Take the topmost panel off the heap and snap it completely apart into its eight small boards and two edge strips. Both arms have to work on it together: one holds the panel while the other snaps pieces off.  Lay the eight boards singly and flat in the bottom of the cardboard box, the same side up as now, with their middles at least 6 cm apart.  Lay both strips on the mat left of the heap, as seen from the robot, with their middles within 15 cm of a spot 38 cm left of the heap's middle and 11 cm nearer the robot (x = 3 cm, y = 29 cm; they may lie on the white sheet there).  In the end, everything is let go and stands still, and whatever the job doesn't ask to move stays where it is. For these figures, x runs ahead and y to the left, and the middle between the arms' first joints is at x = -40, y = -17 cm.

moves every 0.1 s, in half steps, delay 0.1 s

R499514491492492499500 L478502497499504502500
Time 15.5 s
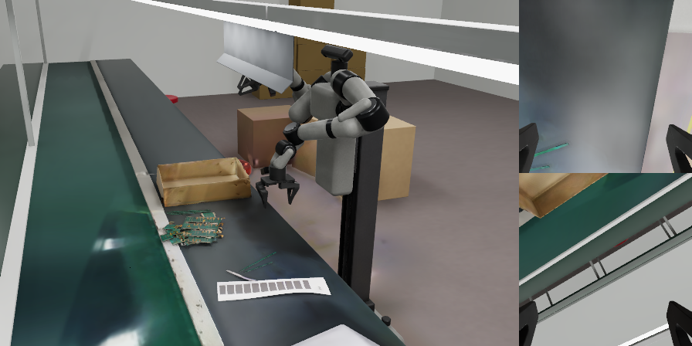C520 R485597767426561470499455411089e564627828 L518675660501600499594500534089e585587626

R496526486484484499500 L454504497501508503500
R494554475470468496500 L409510494500516506500
R495574465459456496500e520566473 L374510492499524508500
R496584463453452494500e509572467 L360512494501526511500e419536514
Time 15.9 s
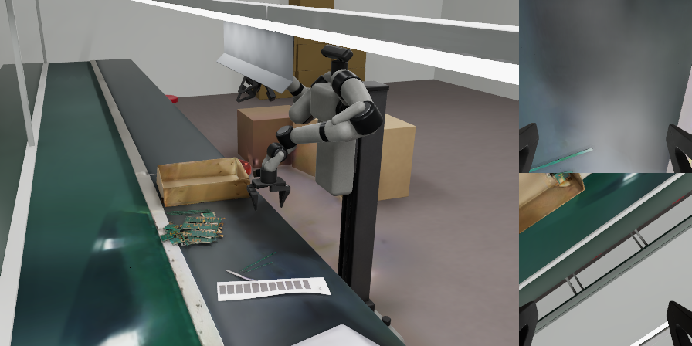C520 R484609761439556444515439423089e566633826 L504678656498600498596502526089e577591627

R497570459450452498500 L360512496501526511500
R495568460450452498500 L358512493501528511500
R493572464451450496500 L357512497501528509500
R488564462456456493500 L371516500502524507500
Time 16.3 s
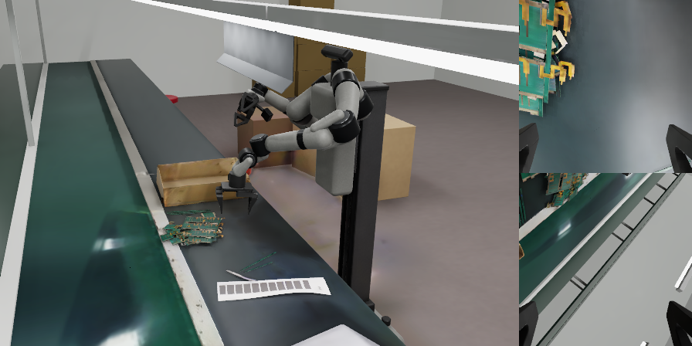C520 R484626750470532410535416459089e563645820 L475679652490599498599510509089e562599631

R481556456461460491500 L382520504502522505500
R472544435477472480500 L416514509502518505500
R460534421495482471500 L447510511501512503500
R450522400519490462500 L477506511500508500500
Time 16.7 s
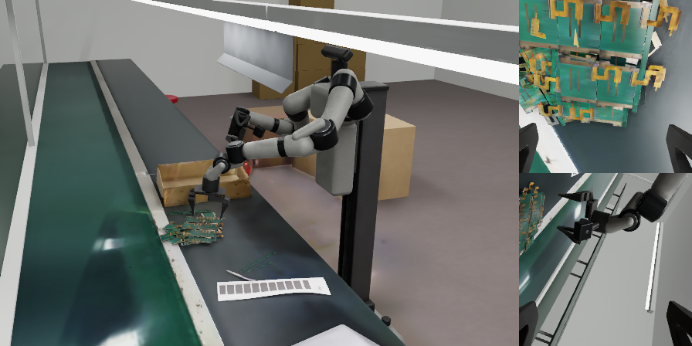C520 R481637736495517402528406482089e548647815 L457682651487599500599513497089e551605637

R439518388533496452500 L492504506
R440508391540498452500 L498500506
R438506398540500457500 L498500506
R446494429528502474500 L498500506
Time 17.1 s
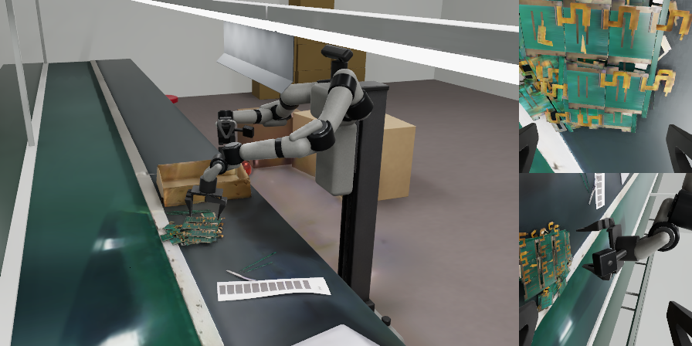C520 R471643714509542410493410458089e527630818 L456682652487599500599513496089e549606638

R460480450515502486500
R479486476504502493500
R490502492
R494504500
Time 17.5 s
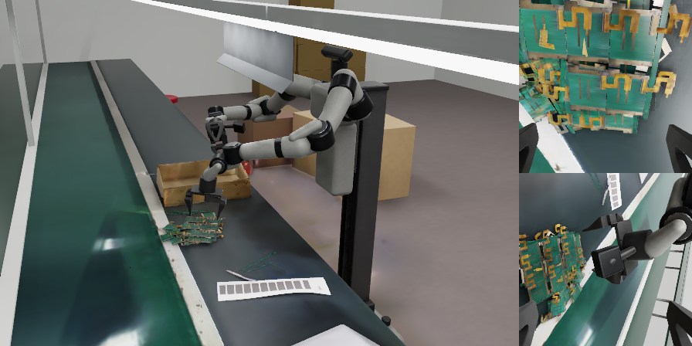C520 R467640707511547412489413452089e518625813 L456682652487599500599513496089e549606639

R493504502
R493504502
R496504501
hold
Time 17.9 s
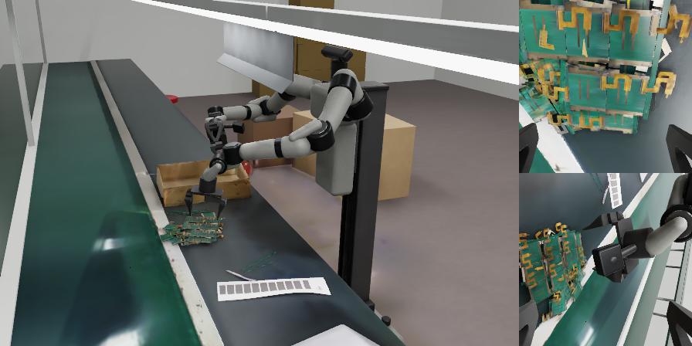C520 R466640708511547412488413452089e518625813 L456682652487599500599513496089e549606639

hold
hold
L500510500
L503520499
L506542502502504501500
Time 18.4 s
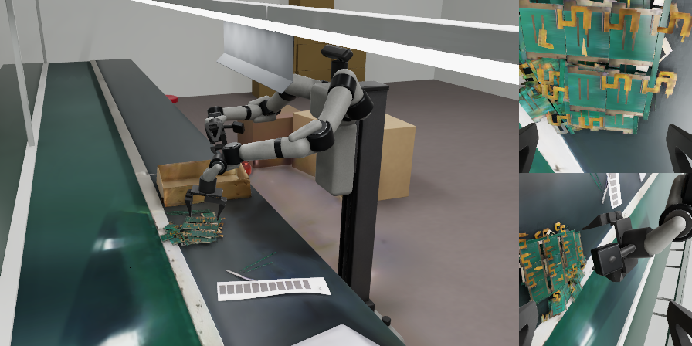C520 R466640707511547412488413452089e518625812 L456684652487599500599512496089e549607639

L505556504502506501500
L505550504
L502534505500502500500
L499512504
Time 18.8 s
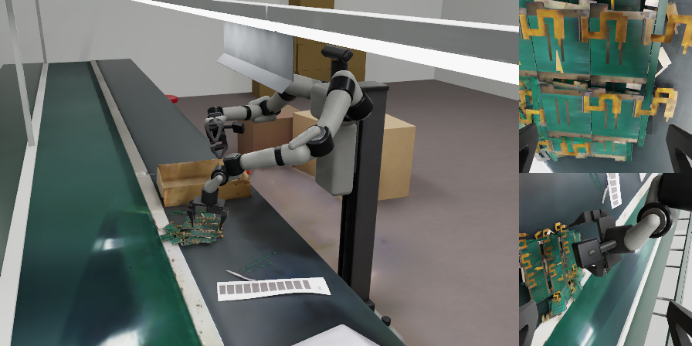C520 R466640707511547412488413452089e518625812 L458693652488599501599512494089e549611640

L497502503
L497498501
L497498501
L496496501
L496496501
hold
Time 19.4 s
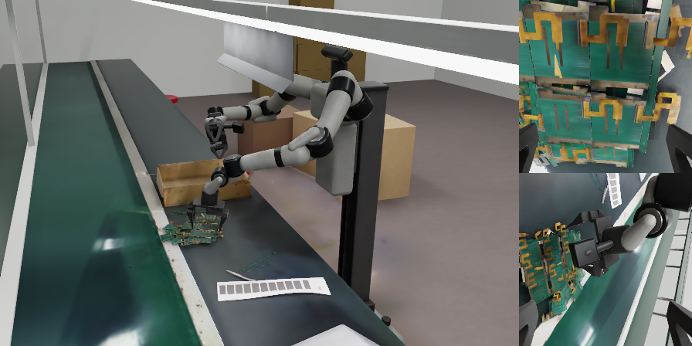C520 R466640707511547412488413452089e518625812 L457694652488599500599512493089e548612640

hold
L499506502
L497512501
L497516501
L500522500
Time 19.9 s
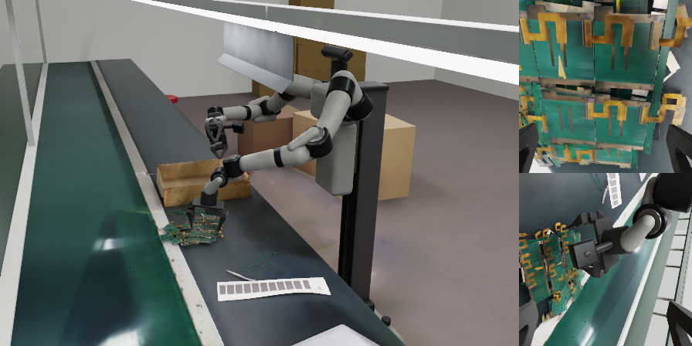C520 R466640707511547412488413452089e518625812 L457695652487599500599513493089e548612641

L493518502
L485510501
L486506504501502496500
L495508502501502490500
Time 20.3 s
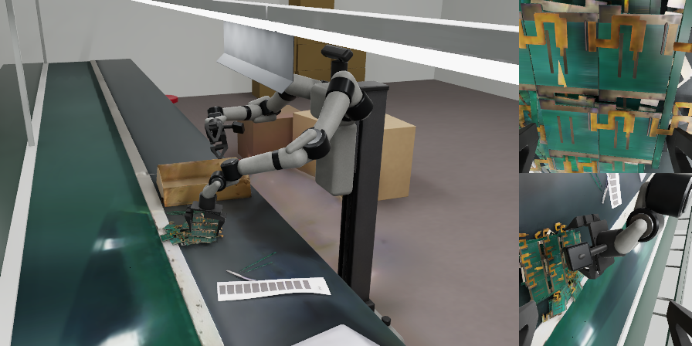C520 R466640707511547412488413452089e518625812 L454697652487599501599513492089e545614643

L504512501500500487500
L501510503498500489500
L501506503498500493500
L504506501
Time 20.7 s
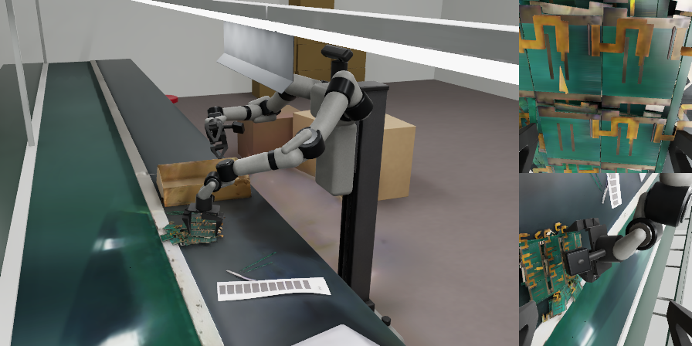C520 R466640707511547412488413452089e518625812 L454698653493600500599507492089e543614646

L505506498501500498495
L507506498501500498495
L507506498501498498492
L507506498501498498492
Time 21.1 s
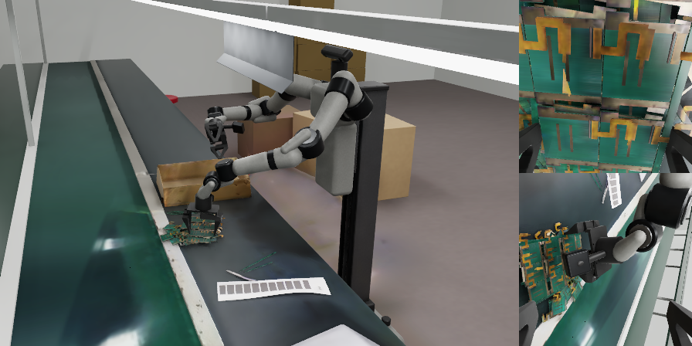C520 R466640707511547412488413452089e518625812 L454698653493600500599507492083e542614646

L504504499501500498492
L504504499501500498492
L504504499501498498495
L504504499499498497495
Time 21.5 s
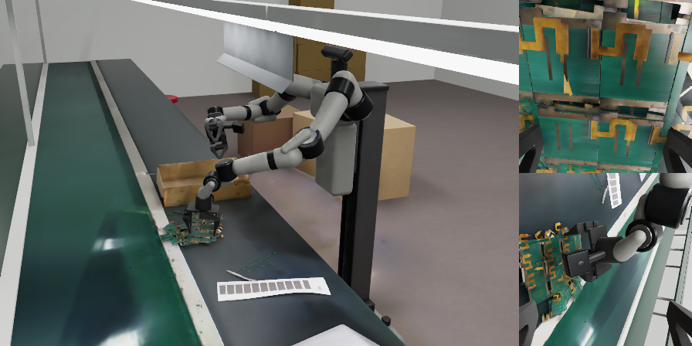C520 R466640707511547412488413452089e518625812 L454698653493600500599507492081e542614646

L504504499501500498506
L504504499
L504504499
L503504499
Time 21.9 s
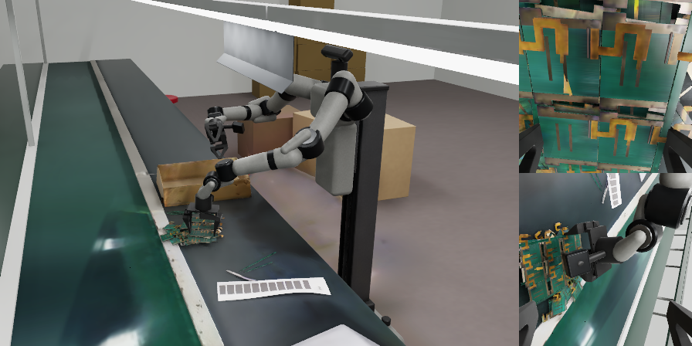C520 R466640707511547412488413452089e518625812 L454698653494600500599506492081e543614646

L503502499
L503502499
L503502499
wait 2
L503490499
L503478499
L509448503498498499500
L508418507497496501500
L524390521497486501500
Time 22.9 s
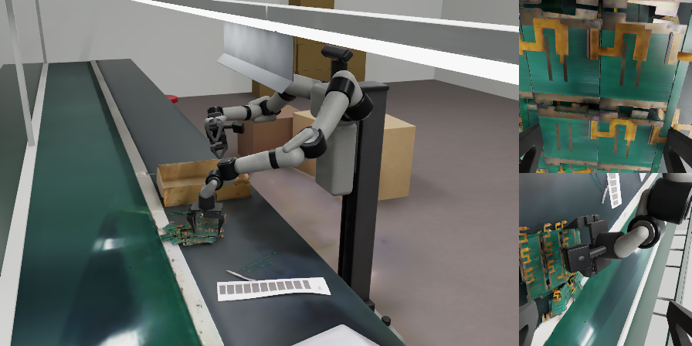C520 R466640707511547412488413452089e518625812 L460695655500600501600500494081e546611643

L540374531497476503500
L562376542498474499500
L572382542497470497500
L575380541495468496500
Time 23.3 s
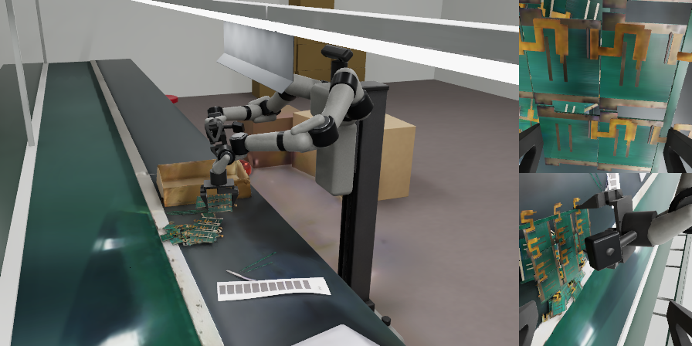C520 R466640707511547412488413452089e518625812 L474674663505600501599495515081e553599636

L573376546496470499500
L567384544496474499500
L566392542496474499500
L545420530497482501500
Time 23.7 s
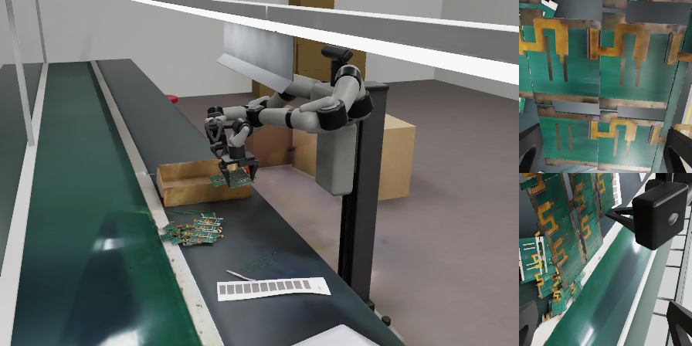C520 R466640707511547412488413452089e518625812 L491655672511599502592489536081e558586634

L524442521497490503500e509444510
L506468506497496503500e505460510
L490476499496500507500
L482480496497502509500
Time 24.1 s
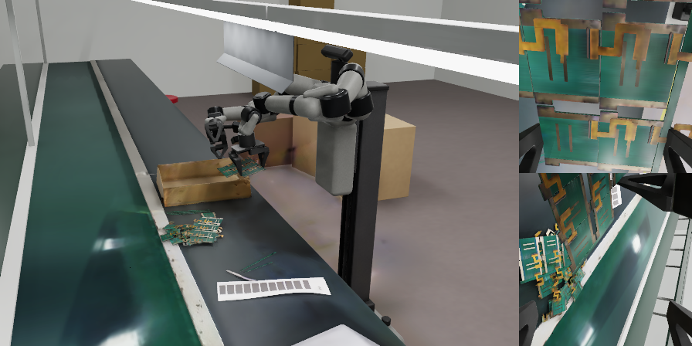C520 R466640707511547412488413452089e518625812 L497650675514599503590486541081e560580635

L484482499497502509500
L485482499497502509500
L485484499497502509500
L489486501498502506500
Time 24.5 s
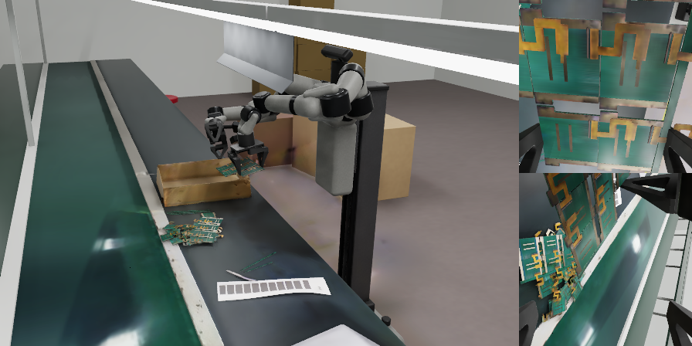C520 R466640707511547412488413452089e518625812 L495649675512599502591488541081e560579635

L494492500
L496496499
hold
hold
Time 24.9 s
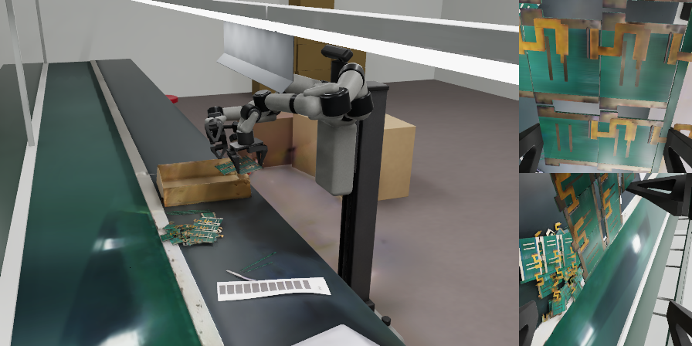C520 R466640707511547412488413452089e518626812 L495648675510599502591490541081e560579635

R503510497487502500465
R504520495475504498465
R515542488453506494478
R516552484439508494500
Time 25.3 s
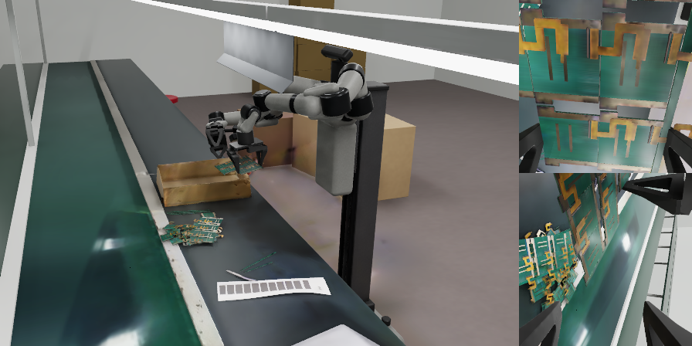C520 R466643707509536407487408463053e521632810 L494648675510599502591490541081e560579635

R519550470446508492500
R517534457460506493500
R508504446477502498500
R504492438491500501500
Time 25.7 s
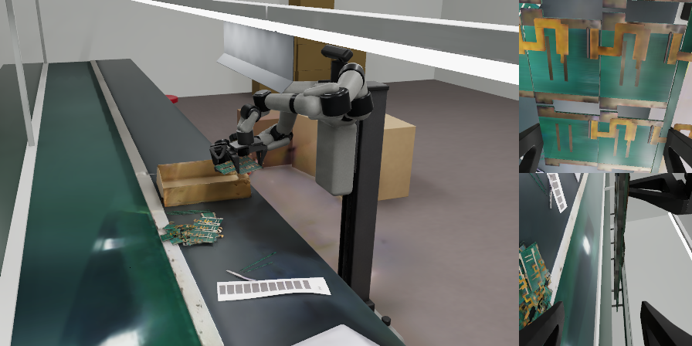C520 R469653699504504400481402496052e530652798 L494648675510599502591490540081e560579635

R504492451497498501474
R500492468497500501474
R498498487500500500460
R500500494500500500475
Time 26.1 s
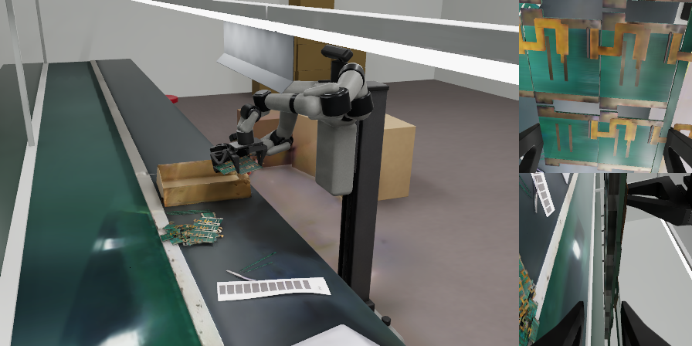C520 R469652692504502400482402497012e530655792 L494648675510599502591490540081e560579635

R501500498500498500488
hold
hold
hold
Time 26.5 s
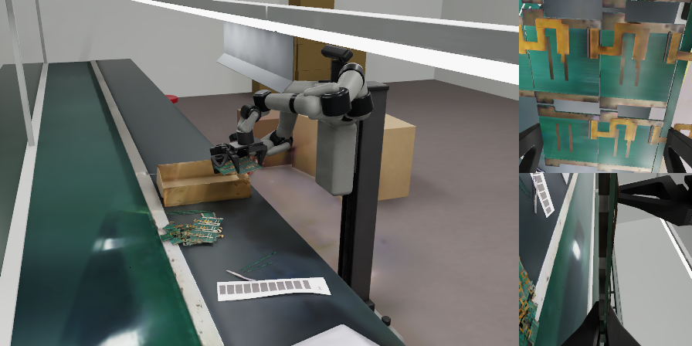C520 R469652692504502400482402497002e530655792 L494648675510599502591490540081e560579635

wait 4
L501500503500500500514
L501500503500500500509
L500500500500500500507
R503496499
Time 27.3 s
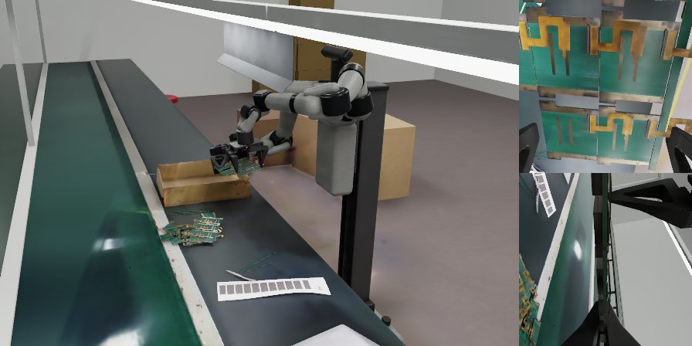C520 R469652692505502400482402497002e529655792 L494648675510599502591490540089e560579635

R503496499
hold
L498488499
L496474501
L488462498504508506460
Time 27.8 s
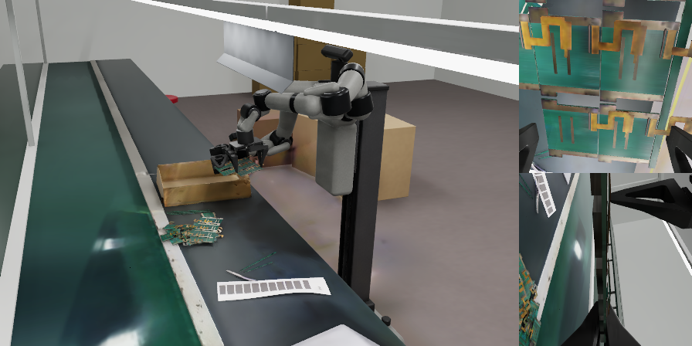C520 R469652692505502400482402497002e529655792 L494645675509600501591491540089e561578635

L483460494509516510460
R511498506500494494498 L496474494519522513460e550490479
R520498509501486490498 L509490503527526514467e562500473
R537500521502474482498 L528494516530518512483
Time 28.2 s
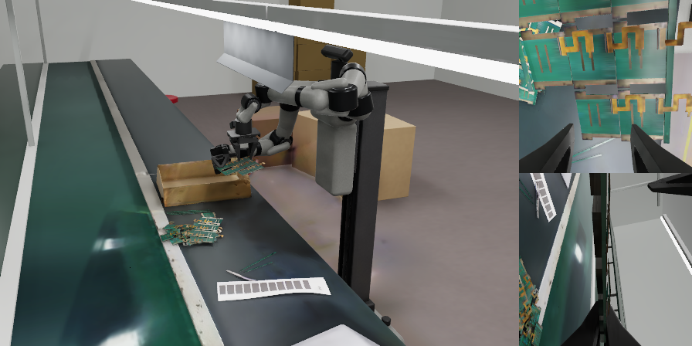C520 R472651692510502401478403496002e528653794 L491638676500599513597497523027e568576633

R545502530501468473498 L544492526532510507495
R548504533503466472498 L550490532533512509500
R544504532503466473498 L544492526533512514500
R529498525501476484498 L532500507535522522500
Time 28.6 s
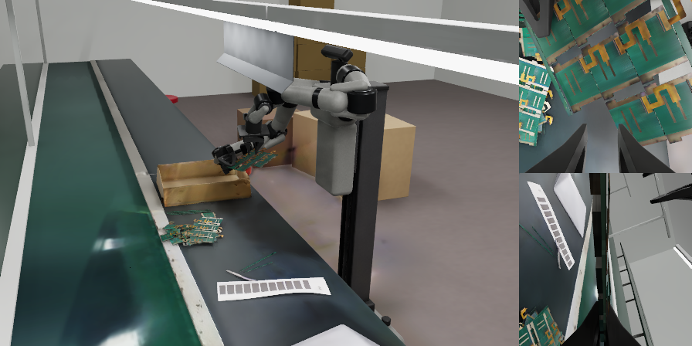C520 R483652698535497406460409488002e523646798 L499635683494593536599502513021e581576629

R513500517501486490498 L515506494534530531500e576484501
R503498510501494496498 L502514477533534539500e556494502
R499502504 L491510471534540543500
R495500502 L485510465533542545500
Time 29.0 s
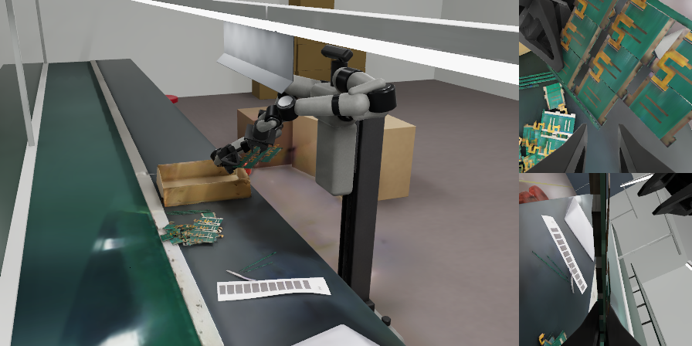C520 R486652700540496409457411485002e519642799 L499633682483577561594531488021e591577627

R495500502 L488520468532540543500
R495500502 L486520474532540543500
R495500502 L487516483532542541500
L486516487530538536500
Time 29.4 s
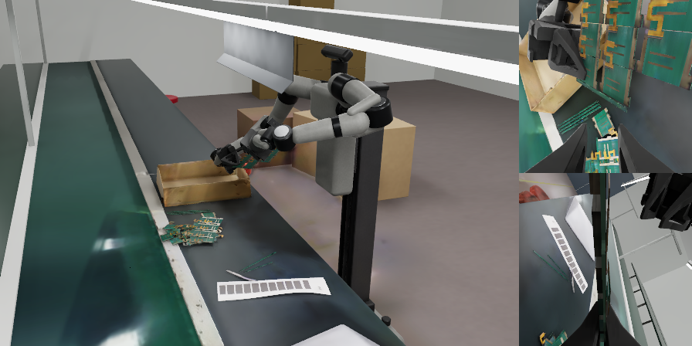C520 R486652700540496409458411485002e519641799 L496634676482555581572563473021e586589625

L487516487527534533500
L491512495519524524500
L494508500514516513500
L497504501507508504500
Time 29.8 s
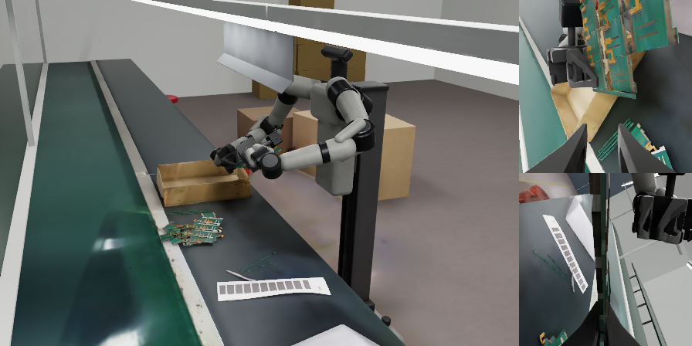C520 R485652700540496409458411485002e519641799 L494636674490542590554578470021e578603624

hold
hold
hold
L502506518511494504500
L504510531525488508500
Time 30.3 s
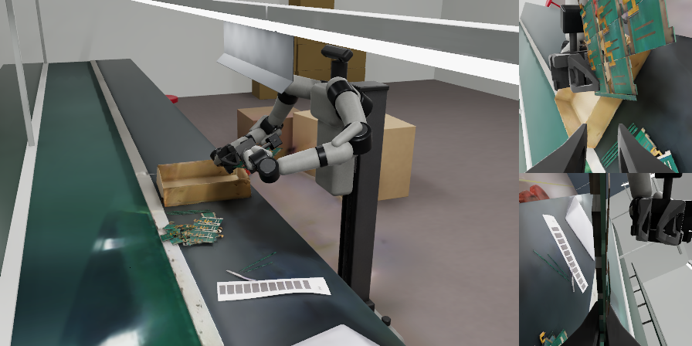C520 R485652700540496408457411485002e519641799 L493635674488538592552581473021e578607625

L515528556543478511500
L517540567555470513500
L520538558545478509500
L516532539530486504500
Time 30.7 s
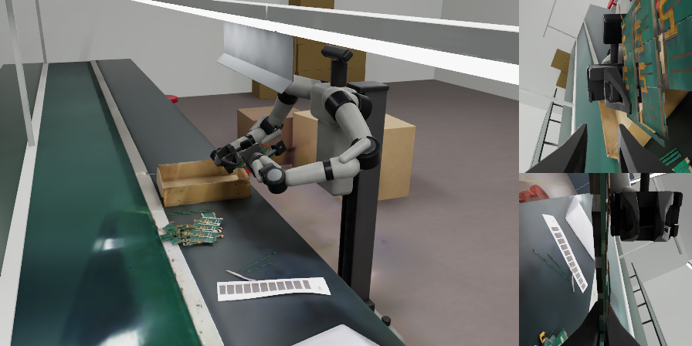C520 R485652700540496408457411485002e519641799 L496640686471506596545589508021e584618626

L508520520514492503500
L513522513
L513532506
L513530506
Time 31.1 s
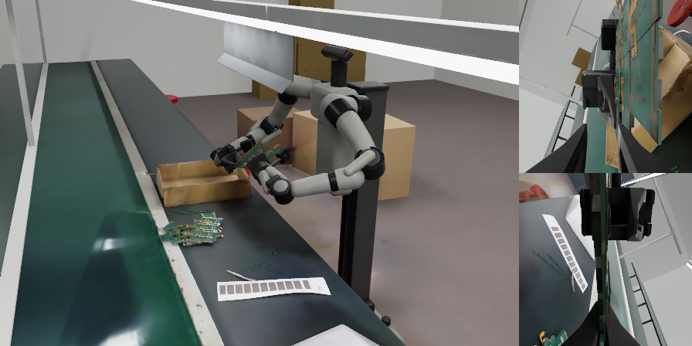C520 R485652700540496408457411485002e519641799 L497643688468500595543589515021e588626628

L507520504
L500512500
L487514495
L475518492
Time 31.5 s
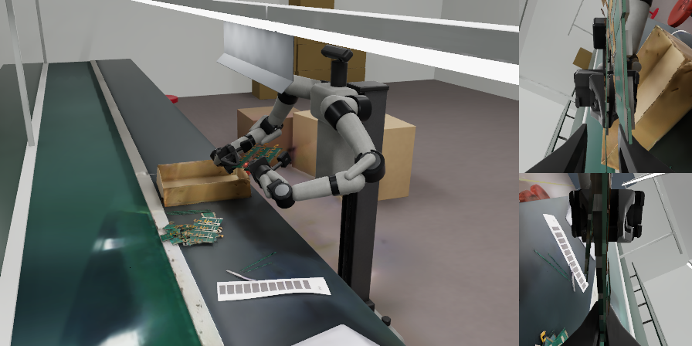C520 R485652700540497408458411485002e519641799 L497647688467499594543589516021e588629629

L475518493
L480512495
L490508499500502500479
L497504501498502499479
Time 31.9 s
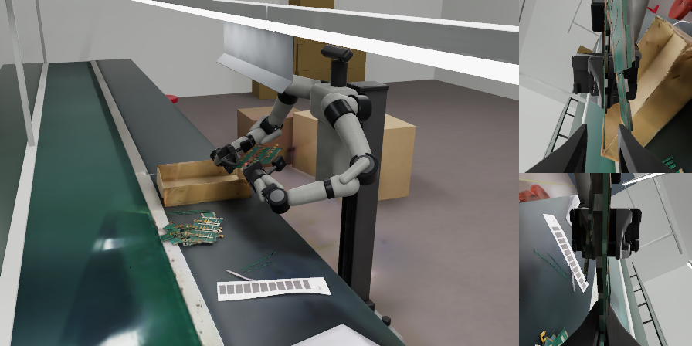C520 R485652700540497408458411485002e519641799 L492650686467500594543589515009e584631631

L501500503500502500491
L501500503
L503500503
L503500503
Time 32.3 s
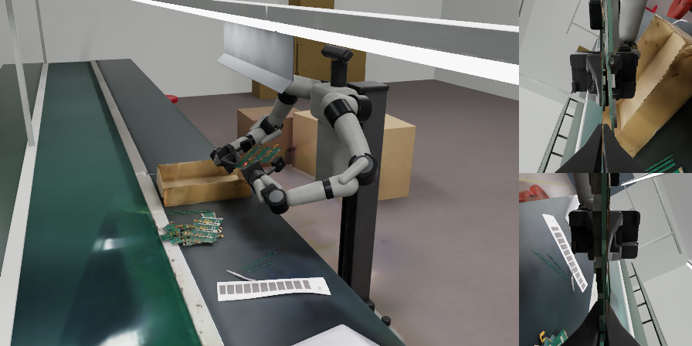C520 R485652700540496408457411485002e519641799 L492650686467500594543589515001e584631631

L501500503507498492500
L501502503513496486500
L502500501524494472500
L500500500531492464500
L497502497529492464500
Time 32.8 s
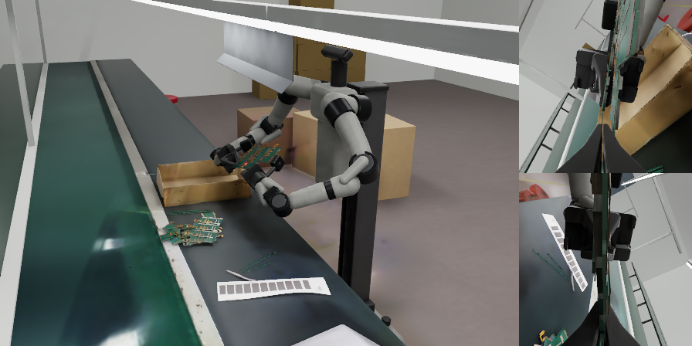C520 R485652700540496408457411485002e519641799 L492650686462491592557576531001e584629630

L494502494526492469500
L497498497514496484500
L499498497504498495500
hold
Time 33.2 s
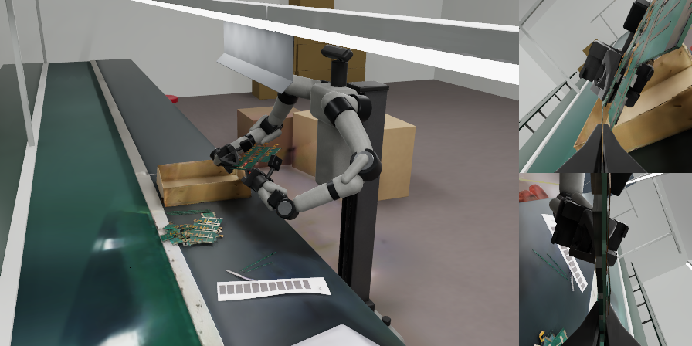C520 R485652700540496408457411485002e519641799 L492651686457486589566563542001e585627629

hold
hold
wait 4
L494498487
L486498472
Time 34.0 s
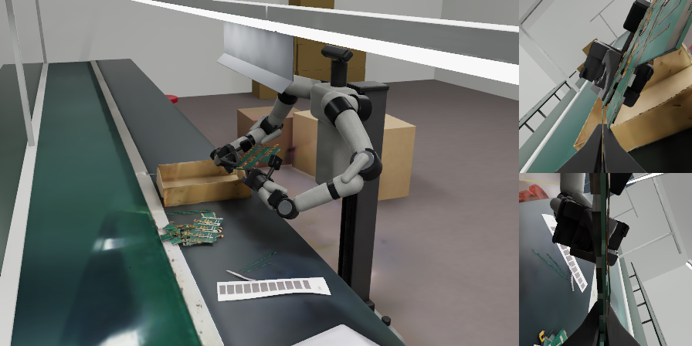C520 R485652700540496408457411485002e519641799 L492650685457486589566562542001e585626629

L491508435491496497500
L497518410483492494500
L523530377469484487500
L544538359456476481500
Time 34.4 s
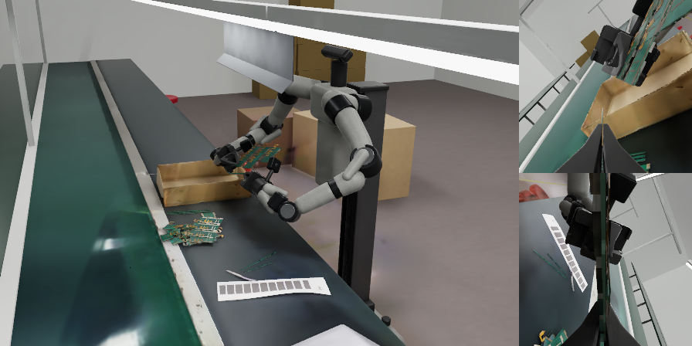C520 R485652700540496408457411485002e519641799 L492652670453496588567564539001e587619627

L556542350448474478500
L557542353449474476500
L558542355451474477500
L559542353449472476500
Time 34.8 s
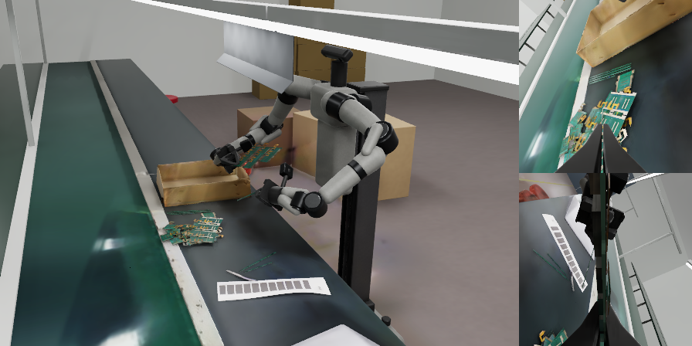C520 R485652700540496408457411485002e519641800 L503659642440531574570565529001e595600623

R489498501504508501498 L558542351449472476500
R477498500506516502498 L559538347449474476500
R454492503510532508498 L559540353451474477500
R439498504518544510498 L559542360454476480500
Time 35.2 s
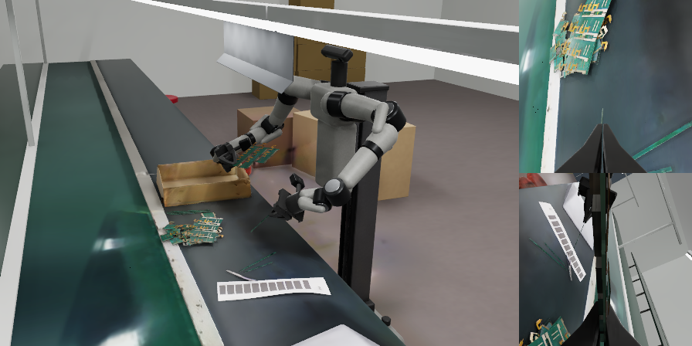C520 R479651699528502404458410485002e522642803 L513667613436562546575563520001e598589624

R437496506519550511498 L543560401469484487500
R437498506520550509498 L527578440482490492500
R439498506520550509498 L513578481495496496500
R436496508521552512498 L507564498
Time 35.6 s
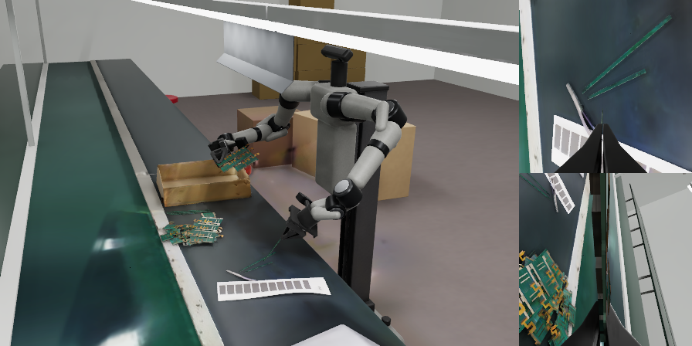C520 R465651700491518402460409487002e529643809 L519679600438572531578560516001e598589624

R435492505519550513498 L502530494498498499519
R437492504519550513498 L502512494498498499519
R437490504518548510498 L514518496498498499514
R448488499516542510498 L528530499
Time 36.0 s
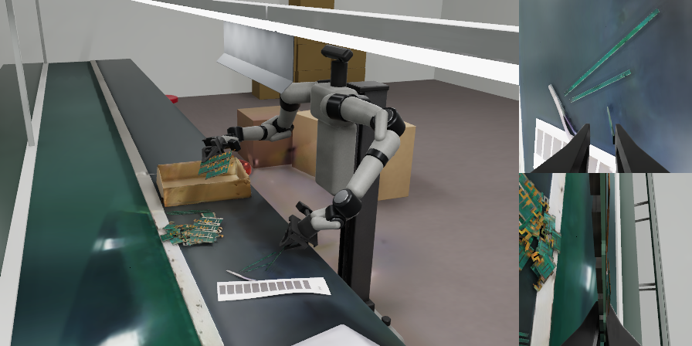C520 R451650702458529414463408487002e532645809 L519682599437572530578561517018e598594623

R463492498510528508498 L544552502
R473486497506518506498 L555572506
R489486496503508503498 L558570505
R500490494 L554560508
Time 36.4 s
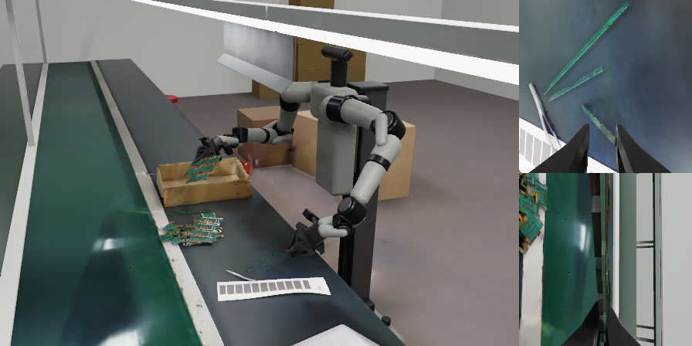C520 R444651703441533427464408487002e531649805 L525690601437572530577561516018e598596623

R504494495 L555526506
R503494497 L560496504
R503494497 L539448505497502497527
R504494495 L513414506494502498527
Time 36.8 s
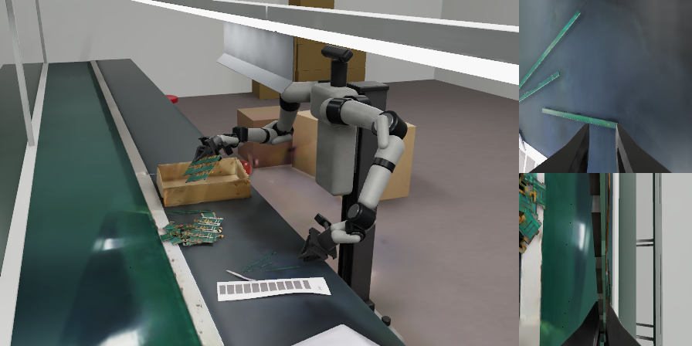C520 R444650702441533427464408487002e531649804 L537693605438572532579559518029e599592624

R501496496 L460402531494502504516
L429410552492504506500
L414424576494506504500
L414428578495506502500
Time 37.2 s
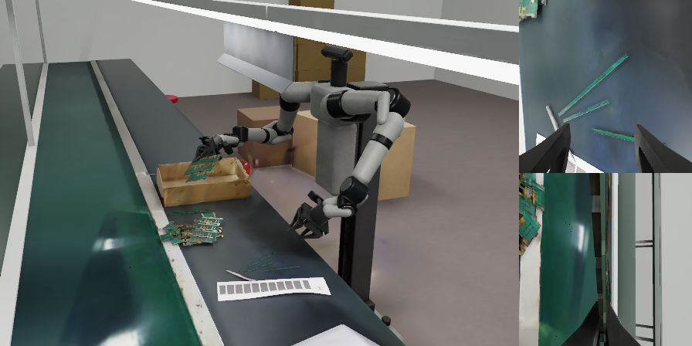C520 R444650702441533427464408487002e531649804 L524674616436571531577563514044e601578627

L413428574494504504500
Re494490506 L410426577494506506500
Re493488508 L409428579494506504500
L406426577494506506500
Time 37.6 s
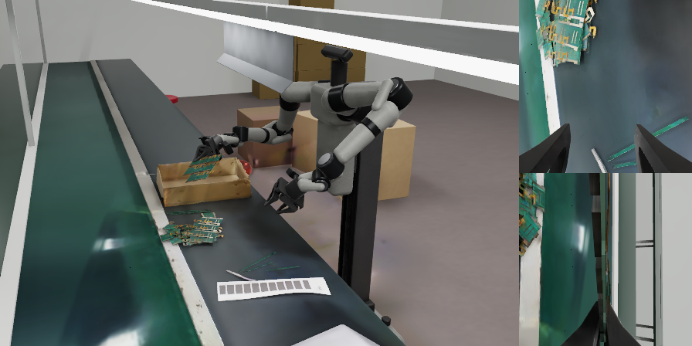C520 R444649702441534427464408486002e531648804 L506660633436570531576565509044e602573629

L403424585496508507500
L405428586496506507500
L402426587496506507500
L404428588498508506500
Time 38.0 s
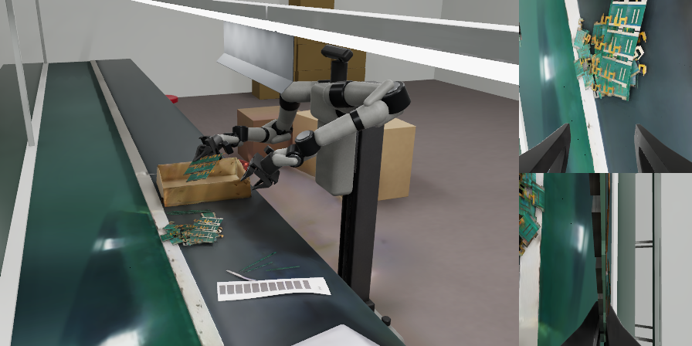C520 R444649702441533426464408487002e530648805 L490648647435569531574568504044e600576627

L405428586497508508500
L407430586497506508500
L432446568498506506500e437532497
Re493488508 L452460547500506506500e452508505
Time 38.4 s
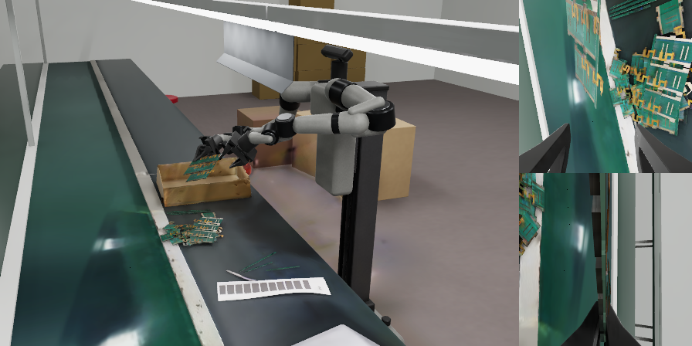C520 R444649702441533427464408487002e530647805 L472635664434568533572569500044e591587624

Re493488508 L471476509
L484488497
L494502492
L495504490
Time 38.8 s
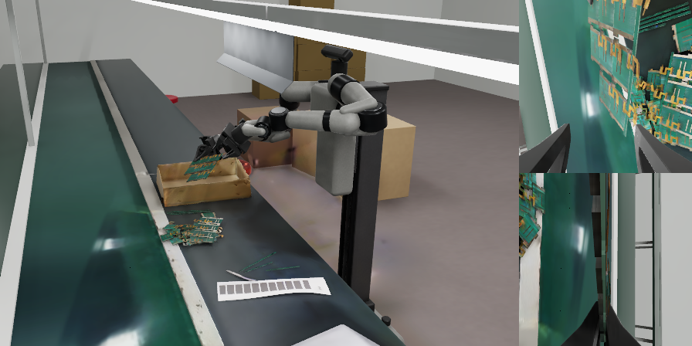C520 R445649701441533426464408487002e529646806 L468630669434566535570571498044e585588624

L495504490
L495504490
L496502492
L499502496
hold
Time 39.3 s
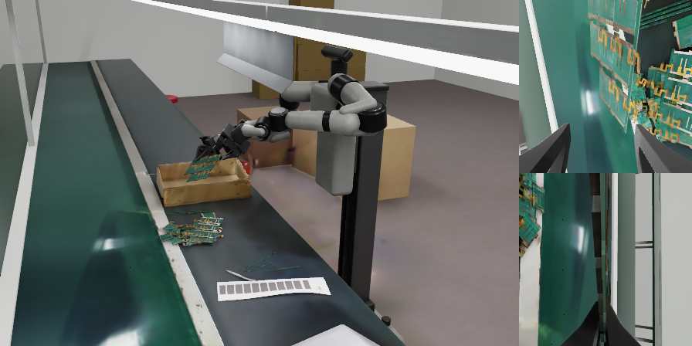C520 R445649702441533426464407487002e529646806 L468631668433566534570571498044e585588624

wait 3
L498508499502498507513
L499518504504496514513
L501542509507492528508
L505562516510490537500
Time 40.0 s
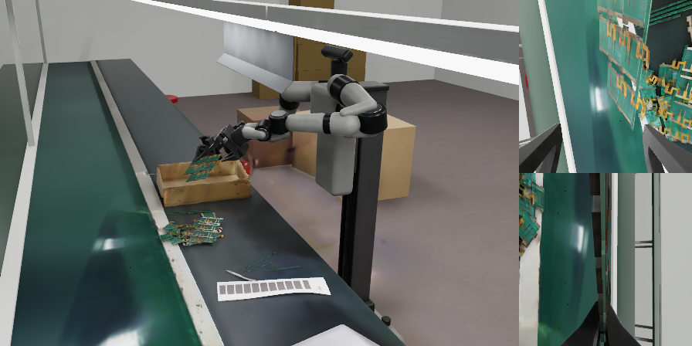C520 R445649702441533426464407487002e529646806 L466632668424556532560580501057e586591624

L504572518514492534500
L498564518512492532500e486558504
L477546524509496522500e470556509
Re494488506 L460532524506498513500
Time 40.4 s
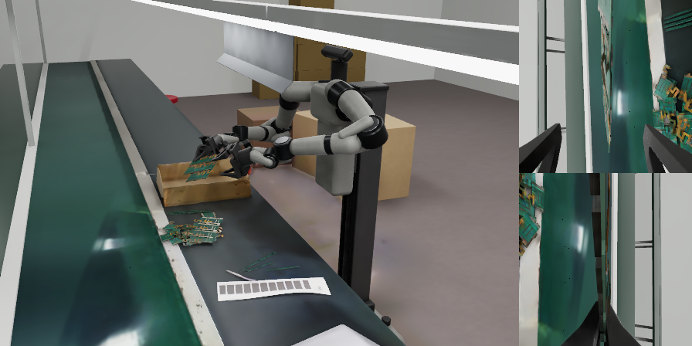C520 R444649702441533426464407487002e529645806 L466647670412538530542590510057e584602624

Re493488508 L447510524503500510500
L452516528
L466516520502500501470
L476506515502500501470
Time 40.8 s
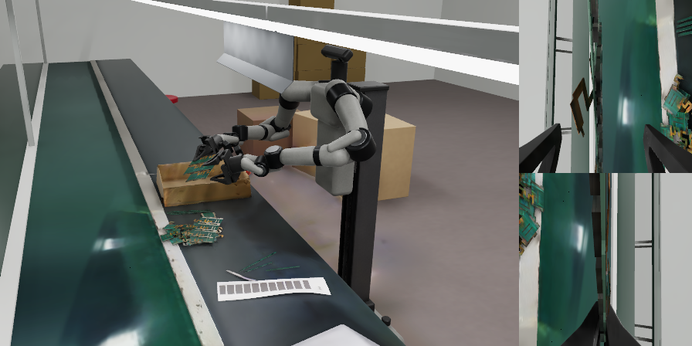C520 R444649702441533426465407487002e528644807 L456649674411533530538592511045e578610626

L491502507500502500460
L497502503500502500474
L499502502500500500488
hold
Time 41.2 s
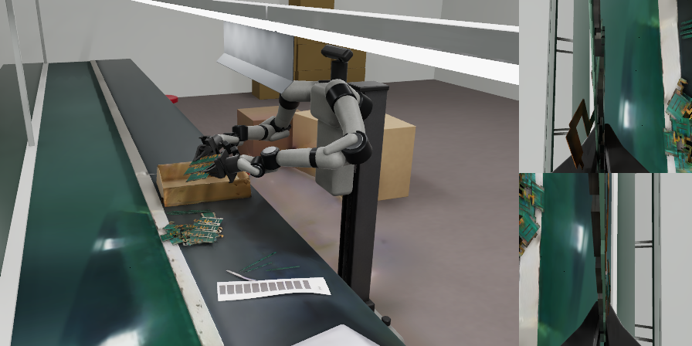C520 R444649702441533426464407487002e528644807 L455649674411533530538592511002e576612627

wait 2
R502500501502498507498
R502500501504496514498
R500502500507494522498
R503504499512492527498e494484511
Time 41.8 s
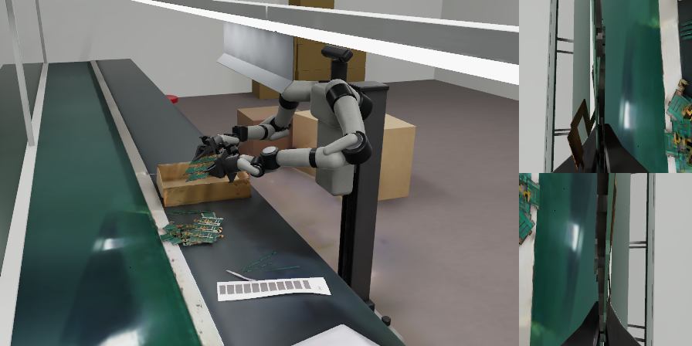C520 R444649702440530426470406486002e528644807 L454649675411533530538592511002e576613627

R503504499514490532498e492482512
R504506499514490534498
R499508502513490530498 L500494500
R495510502511492523498 L500494500
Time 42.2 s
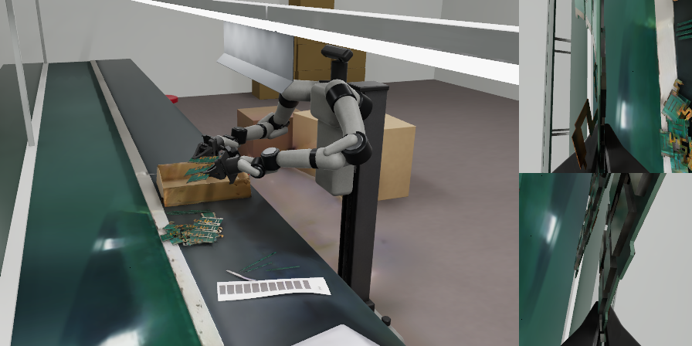C520 R443647702438520424496403477002e527641809 L455650675411534530539592511002e576613627

R497510501509496511498 L499496497
hold
hold
hold
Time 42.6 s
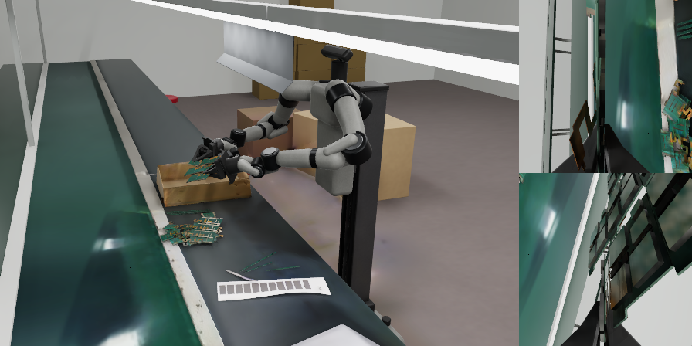C520 R443649702438520424501403474002e527640809 L455650675411534530538592511002e576613627

hold
R488502517
R475506536
R449522580508518488498
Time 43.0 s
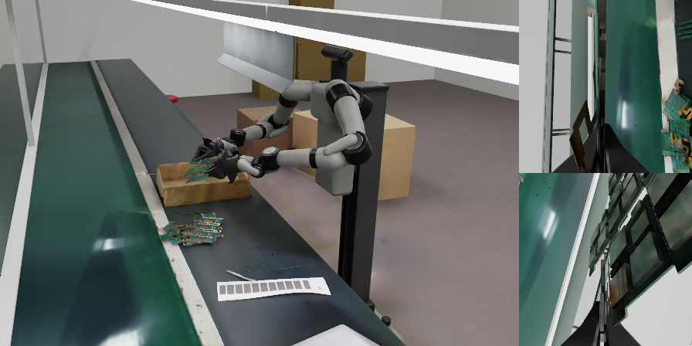C520 R442649703439520424502404474002e527639810 L455650675411534530538592511002e576613627

R437540609519534475498
R434548625526548467498
R440552625528552461498e507488517
R440550625528552461498e497494503 L511500510506512502498
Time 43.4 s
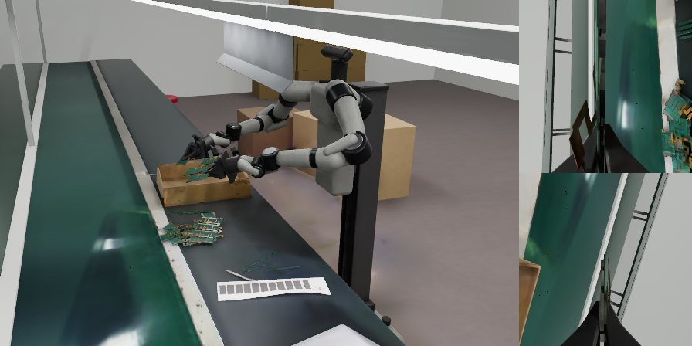C520 R429656726426541446477410463002e526634815 L455650675411534530538592511002e576613627

R437548626528554461498 L521500518511526504498
R437554626529556459498 L544508526520546505498
R432542629528556461498 L560518529524558504498
R434538619526552467498 L566518535528566505498
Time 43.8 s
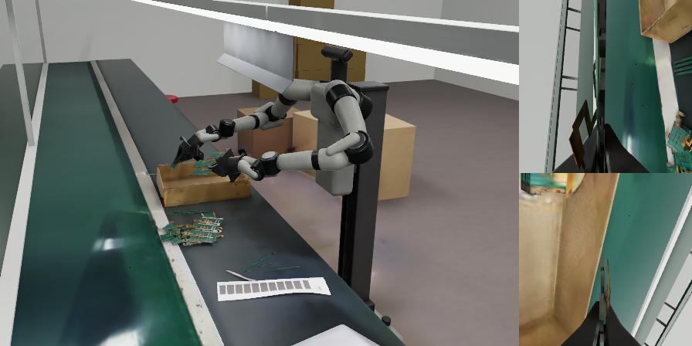C520 R415669756432573492434434464002e521632812 L462648681424524560536593510003e576614627

R436538613526550469498e448498442 L565512539530568506498
R454552577517536476498e461512442 L560508546529566508498
R469562546510524484498 L559508550529564508498
R488576515503510491498 L542508538521546505498
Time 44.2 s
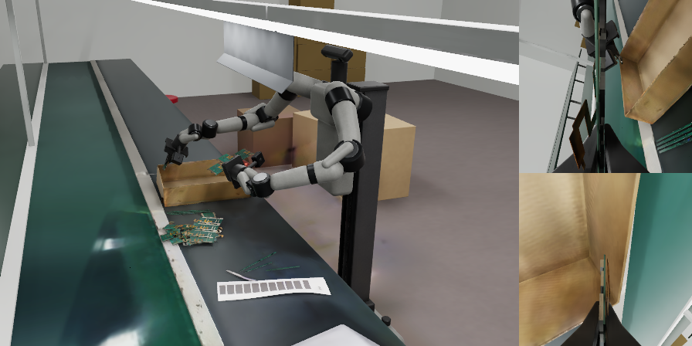C520 R404678775446582521416450477002e514632803 L475648688459504591535593512003e570621631

R499584502500502494498 L526506530513530505498
R502562494 L510502514504514501498
R504544495 L502502507
R501520496500500500514
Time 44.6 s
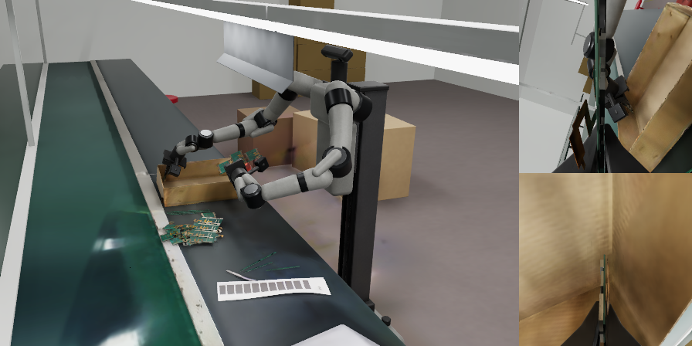C520 R405691776449583522414453478002e513635797 L478648691472498596535593512003e564626635

R501510498500500500511 L503506503
R501504498500500500509 L503508503
R500504500 L503508503
R502504501 L502506501
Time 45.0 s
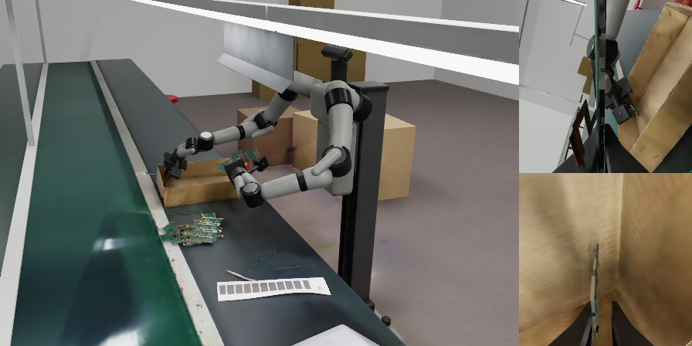C520 R405692775449583522414453478012e513636797 L478648691472498596535593512003e563626635

R502506501 L502504501
R503498499500500500510
R505494498500500500510
R515480494500500500506
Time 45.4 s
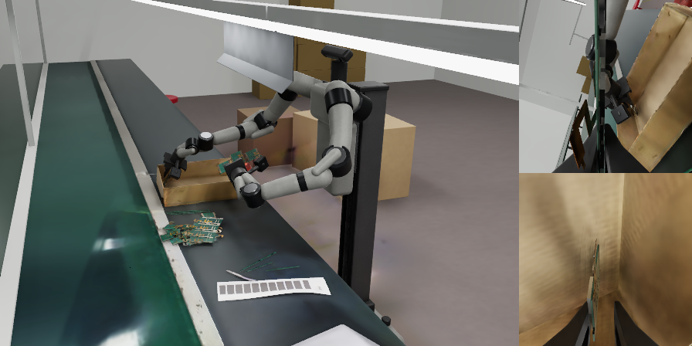C520 R405691775449583522414453478020e513635798 L478649691472499596536593512003e563626635

R523466493
R547450487498496499500
R563438482497494497500
R576436465485476495517e547482573
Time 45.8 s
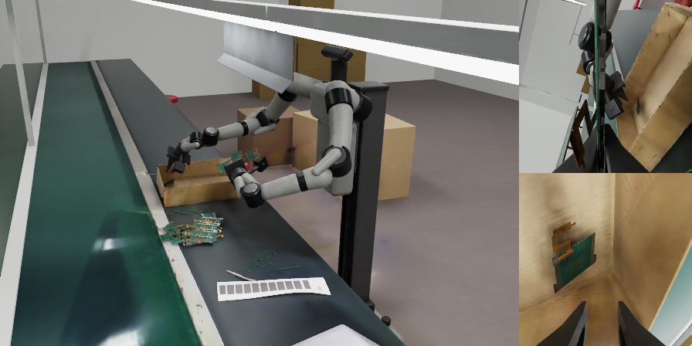C520 R412681771447583519416452476021e517633806 L478649691472499596536593512003e563626635

R581442456477462492517e555480580
R588448454471450492510
R592458443467442491500
R591456445467440491500
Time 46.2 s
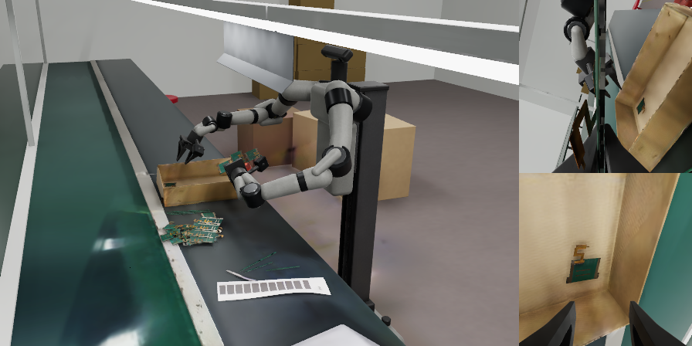C520 R428667760450585483425448460037e527628819 L478649691472499596536593512003e563626635

R593458439466438488500
R594458435463436490500
R592456436462436489500
R585452445460438488500
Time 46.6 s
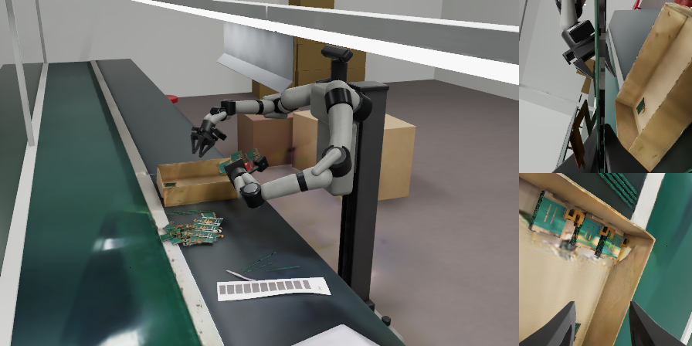C520 R447656746474577442444439443037e532626825 L478649691472499596536593512003e563626635

R581442443459440490500
R582438441461440491500
R580432439462440493500
R572432444465446496500
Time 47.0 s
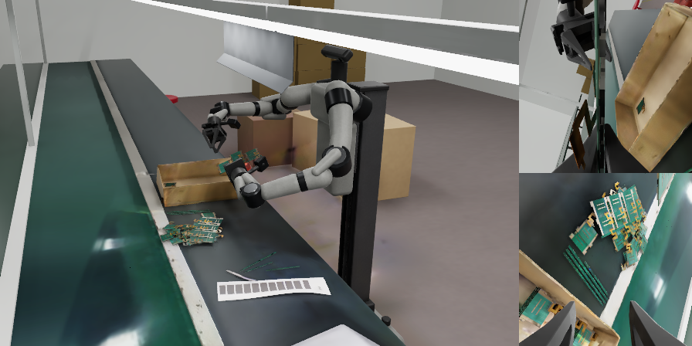C520 R462648736506561421461428442037e530626823 L478649691472499596536593512003e563626635

R567432447467452497500
R547448461477466498500
R529466476485478499500
R511482491494490500500
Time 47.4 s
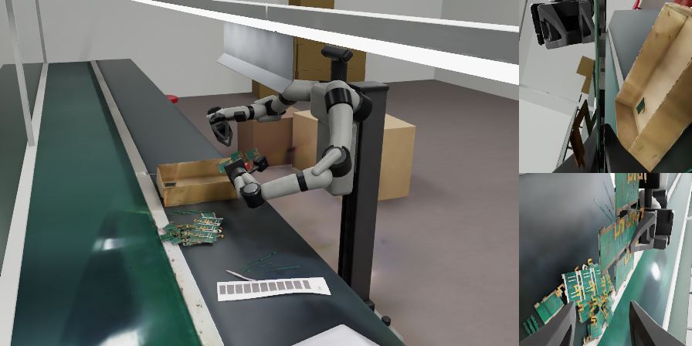C520 R475637726534543416476418448037e524626818 L478649691472499596536593512003e563626635

R503494497
hold
hold
hold
hold
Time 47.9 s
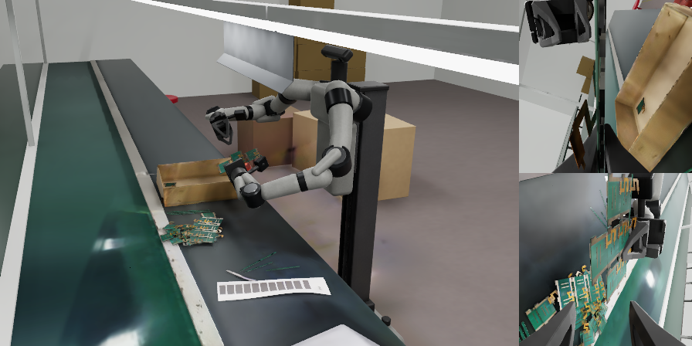C520 R476636726535543416477418448037e523626817 L478649691472499596536593512003e563626635

hold
hold
R506508494488504498517
R512516489478510497517
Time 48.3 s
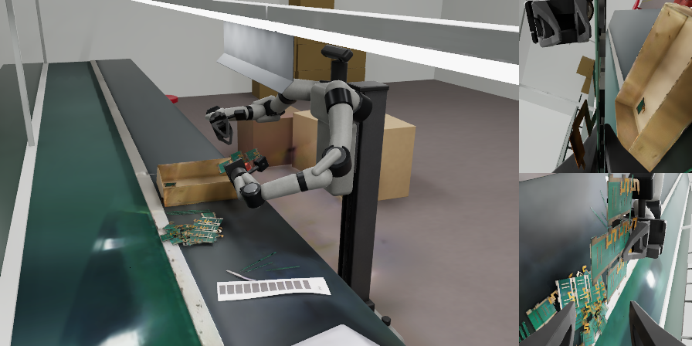C520 R475636725534540415477416451043e525630816 L478649691472499596536593512003e563626635

R522536478460518493510
R533548467446522490500
R533542454453518488500
R529528447467512493500
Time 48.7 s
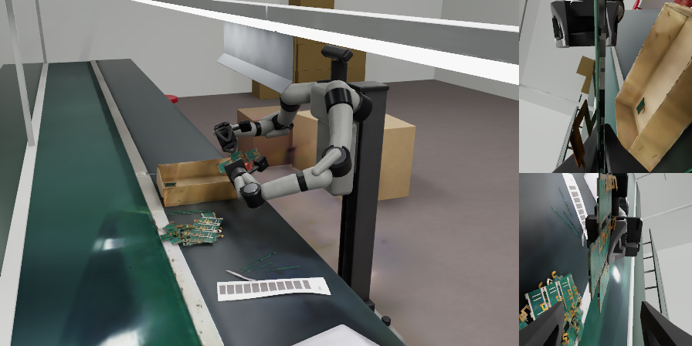C520 R480646720523512403465408481052e534645811 L478649691472499596536593512003e563626635

R520500443481506500500
R516492442491502501500
R509494455497502501474
R506494470497502501474e507518475
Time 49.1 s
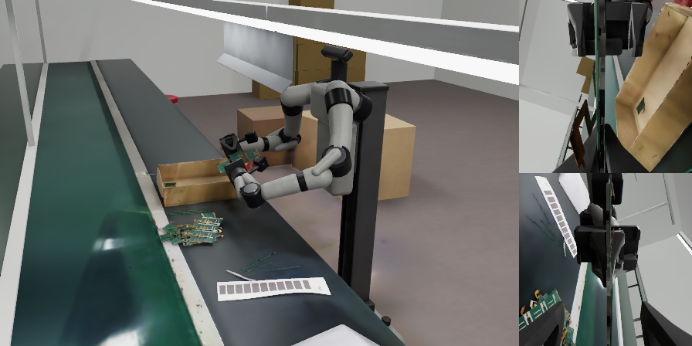C520 R483646709521504402465407488042e540656802 L478649691472499596536593512003e563626635

R503494486499502502460
R502498494500500500475
R501500498502500501488
hold
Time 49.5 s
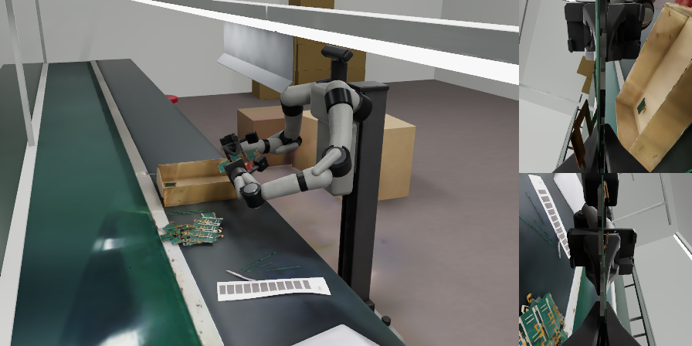C520 R483645707521503402465407490002e540657800 L478648691472498596536593512002e563626635

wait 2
R501502498506498500498
R502502501514494503498
R504504501524490504498
R504506501532486507498
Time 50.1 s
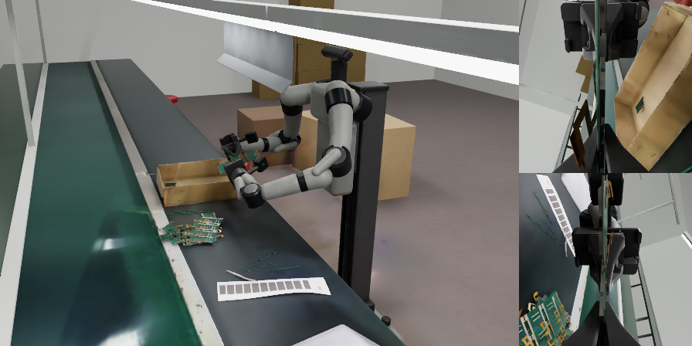C520 R483646707523511403466408481002e537654802 L478649691472499596536593511002e563626635

R504508501535484508498
R505510504537484509498
R504508508535486508498
R502506511529488508498
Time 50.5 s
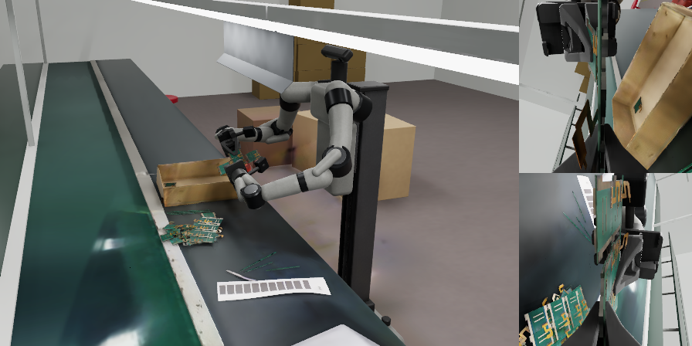C520 R483645708531534411474413458002e530646807 L479650691472500596537592511002e564626635

R504506506516494503498 L499496502
L499496504
hold
hold
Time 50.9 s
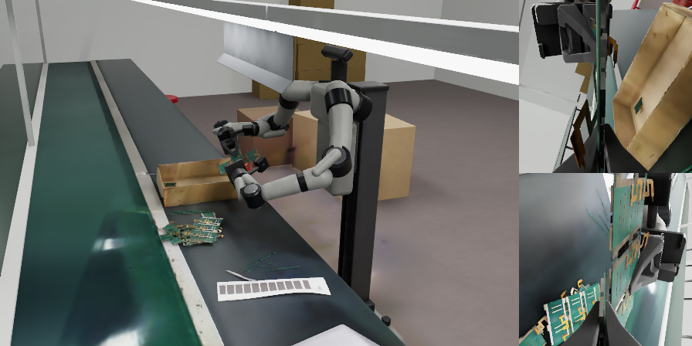C520 R483646709532541415476416451002e527642809 L479650692472499596536593511002e563626635

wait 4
R493500521
R486500542502502501498
R443522561516522501498
R408544565528542499498
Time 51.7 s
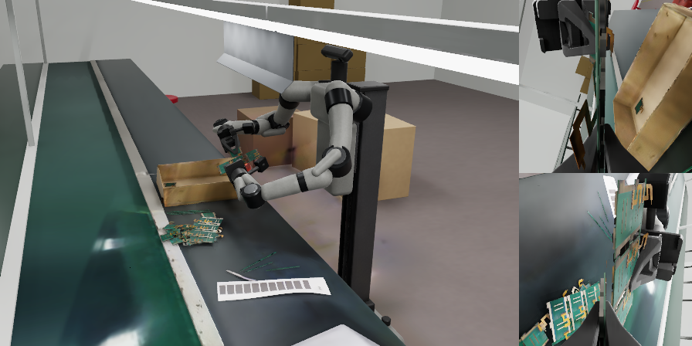C520 R480646715529544415474418449002e528640812 L479649692472499596536593512002e563626635

R389558563532556498498
R388558561534560499498
R389554559536560500498
R384550560536562500498e502508494
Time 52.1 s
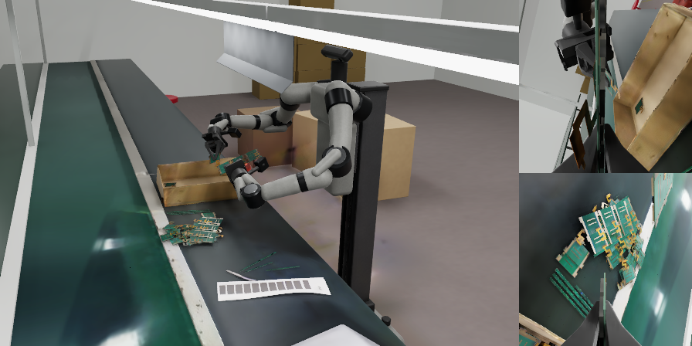C520 R459657726499562421453430446002e530639815 L479649692472499596536593512002e563626635

R384548560535562502498e491510484
R385544558535562502498
R386542554535560502498
R381538556535560502498
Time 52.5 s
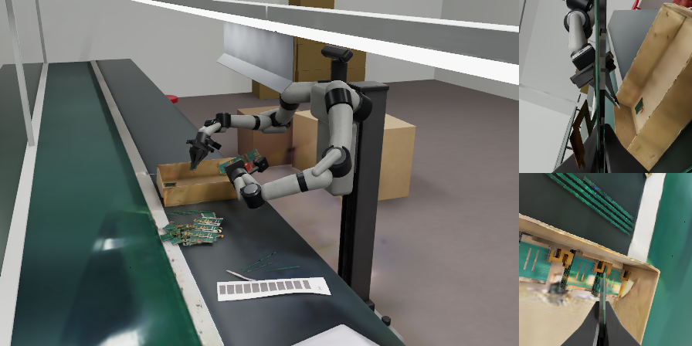C520 R434670740467582452428446457002e527639811 L479649692472499596536593512002e563626635

R387544558532556500498
R396542549527550503498
R425550533518534502498
R449560520512522502498
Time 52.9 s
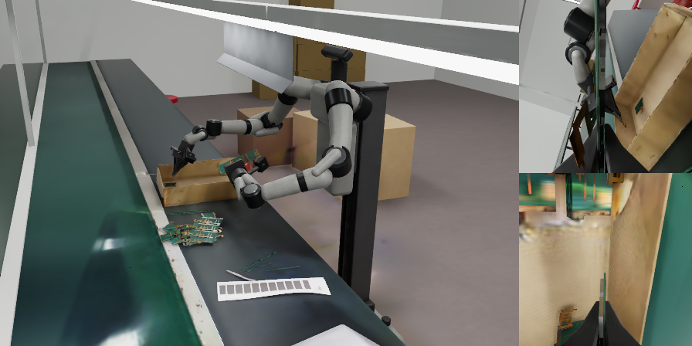C520 R415681751456588483415454475002e518639802 L479649692472499596536593512003e563626635

R470564509506510502498
R489572501
R497552497
R499536497
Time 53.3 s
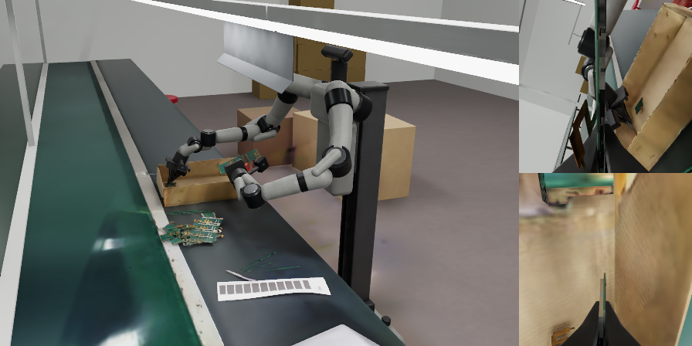C520 R411693752455589487414454478002e516641796 L479649692472499596536593512003e563626635

R496516499501500503514
R496506499501500503511
R498502499502500501509
hold
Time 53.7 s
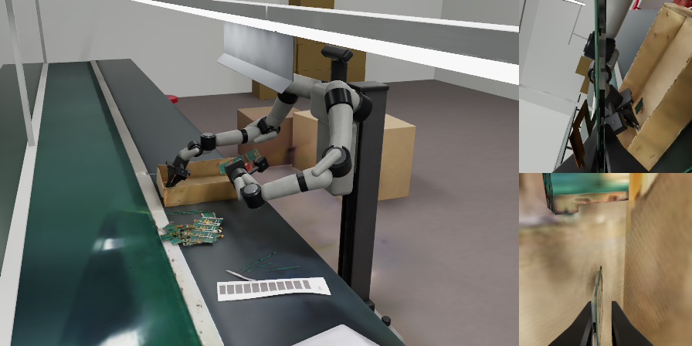C520 R411695752455588487414453478012e516642795 L479649692472499596536593512003e563626635

hold
R497504501
R501498503500500500510
R504492501499500502510
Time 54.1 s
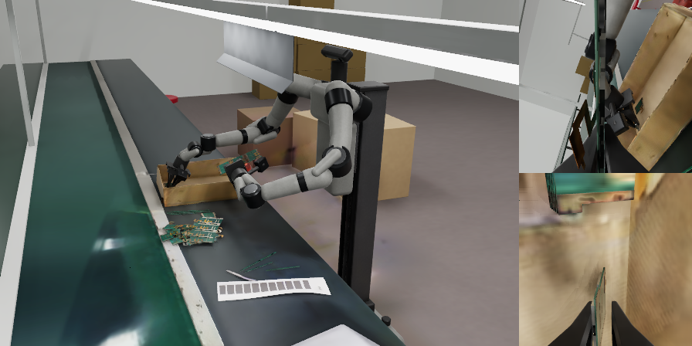C520 R411696752455589488414454478014e516642795 L479649692472499596536593512003e563626635

R512476502499500502506
R521464507
R544442509498496499500
R559422512496494499500e541500559
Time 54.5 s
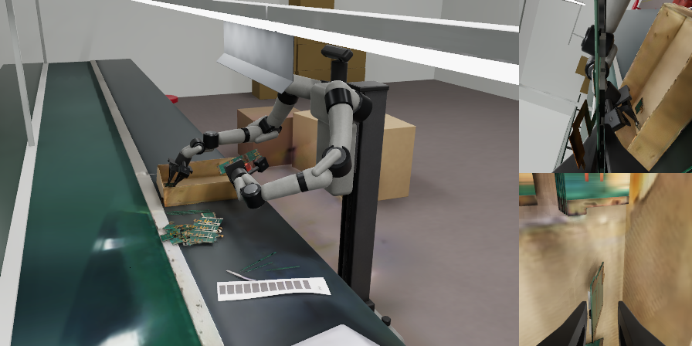C520 R416689751454588486415452477021e520642800 L479649692472499596536593512003e563626635

R581416492487476500517e555500568
R600426469477460498517
R616436451474446495510
R619436448472440497500
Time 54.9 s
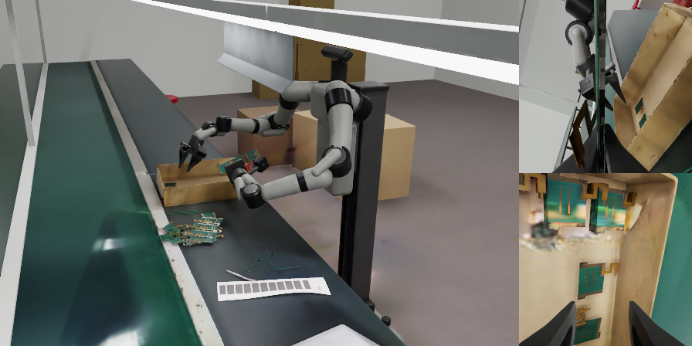C520 R433670746460584462423447464037e530642811 L479649692472499596536593512003e563626635

R618430446468438500500
R619430444467438497500
R620430442467438497500
R614422444466438501500
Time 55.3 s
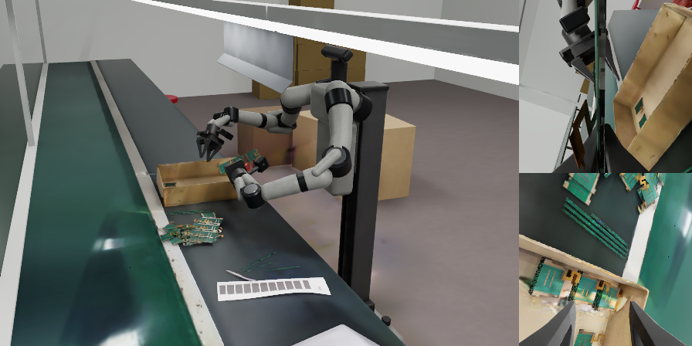C520 R457655734485570431443436448037e537642817 L479649692472499596536593512003e563626635

R614420444466438501500
R612418446466438501500
R607422448468444502500
R597422453472448503500
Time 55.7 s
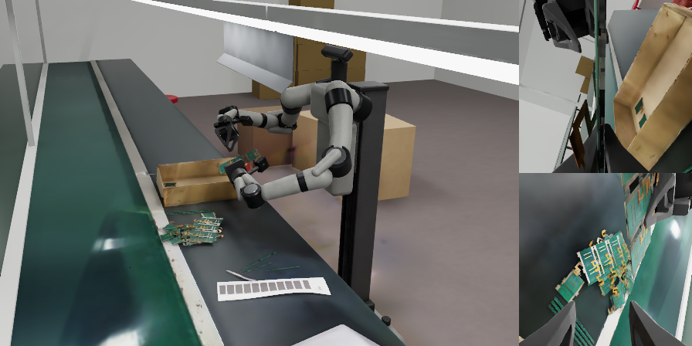C520 R478642724515553417463425445037e536641817 L479649692472499596536593512003e563626635

R571444467480462502500e473480499
R546460478487476502500e478478503
R520480492495490502500
R510490497
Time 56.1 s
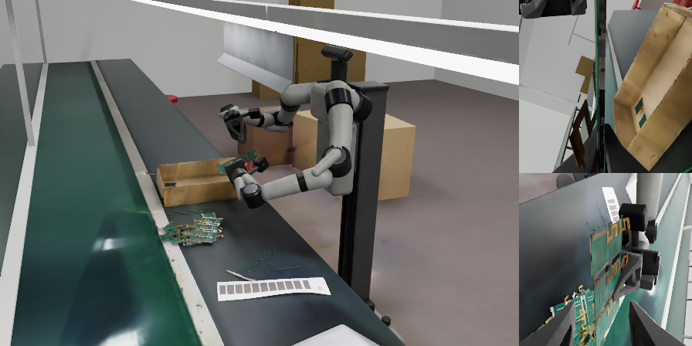C520 R490633718534543416476418448037e532639816 L479649692472499596536593512003e563626635

R504492499
R505494498
R505492498
R504494499
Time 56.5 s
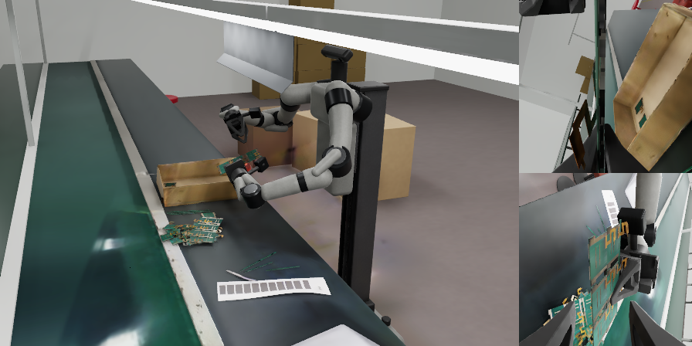C520 R490632718534543416476418448037e532639816 L479649692472499596536593512003e563626635

hold
hold
hold
hold
R503508497488504498517
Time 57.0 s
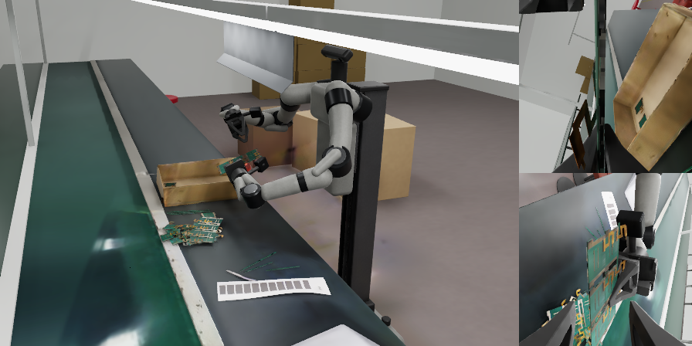C520 R491632718535543416477418448037e533641815 L479649692472499596536593512003e563626635

R509518493479508495517
R519540483459516490510
R526550475445522487500
R526544462454518486500
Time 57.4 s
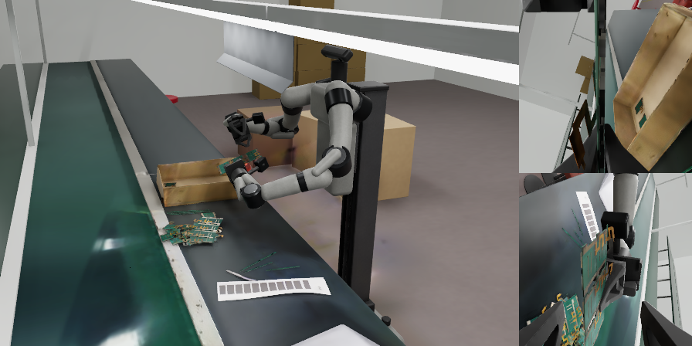C520 R494636714527518405471408474052e542650810 L479649692472499596536593512003e563626635

R520532454468514489500
R509512448485508495500
R509506444493504496500
R505504455499502497474
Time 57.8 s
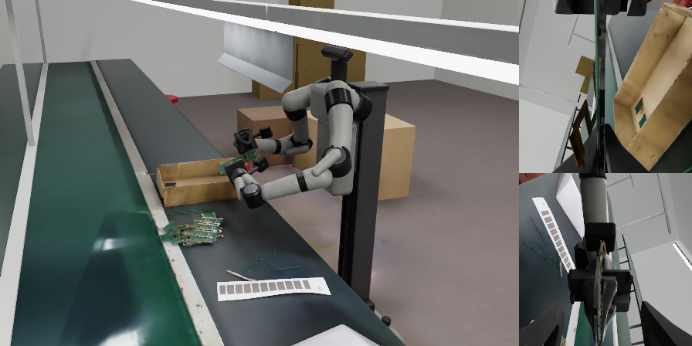C520 R498640706523503403465407489052e552661800 L479649692472499596536593512003e563626635

R502498469498502499474
R499498485500502500460
R500500494500500500475
R499502497502500501488
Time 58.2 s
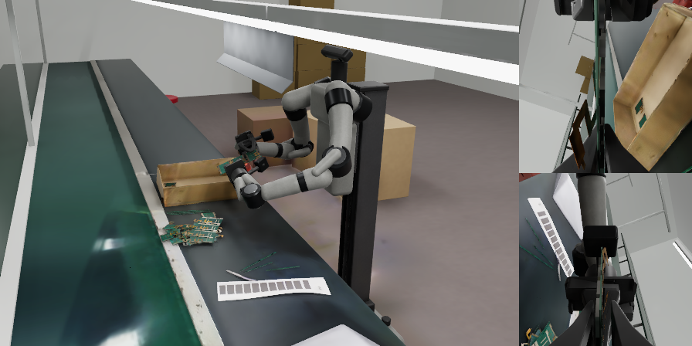C520 R498641701522502402464407490002e553663796 L479649692472499596536593512002e563626635

hold
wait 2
R499504497508498501498
R500506500514494503498
R502506501524490504498
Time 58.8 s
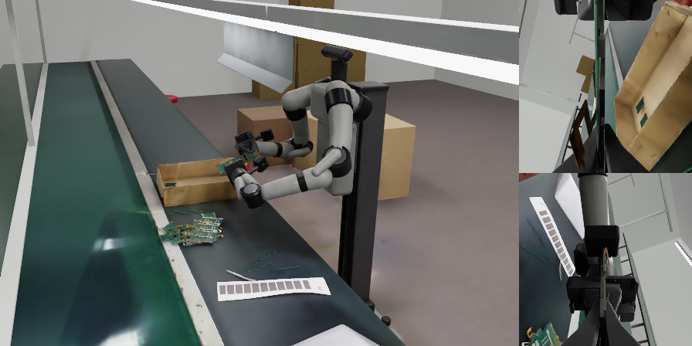C520 R498641701523506403466407486002e550662798 L478649691471499596536593512003e563626635

R504510501532488505498
R505514504540484507498
R506518506542484508498
R504516508537486509498 L499496497
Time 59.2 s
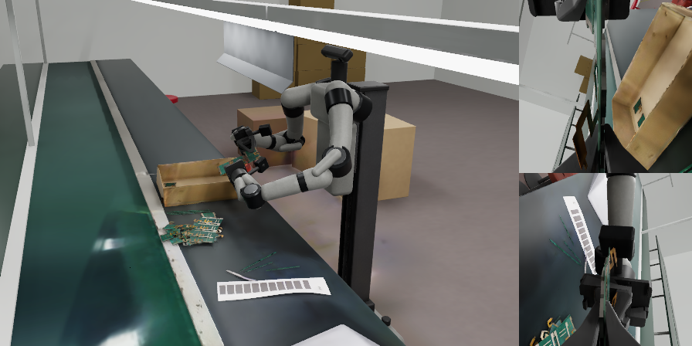C520 R498640701531528409472411463002e542656803 L479650692472500596537592511002e563626635

R501514509532488507498 L499494497
R502514507520492503498 L497494497
R501510503509496499498 L498494499
R502506501
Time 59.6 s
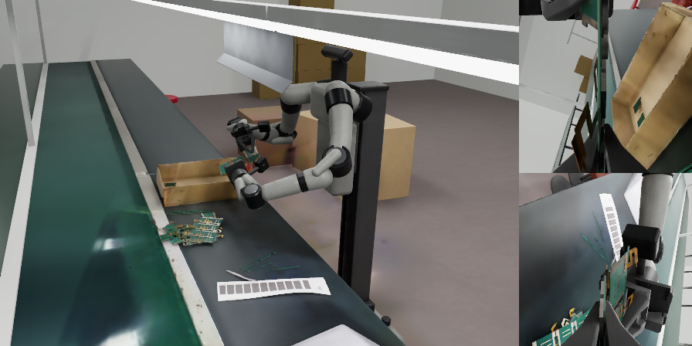C520 R499641702534541416478416450002e535651806 L479650691472499596536592511002e564626635

R501508503
R499508504
R499506504
R499504502
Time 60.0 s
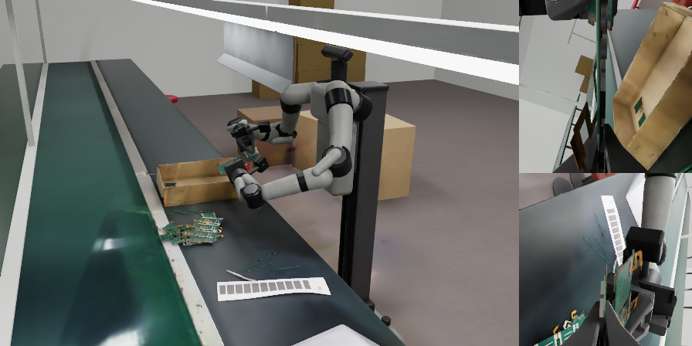C520 R499642702535541416478417450002e535651806 L479650691472499596536592511002e563626635

hold
hold
R504502518
R509502535
R494512561506510502498
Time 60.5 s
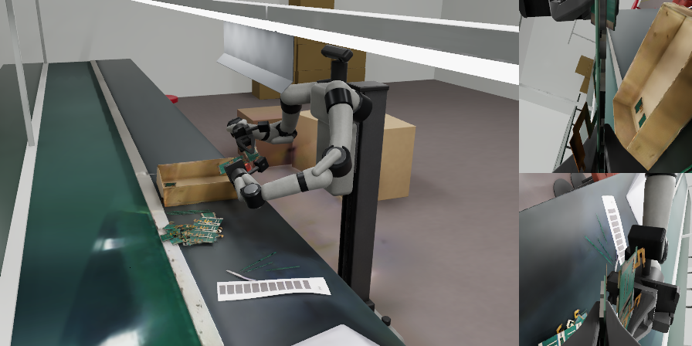C520 R498643706534542416476417449002e537650808 L479650692472499596536592511002e563626635

R484518577510516501498
R445538587519532500498
R418554586528544499498
R400558588532552498498
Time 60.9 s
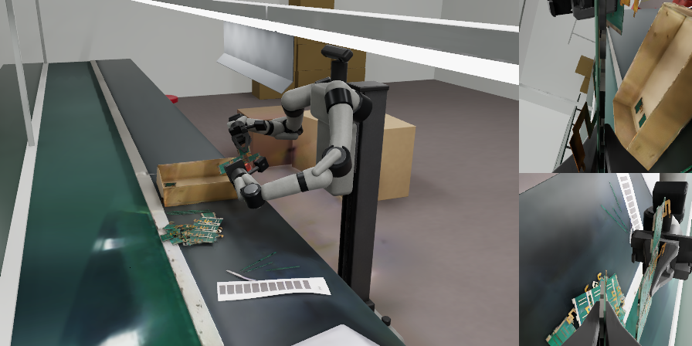C520 R487648722515552416465423446002e544648815 L479649692472499596536592511002e563626635

R395560589532554498498
R395558591532556498498
R392554592534558499498
R392552592534558501498
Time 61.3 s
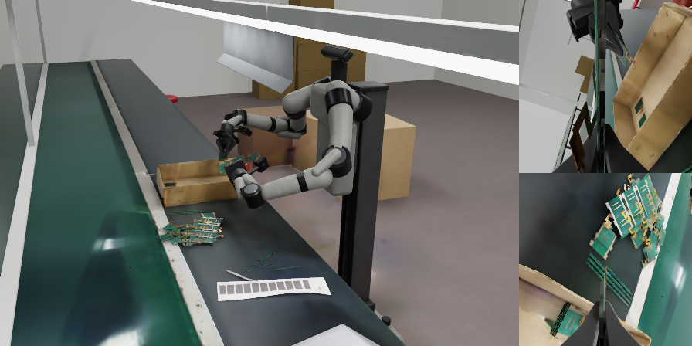C520 R465660741485571431442437447002e548647817 L479649692472499596536592511002e563626635

R390550591534558501498
R388548591533556503498
R389544589533554503498
R393542588530550504498
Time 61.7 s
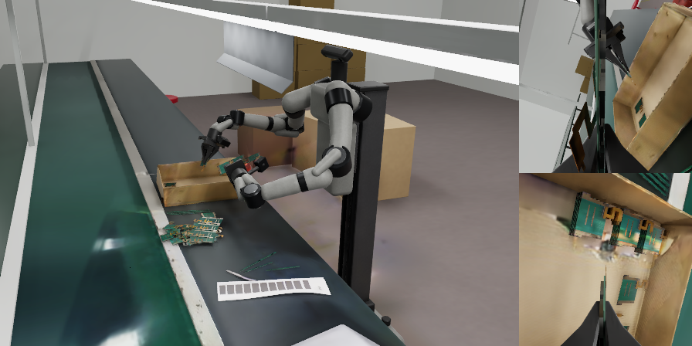C520 R443672760464585462422450462002e543644817 L479649692472499596536592511002e563626635

R397542583528546503498
R420548561520534505498e449478489
R439552542515524505498
R465562522509512505498
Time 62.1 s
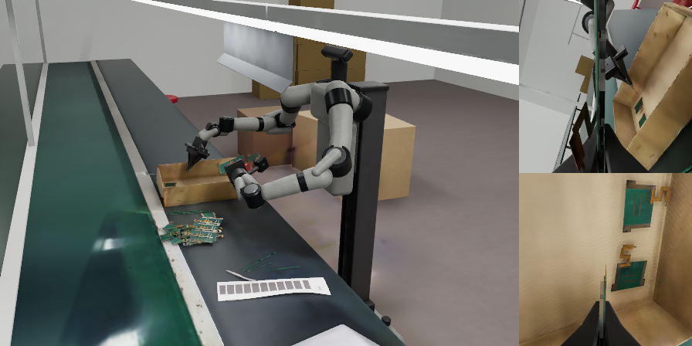C520 R427684774457589487414455476002e534641816 L479649692472499596536592511003e563626635

R485570506
R493550496
R498536493
R494508494499498504514
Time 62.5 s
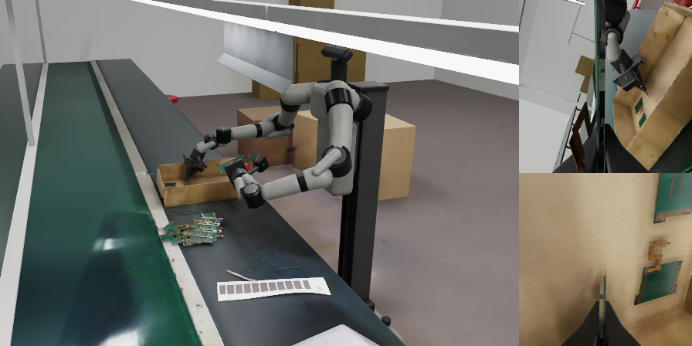C520 R426696775456589489413455478002e533643813 L479649692472499596536592511003e563626635

R494498494499498504511
R496496494499498504509
R496496494
R498496495
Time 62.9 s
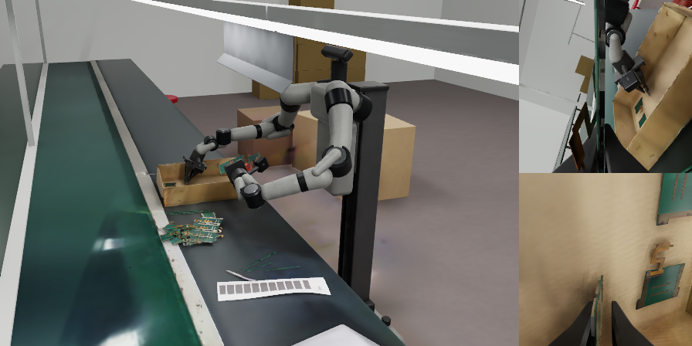C520 R426697775456589488414454478012e533643813 L479649692472499596536592511003e563626635

R498496495
R499494496499498502510
R503488497502498501510
R511476504502500501506
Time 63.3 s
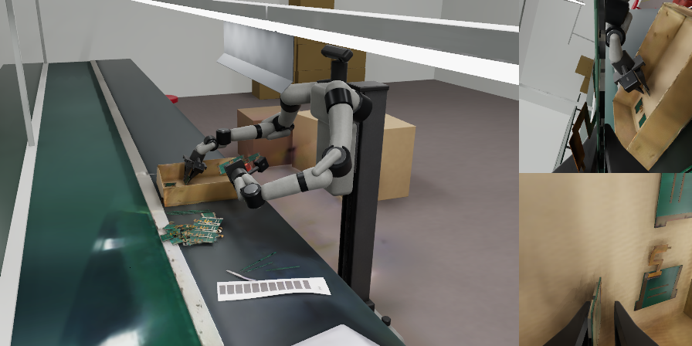C520 R426696775455589488414454478020e534643813 L479649692472499596536592511003e563626635

R520462505
R540446507498498499500
R559436499497492497500
R569428467488476498517
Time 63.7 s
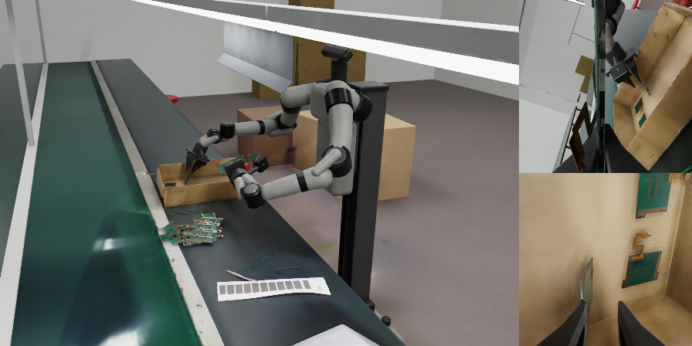C520 R431683775453587485416451476021e538642817 L479649692472499596536592511003e563626635

R575436435480460497517
R579442411472446497510
R578440402467442497500
R577432400465438498500
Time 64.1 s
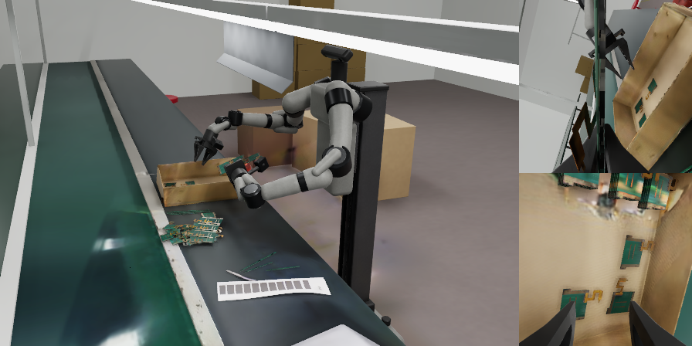C520 R445669759464582454427445459037e544642820 L479649692472499596536592511003e563626635

R574428401466438499500
R571426406466438499500
R566424406466438501500
R567426405466438501500
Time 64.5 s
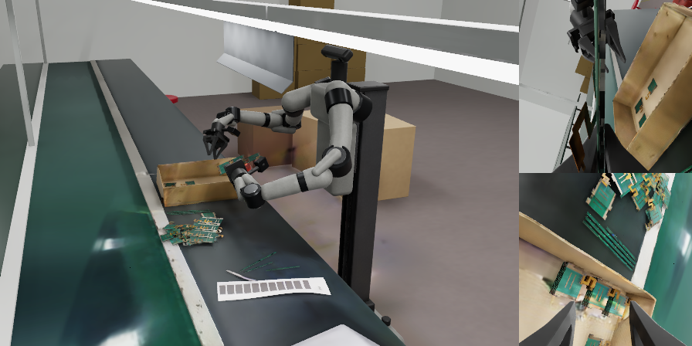C520 R462655738494565425449433446037e539641819 L479649692472499596536592511003e563626635

R565422408466440501500
R559422415470444502500
R556424418472448503500
R539444442480464504500
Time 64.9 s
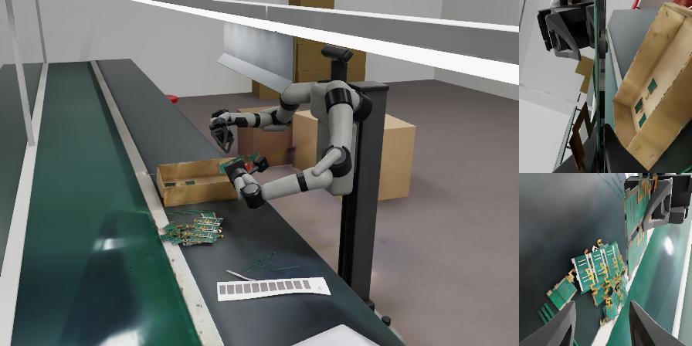C520 R476642720527547416471421446037e529638814 L479649692472499596536592511002e563626635

R523460464486478504500
R507480486493492502500
R504496493
hold
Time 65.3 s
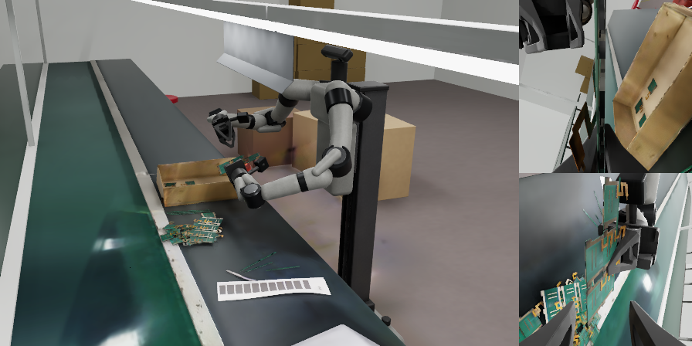C520 R478636715534542416477417449037e524638810 L479649692472499596536592511002e563626635

hold
R506510496491504497517
R510520491480510495517
R522540478461518491510
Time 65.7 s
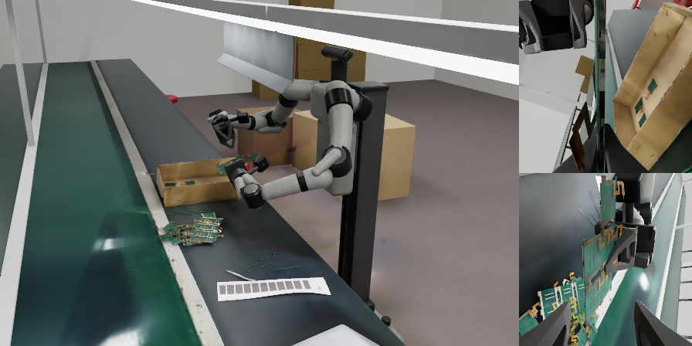C520 R478637715533538414475415453048e526641809 L479649692472499596536592511002e563626635

R531550471446524490500
R531546458455520489500
R526532450469514491500
R517504445484506499500
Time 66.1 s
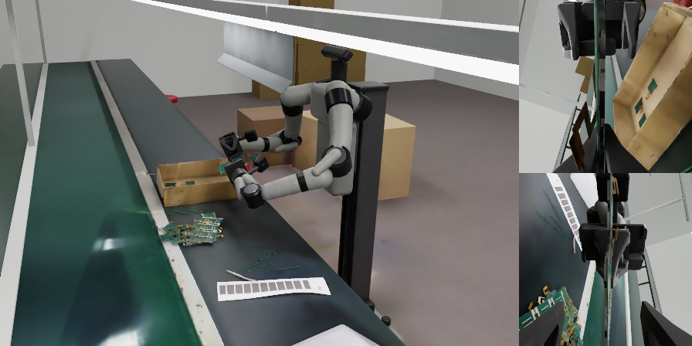C520 R483647707520508402464408485052e541658799 L479649692472499596536592511002e563626635

R514498441492502499500
R509496455498500499474
R506494470498500499474
R502496488499500502460
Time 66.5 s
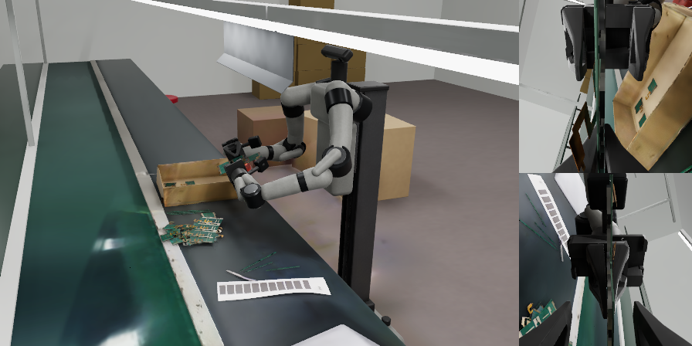C520 R486648699520505402464408488025e544663791 L479649692472499596536592511002e563626635

R502496494499500502475
R501496498500500500488
hold
hold
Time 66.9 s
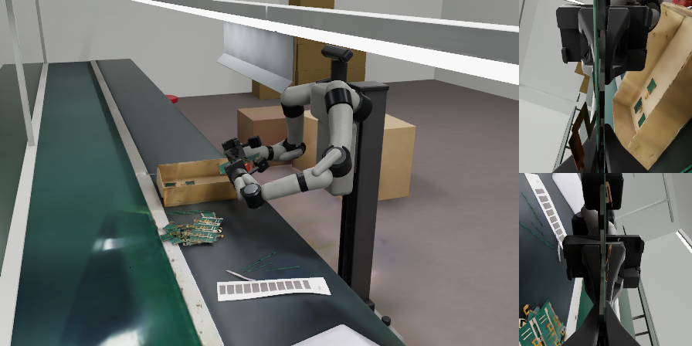C520 R485647698519504402464407489002e543663791 L479650692472499596536592511003e563626635

hold
R503500499506498502498
R503502499512494502498
R504504499524490504498
R504508499532488507498
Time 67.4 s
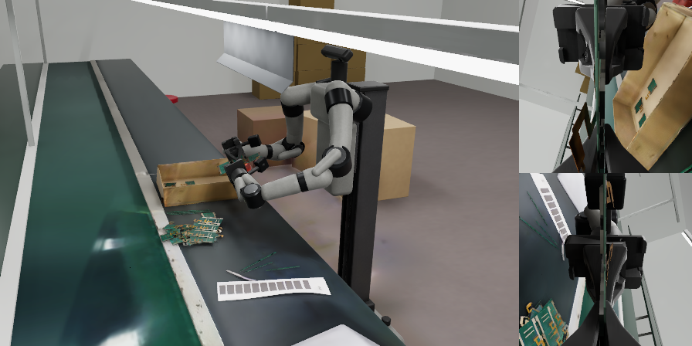C520 R485647698522511403465408482002e540661793 L479650692472499596536592511002e564626635

R506510500535484508498
R506514500536484506498
R506514506534486505498e462468519
R504508512530488504498
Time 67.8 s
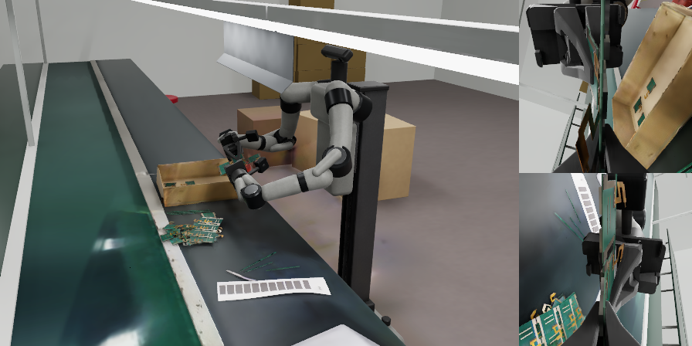C520 R485646698529533410473413460002e533655797 L479650691471500596537592511002e564626635

R506510508518492502498 L499496504
R504504501506496500498 L499496504
hold
hold
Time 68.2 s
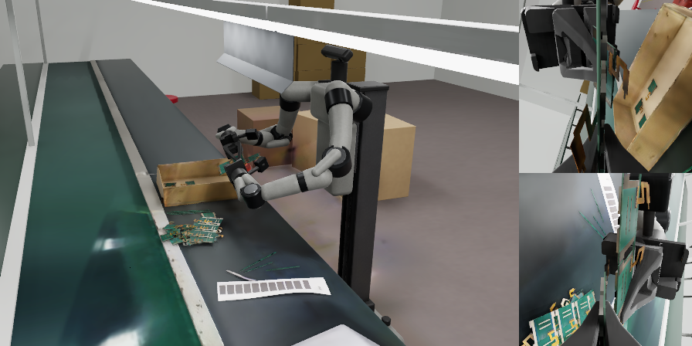C520 R486648699531540414475416452002e530652799 L479650692472499596536592512002e563626635

hold
hold
R505502516
R509502530
R498508556505504504498
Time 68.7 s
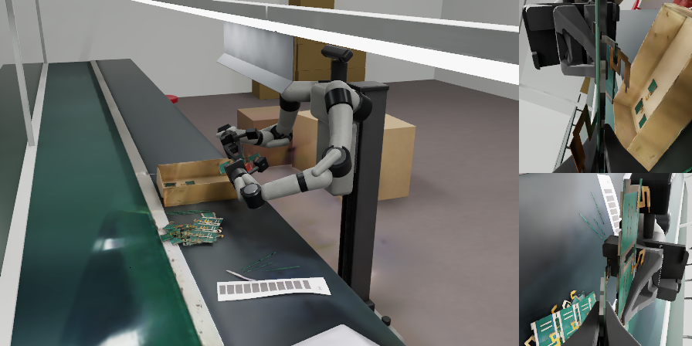C520 R486648701532540414474416451002e531651801 L479649692472499596536592512002e563626635

R490518573509506505498
R450538582522514510498
R421552581531520513498
R399560584535524514498
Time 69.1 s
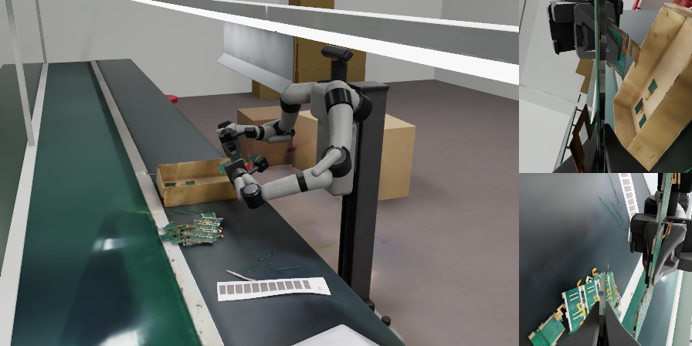C520 R478654716522552418474422444002e533647808 L479649692472499596536592512002e563626635

R397558585537524515498
R395554584537524517498
R395552584537524517498
R394552586537526517498
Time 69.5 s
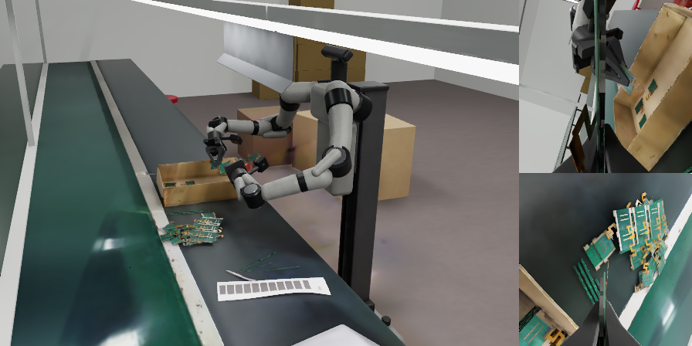C520 R458666733502573432470435430002e529643810 L479649692472499596536592512002e563626635

R395550584537526517498e472478495
R402550574531522515498e470484488
R412552565527518514498
R439560542518512510498
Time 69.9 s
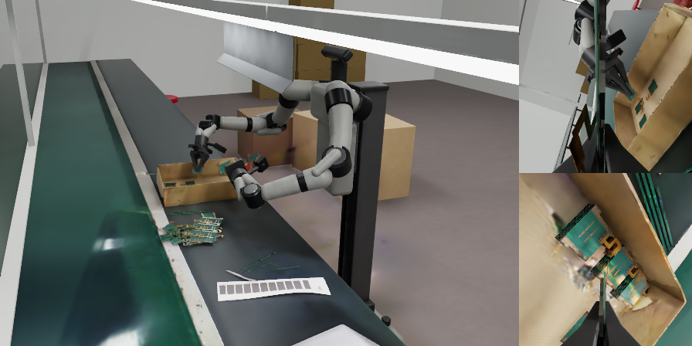C520 R438678750484587454464452420002e524641807 L479649692472499596536592512002e563626635

R462566523508508507498
R483570507
R496572501
R500552494
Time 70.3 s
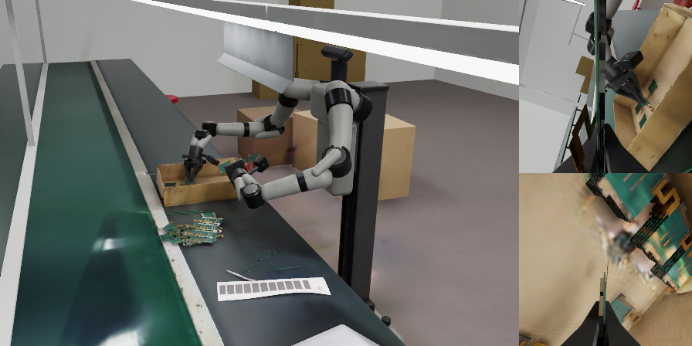C520 R433692754480589458462454420002e522643803 L479649692472499596536592512002e563626635

R500532494
R497512497499500502514
R499502497500500500511
R499498497500500500509
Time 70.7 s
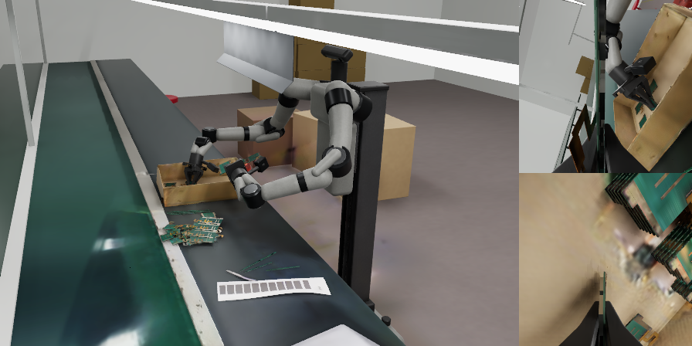C520 R433696754480589458462454420008e522644801 L479649692472499596536592512003e563626635

hold
hold
hold
R500496500499500502510
R501492503499500502510
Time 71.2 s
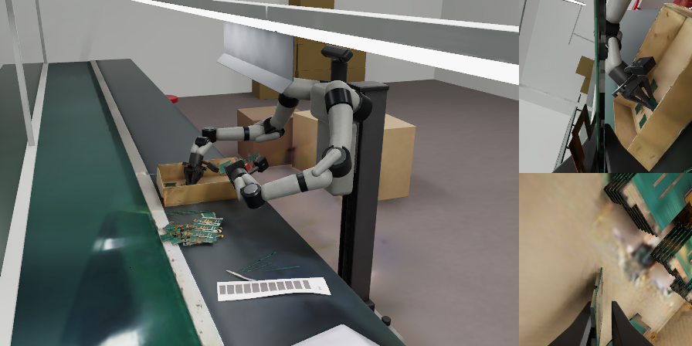C520 R433696754480589458462454420016e522644802 L479649692472499596536592512003e563626635

R504480512500500500506
R506468519
R514448534500500500500
R523432538498498499500
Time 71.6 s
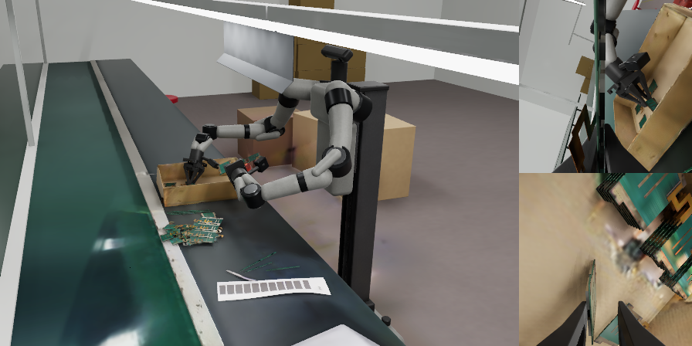C520 R435689755481588456463452420021e523642805 L479649692472499596536592512003e563626635

R535424508489490494517
R544426471481484489517
R553426432473476486510e493486508
R558424412469472487500e485486499
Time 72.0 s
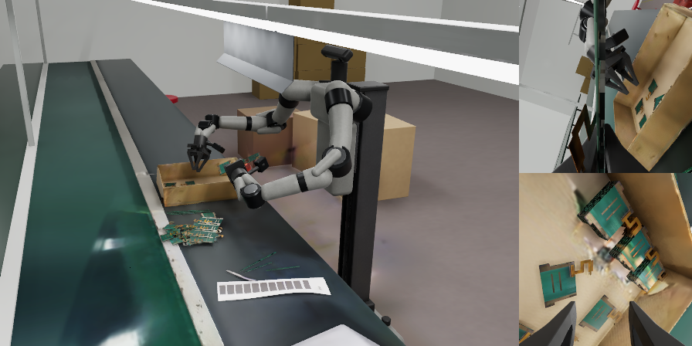C520 R443674751492582444466445424037e524638810 L479649692472499596536592512003e563626635

R557420403465470486500
R557416403463470485500
R552416410465472486500
R553416408465472486500
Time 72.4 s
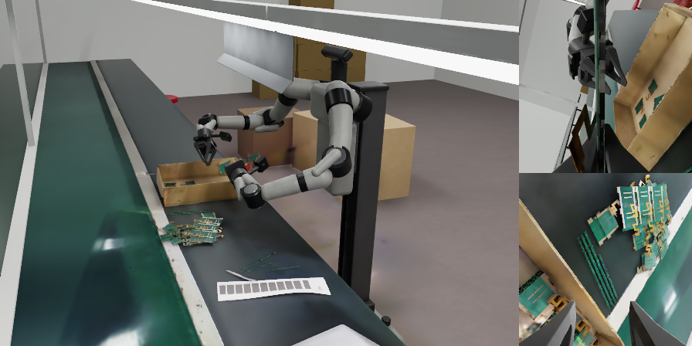C520 R455658730514564425474429435037e520636808 L479649692472499596536592512003e563626635

R549424413467474486500
R545428418469476487500
R530450445477484492500e479488482
R519466464484490497500e484484490
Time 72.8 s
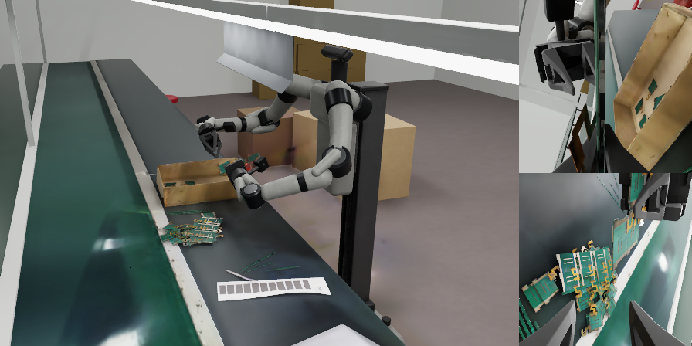C520 R464646715531547417476420445037e516635803 L479649692472499596536592512002e563626635

R503484491492498497500
R498492499
hold
hold
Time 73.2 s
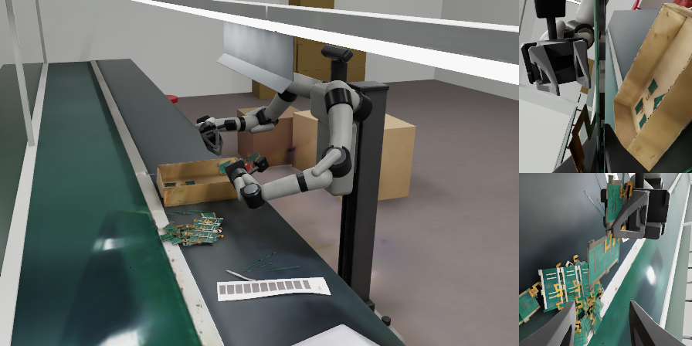C520 R466643712535542416477417449037e514634802 L479649692472499596536592512002e563626635

hold
hold
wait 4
R505510498490504499517
R511518493478510497517
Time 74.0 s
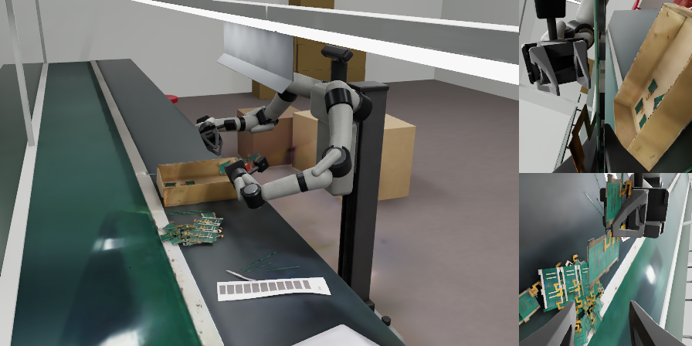C520 R466642712534540415476416451043e517637801 L479649692472499596536592512002e563626635

R520536484461518495510
R533546471448524492500
R533542459455520491500
R530532451467514493500
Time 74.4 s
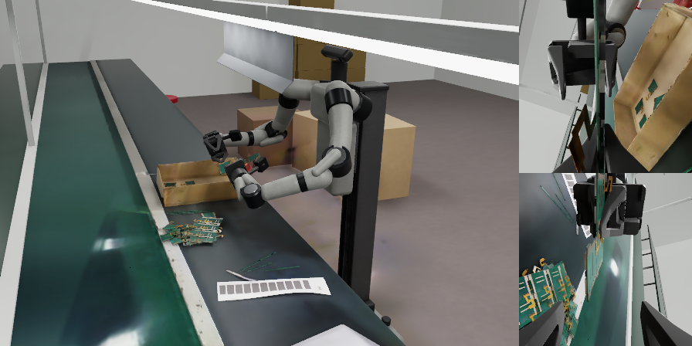C520 R470651708521512403466408481052e526650796 L479649692472499596536592512002e563626635

R518506443484506499500
R512496441493502502500
R507492454497500501474
R505492468497500501474
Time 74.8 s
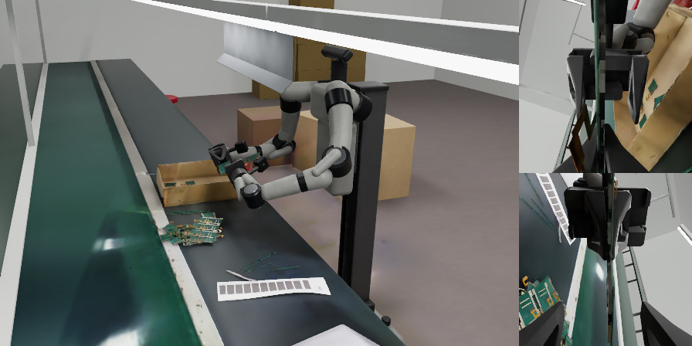C520 R473652697519503402465407490042e532659788 L479649692472499596536592512002e563626635

R501496485499502502460
R500496494501502503475e506508487
R501496496500500500489
R501494498
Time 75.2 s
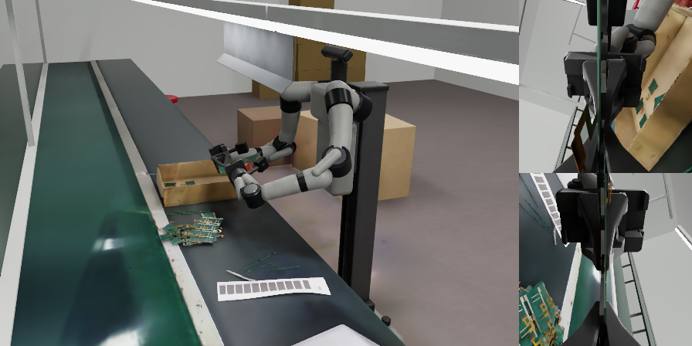C520 R473652696519504402466407490002e533660785 L478649692472499596536593512002e563626635

hold
hold
R501500498508498503498
R501500498514496503498
R502506501524492504498
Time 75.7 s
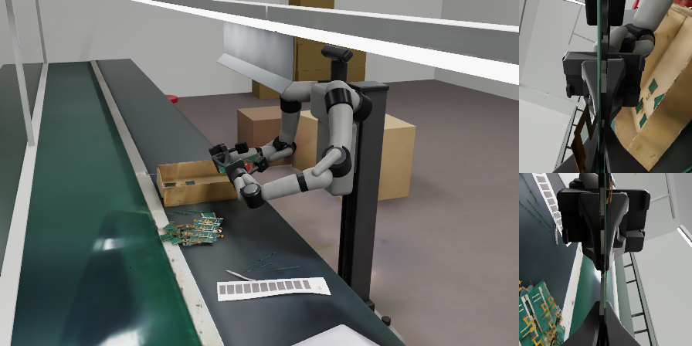C520 R473652696519507402466407487002e531659786 L479649691472499596536593512002e563626635

R504508501532488507498
R505512504537484509498
R507514504540484507498
R506514508537486509498
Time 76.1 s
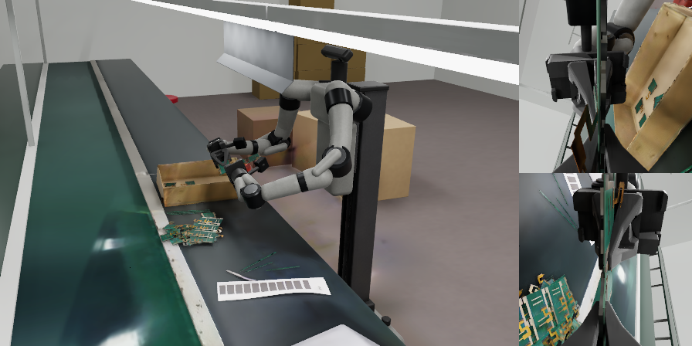C520 R473651696527527408471411465002e526653790 L479650691472499596536592512002e563626635

R505510510531486509498
R504508506518492502498 L499494504
R499502504506498500498 L499496504
R499504504
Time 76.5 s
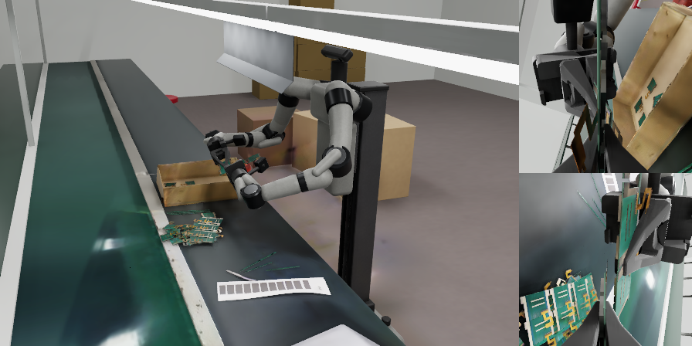C520 R474653697531540414476416452002e521648793 L478650691472499596536593511002e563626635

R499502504
R499502504
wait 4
R494502523
R489502545502502501498
R469522584518518504498
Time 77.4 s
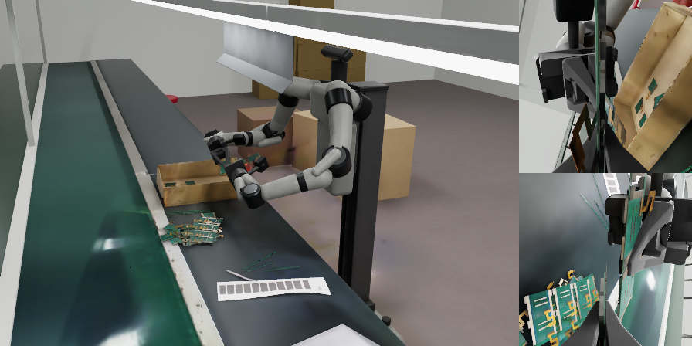C520 R473652701531541414477416451002e522647797 L478649691472499596536593512002e563626635

R458540608529530508498
R458554623537536509498
R458562623540538507498
R458560623540538507498e555498549
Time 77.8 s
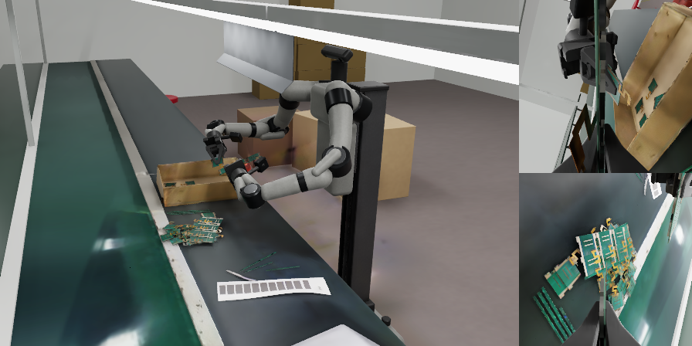C520 R462660725508562422469427439002e529644809 L478649691472499596536593512002e563626635

R456560622540540507498e553504535
R458562623540540507498
R460562624542538508498
R461562613537536509498
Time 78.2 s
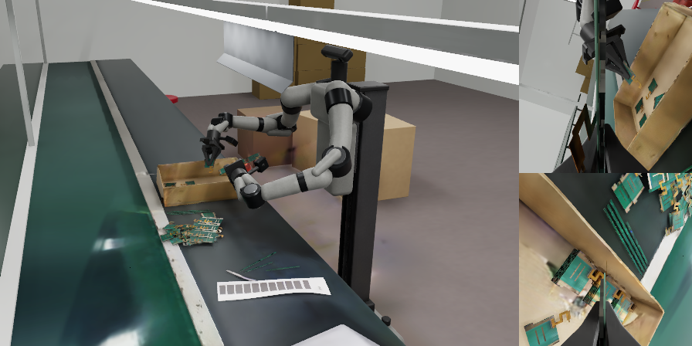C520 R452670750483581443455442432002e538644815 L478649691472499596536593512002e563626635

R465562600533532507498
R477570572523522506498
R481570549513516505498
R491576526506510502498
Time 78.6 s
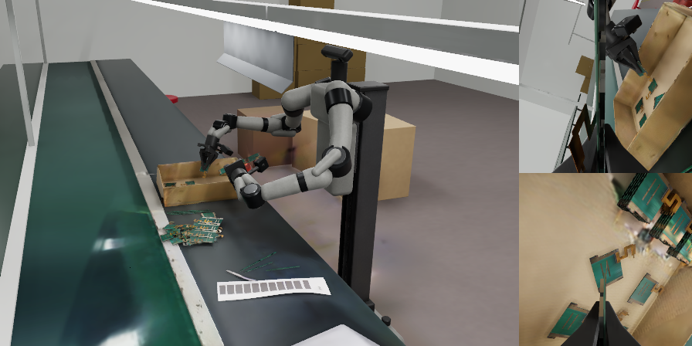C520 R446681765471588462447452430002e542645817 L478649691472499596536593512002e563626635

R500580506
R503558499
R500536500
R498514499499500502514
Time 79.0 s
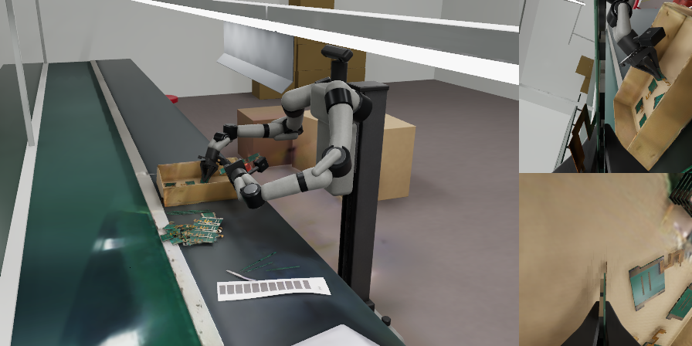C520 R447695768471589464444454431002e544647815 L478649691472499596536593512002e563626635

R499506497500500500511
R499500497497500501509
R498502499
hold
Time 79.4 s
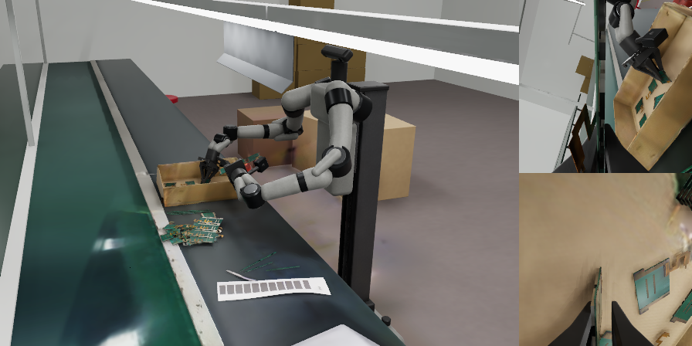C520 R447696768471589464445454431012e544648815 L478649691472499596536593512003e563626635

hold
R502496501500500500510
R501492503500500500510
R507478511500500500506
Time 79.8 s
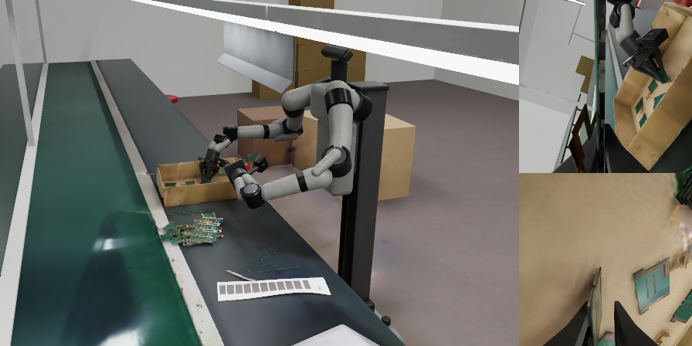C520 R446695768470588464444453431020e544647815 L478649691472499596536593512003e563626635

R513466517
R529444521500496500500
R545430518499494497500
R557422477489484494517
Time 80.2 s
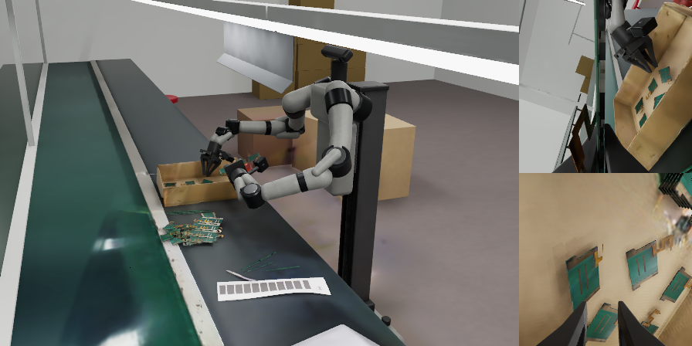C520 R450683772470587462445452432021e547646818 L478649691472499596536593512003e563626635

R565426436480474491517
R569426405474468491510
R564422401473468493500
R568420394471464492500
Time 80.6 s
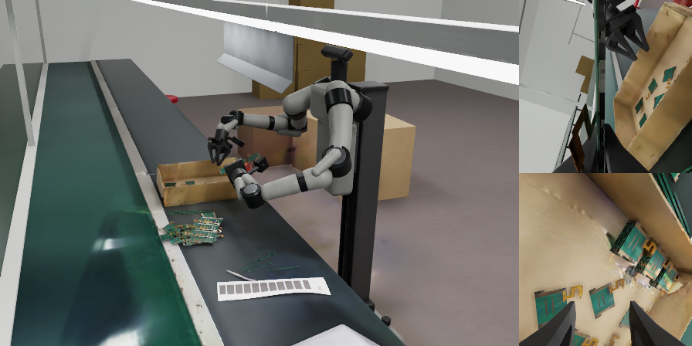C520 R463669756485580442454442432037e548644820 L478649691472499596536593512003e563626635

R569420393470464490500e470472513
R566418394471464492500e462468512
R564418393471464492500
R564416393469466491500
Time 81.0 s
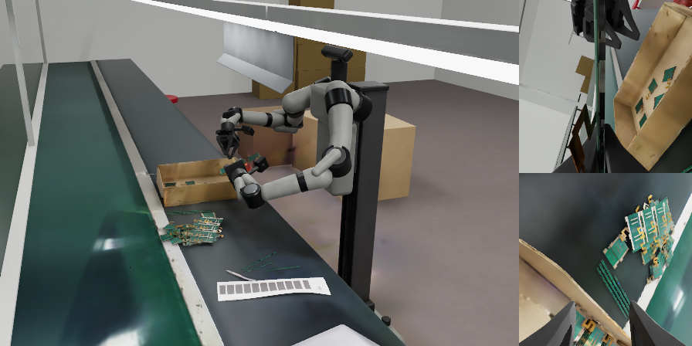C520 R477653734508566425466431436037e542641820 L478649691472499596536593512002e563626635

R564414395468466493500
R560414400470468494500
R556416405470470494500
R539434431478480497500
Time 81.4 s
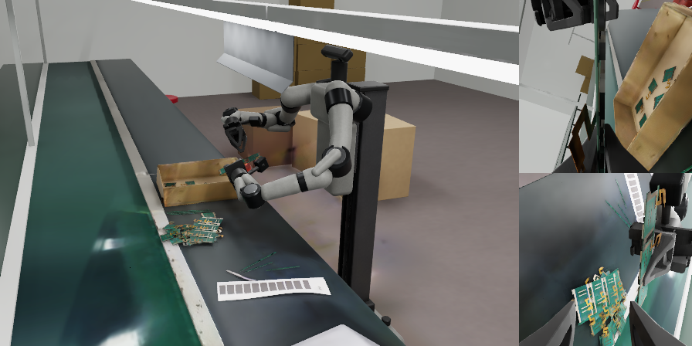C520 R488641716528550418474422443037e534639817 L478649691472499596536593512002e563626635

R524454455485488499500
R509478480494496500500
R505490491
R501496498
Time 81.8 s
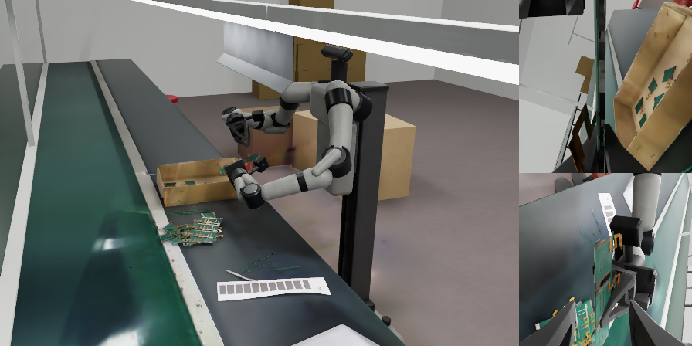C520 R493633709535543417477418448037e529640813 L478649691472499596536593512002e563626635

hold
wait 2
R506506494488504498517
R508514488478510497517
R518534479461518491510
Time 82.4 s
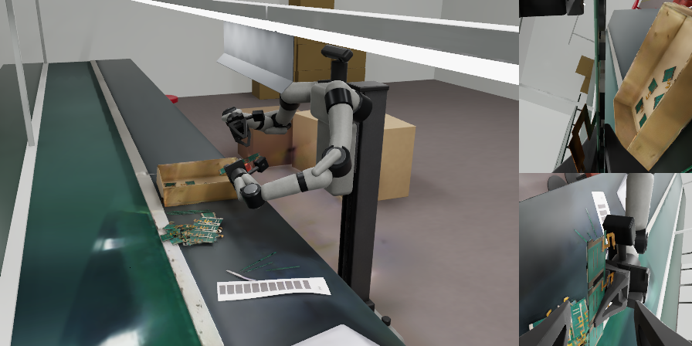C520 R493633707533538414475415453047e532643811 L478649691472499596536593512002e563626635

R525544471447524488500
R526538460453520488500
R525528452467512491500
R512510447484506497500
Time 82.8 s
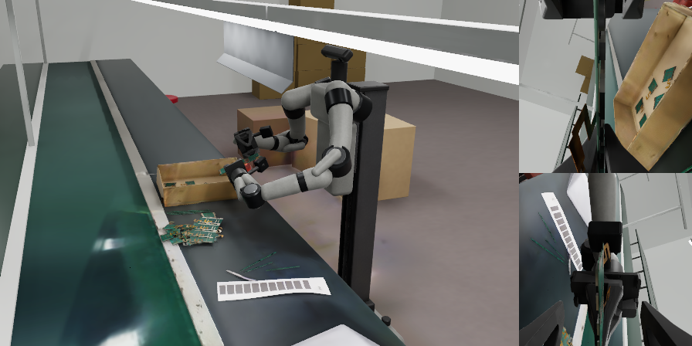C520 R498640699521506402465407487052e548659801 L478649691472499596536593512002e563626635

R509506444494502498500
R504502457498502499474
R501500473498502499474
R500504487501500498460
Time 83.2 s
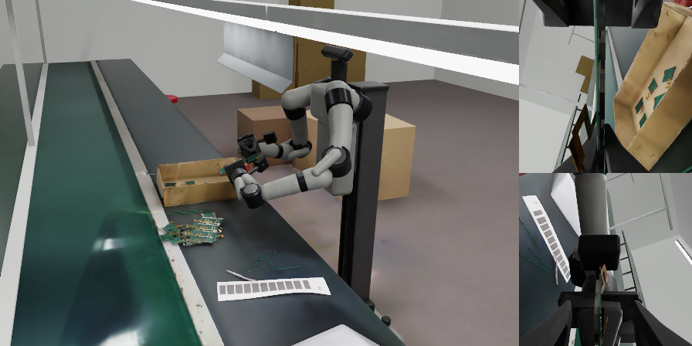C520 R500641691520503402465407490025e551664794 L478649691472499596536593512002e563626635

R500504494501500498475
R496506499503500499489
R496504499 L502504501
R498504499 L502504501
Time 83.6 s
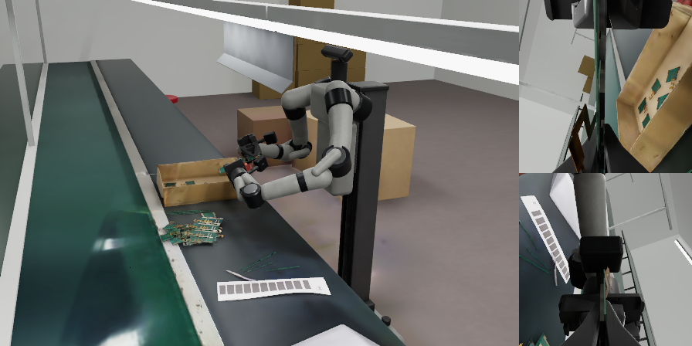C520 R500641690520503402464407490002e550663794 L478649691471498596536593513002e563626635

R498504499 L502504501
R498504499508498501498
R498502499514494503498
R498500499526490505498
R497500501533488507498
R499502504537486509498
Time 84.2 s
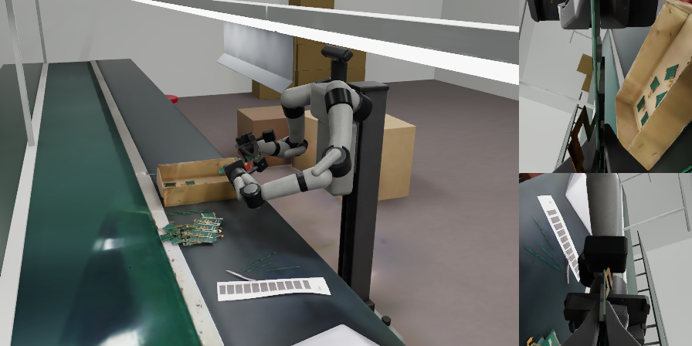C520 R500641690526518405467409474002e543660796 L478649691471499596536593512002e563626635

R500500506539484509498
R500502506535486508498
R499502508532488507498
R501502504518492504498
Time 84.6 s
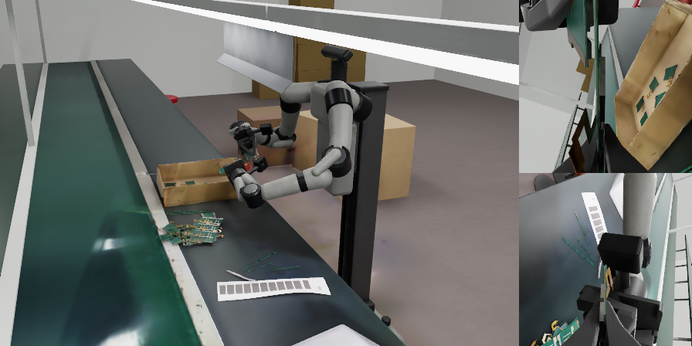C520 R499640691532541415475417451002e533653800 L478649691471499596536593512002e563626635

R503502503506496502498
R506504502
R506506502
R506504502
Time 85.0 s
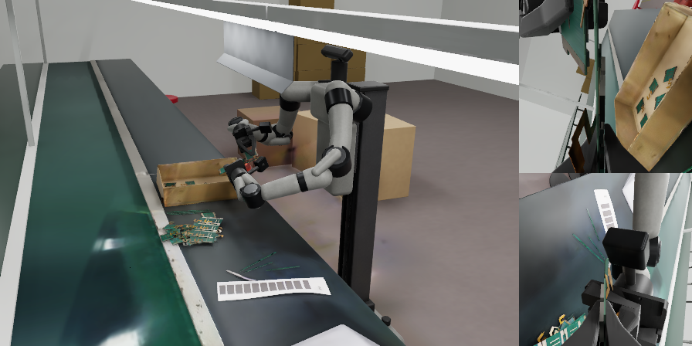C520 R498640691532543416476418448002e530651800 L478649691472499596536593512002e563626635

R506504502
R504502501
R504502501
hold
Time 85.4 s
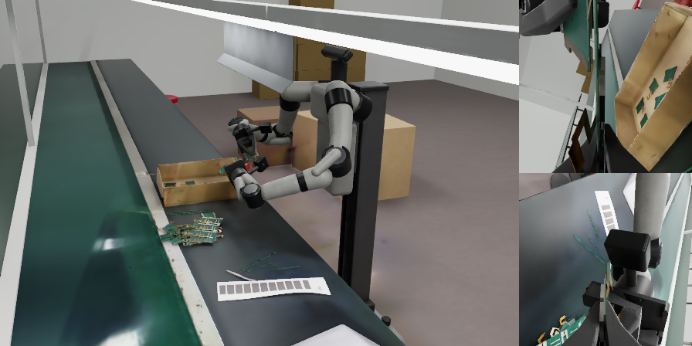C520 R499640691533543416477418448002e530651801 L478649691472499596536593512002e563626635

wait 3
R506500513
R512502525
R508510551503502503498
R504516569507502504498
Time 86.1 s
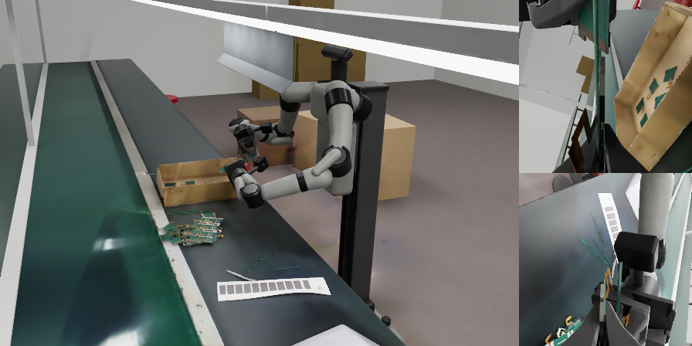C520 R500641697533544416477418448002e533650805 L478649691472499596536593512003e563626635

R468542580518506510498
R438560582526510515498
R414570584531514519498
R409570585531514519498
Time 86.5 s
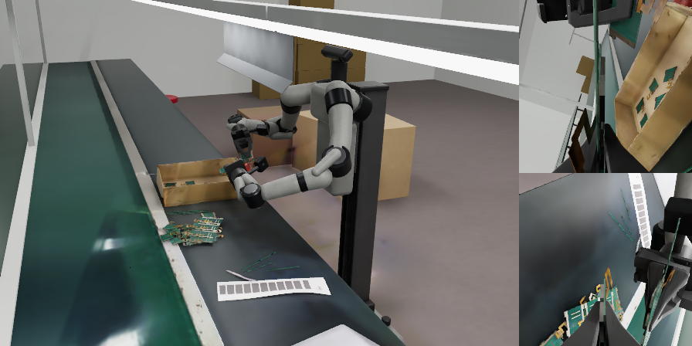C520 R490651713523559423481425437002e535645812 L478649691472499596536593512002e563626635

R407572584533514520498
R402570587533514520498
R404566588533512522498
R402562589532514524498
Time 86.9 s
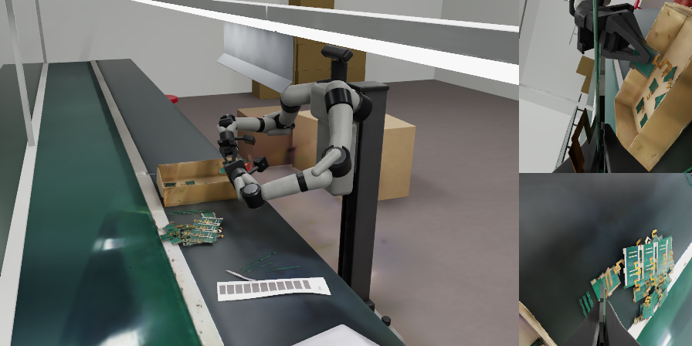C520 R475665728511575435483436425002e534642815 L478649691472499596536593512002e563626635

R409562579529512521498
R416562571526512517498e481498487
R440566545516508514498
R462570525509504510498
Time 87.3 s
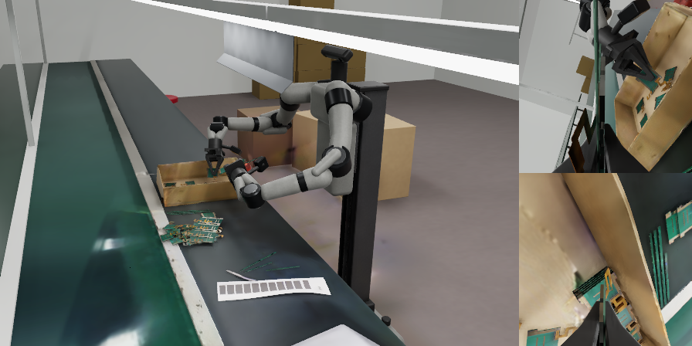C520 R456681746494588454485453413002e531642812 L478649691472499596536593512002e563626635

R483570507
R492568499
R496546492
R498530493
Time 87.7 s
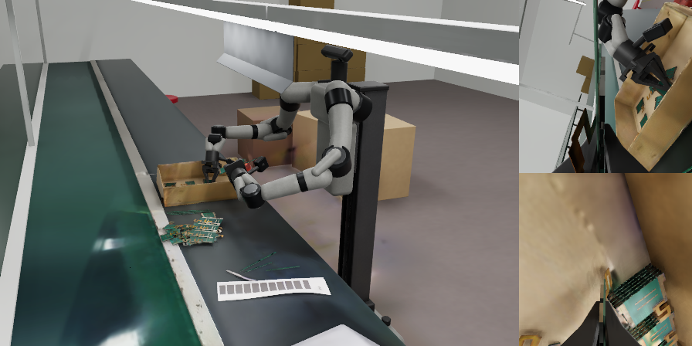C520 R454695747492589456485455412002e530646808 L478649691472499596536593512002e563626635

R496510494497502501514
R497502497497502501511
R497498497497500501509
R494496498
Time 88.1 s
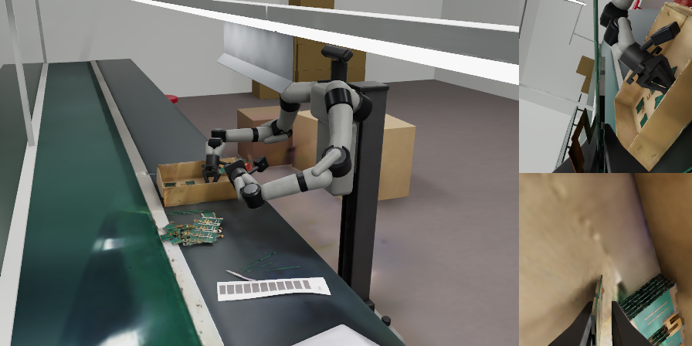C520 R454696747492589455485454412012e531647807 L478649691472499596536593512002e563626635

R494496498
R494498498
R497494501499502502510
R499490504500502500510
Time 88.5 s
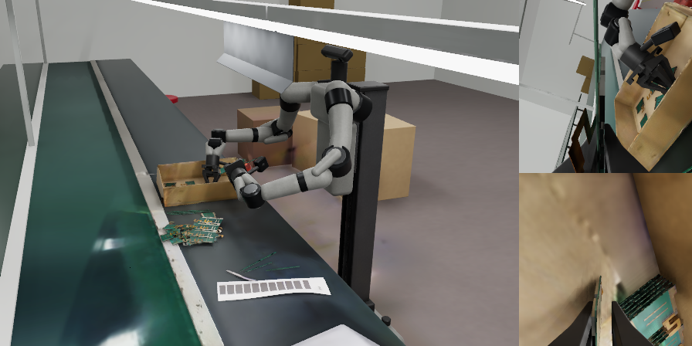C520 R454696747492589454485454413016e531647807 L478649691472499596536593512002e563626635

R499474515500500500506
R502460526
R503434533498500499500
R511418529496498499500
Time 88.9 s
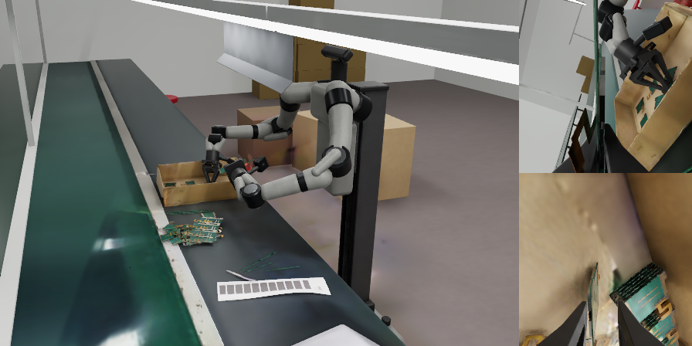C520 R455688750493587452484452414021e530643810 L478649691472499596536593512002e563626635

R518410479484492490517
R522410429474488483517
R528410393465484478510
R518400388465484479500
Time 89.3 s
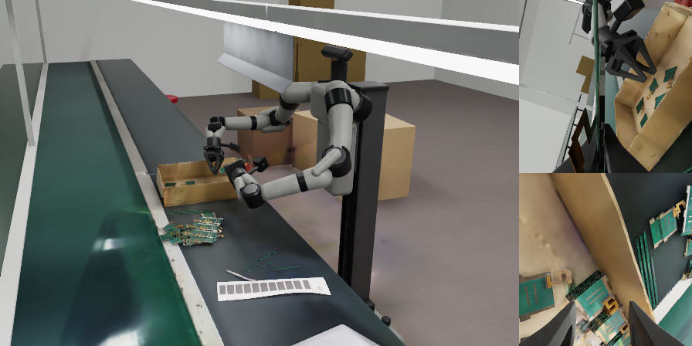C520 R461671739507578437484439422037e526637813 L478649691472499596536593512002e563626635

R517400383463484479500
R518400379461484478500
R518402386463486479500
R520406388465486479500
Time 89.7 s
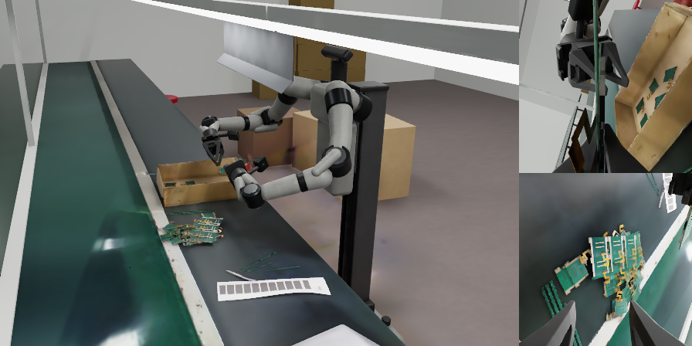C520 R465652715526556421480423439037e518636805 L478649691472499596536593512002e563626635

R514430418474490485500
R508454446482492490500
R501480479493496496500
R500496494
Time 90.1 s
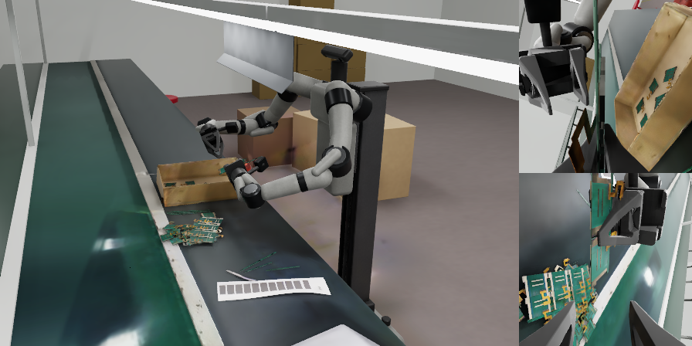C520 R467643703534542416477417449037e514637798 L478649691472499596536593512002e563626635

hold
hold
hold
hold
hold
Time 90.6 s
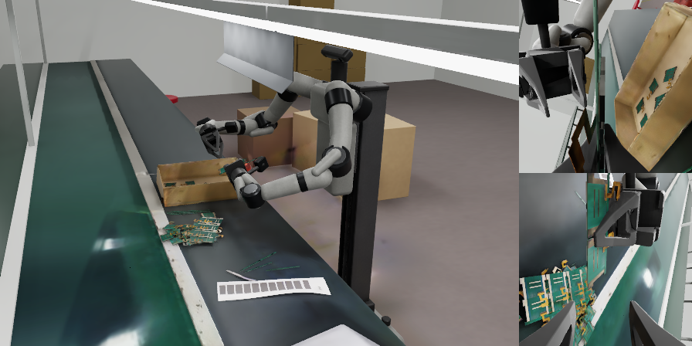C520 R467642703535542416477417449037e514637797 L478649691472499596536593512002e563626635

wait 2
R506508496490506499517
R509518493480512495517
R520536484462522493510
R529548476448528491500
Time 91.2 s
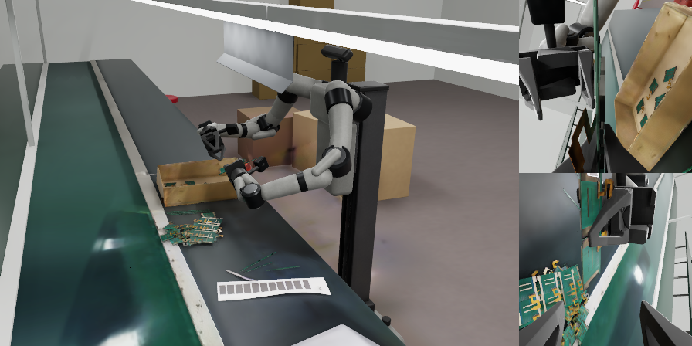C520 R467644702530533411473413459052e518642796 L478649691472499596536593512002e563626635

R532544462455524489500
R527534452469516491500
R517502445483508500500
R511490443491502501500
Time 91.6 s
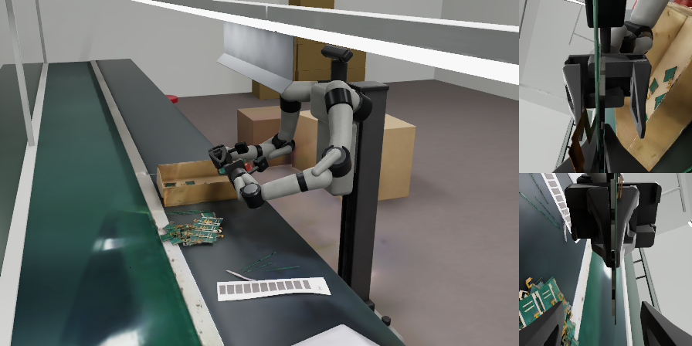C520 R473653694518508402463408486052e532659787 L478649691472499596536593512002e563626635

R507492456497500501474
R502494471497502501474
R498496489499504502460e505506485
R497498497500502500475
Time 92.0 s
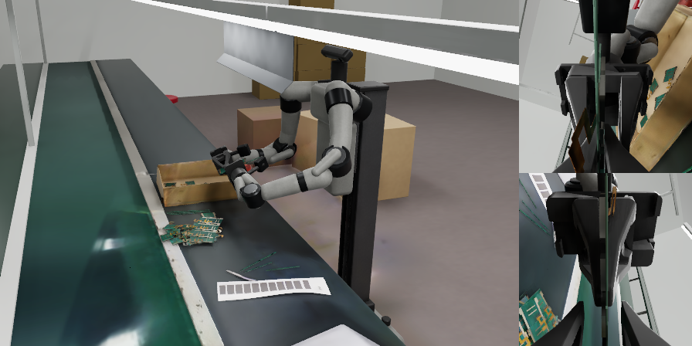C520 R474652686517506402464407488011e533661781 L478649691472499596536593512002e563626635

R498498499500502500489
hold
hold
hold
hold
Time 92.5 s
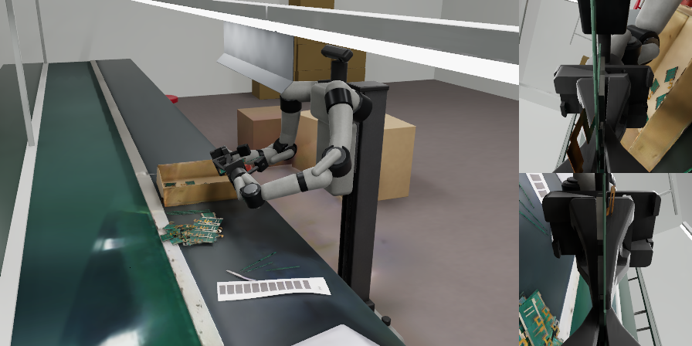C520 R474652686517505402464407489002e533661780 L478649691472498596536593512002e563626635

hold
hold
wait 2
L500500500500500500523
L500500500500500500523
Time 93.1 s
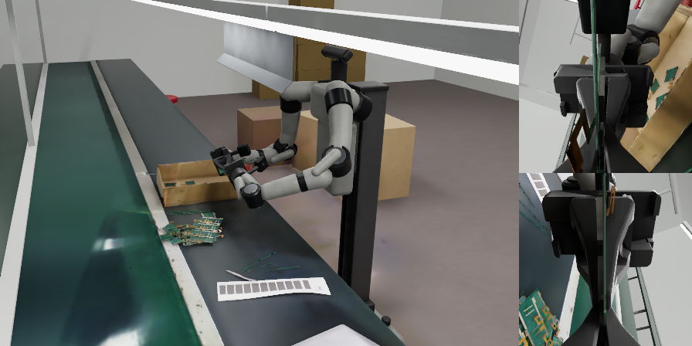C520 R474652686517506402464407489002e533661780 L478649691472498596536593512007e563626635

L500500500500500500518
hold
hold
hold
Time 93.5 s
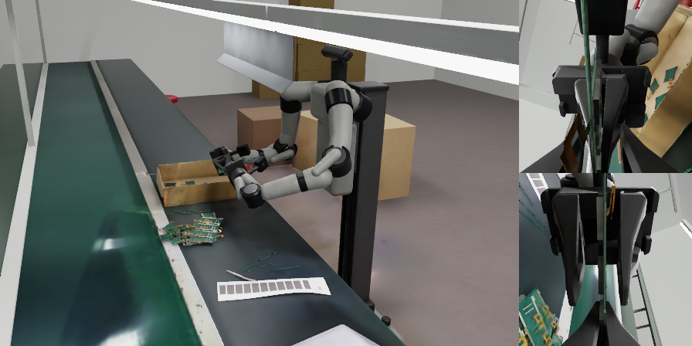C520 R474651686516506401464407489002e533661780 L478649691472499596536593512024e566625633

hold
L510496497496490499506
L519492494492478497506
R489504502502502501498 L530494481487462495500
R475504504504506501498 L532502469480452491500
R448510510508516503498 L519504464480454491500
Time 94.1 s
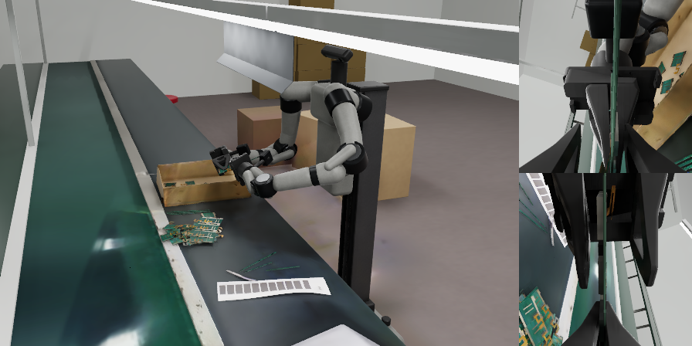C520 R473652686515507401464407488002e533661780 L482645691451506587534593513030e577618628

R424514512509524503498 L497502459482458492500
R416514511509528503498 L481502456486462493500
R420512511510526501498 L479500457487466494500
R422510511508524501498 L456506468492478497492
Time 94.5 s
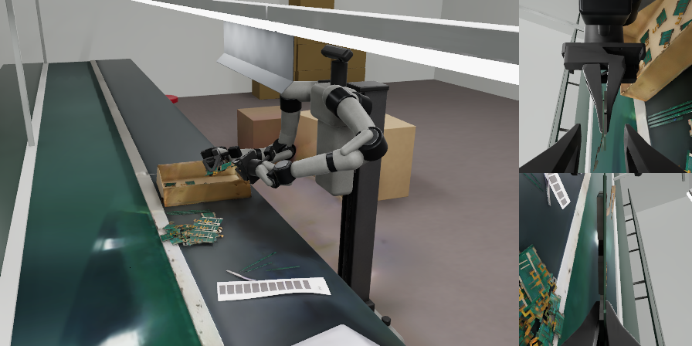C520 R460654688500514401465407487002e531661778 L480646685432517571536592512030e586609624

R424510512508524503498 L441506486497494501492
R444508508506518502498 L442508501501502503495
R465504505503512499498 L458502511503508503500e468552514
R480504502501506498498 L478498509503506503479e484532509
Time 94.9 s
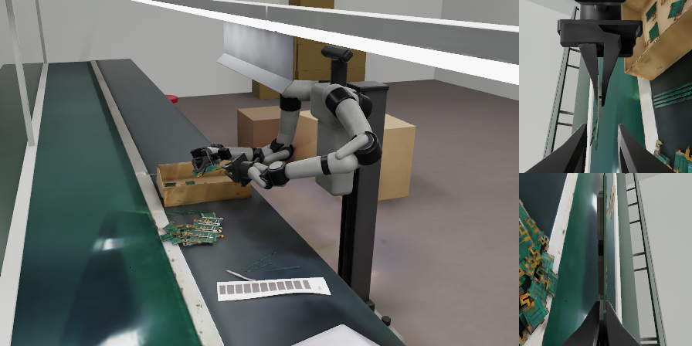C520 R448656690486519403466407487002e529660775 L470648683430518569536593512021e582613625

R489504502 L491500501502500501479
R495506502 L501506498501500498491
R497508503 L499502496
R495508502 L499504496
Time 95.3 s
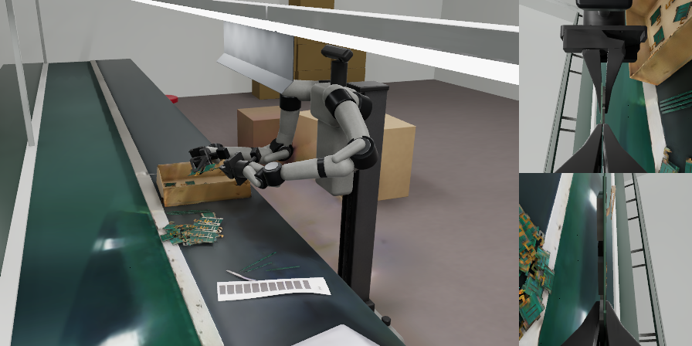C520 R447655690486518403465407488002e528660774 L469647683430517569535593512001e581616626

R495508502 L499504496
R497508503510498497498 L499502496
R497506503516496495498
R496502505527492495498
R496502505534490493498
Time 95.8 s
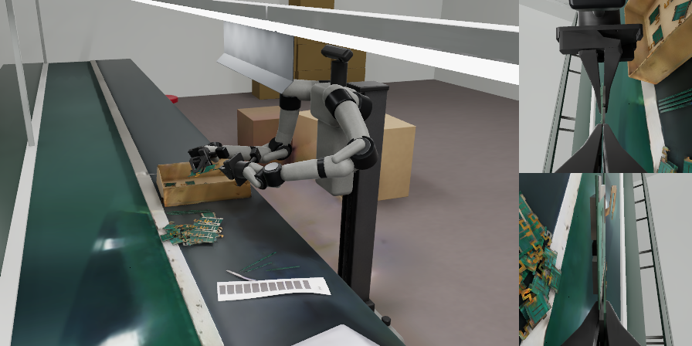C520 R447656690489525404463409481002e527659775 L469648683430518569536593512001e581616626

R495500509539488492498
R497500509541488493498
R497498509536490493498
R499496508530490493498
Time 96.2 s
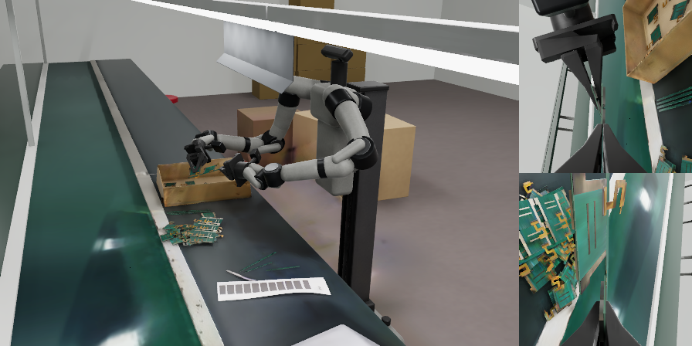C520 R445656692498552415461421452002e519652779 L469648683430518569536593512001e581616626

R504496499514492496498
hold
R504500499
R504504499
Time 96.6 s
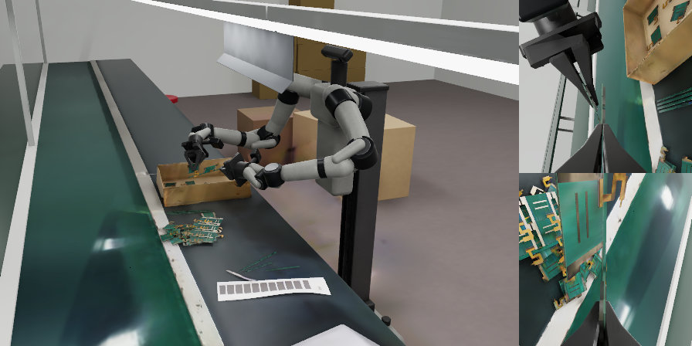C520 R445654692501558418462424447002e515648780 L469648683430518569536593512001e581616626

R505504498
R505502498
R504502499
R503500499
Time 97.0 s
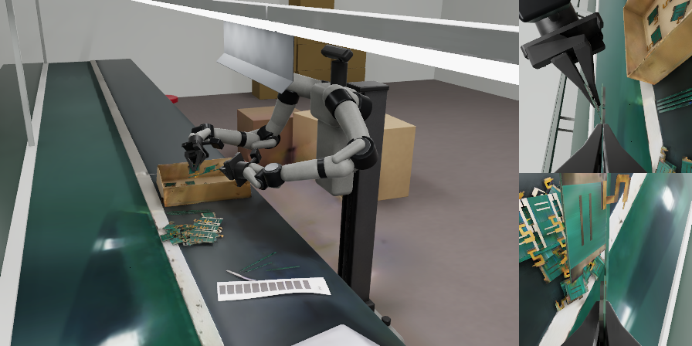C520 R446655692501557418462425446002e515648780 L469648683430518569536593512001e581616626

hold
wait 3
R498502518
R498504537
R505520578509508499498
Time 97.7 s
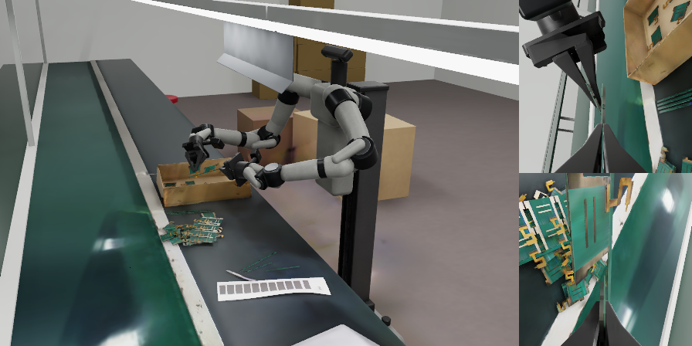C520 R446655694502557418462425446002e518649783 L469648683430518569536593512001e581616626

R512530608516516497498
R528542628525524494498
R536552635531530490498
R544552636533530490498
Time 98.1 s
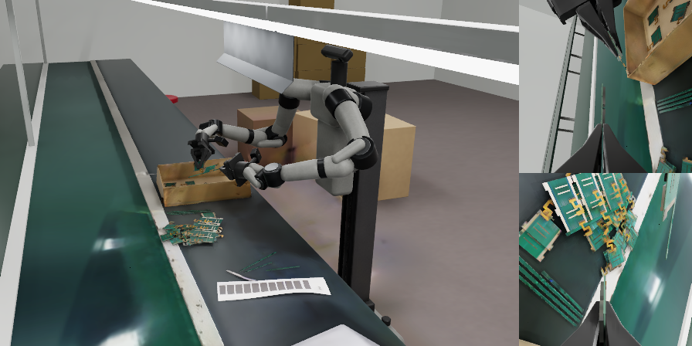C520 R450661718492569428451434443002e528651797 L469648683430518569536593512001e581616626

R543554633533530490498e580488593
R545552634531530490498e579476589
R543550633533530490498
R542554623529528489498
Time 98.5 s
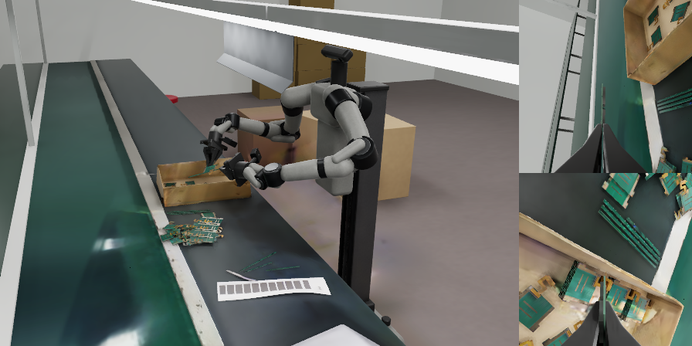C520 R457670746482584448434451443002e544650812 L469648683430518569536593512001e581616626

R543558610527524488498
R531566583520518492498e553480535
R521572556514512496498e537474534
R509576529509506499498
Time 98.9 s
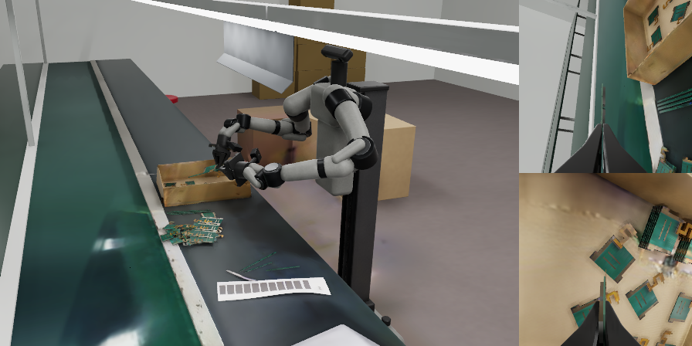C520 R464682762482591462425462445002e555649817 L469648683430518569536593512001e581616626

R500578517
R500558506
R499534504
R495514502501500503514
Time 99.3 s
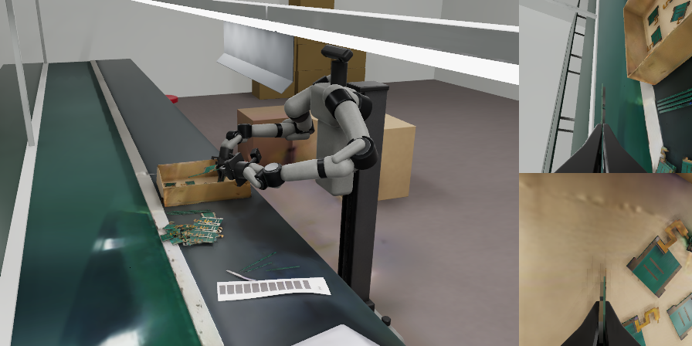C520 R465694764482592464423464447002e557648818 L469648683430518569536593512001e581616626

R497506503499500502511
R494498504501500503509
R494498504
R494500504
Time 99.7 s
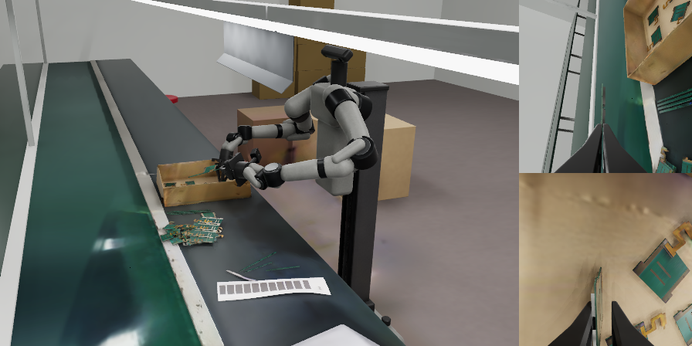C520 R465695763482591464424464446012e557648818 L469648683430518569536593512001e581616626

R494500504
R496494505499500502510
R498488506499500502510
R504476512500500500506
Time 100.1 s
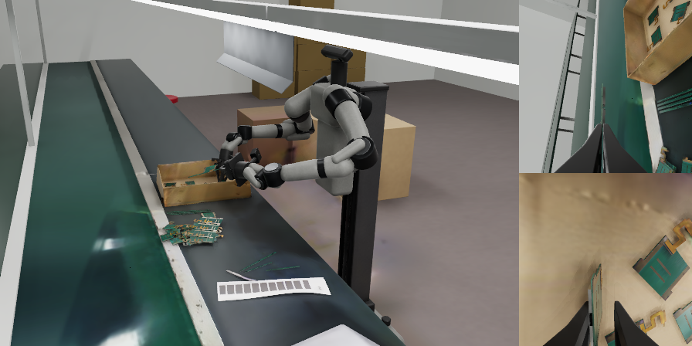C520 R464694765481591464424463447020e557648819 L469648683430518569536593512001e581616626

R514466513
R523442512498496499500
R529424508496494501500
R515418463486488504517
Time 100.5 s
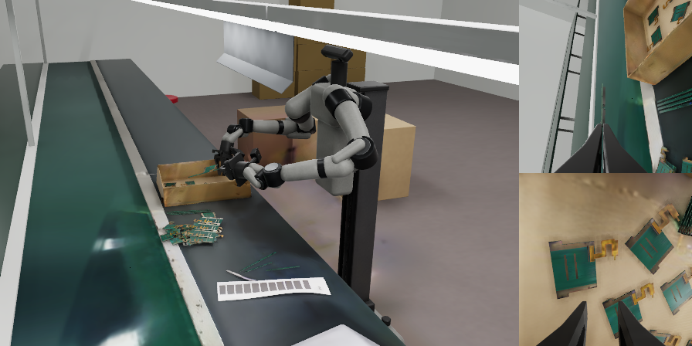C520 R466682768480591463425462446021e558647820 L469648683430518569536593512001e581616626

R503424417477480505517e465478515
R494422384472472507510e437466518
R482414375473470512500
R482416369471470509500
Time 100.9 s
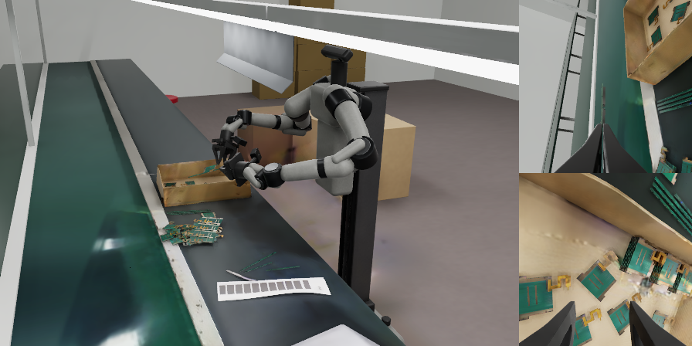C520 R466669749485582445435450443037e550643820 L469648683430518569536593512001e581616626

R480412373471472511500
R475408375470472513500
R475410377470472513500
R475410383470476513500
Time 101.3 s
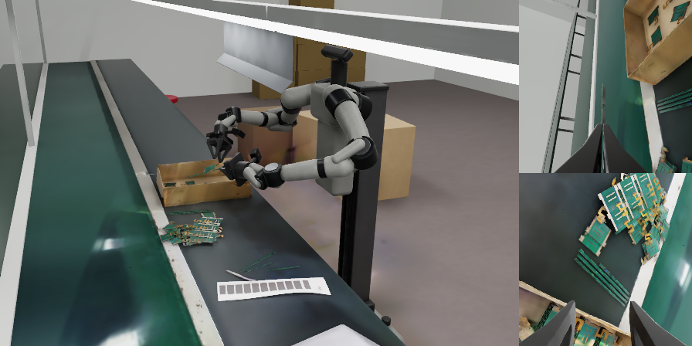C520 R463653722495568427450435443037e533639816 L469648683430518569536593512001e581616626

R475412388470478513500
R482434418478482509500
R487452445485488506500
R491476476494496504500
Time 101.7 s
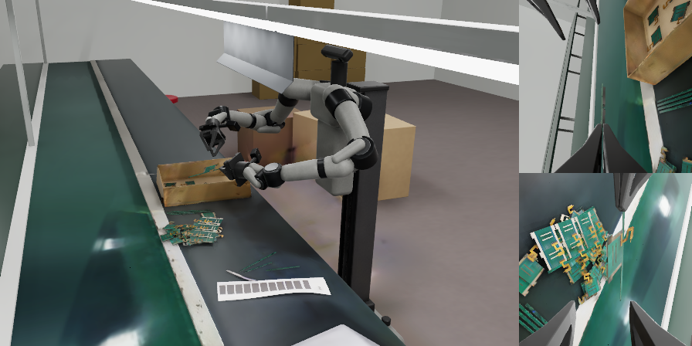C520 R459641706501556417461424448037e522638807 L469648683430518569536593512001e581616626

R499494489
R503498497
R503498497
hold
R504510493489504502517
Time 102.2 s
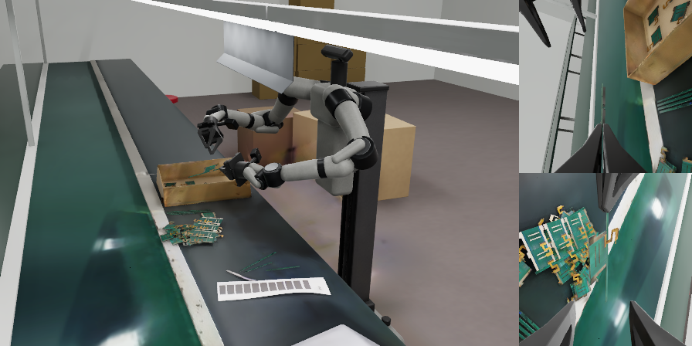C520 R459640705500555417462423449037e522640805 L469648683430518569536593512001e581616626

R507520486477506505517
R515542474459512507510
R516552467446518509500
R515550457454514505500
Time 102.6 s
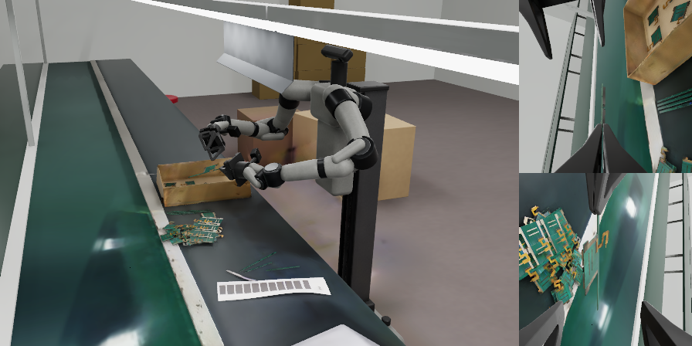C520 R459644701491537407464412468052e527647802 L469648683430518569536593512001e581616626

R508538448470510502500
R494516443485506501500
R492504444494502500500
R491502459497500501474
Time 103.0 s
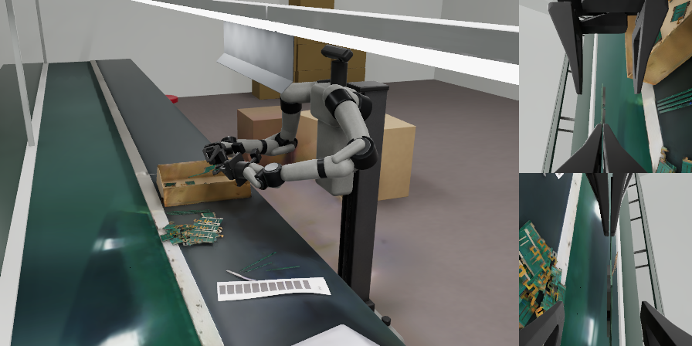C520 R461653689486520403464408486052e534658792 L469648683430518569536593512001e581616626

R490498473497500501474
R493500489500500500460
R498500495500500500475
R498500499500500500489
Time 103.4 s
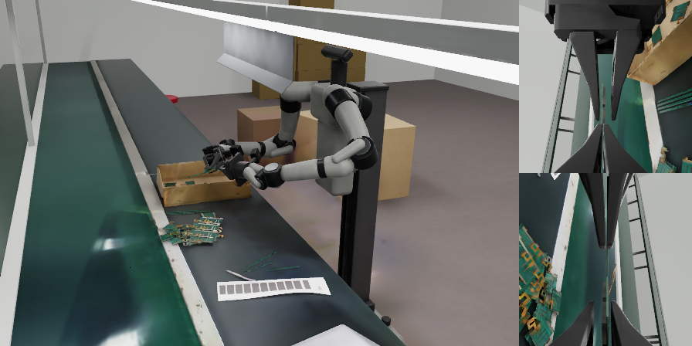C520 R460652686486519403464407487002e532658789 L469648683430518569536593512001e581616626

hold
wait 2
R500502500507498498498
R500502500514496496498
R500500500525492494498
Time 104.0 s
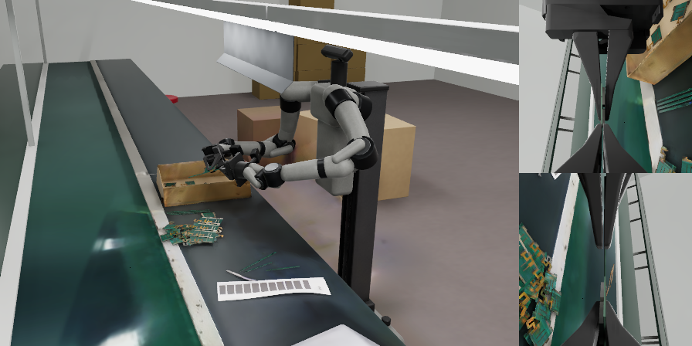C520 R459652686487522403464408484002e530657789 L469648683430518569536593512001e581616626

R499502502534488493498
R500500506539486492498
R502498507541486493498
R501500509536488493498
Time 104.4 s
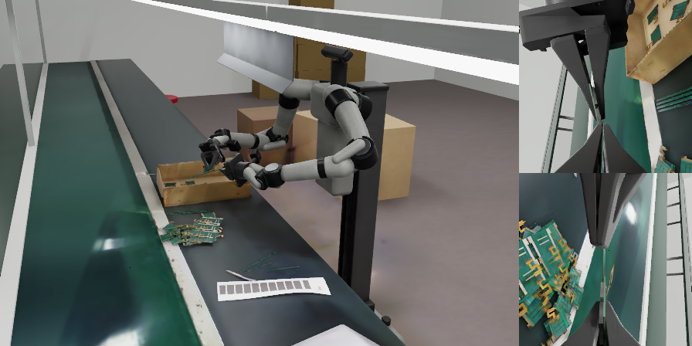C520 R459651686497545411462417459002e523651791 L469649683430518569536592512001e581616626

R502500507530490493498
R501498504516496495498
R501500504505498498498
hold
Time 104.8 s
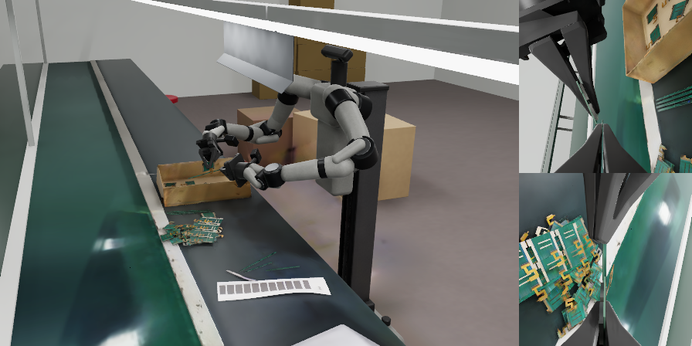C520 R459651687501557418462424447002e518645791 L469649683430518569536592512001e581616626

R501502503
hold
hold
hold
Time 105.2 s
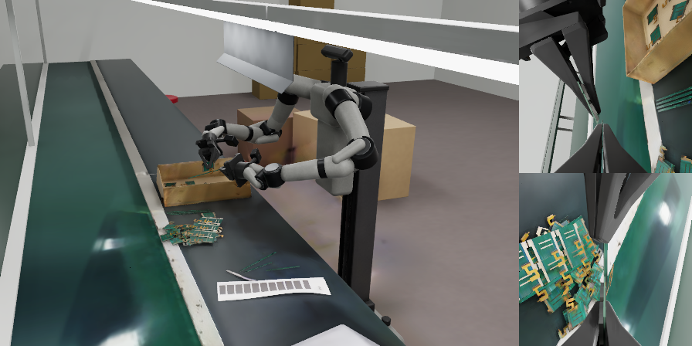C520 R459651687502557418462424447002e518645792 L469649683430518569536592512001e581616626

hold
hold
R505498523 L497504484
R508496543502500501498 L496506469
R514520581516504501498 L510516427498494493500
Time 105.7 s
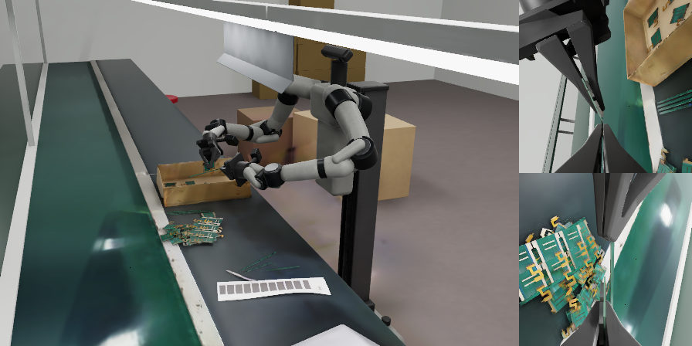C520 R460651690502557418461425447002e519645794 L469648682431518570536593512001e581616626

R524542603528504499498 L530520400496490486500
R526566621537506498498 L557526372492484480500
R525574625539506497498 L574528360490480475500
R530572622539506497498 L584528362491480471500
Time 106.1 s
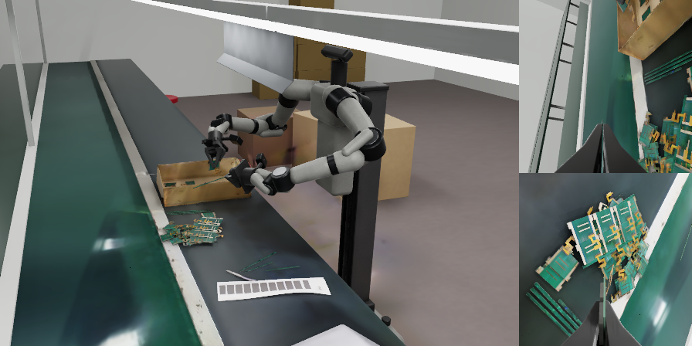C520 R464661714500574433459438432002e526640810 L478651660428527563544589513001e588605624

R530572622539506497498 L586528367491482471500
R530574610537504498498 L587528365491482471500
R529578599533504497498 L586526360491480471500
R525580570524502498498e538504519 L587528363491480471500
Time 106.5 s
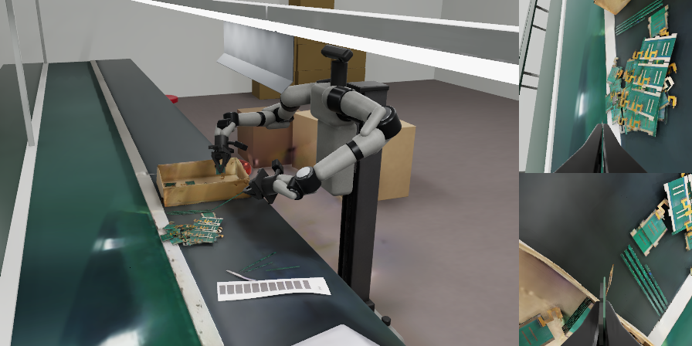C520 R467673735498587451456455422002e534635820 L492654639427540555556581516001e595591624

R518582546515500499498e528518503 L589528366491482471500
R510580520 L590528368491482470500
R502578507 L589528370491482470500
R499552496 L585528375493482472500
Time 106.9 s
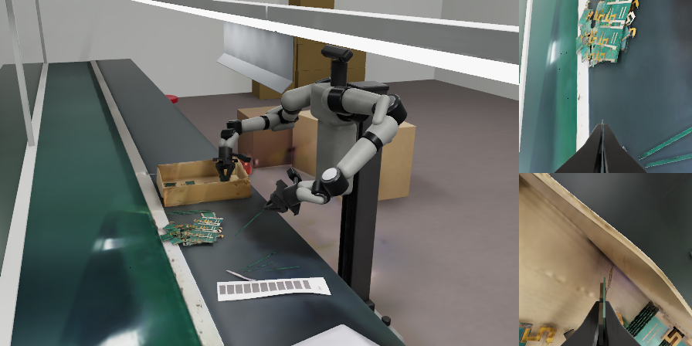C520 R471691744499592460455464418002e539637821 L510658610431558543570569520001e598584625

R498528495 L582532380494484475500
R495508496499502502514 L560554419496488482500
R495502496499502502511 L535578455498492489500
R496496499499500502518 L515578494
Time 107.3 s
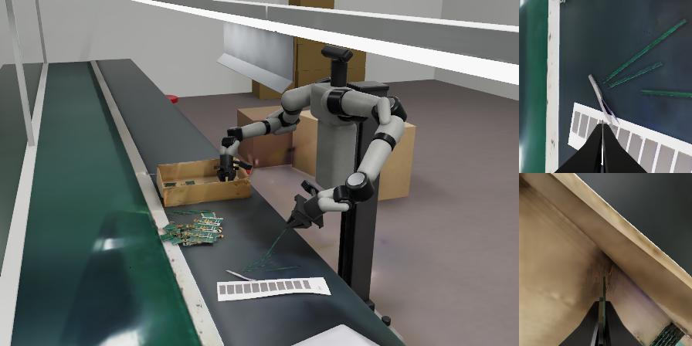C520 R471695743500592460455464418012e539639820 L521666592435568535576561523001e598588624

R495490502499500502510 L511564499
R497476508499502502506 L505528498500500500528
R499464510 L503508492498500499528
R502440518 L514514496498498499520
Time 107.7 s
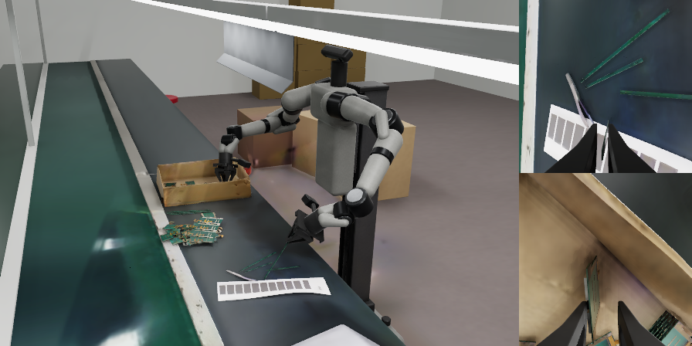C520 R470690745498591460455463419021e540637822 L522673593435567536576560524025e597594623

R507426528 L525526500
R496418543 L544548507
R492422548 L561568513
R476432564501498498533 L561576515500500494500
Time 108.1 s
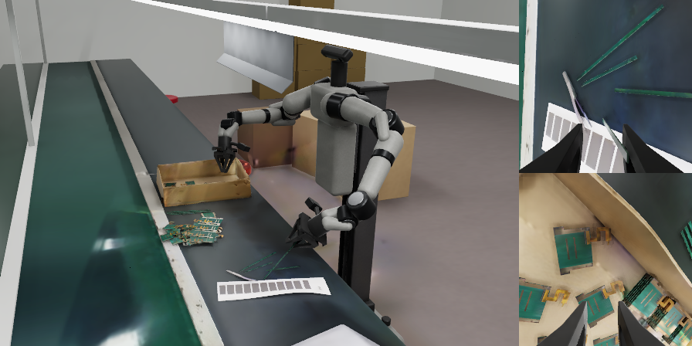C520 R469673752498591459455463419021e540631826 L527680594434566535575562523027e597596623

R456438580501500498533 L554574510
R436438594500502500520e467436516 L544570507
R428430593e456414517 L544570509
R429434590 L549544511
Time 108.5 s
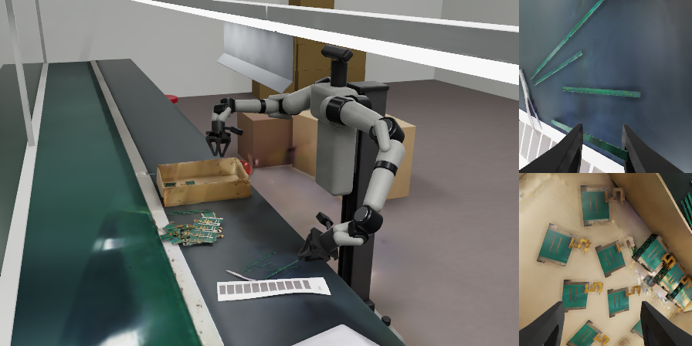C520 R461663768500591459455464419052e538625827 L534691596435567535576561523027e598601623

R437440580 L559524512
R458458555 L554476508499500496518
R470468538e475430500 L542440502498500495518
R487482513e485450501 L511396499496498499511
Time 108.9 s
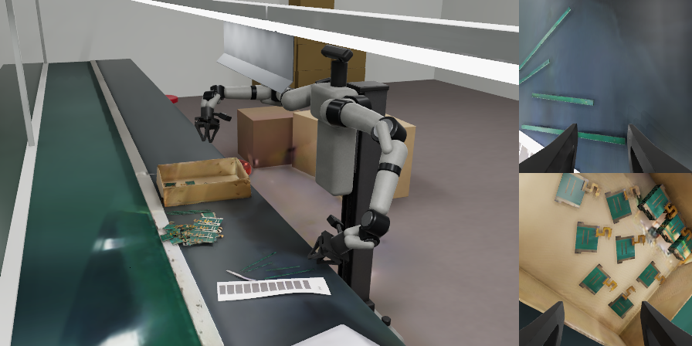C520 R449652782499591459455463419052e530610828 L545691602436567538577559525044e599595624

R494496506 L484372499494498500500
R503506499 L477392498494500500500
R501504496 L485424499494500498500
L499470502
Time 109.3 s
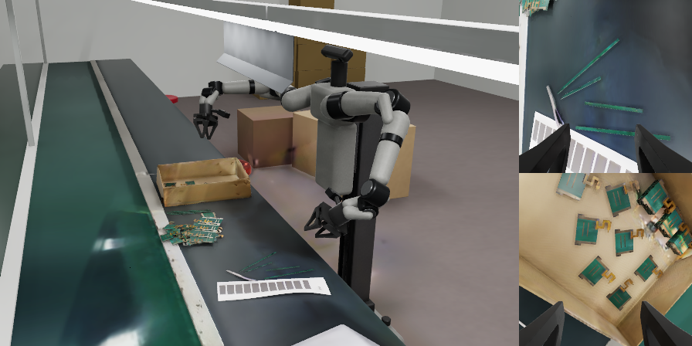C520 R448651784499592460455464418052e529605828 L540670603434566536575562524045e600580626

L506496500
L509506493
L508506494
L508506494
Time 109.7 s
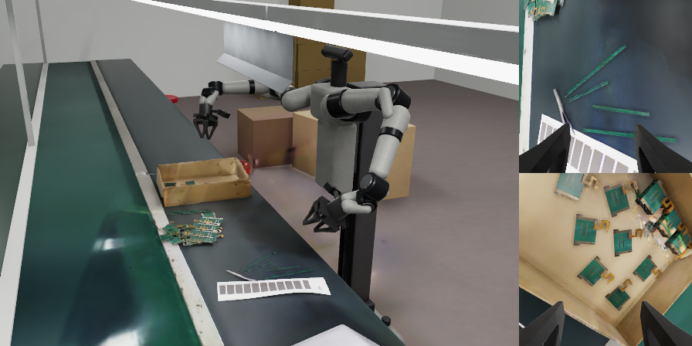C520 R448651783498592460455463418052e529605828 L539668603435566537575561523045e601577627

L508506494
L508504496
L505502498
L503500497
hold
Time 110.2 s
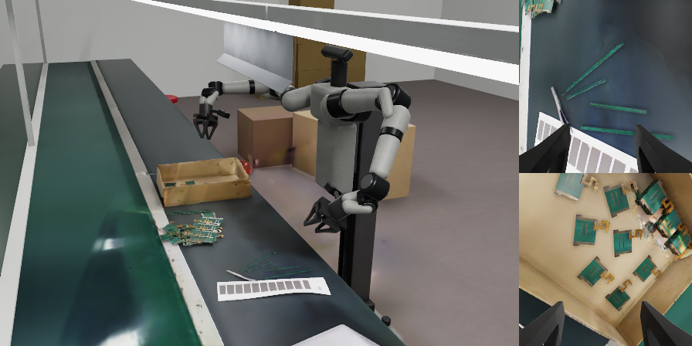C520 R448651783498592460455463418052e529605828 L540668603435567536576561523045e601577627

hold
hold
hold
hold
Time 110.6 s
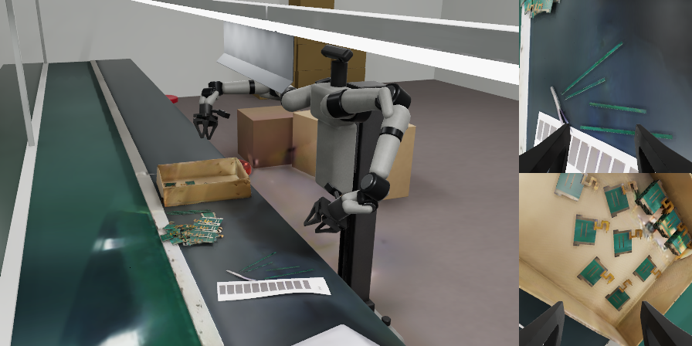C520 R448651783498591460455463418052e529605828 L540668603435567536576561523045e601577627

hold
hold
hold
hold
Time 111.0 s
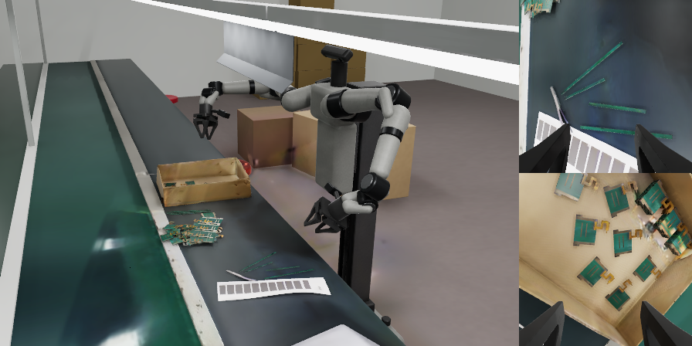C520 R448651783498591460455463418052e529605828 L540668603435567536576561523045e601577627

hold
hold
hold
hold
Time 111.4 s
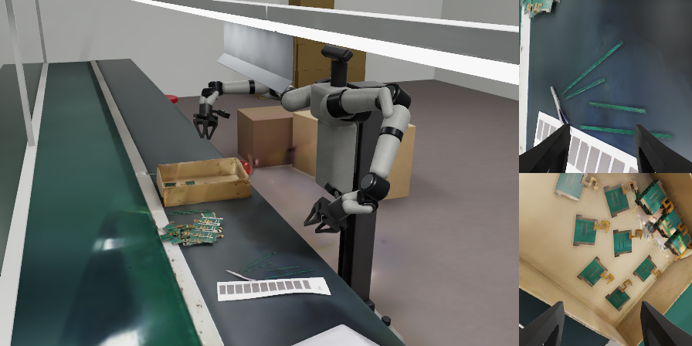C520 R448651783498591460455463418052e529605828 L540668603435567536576561523045e601577627

done
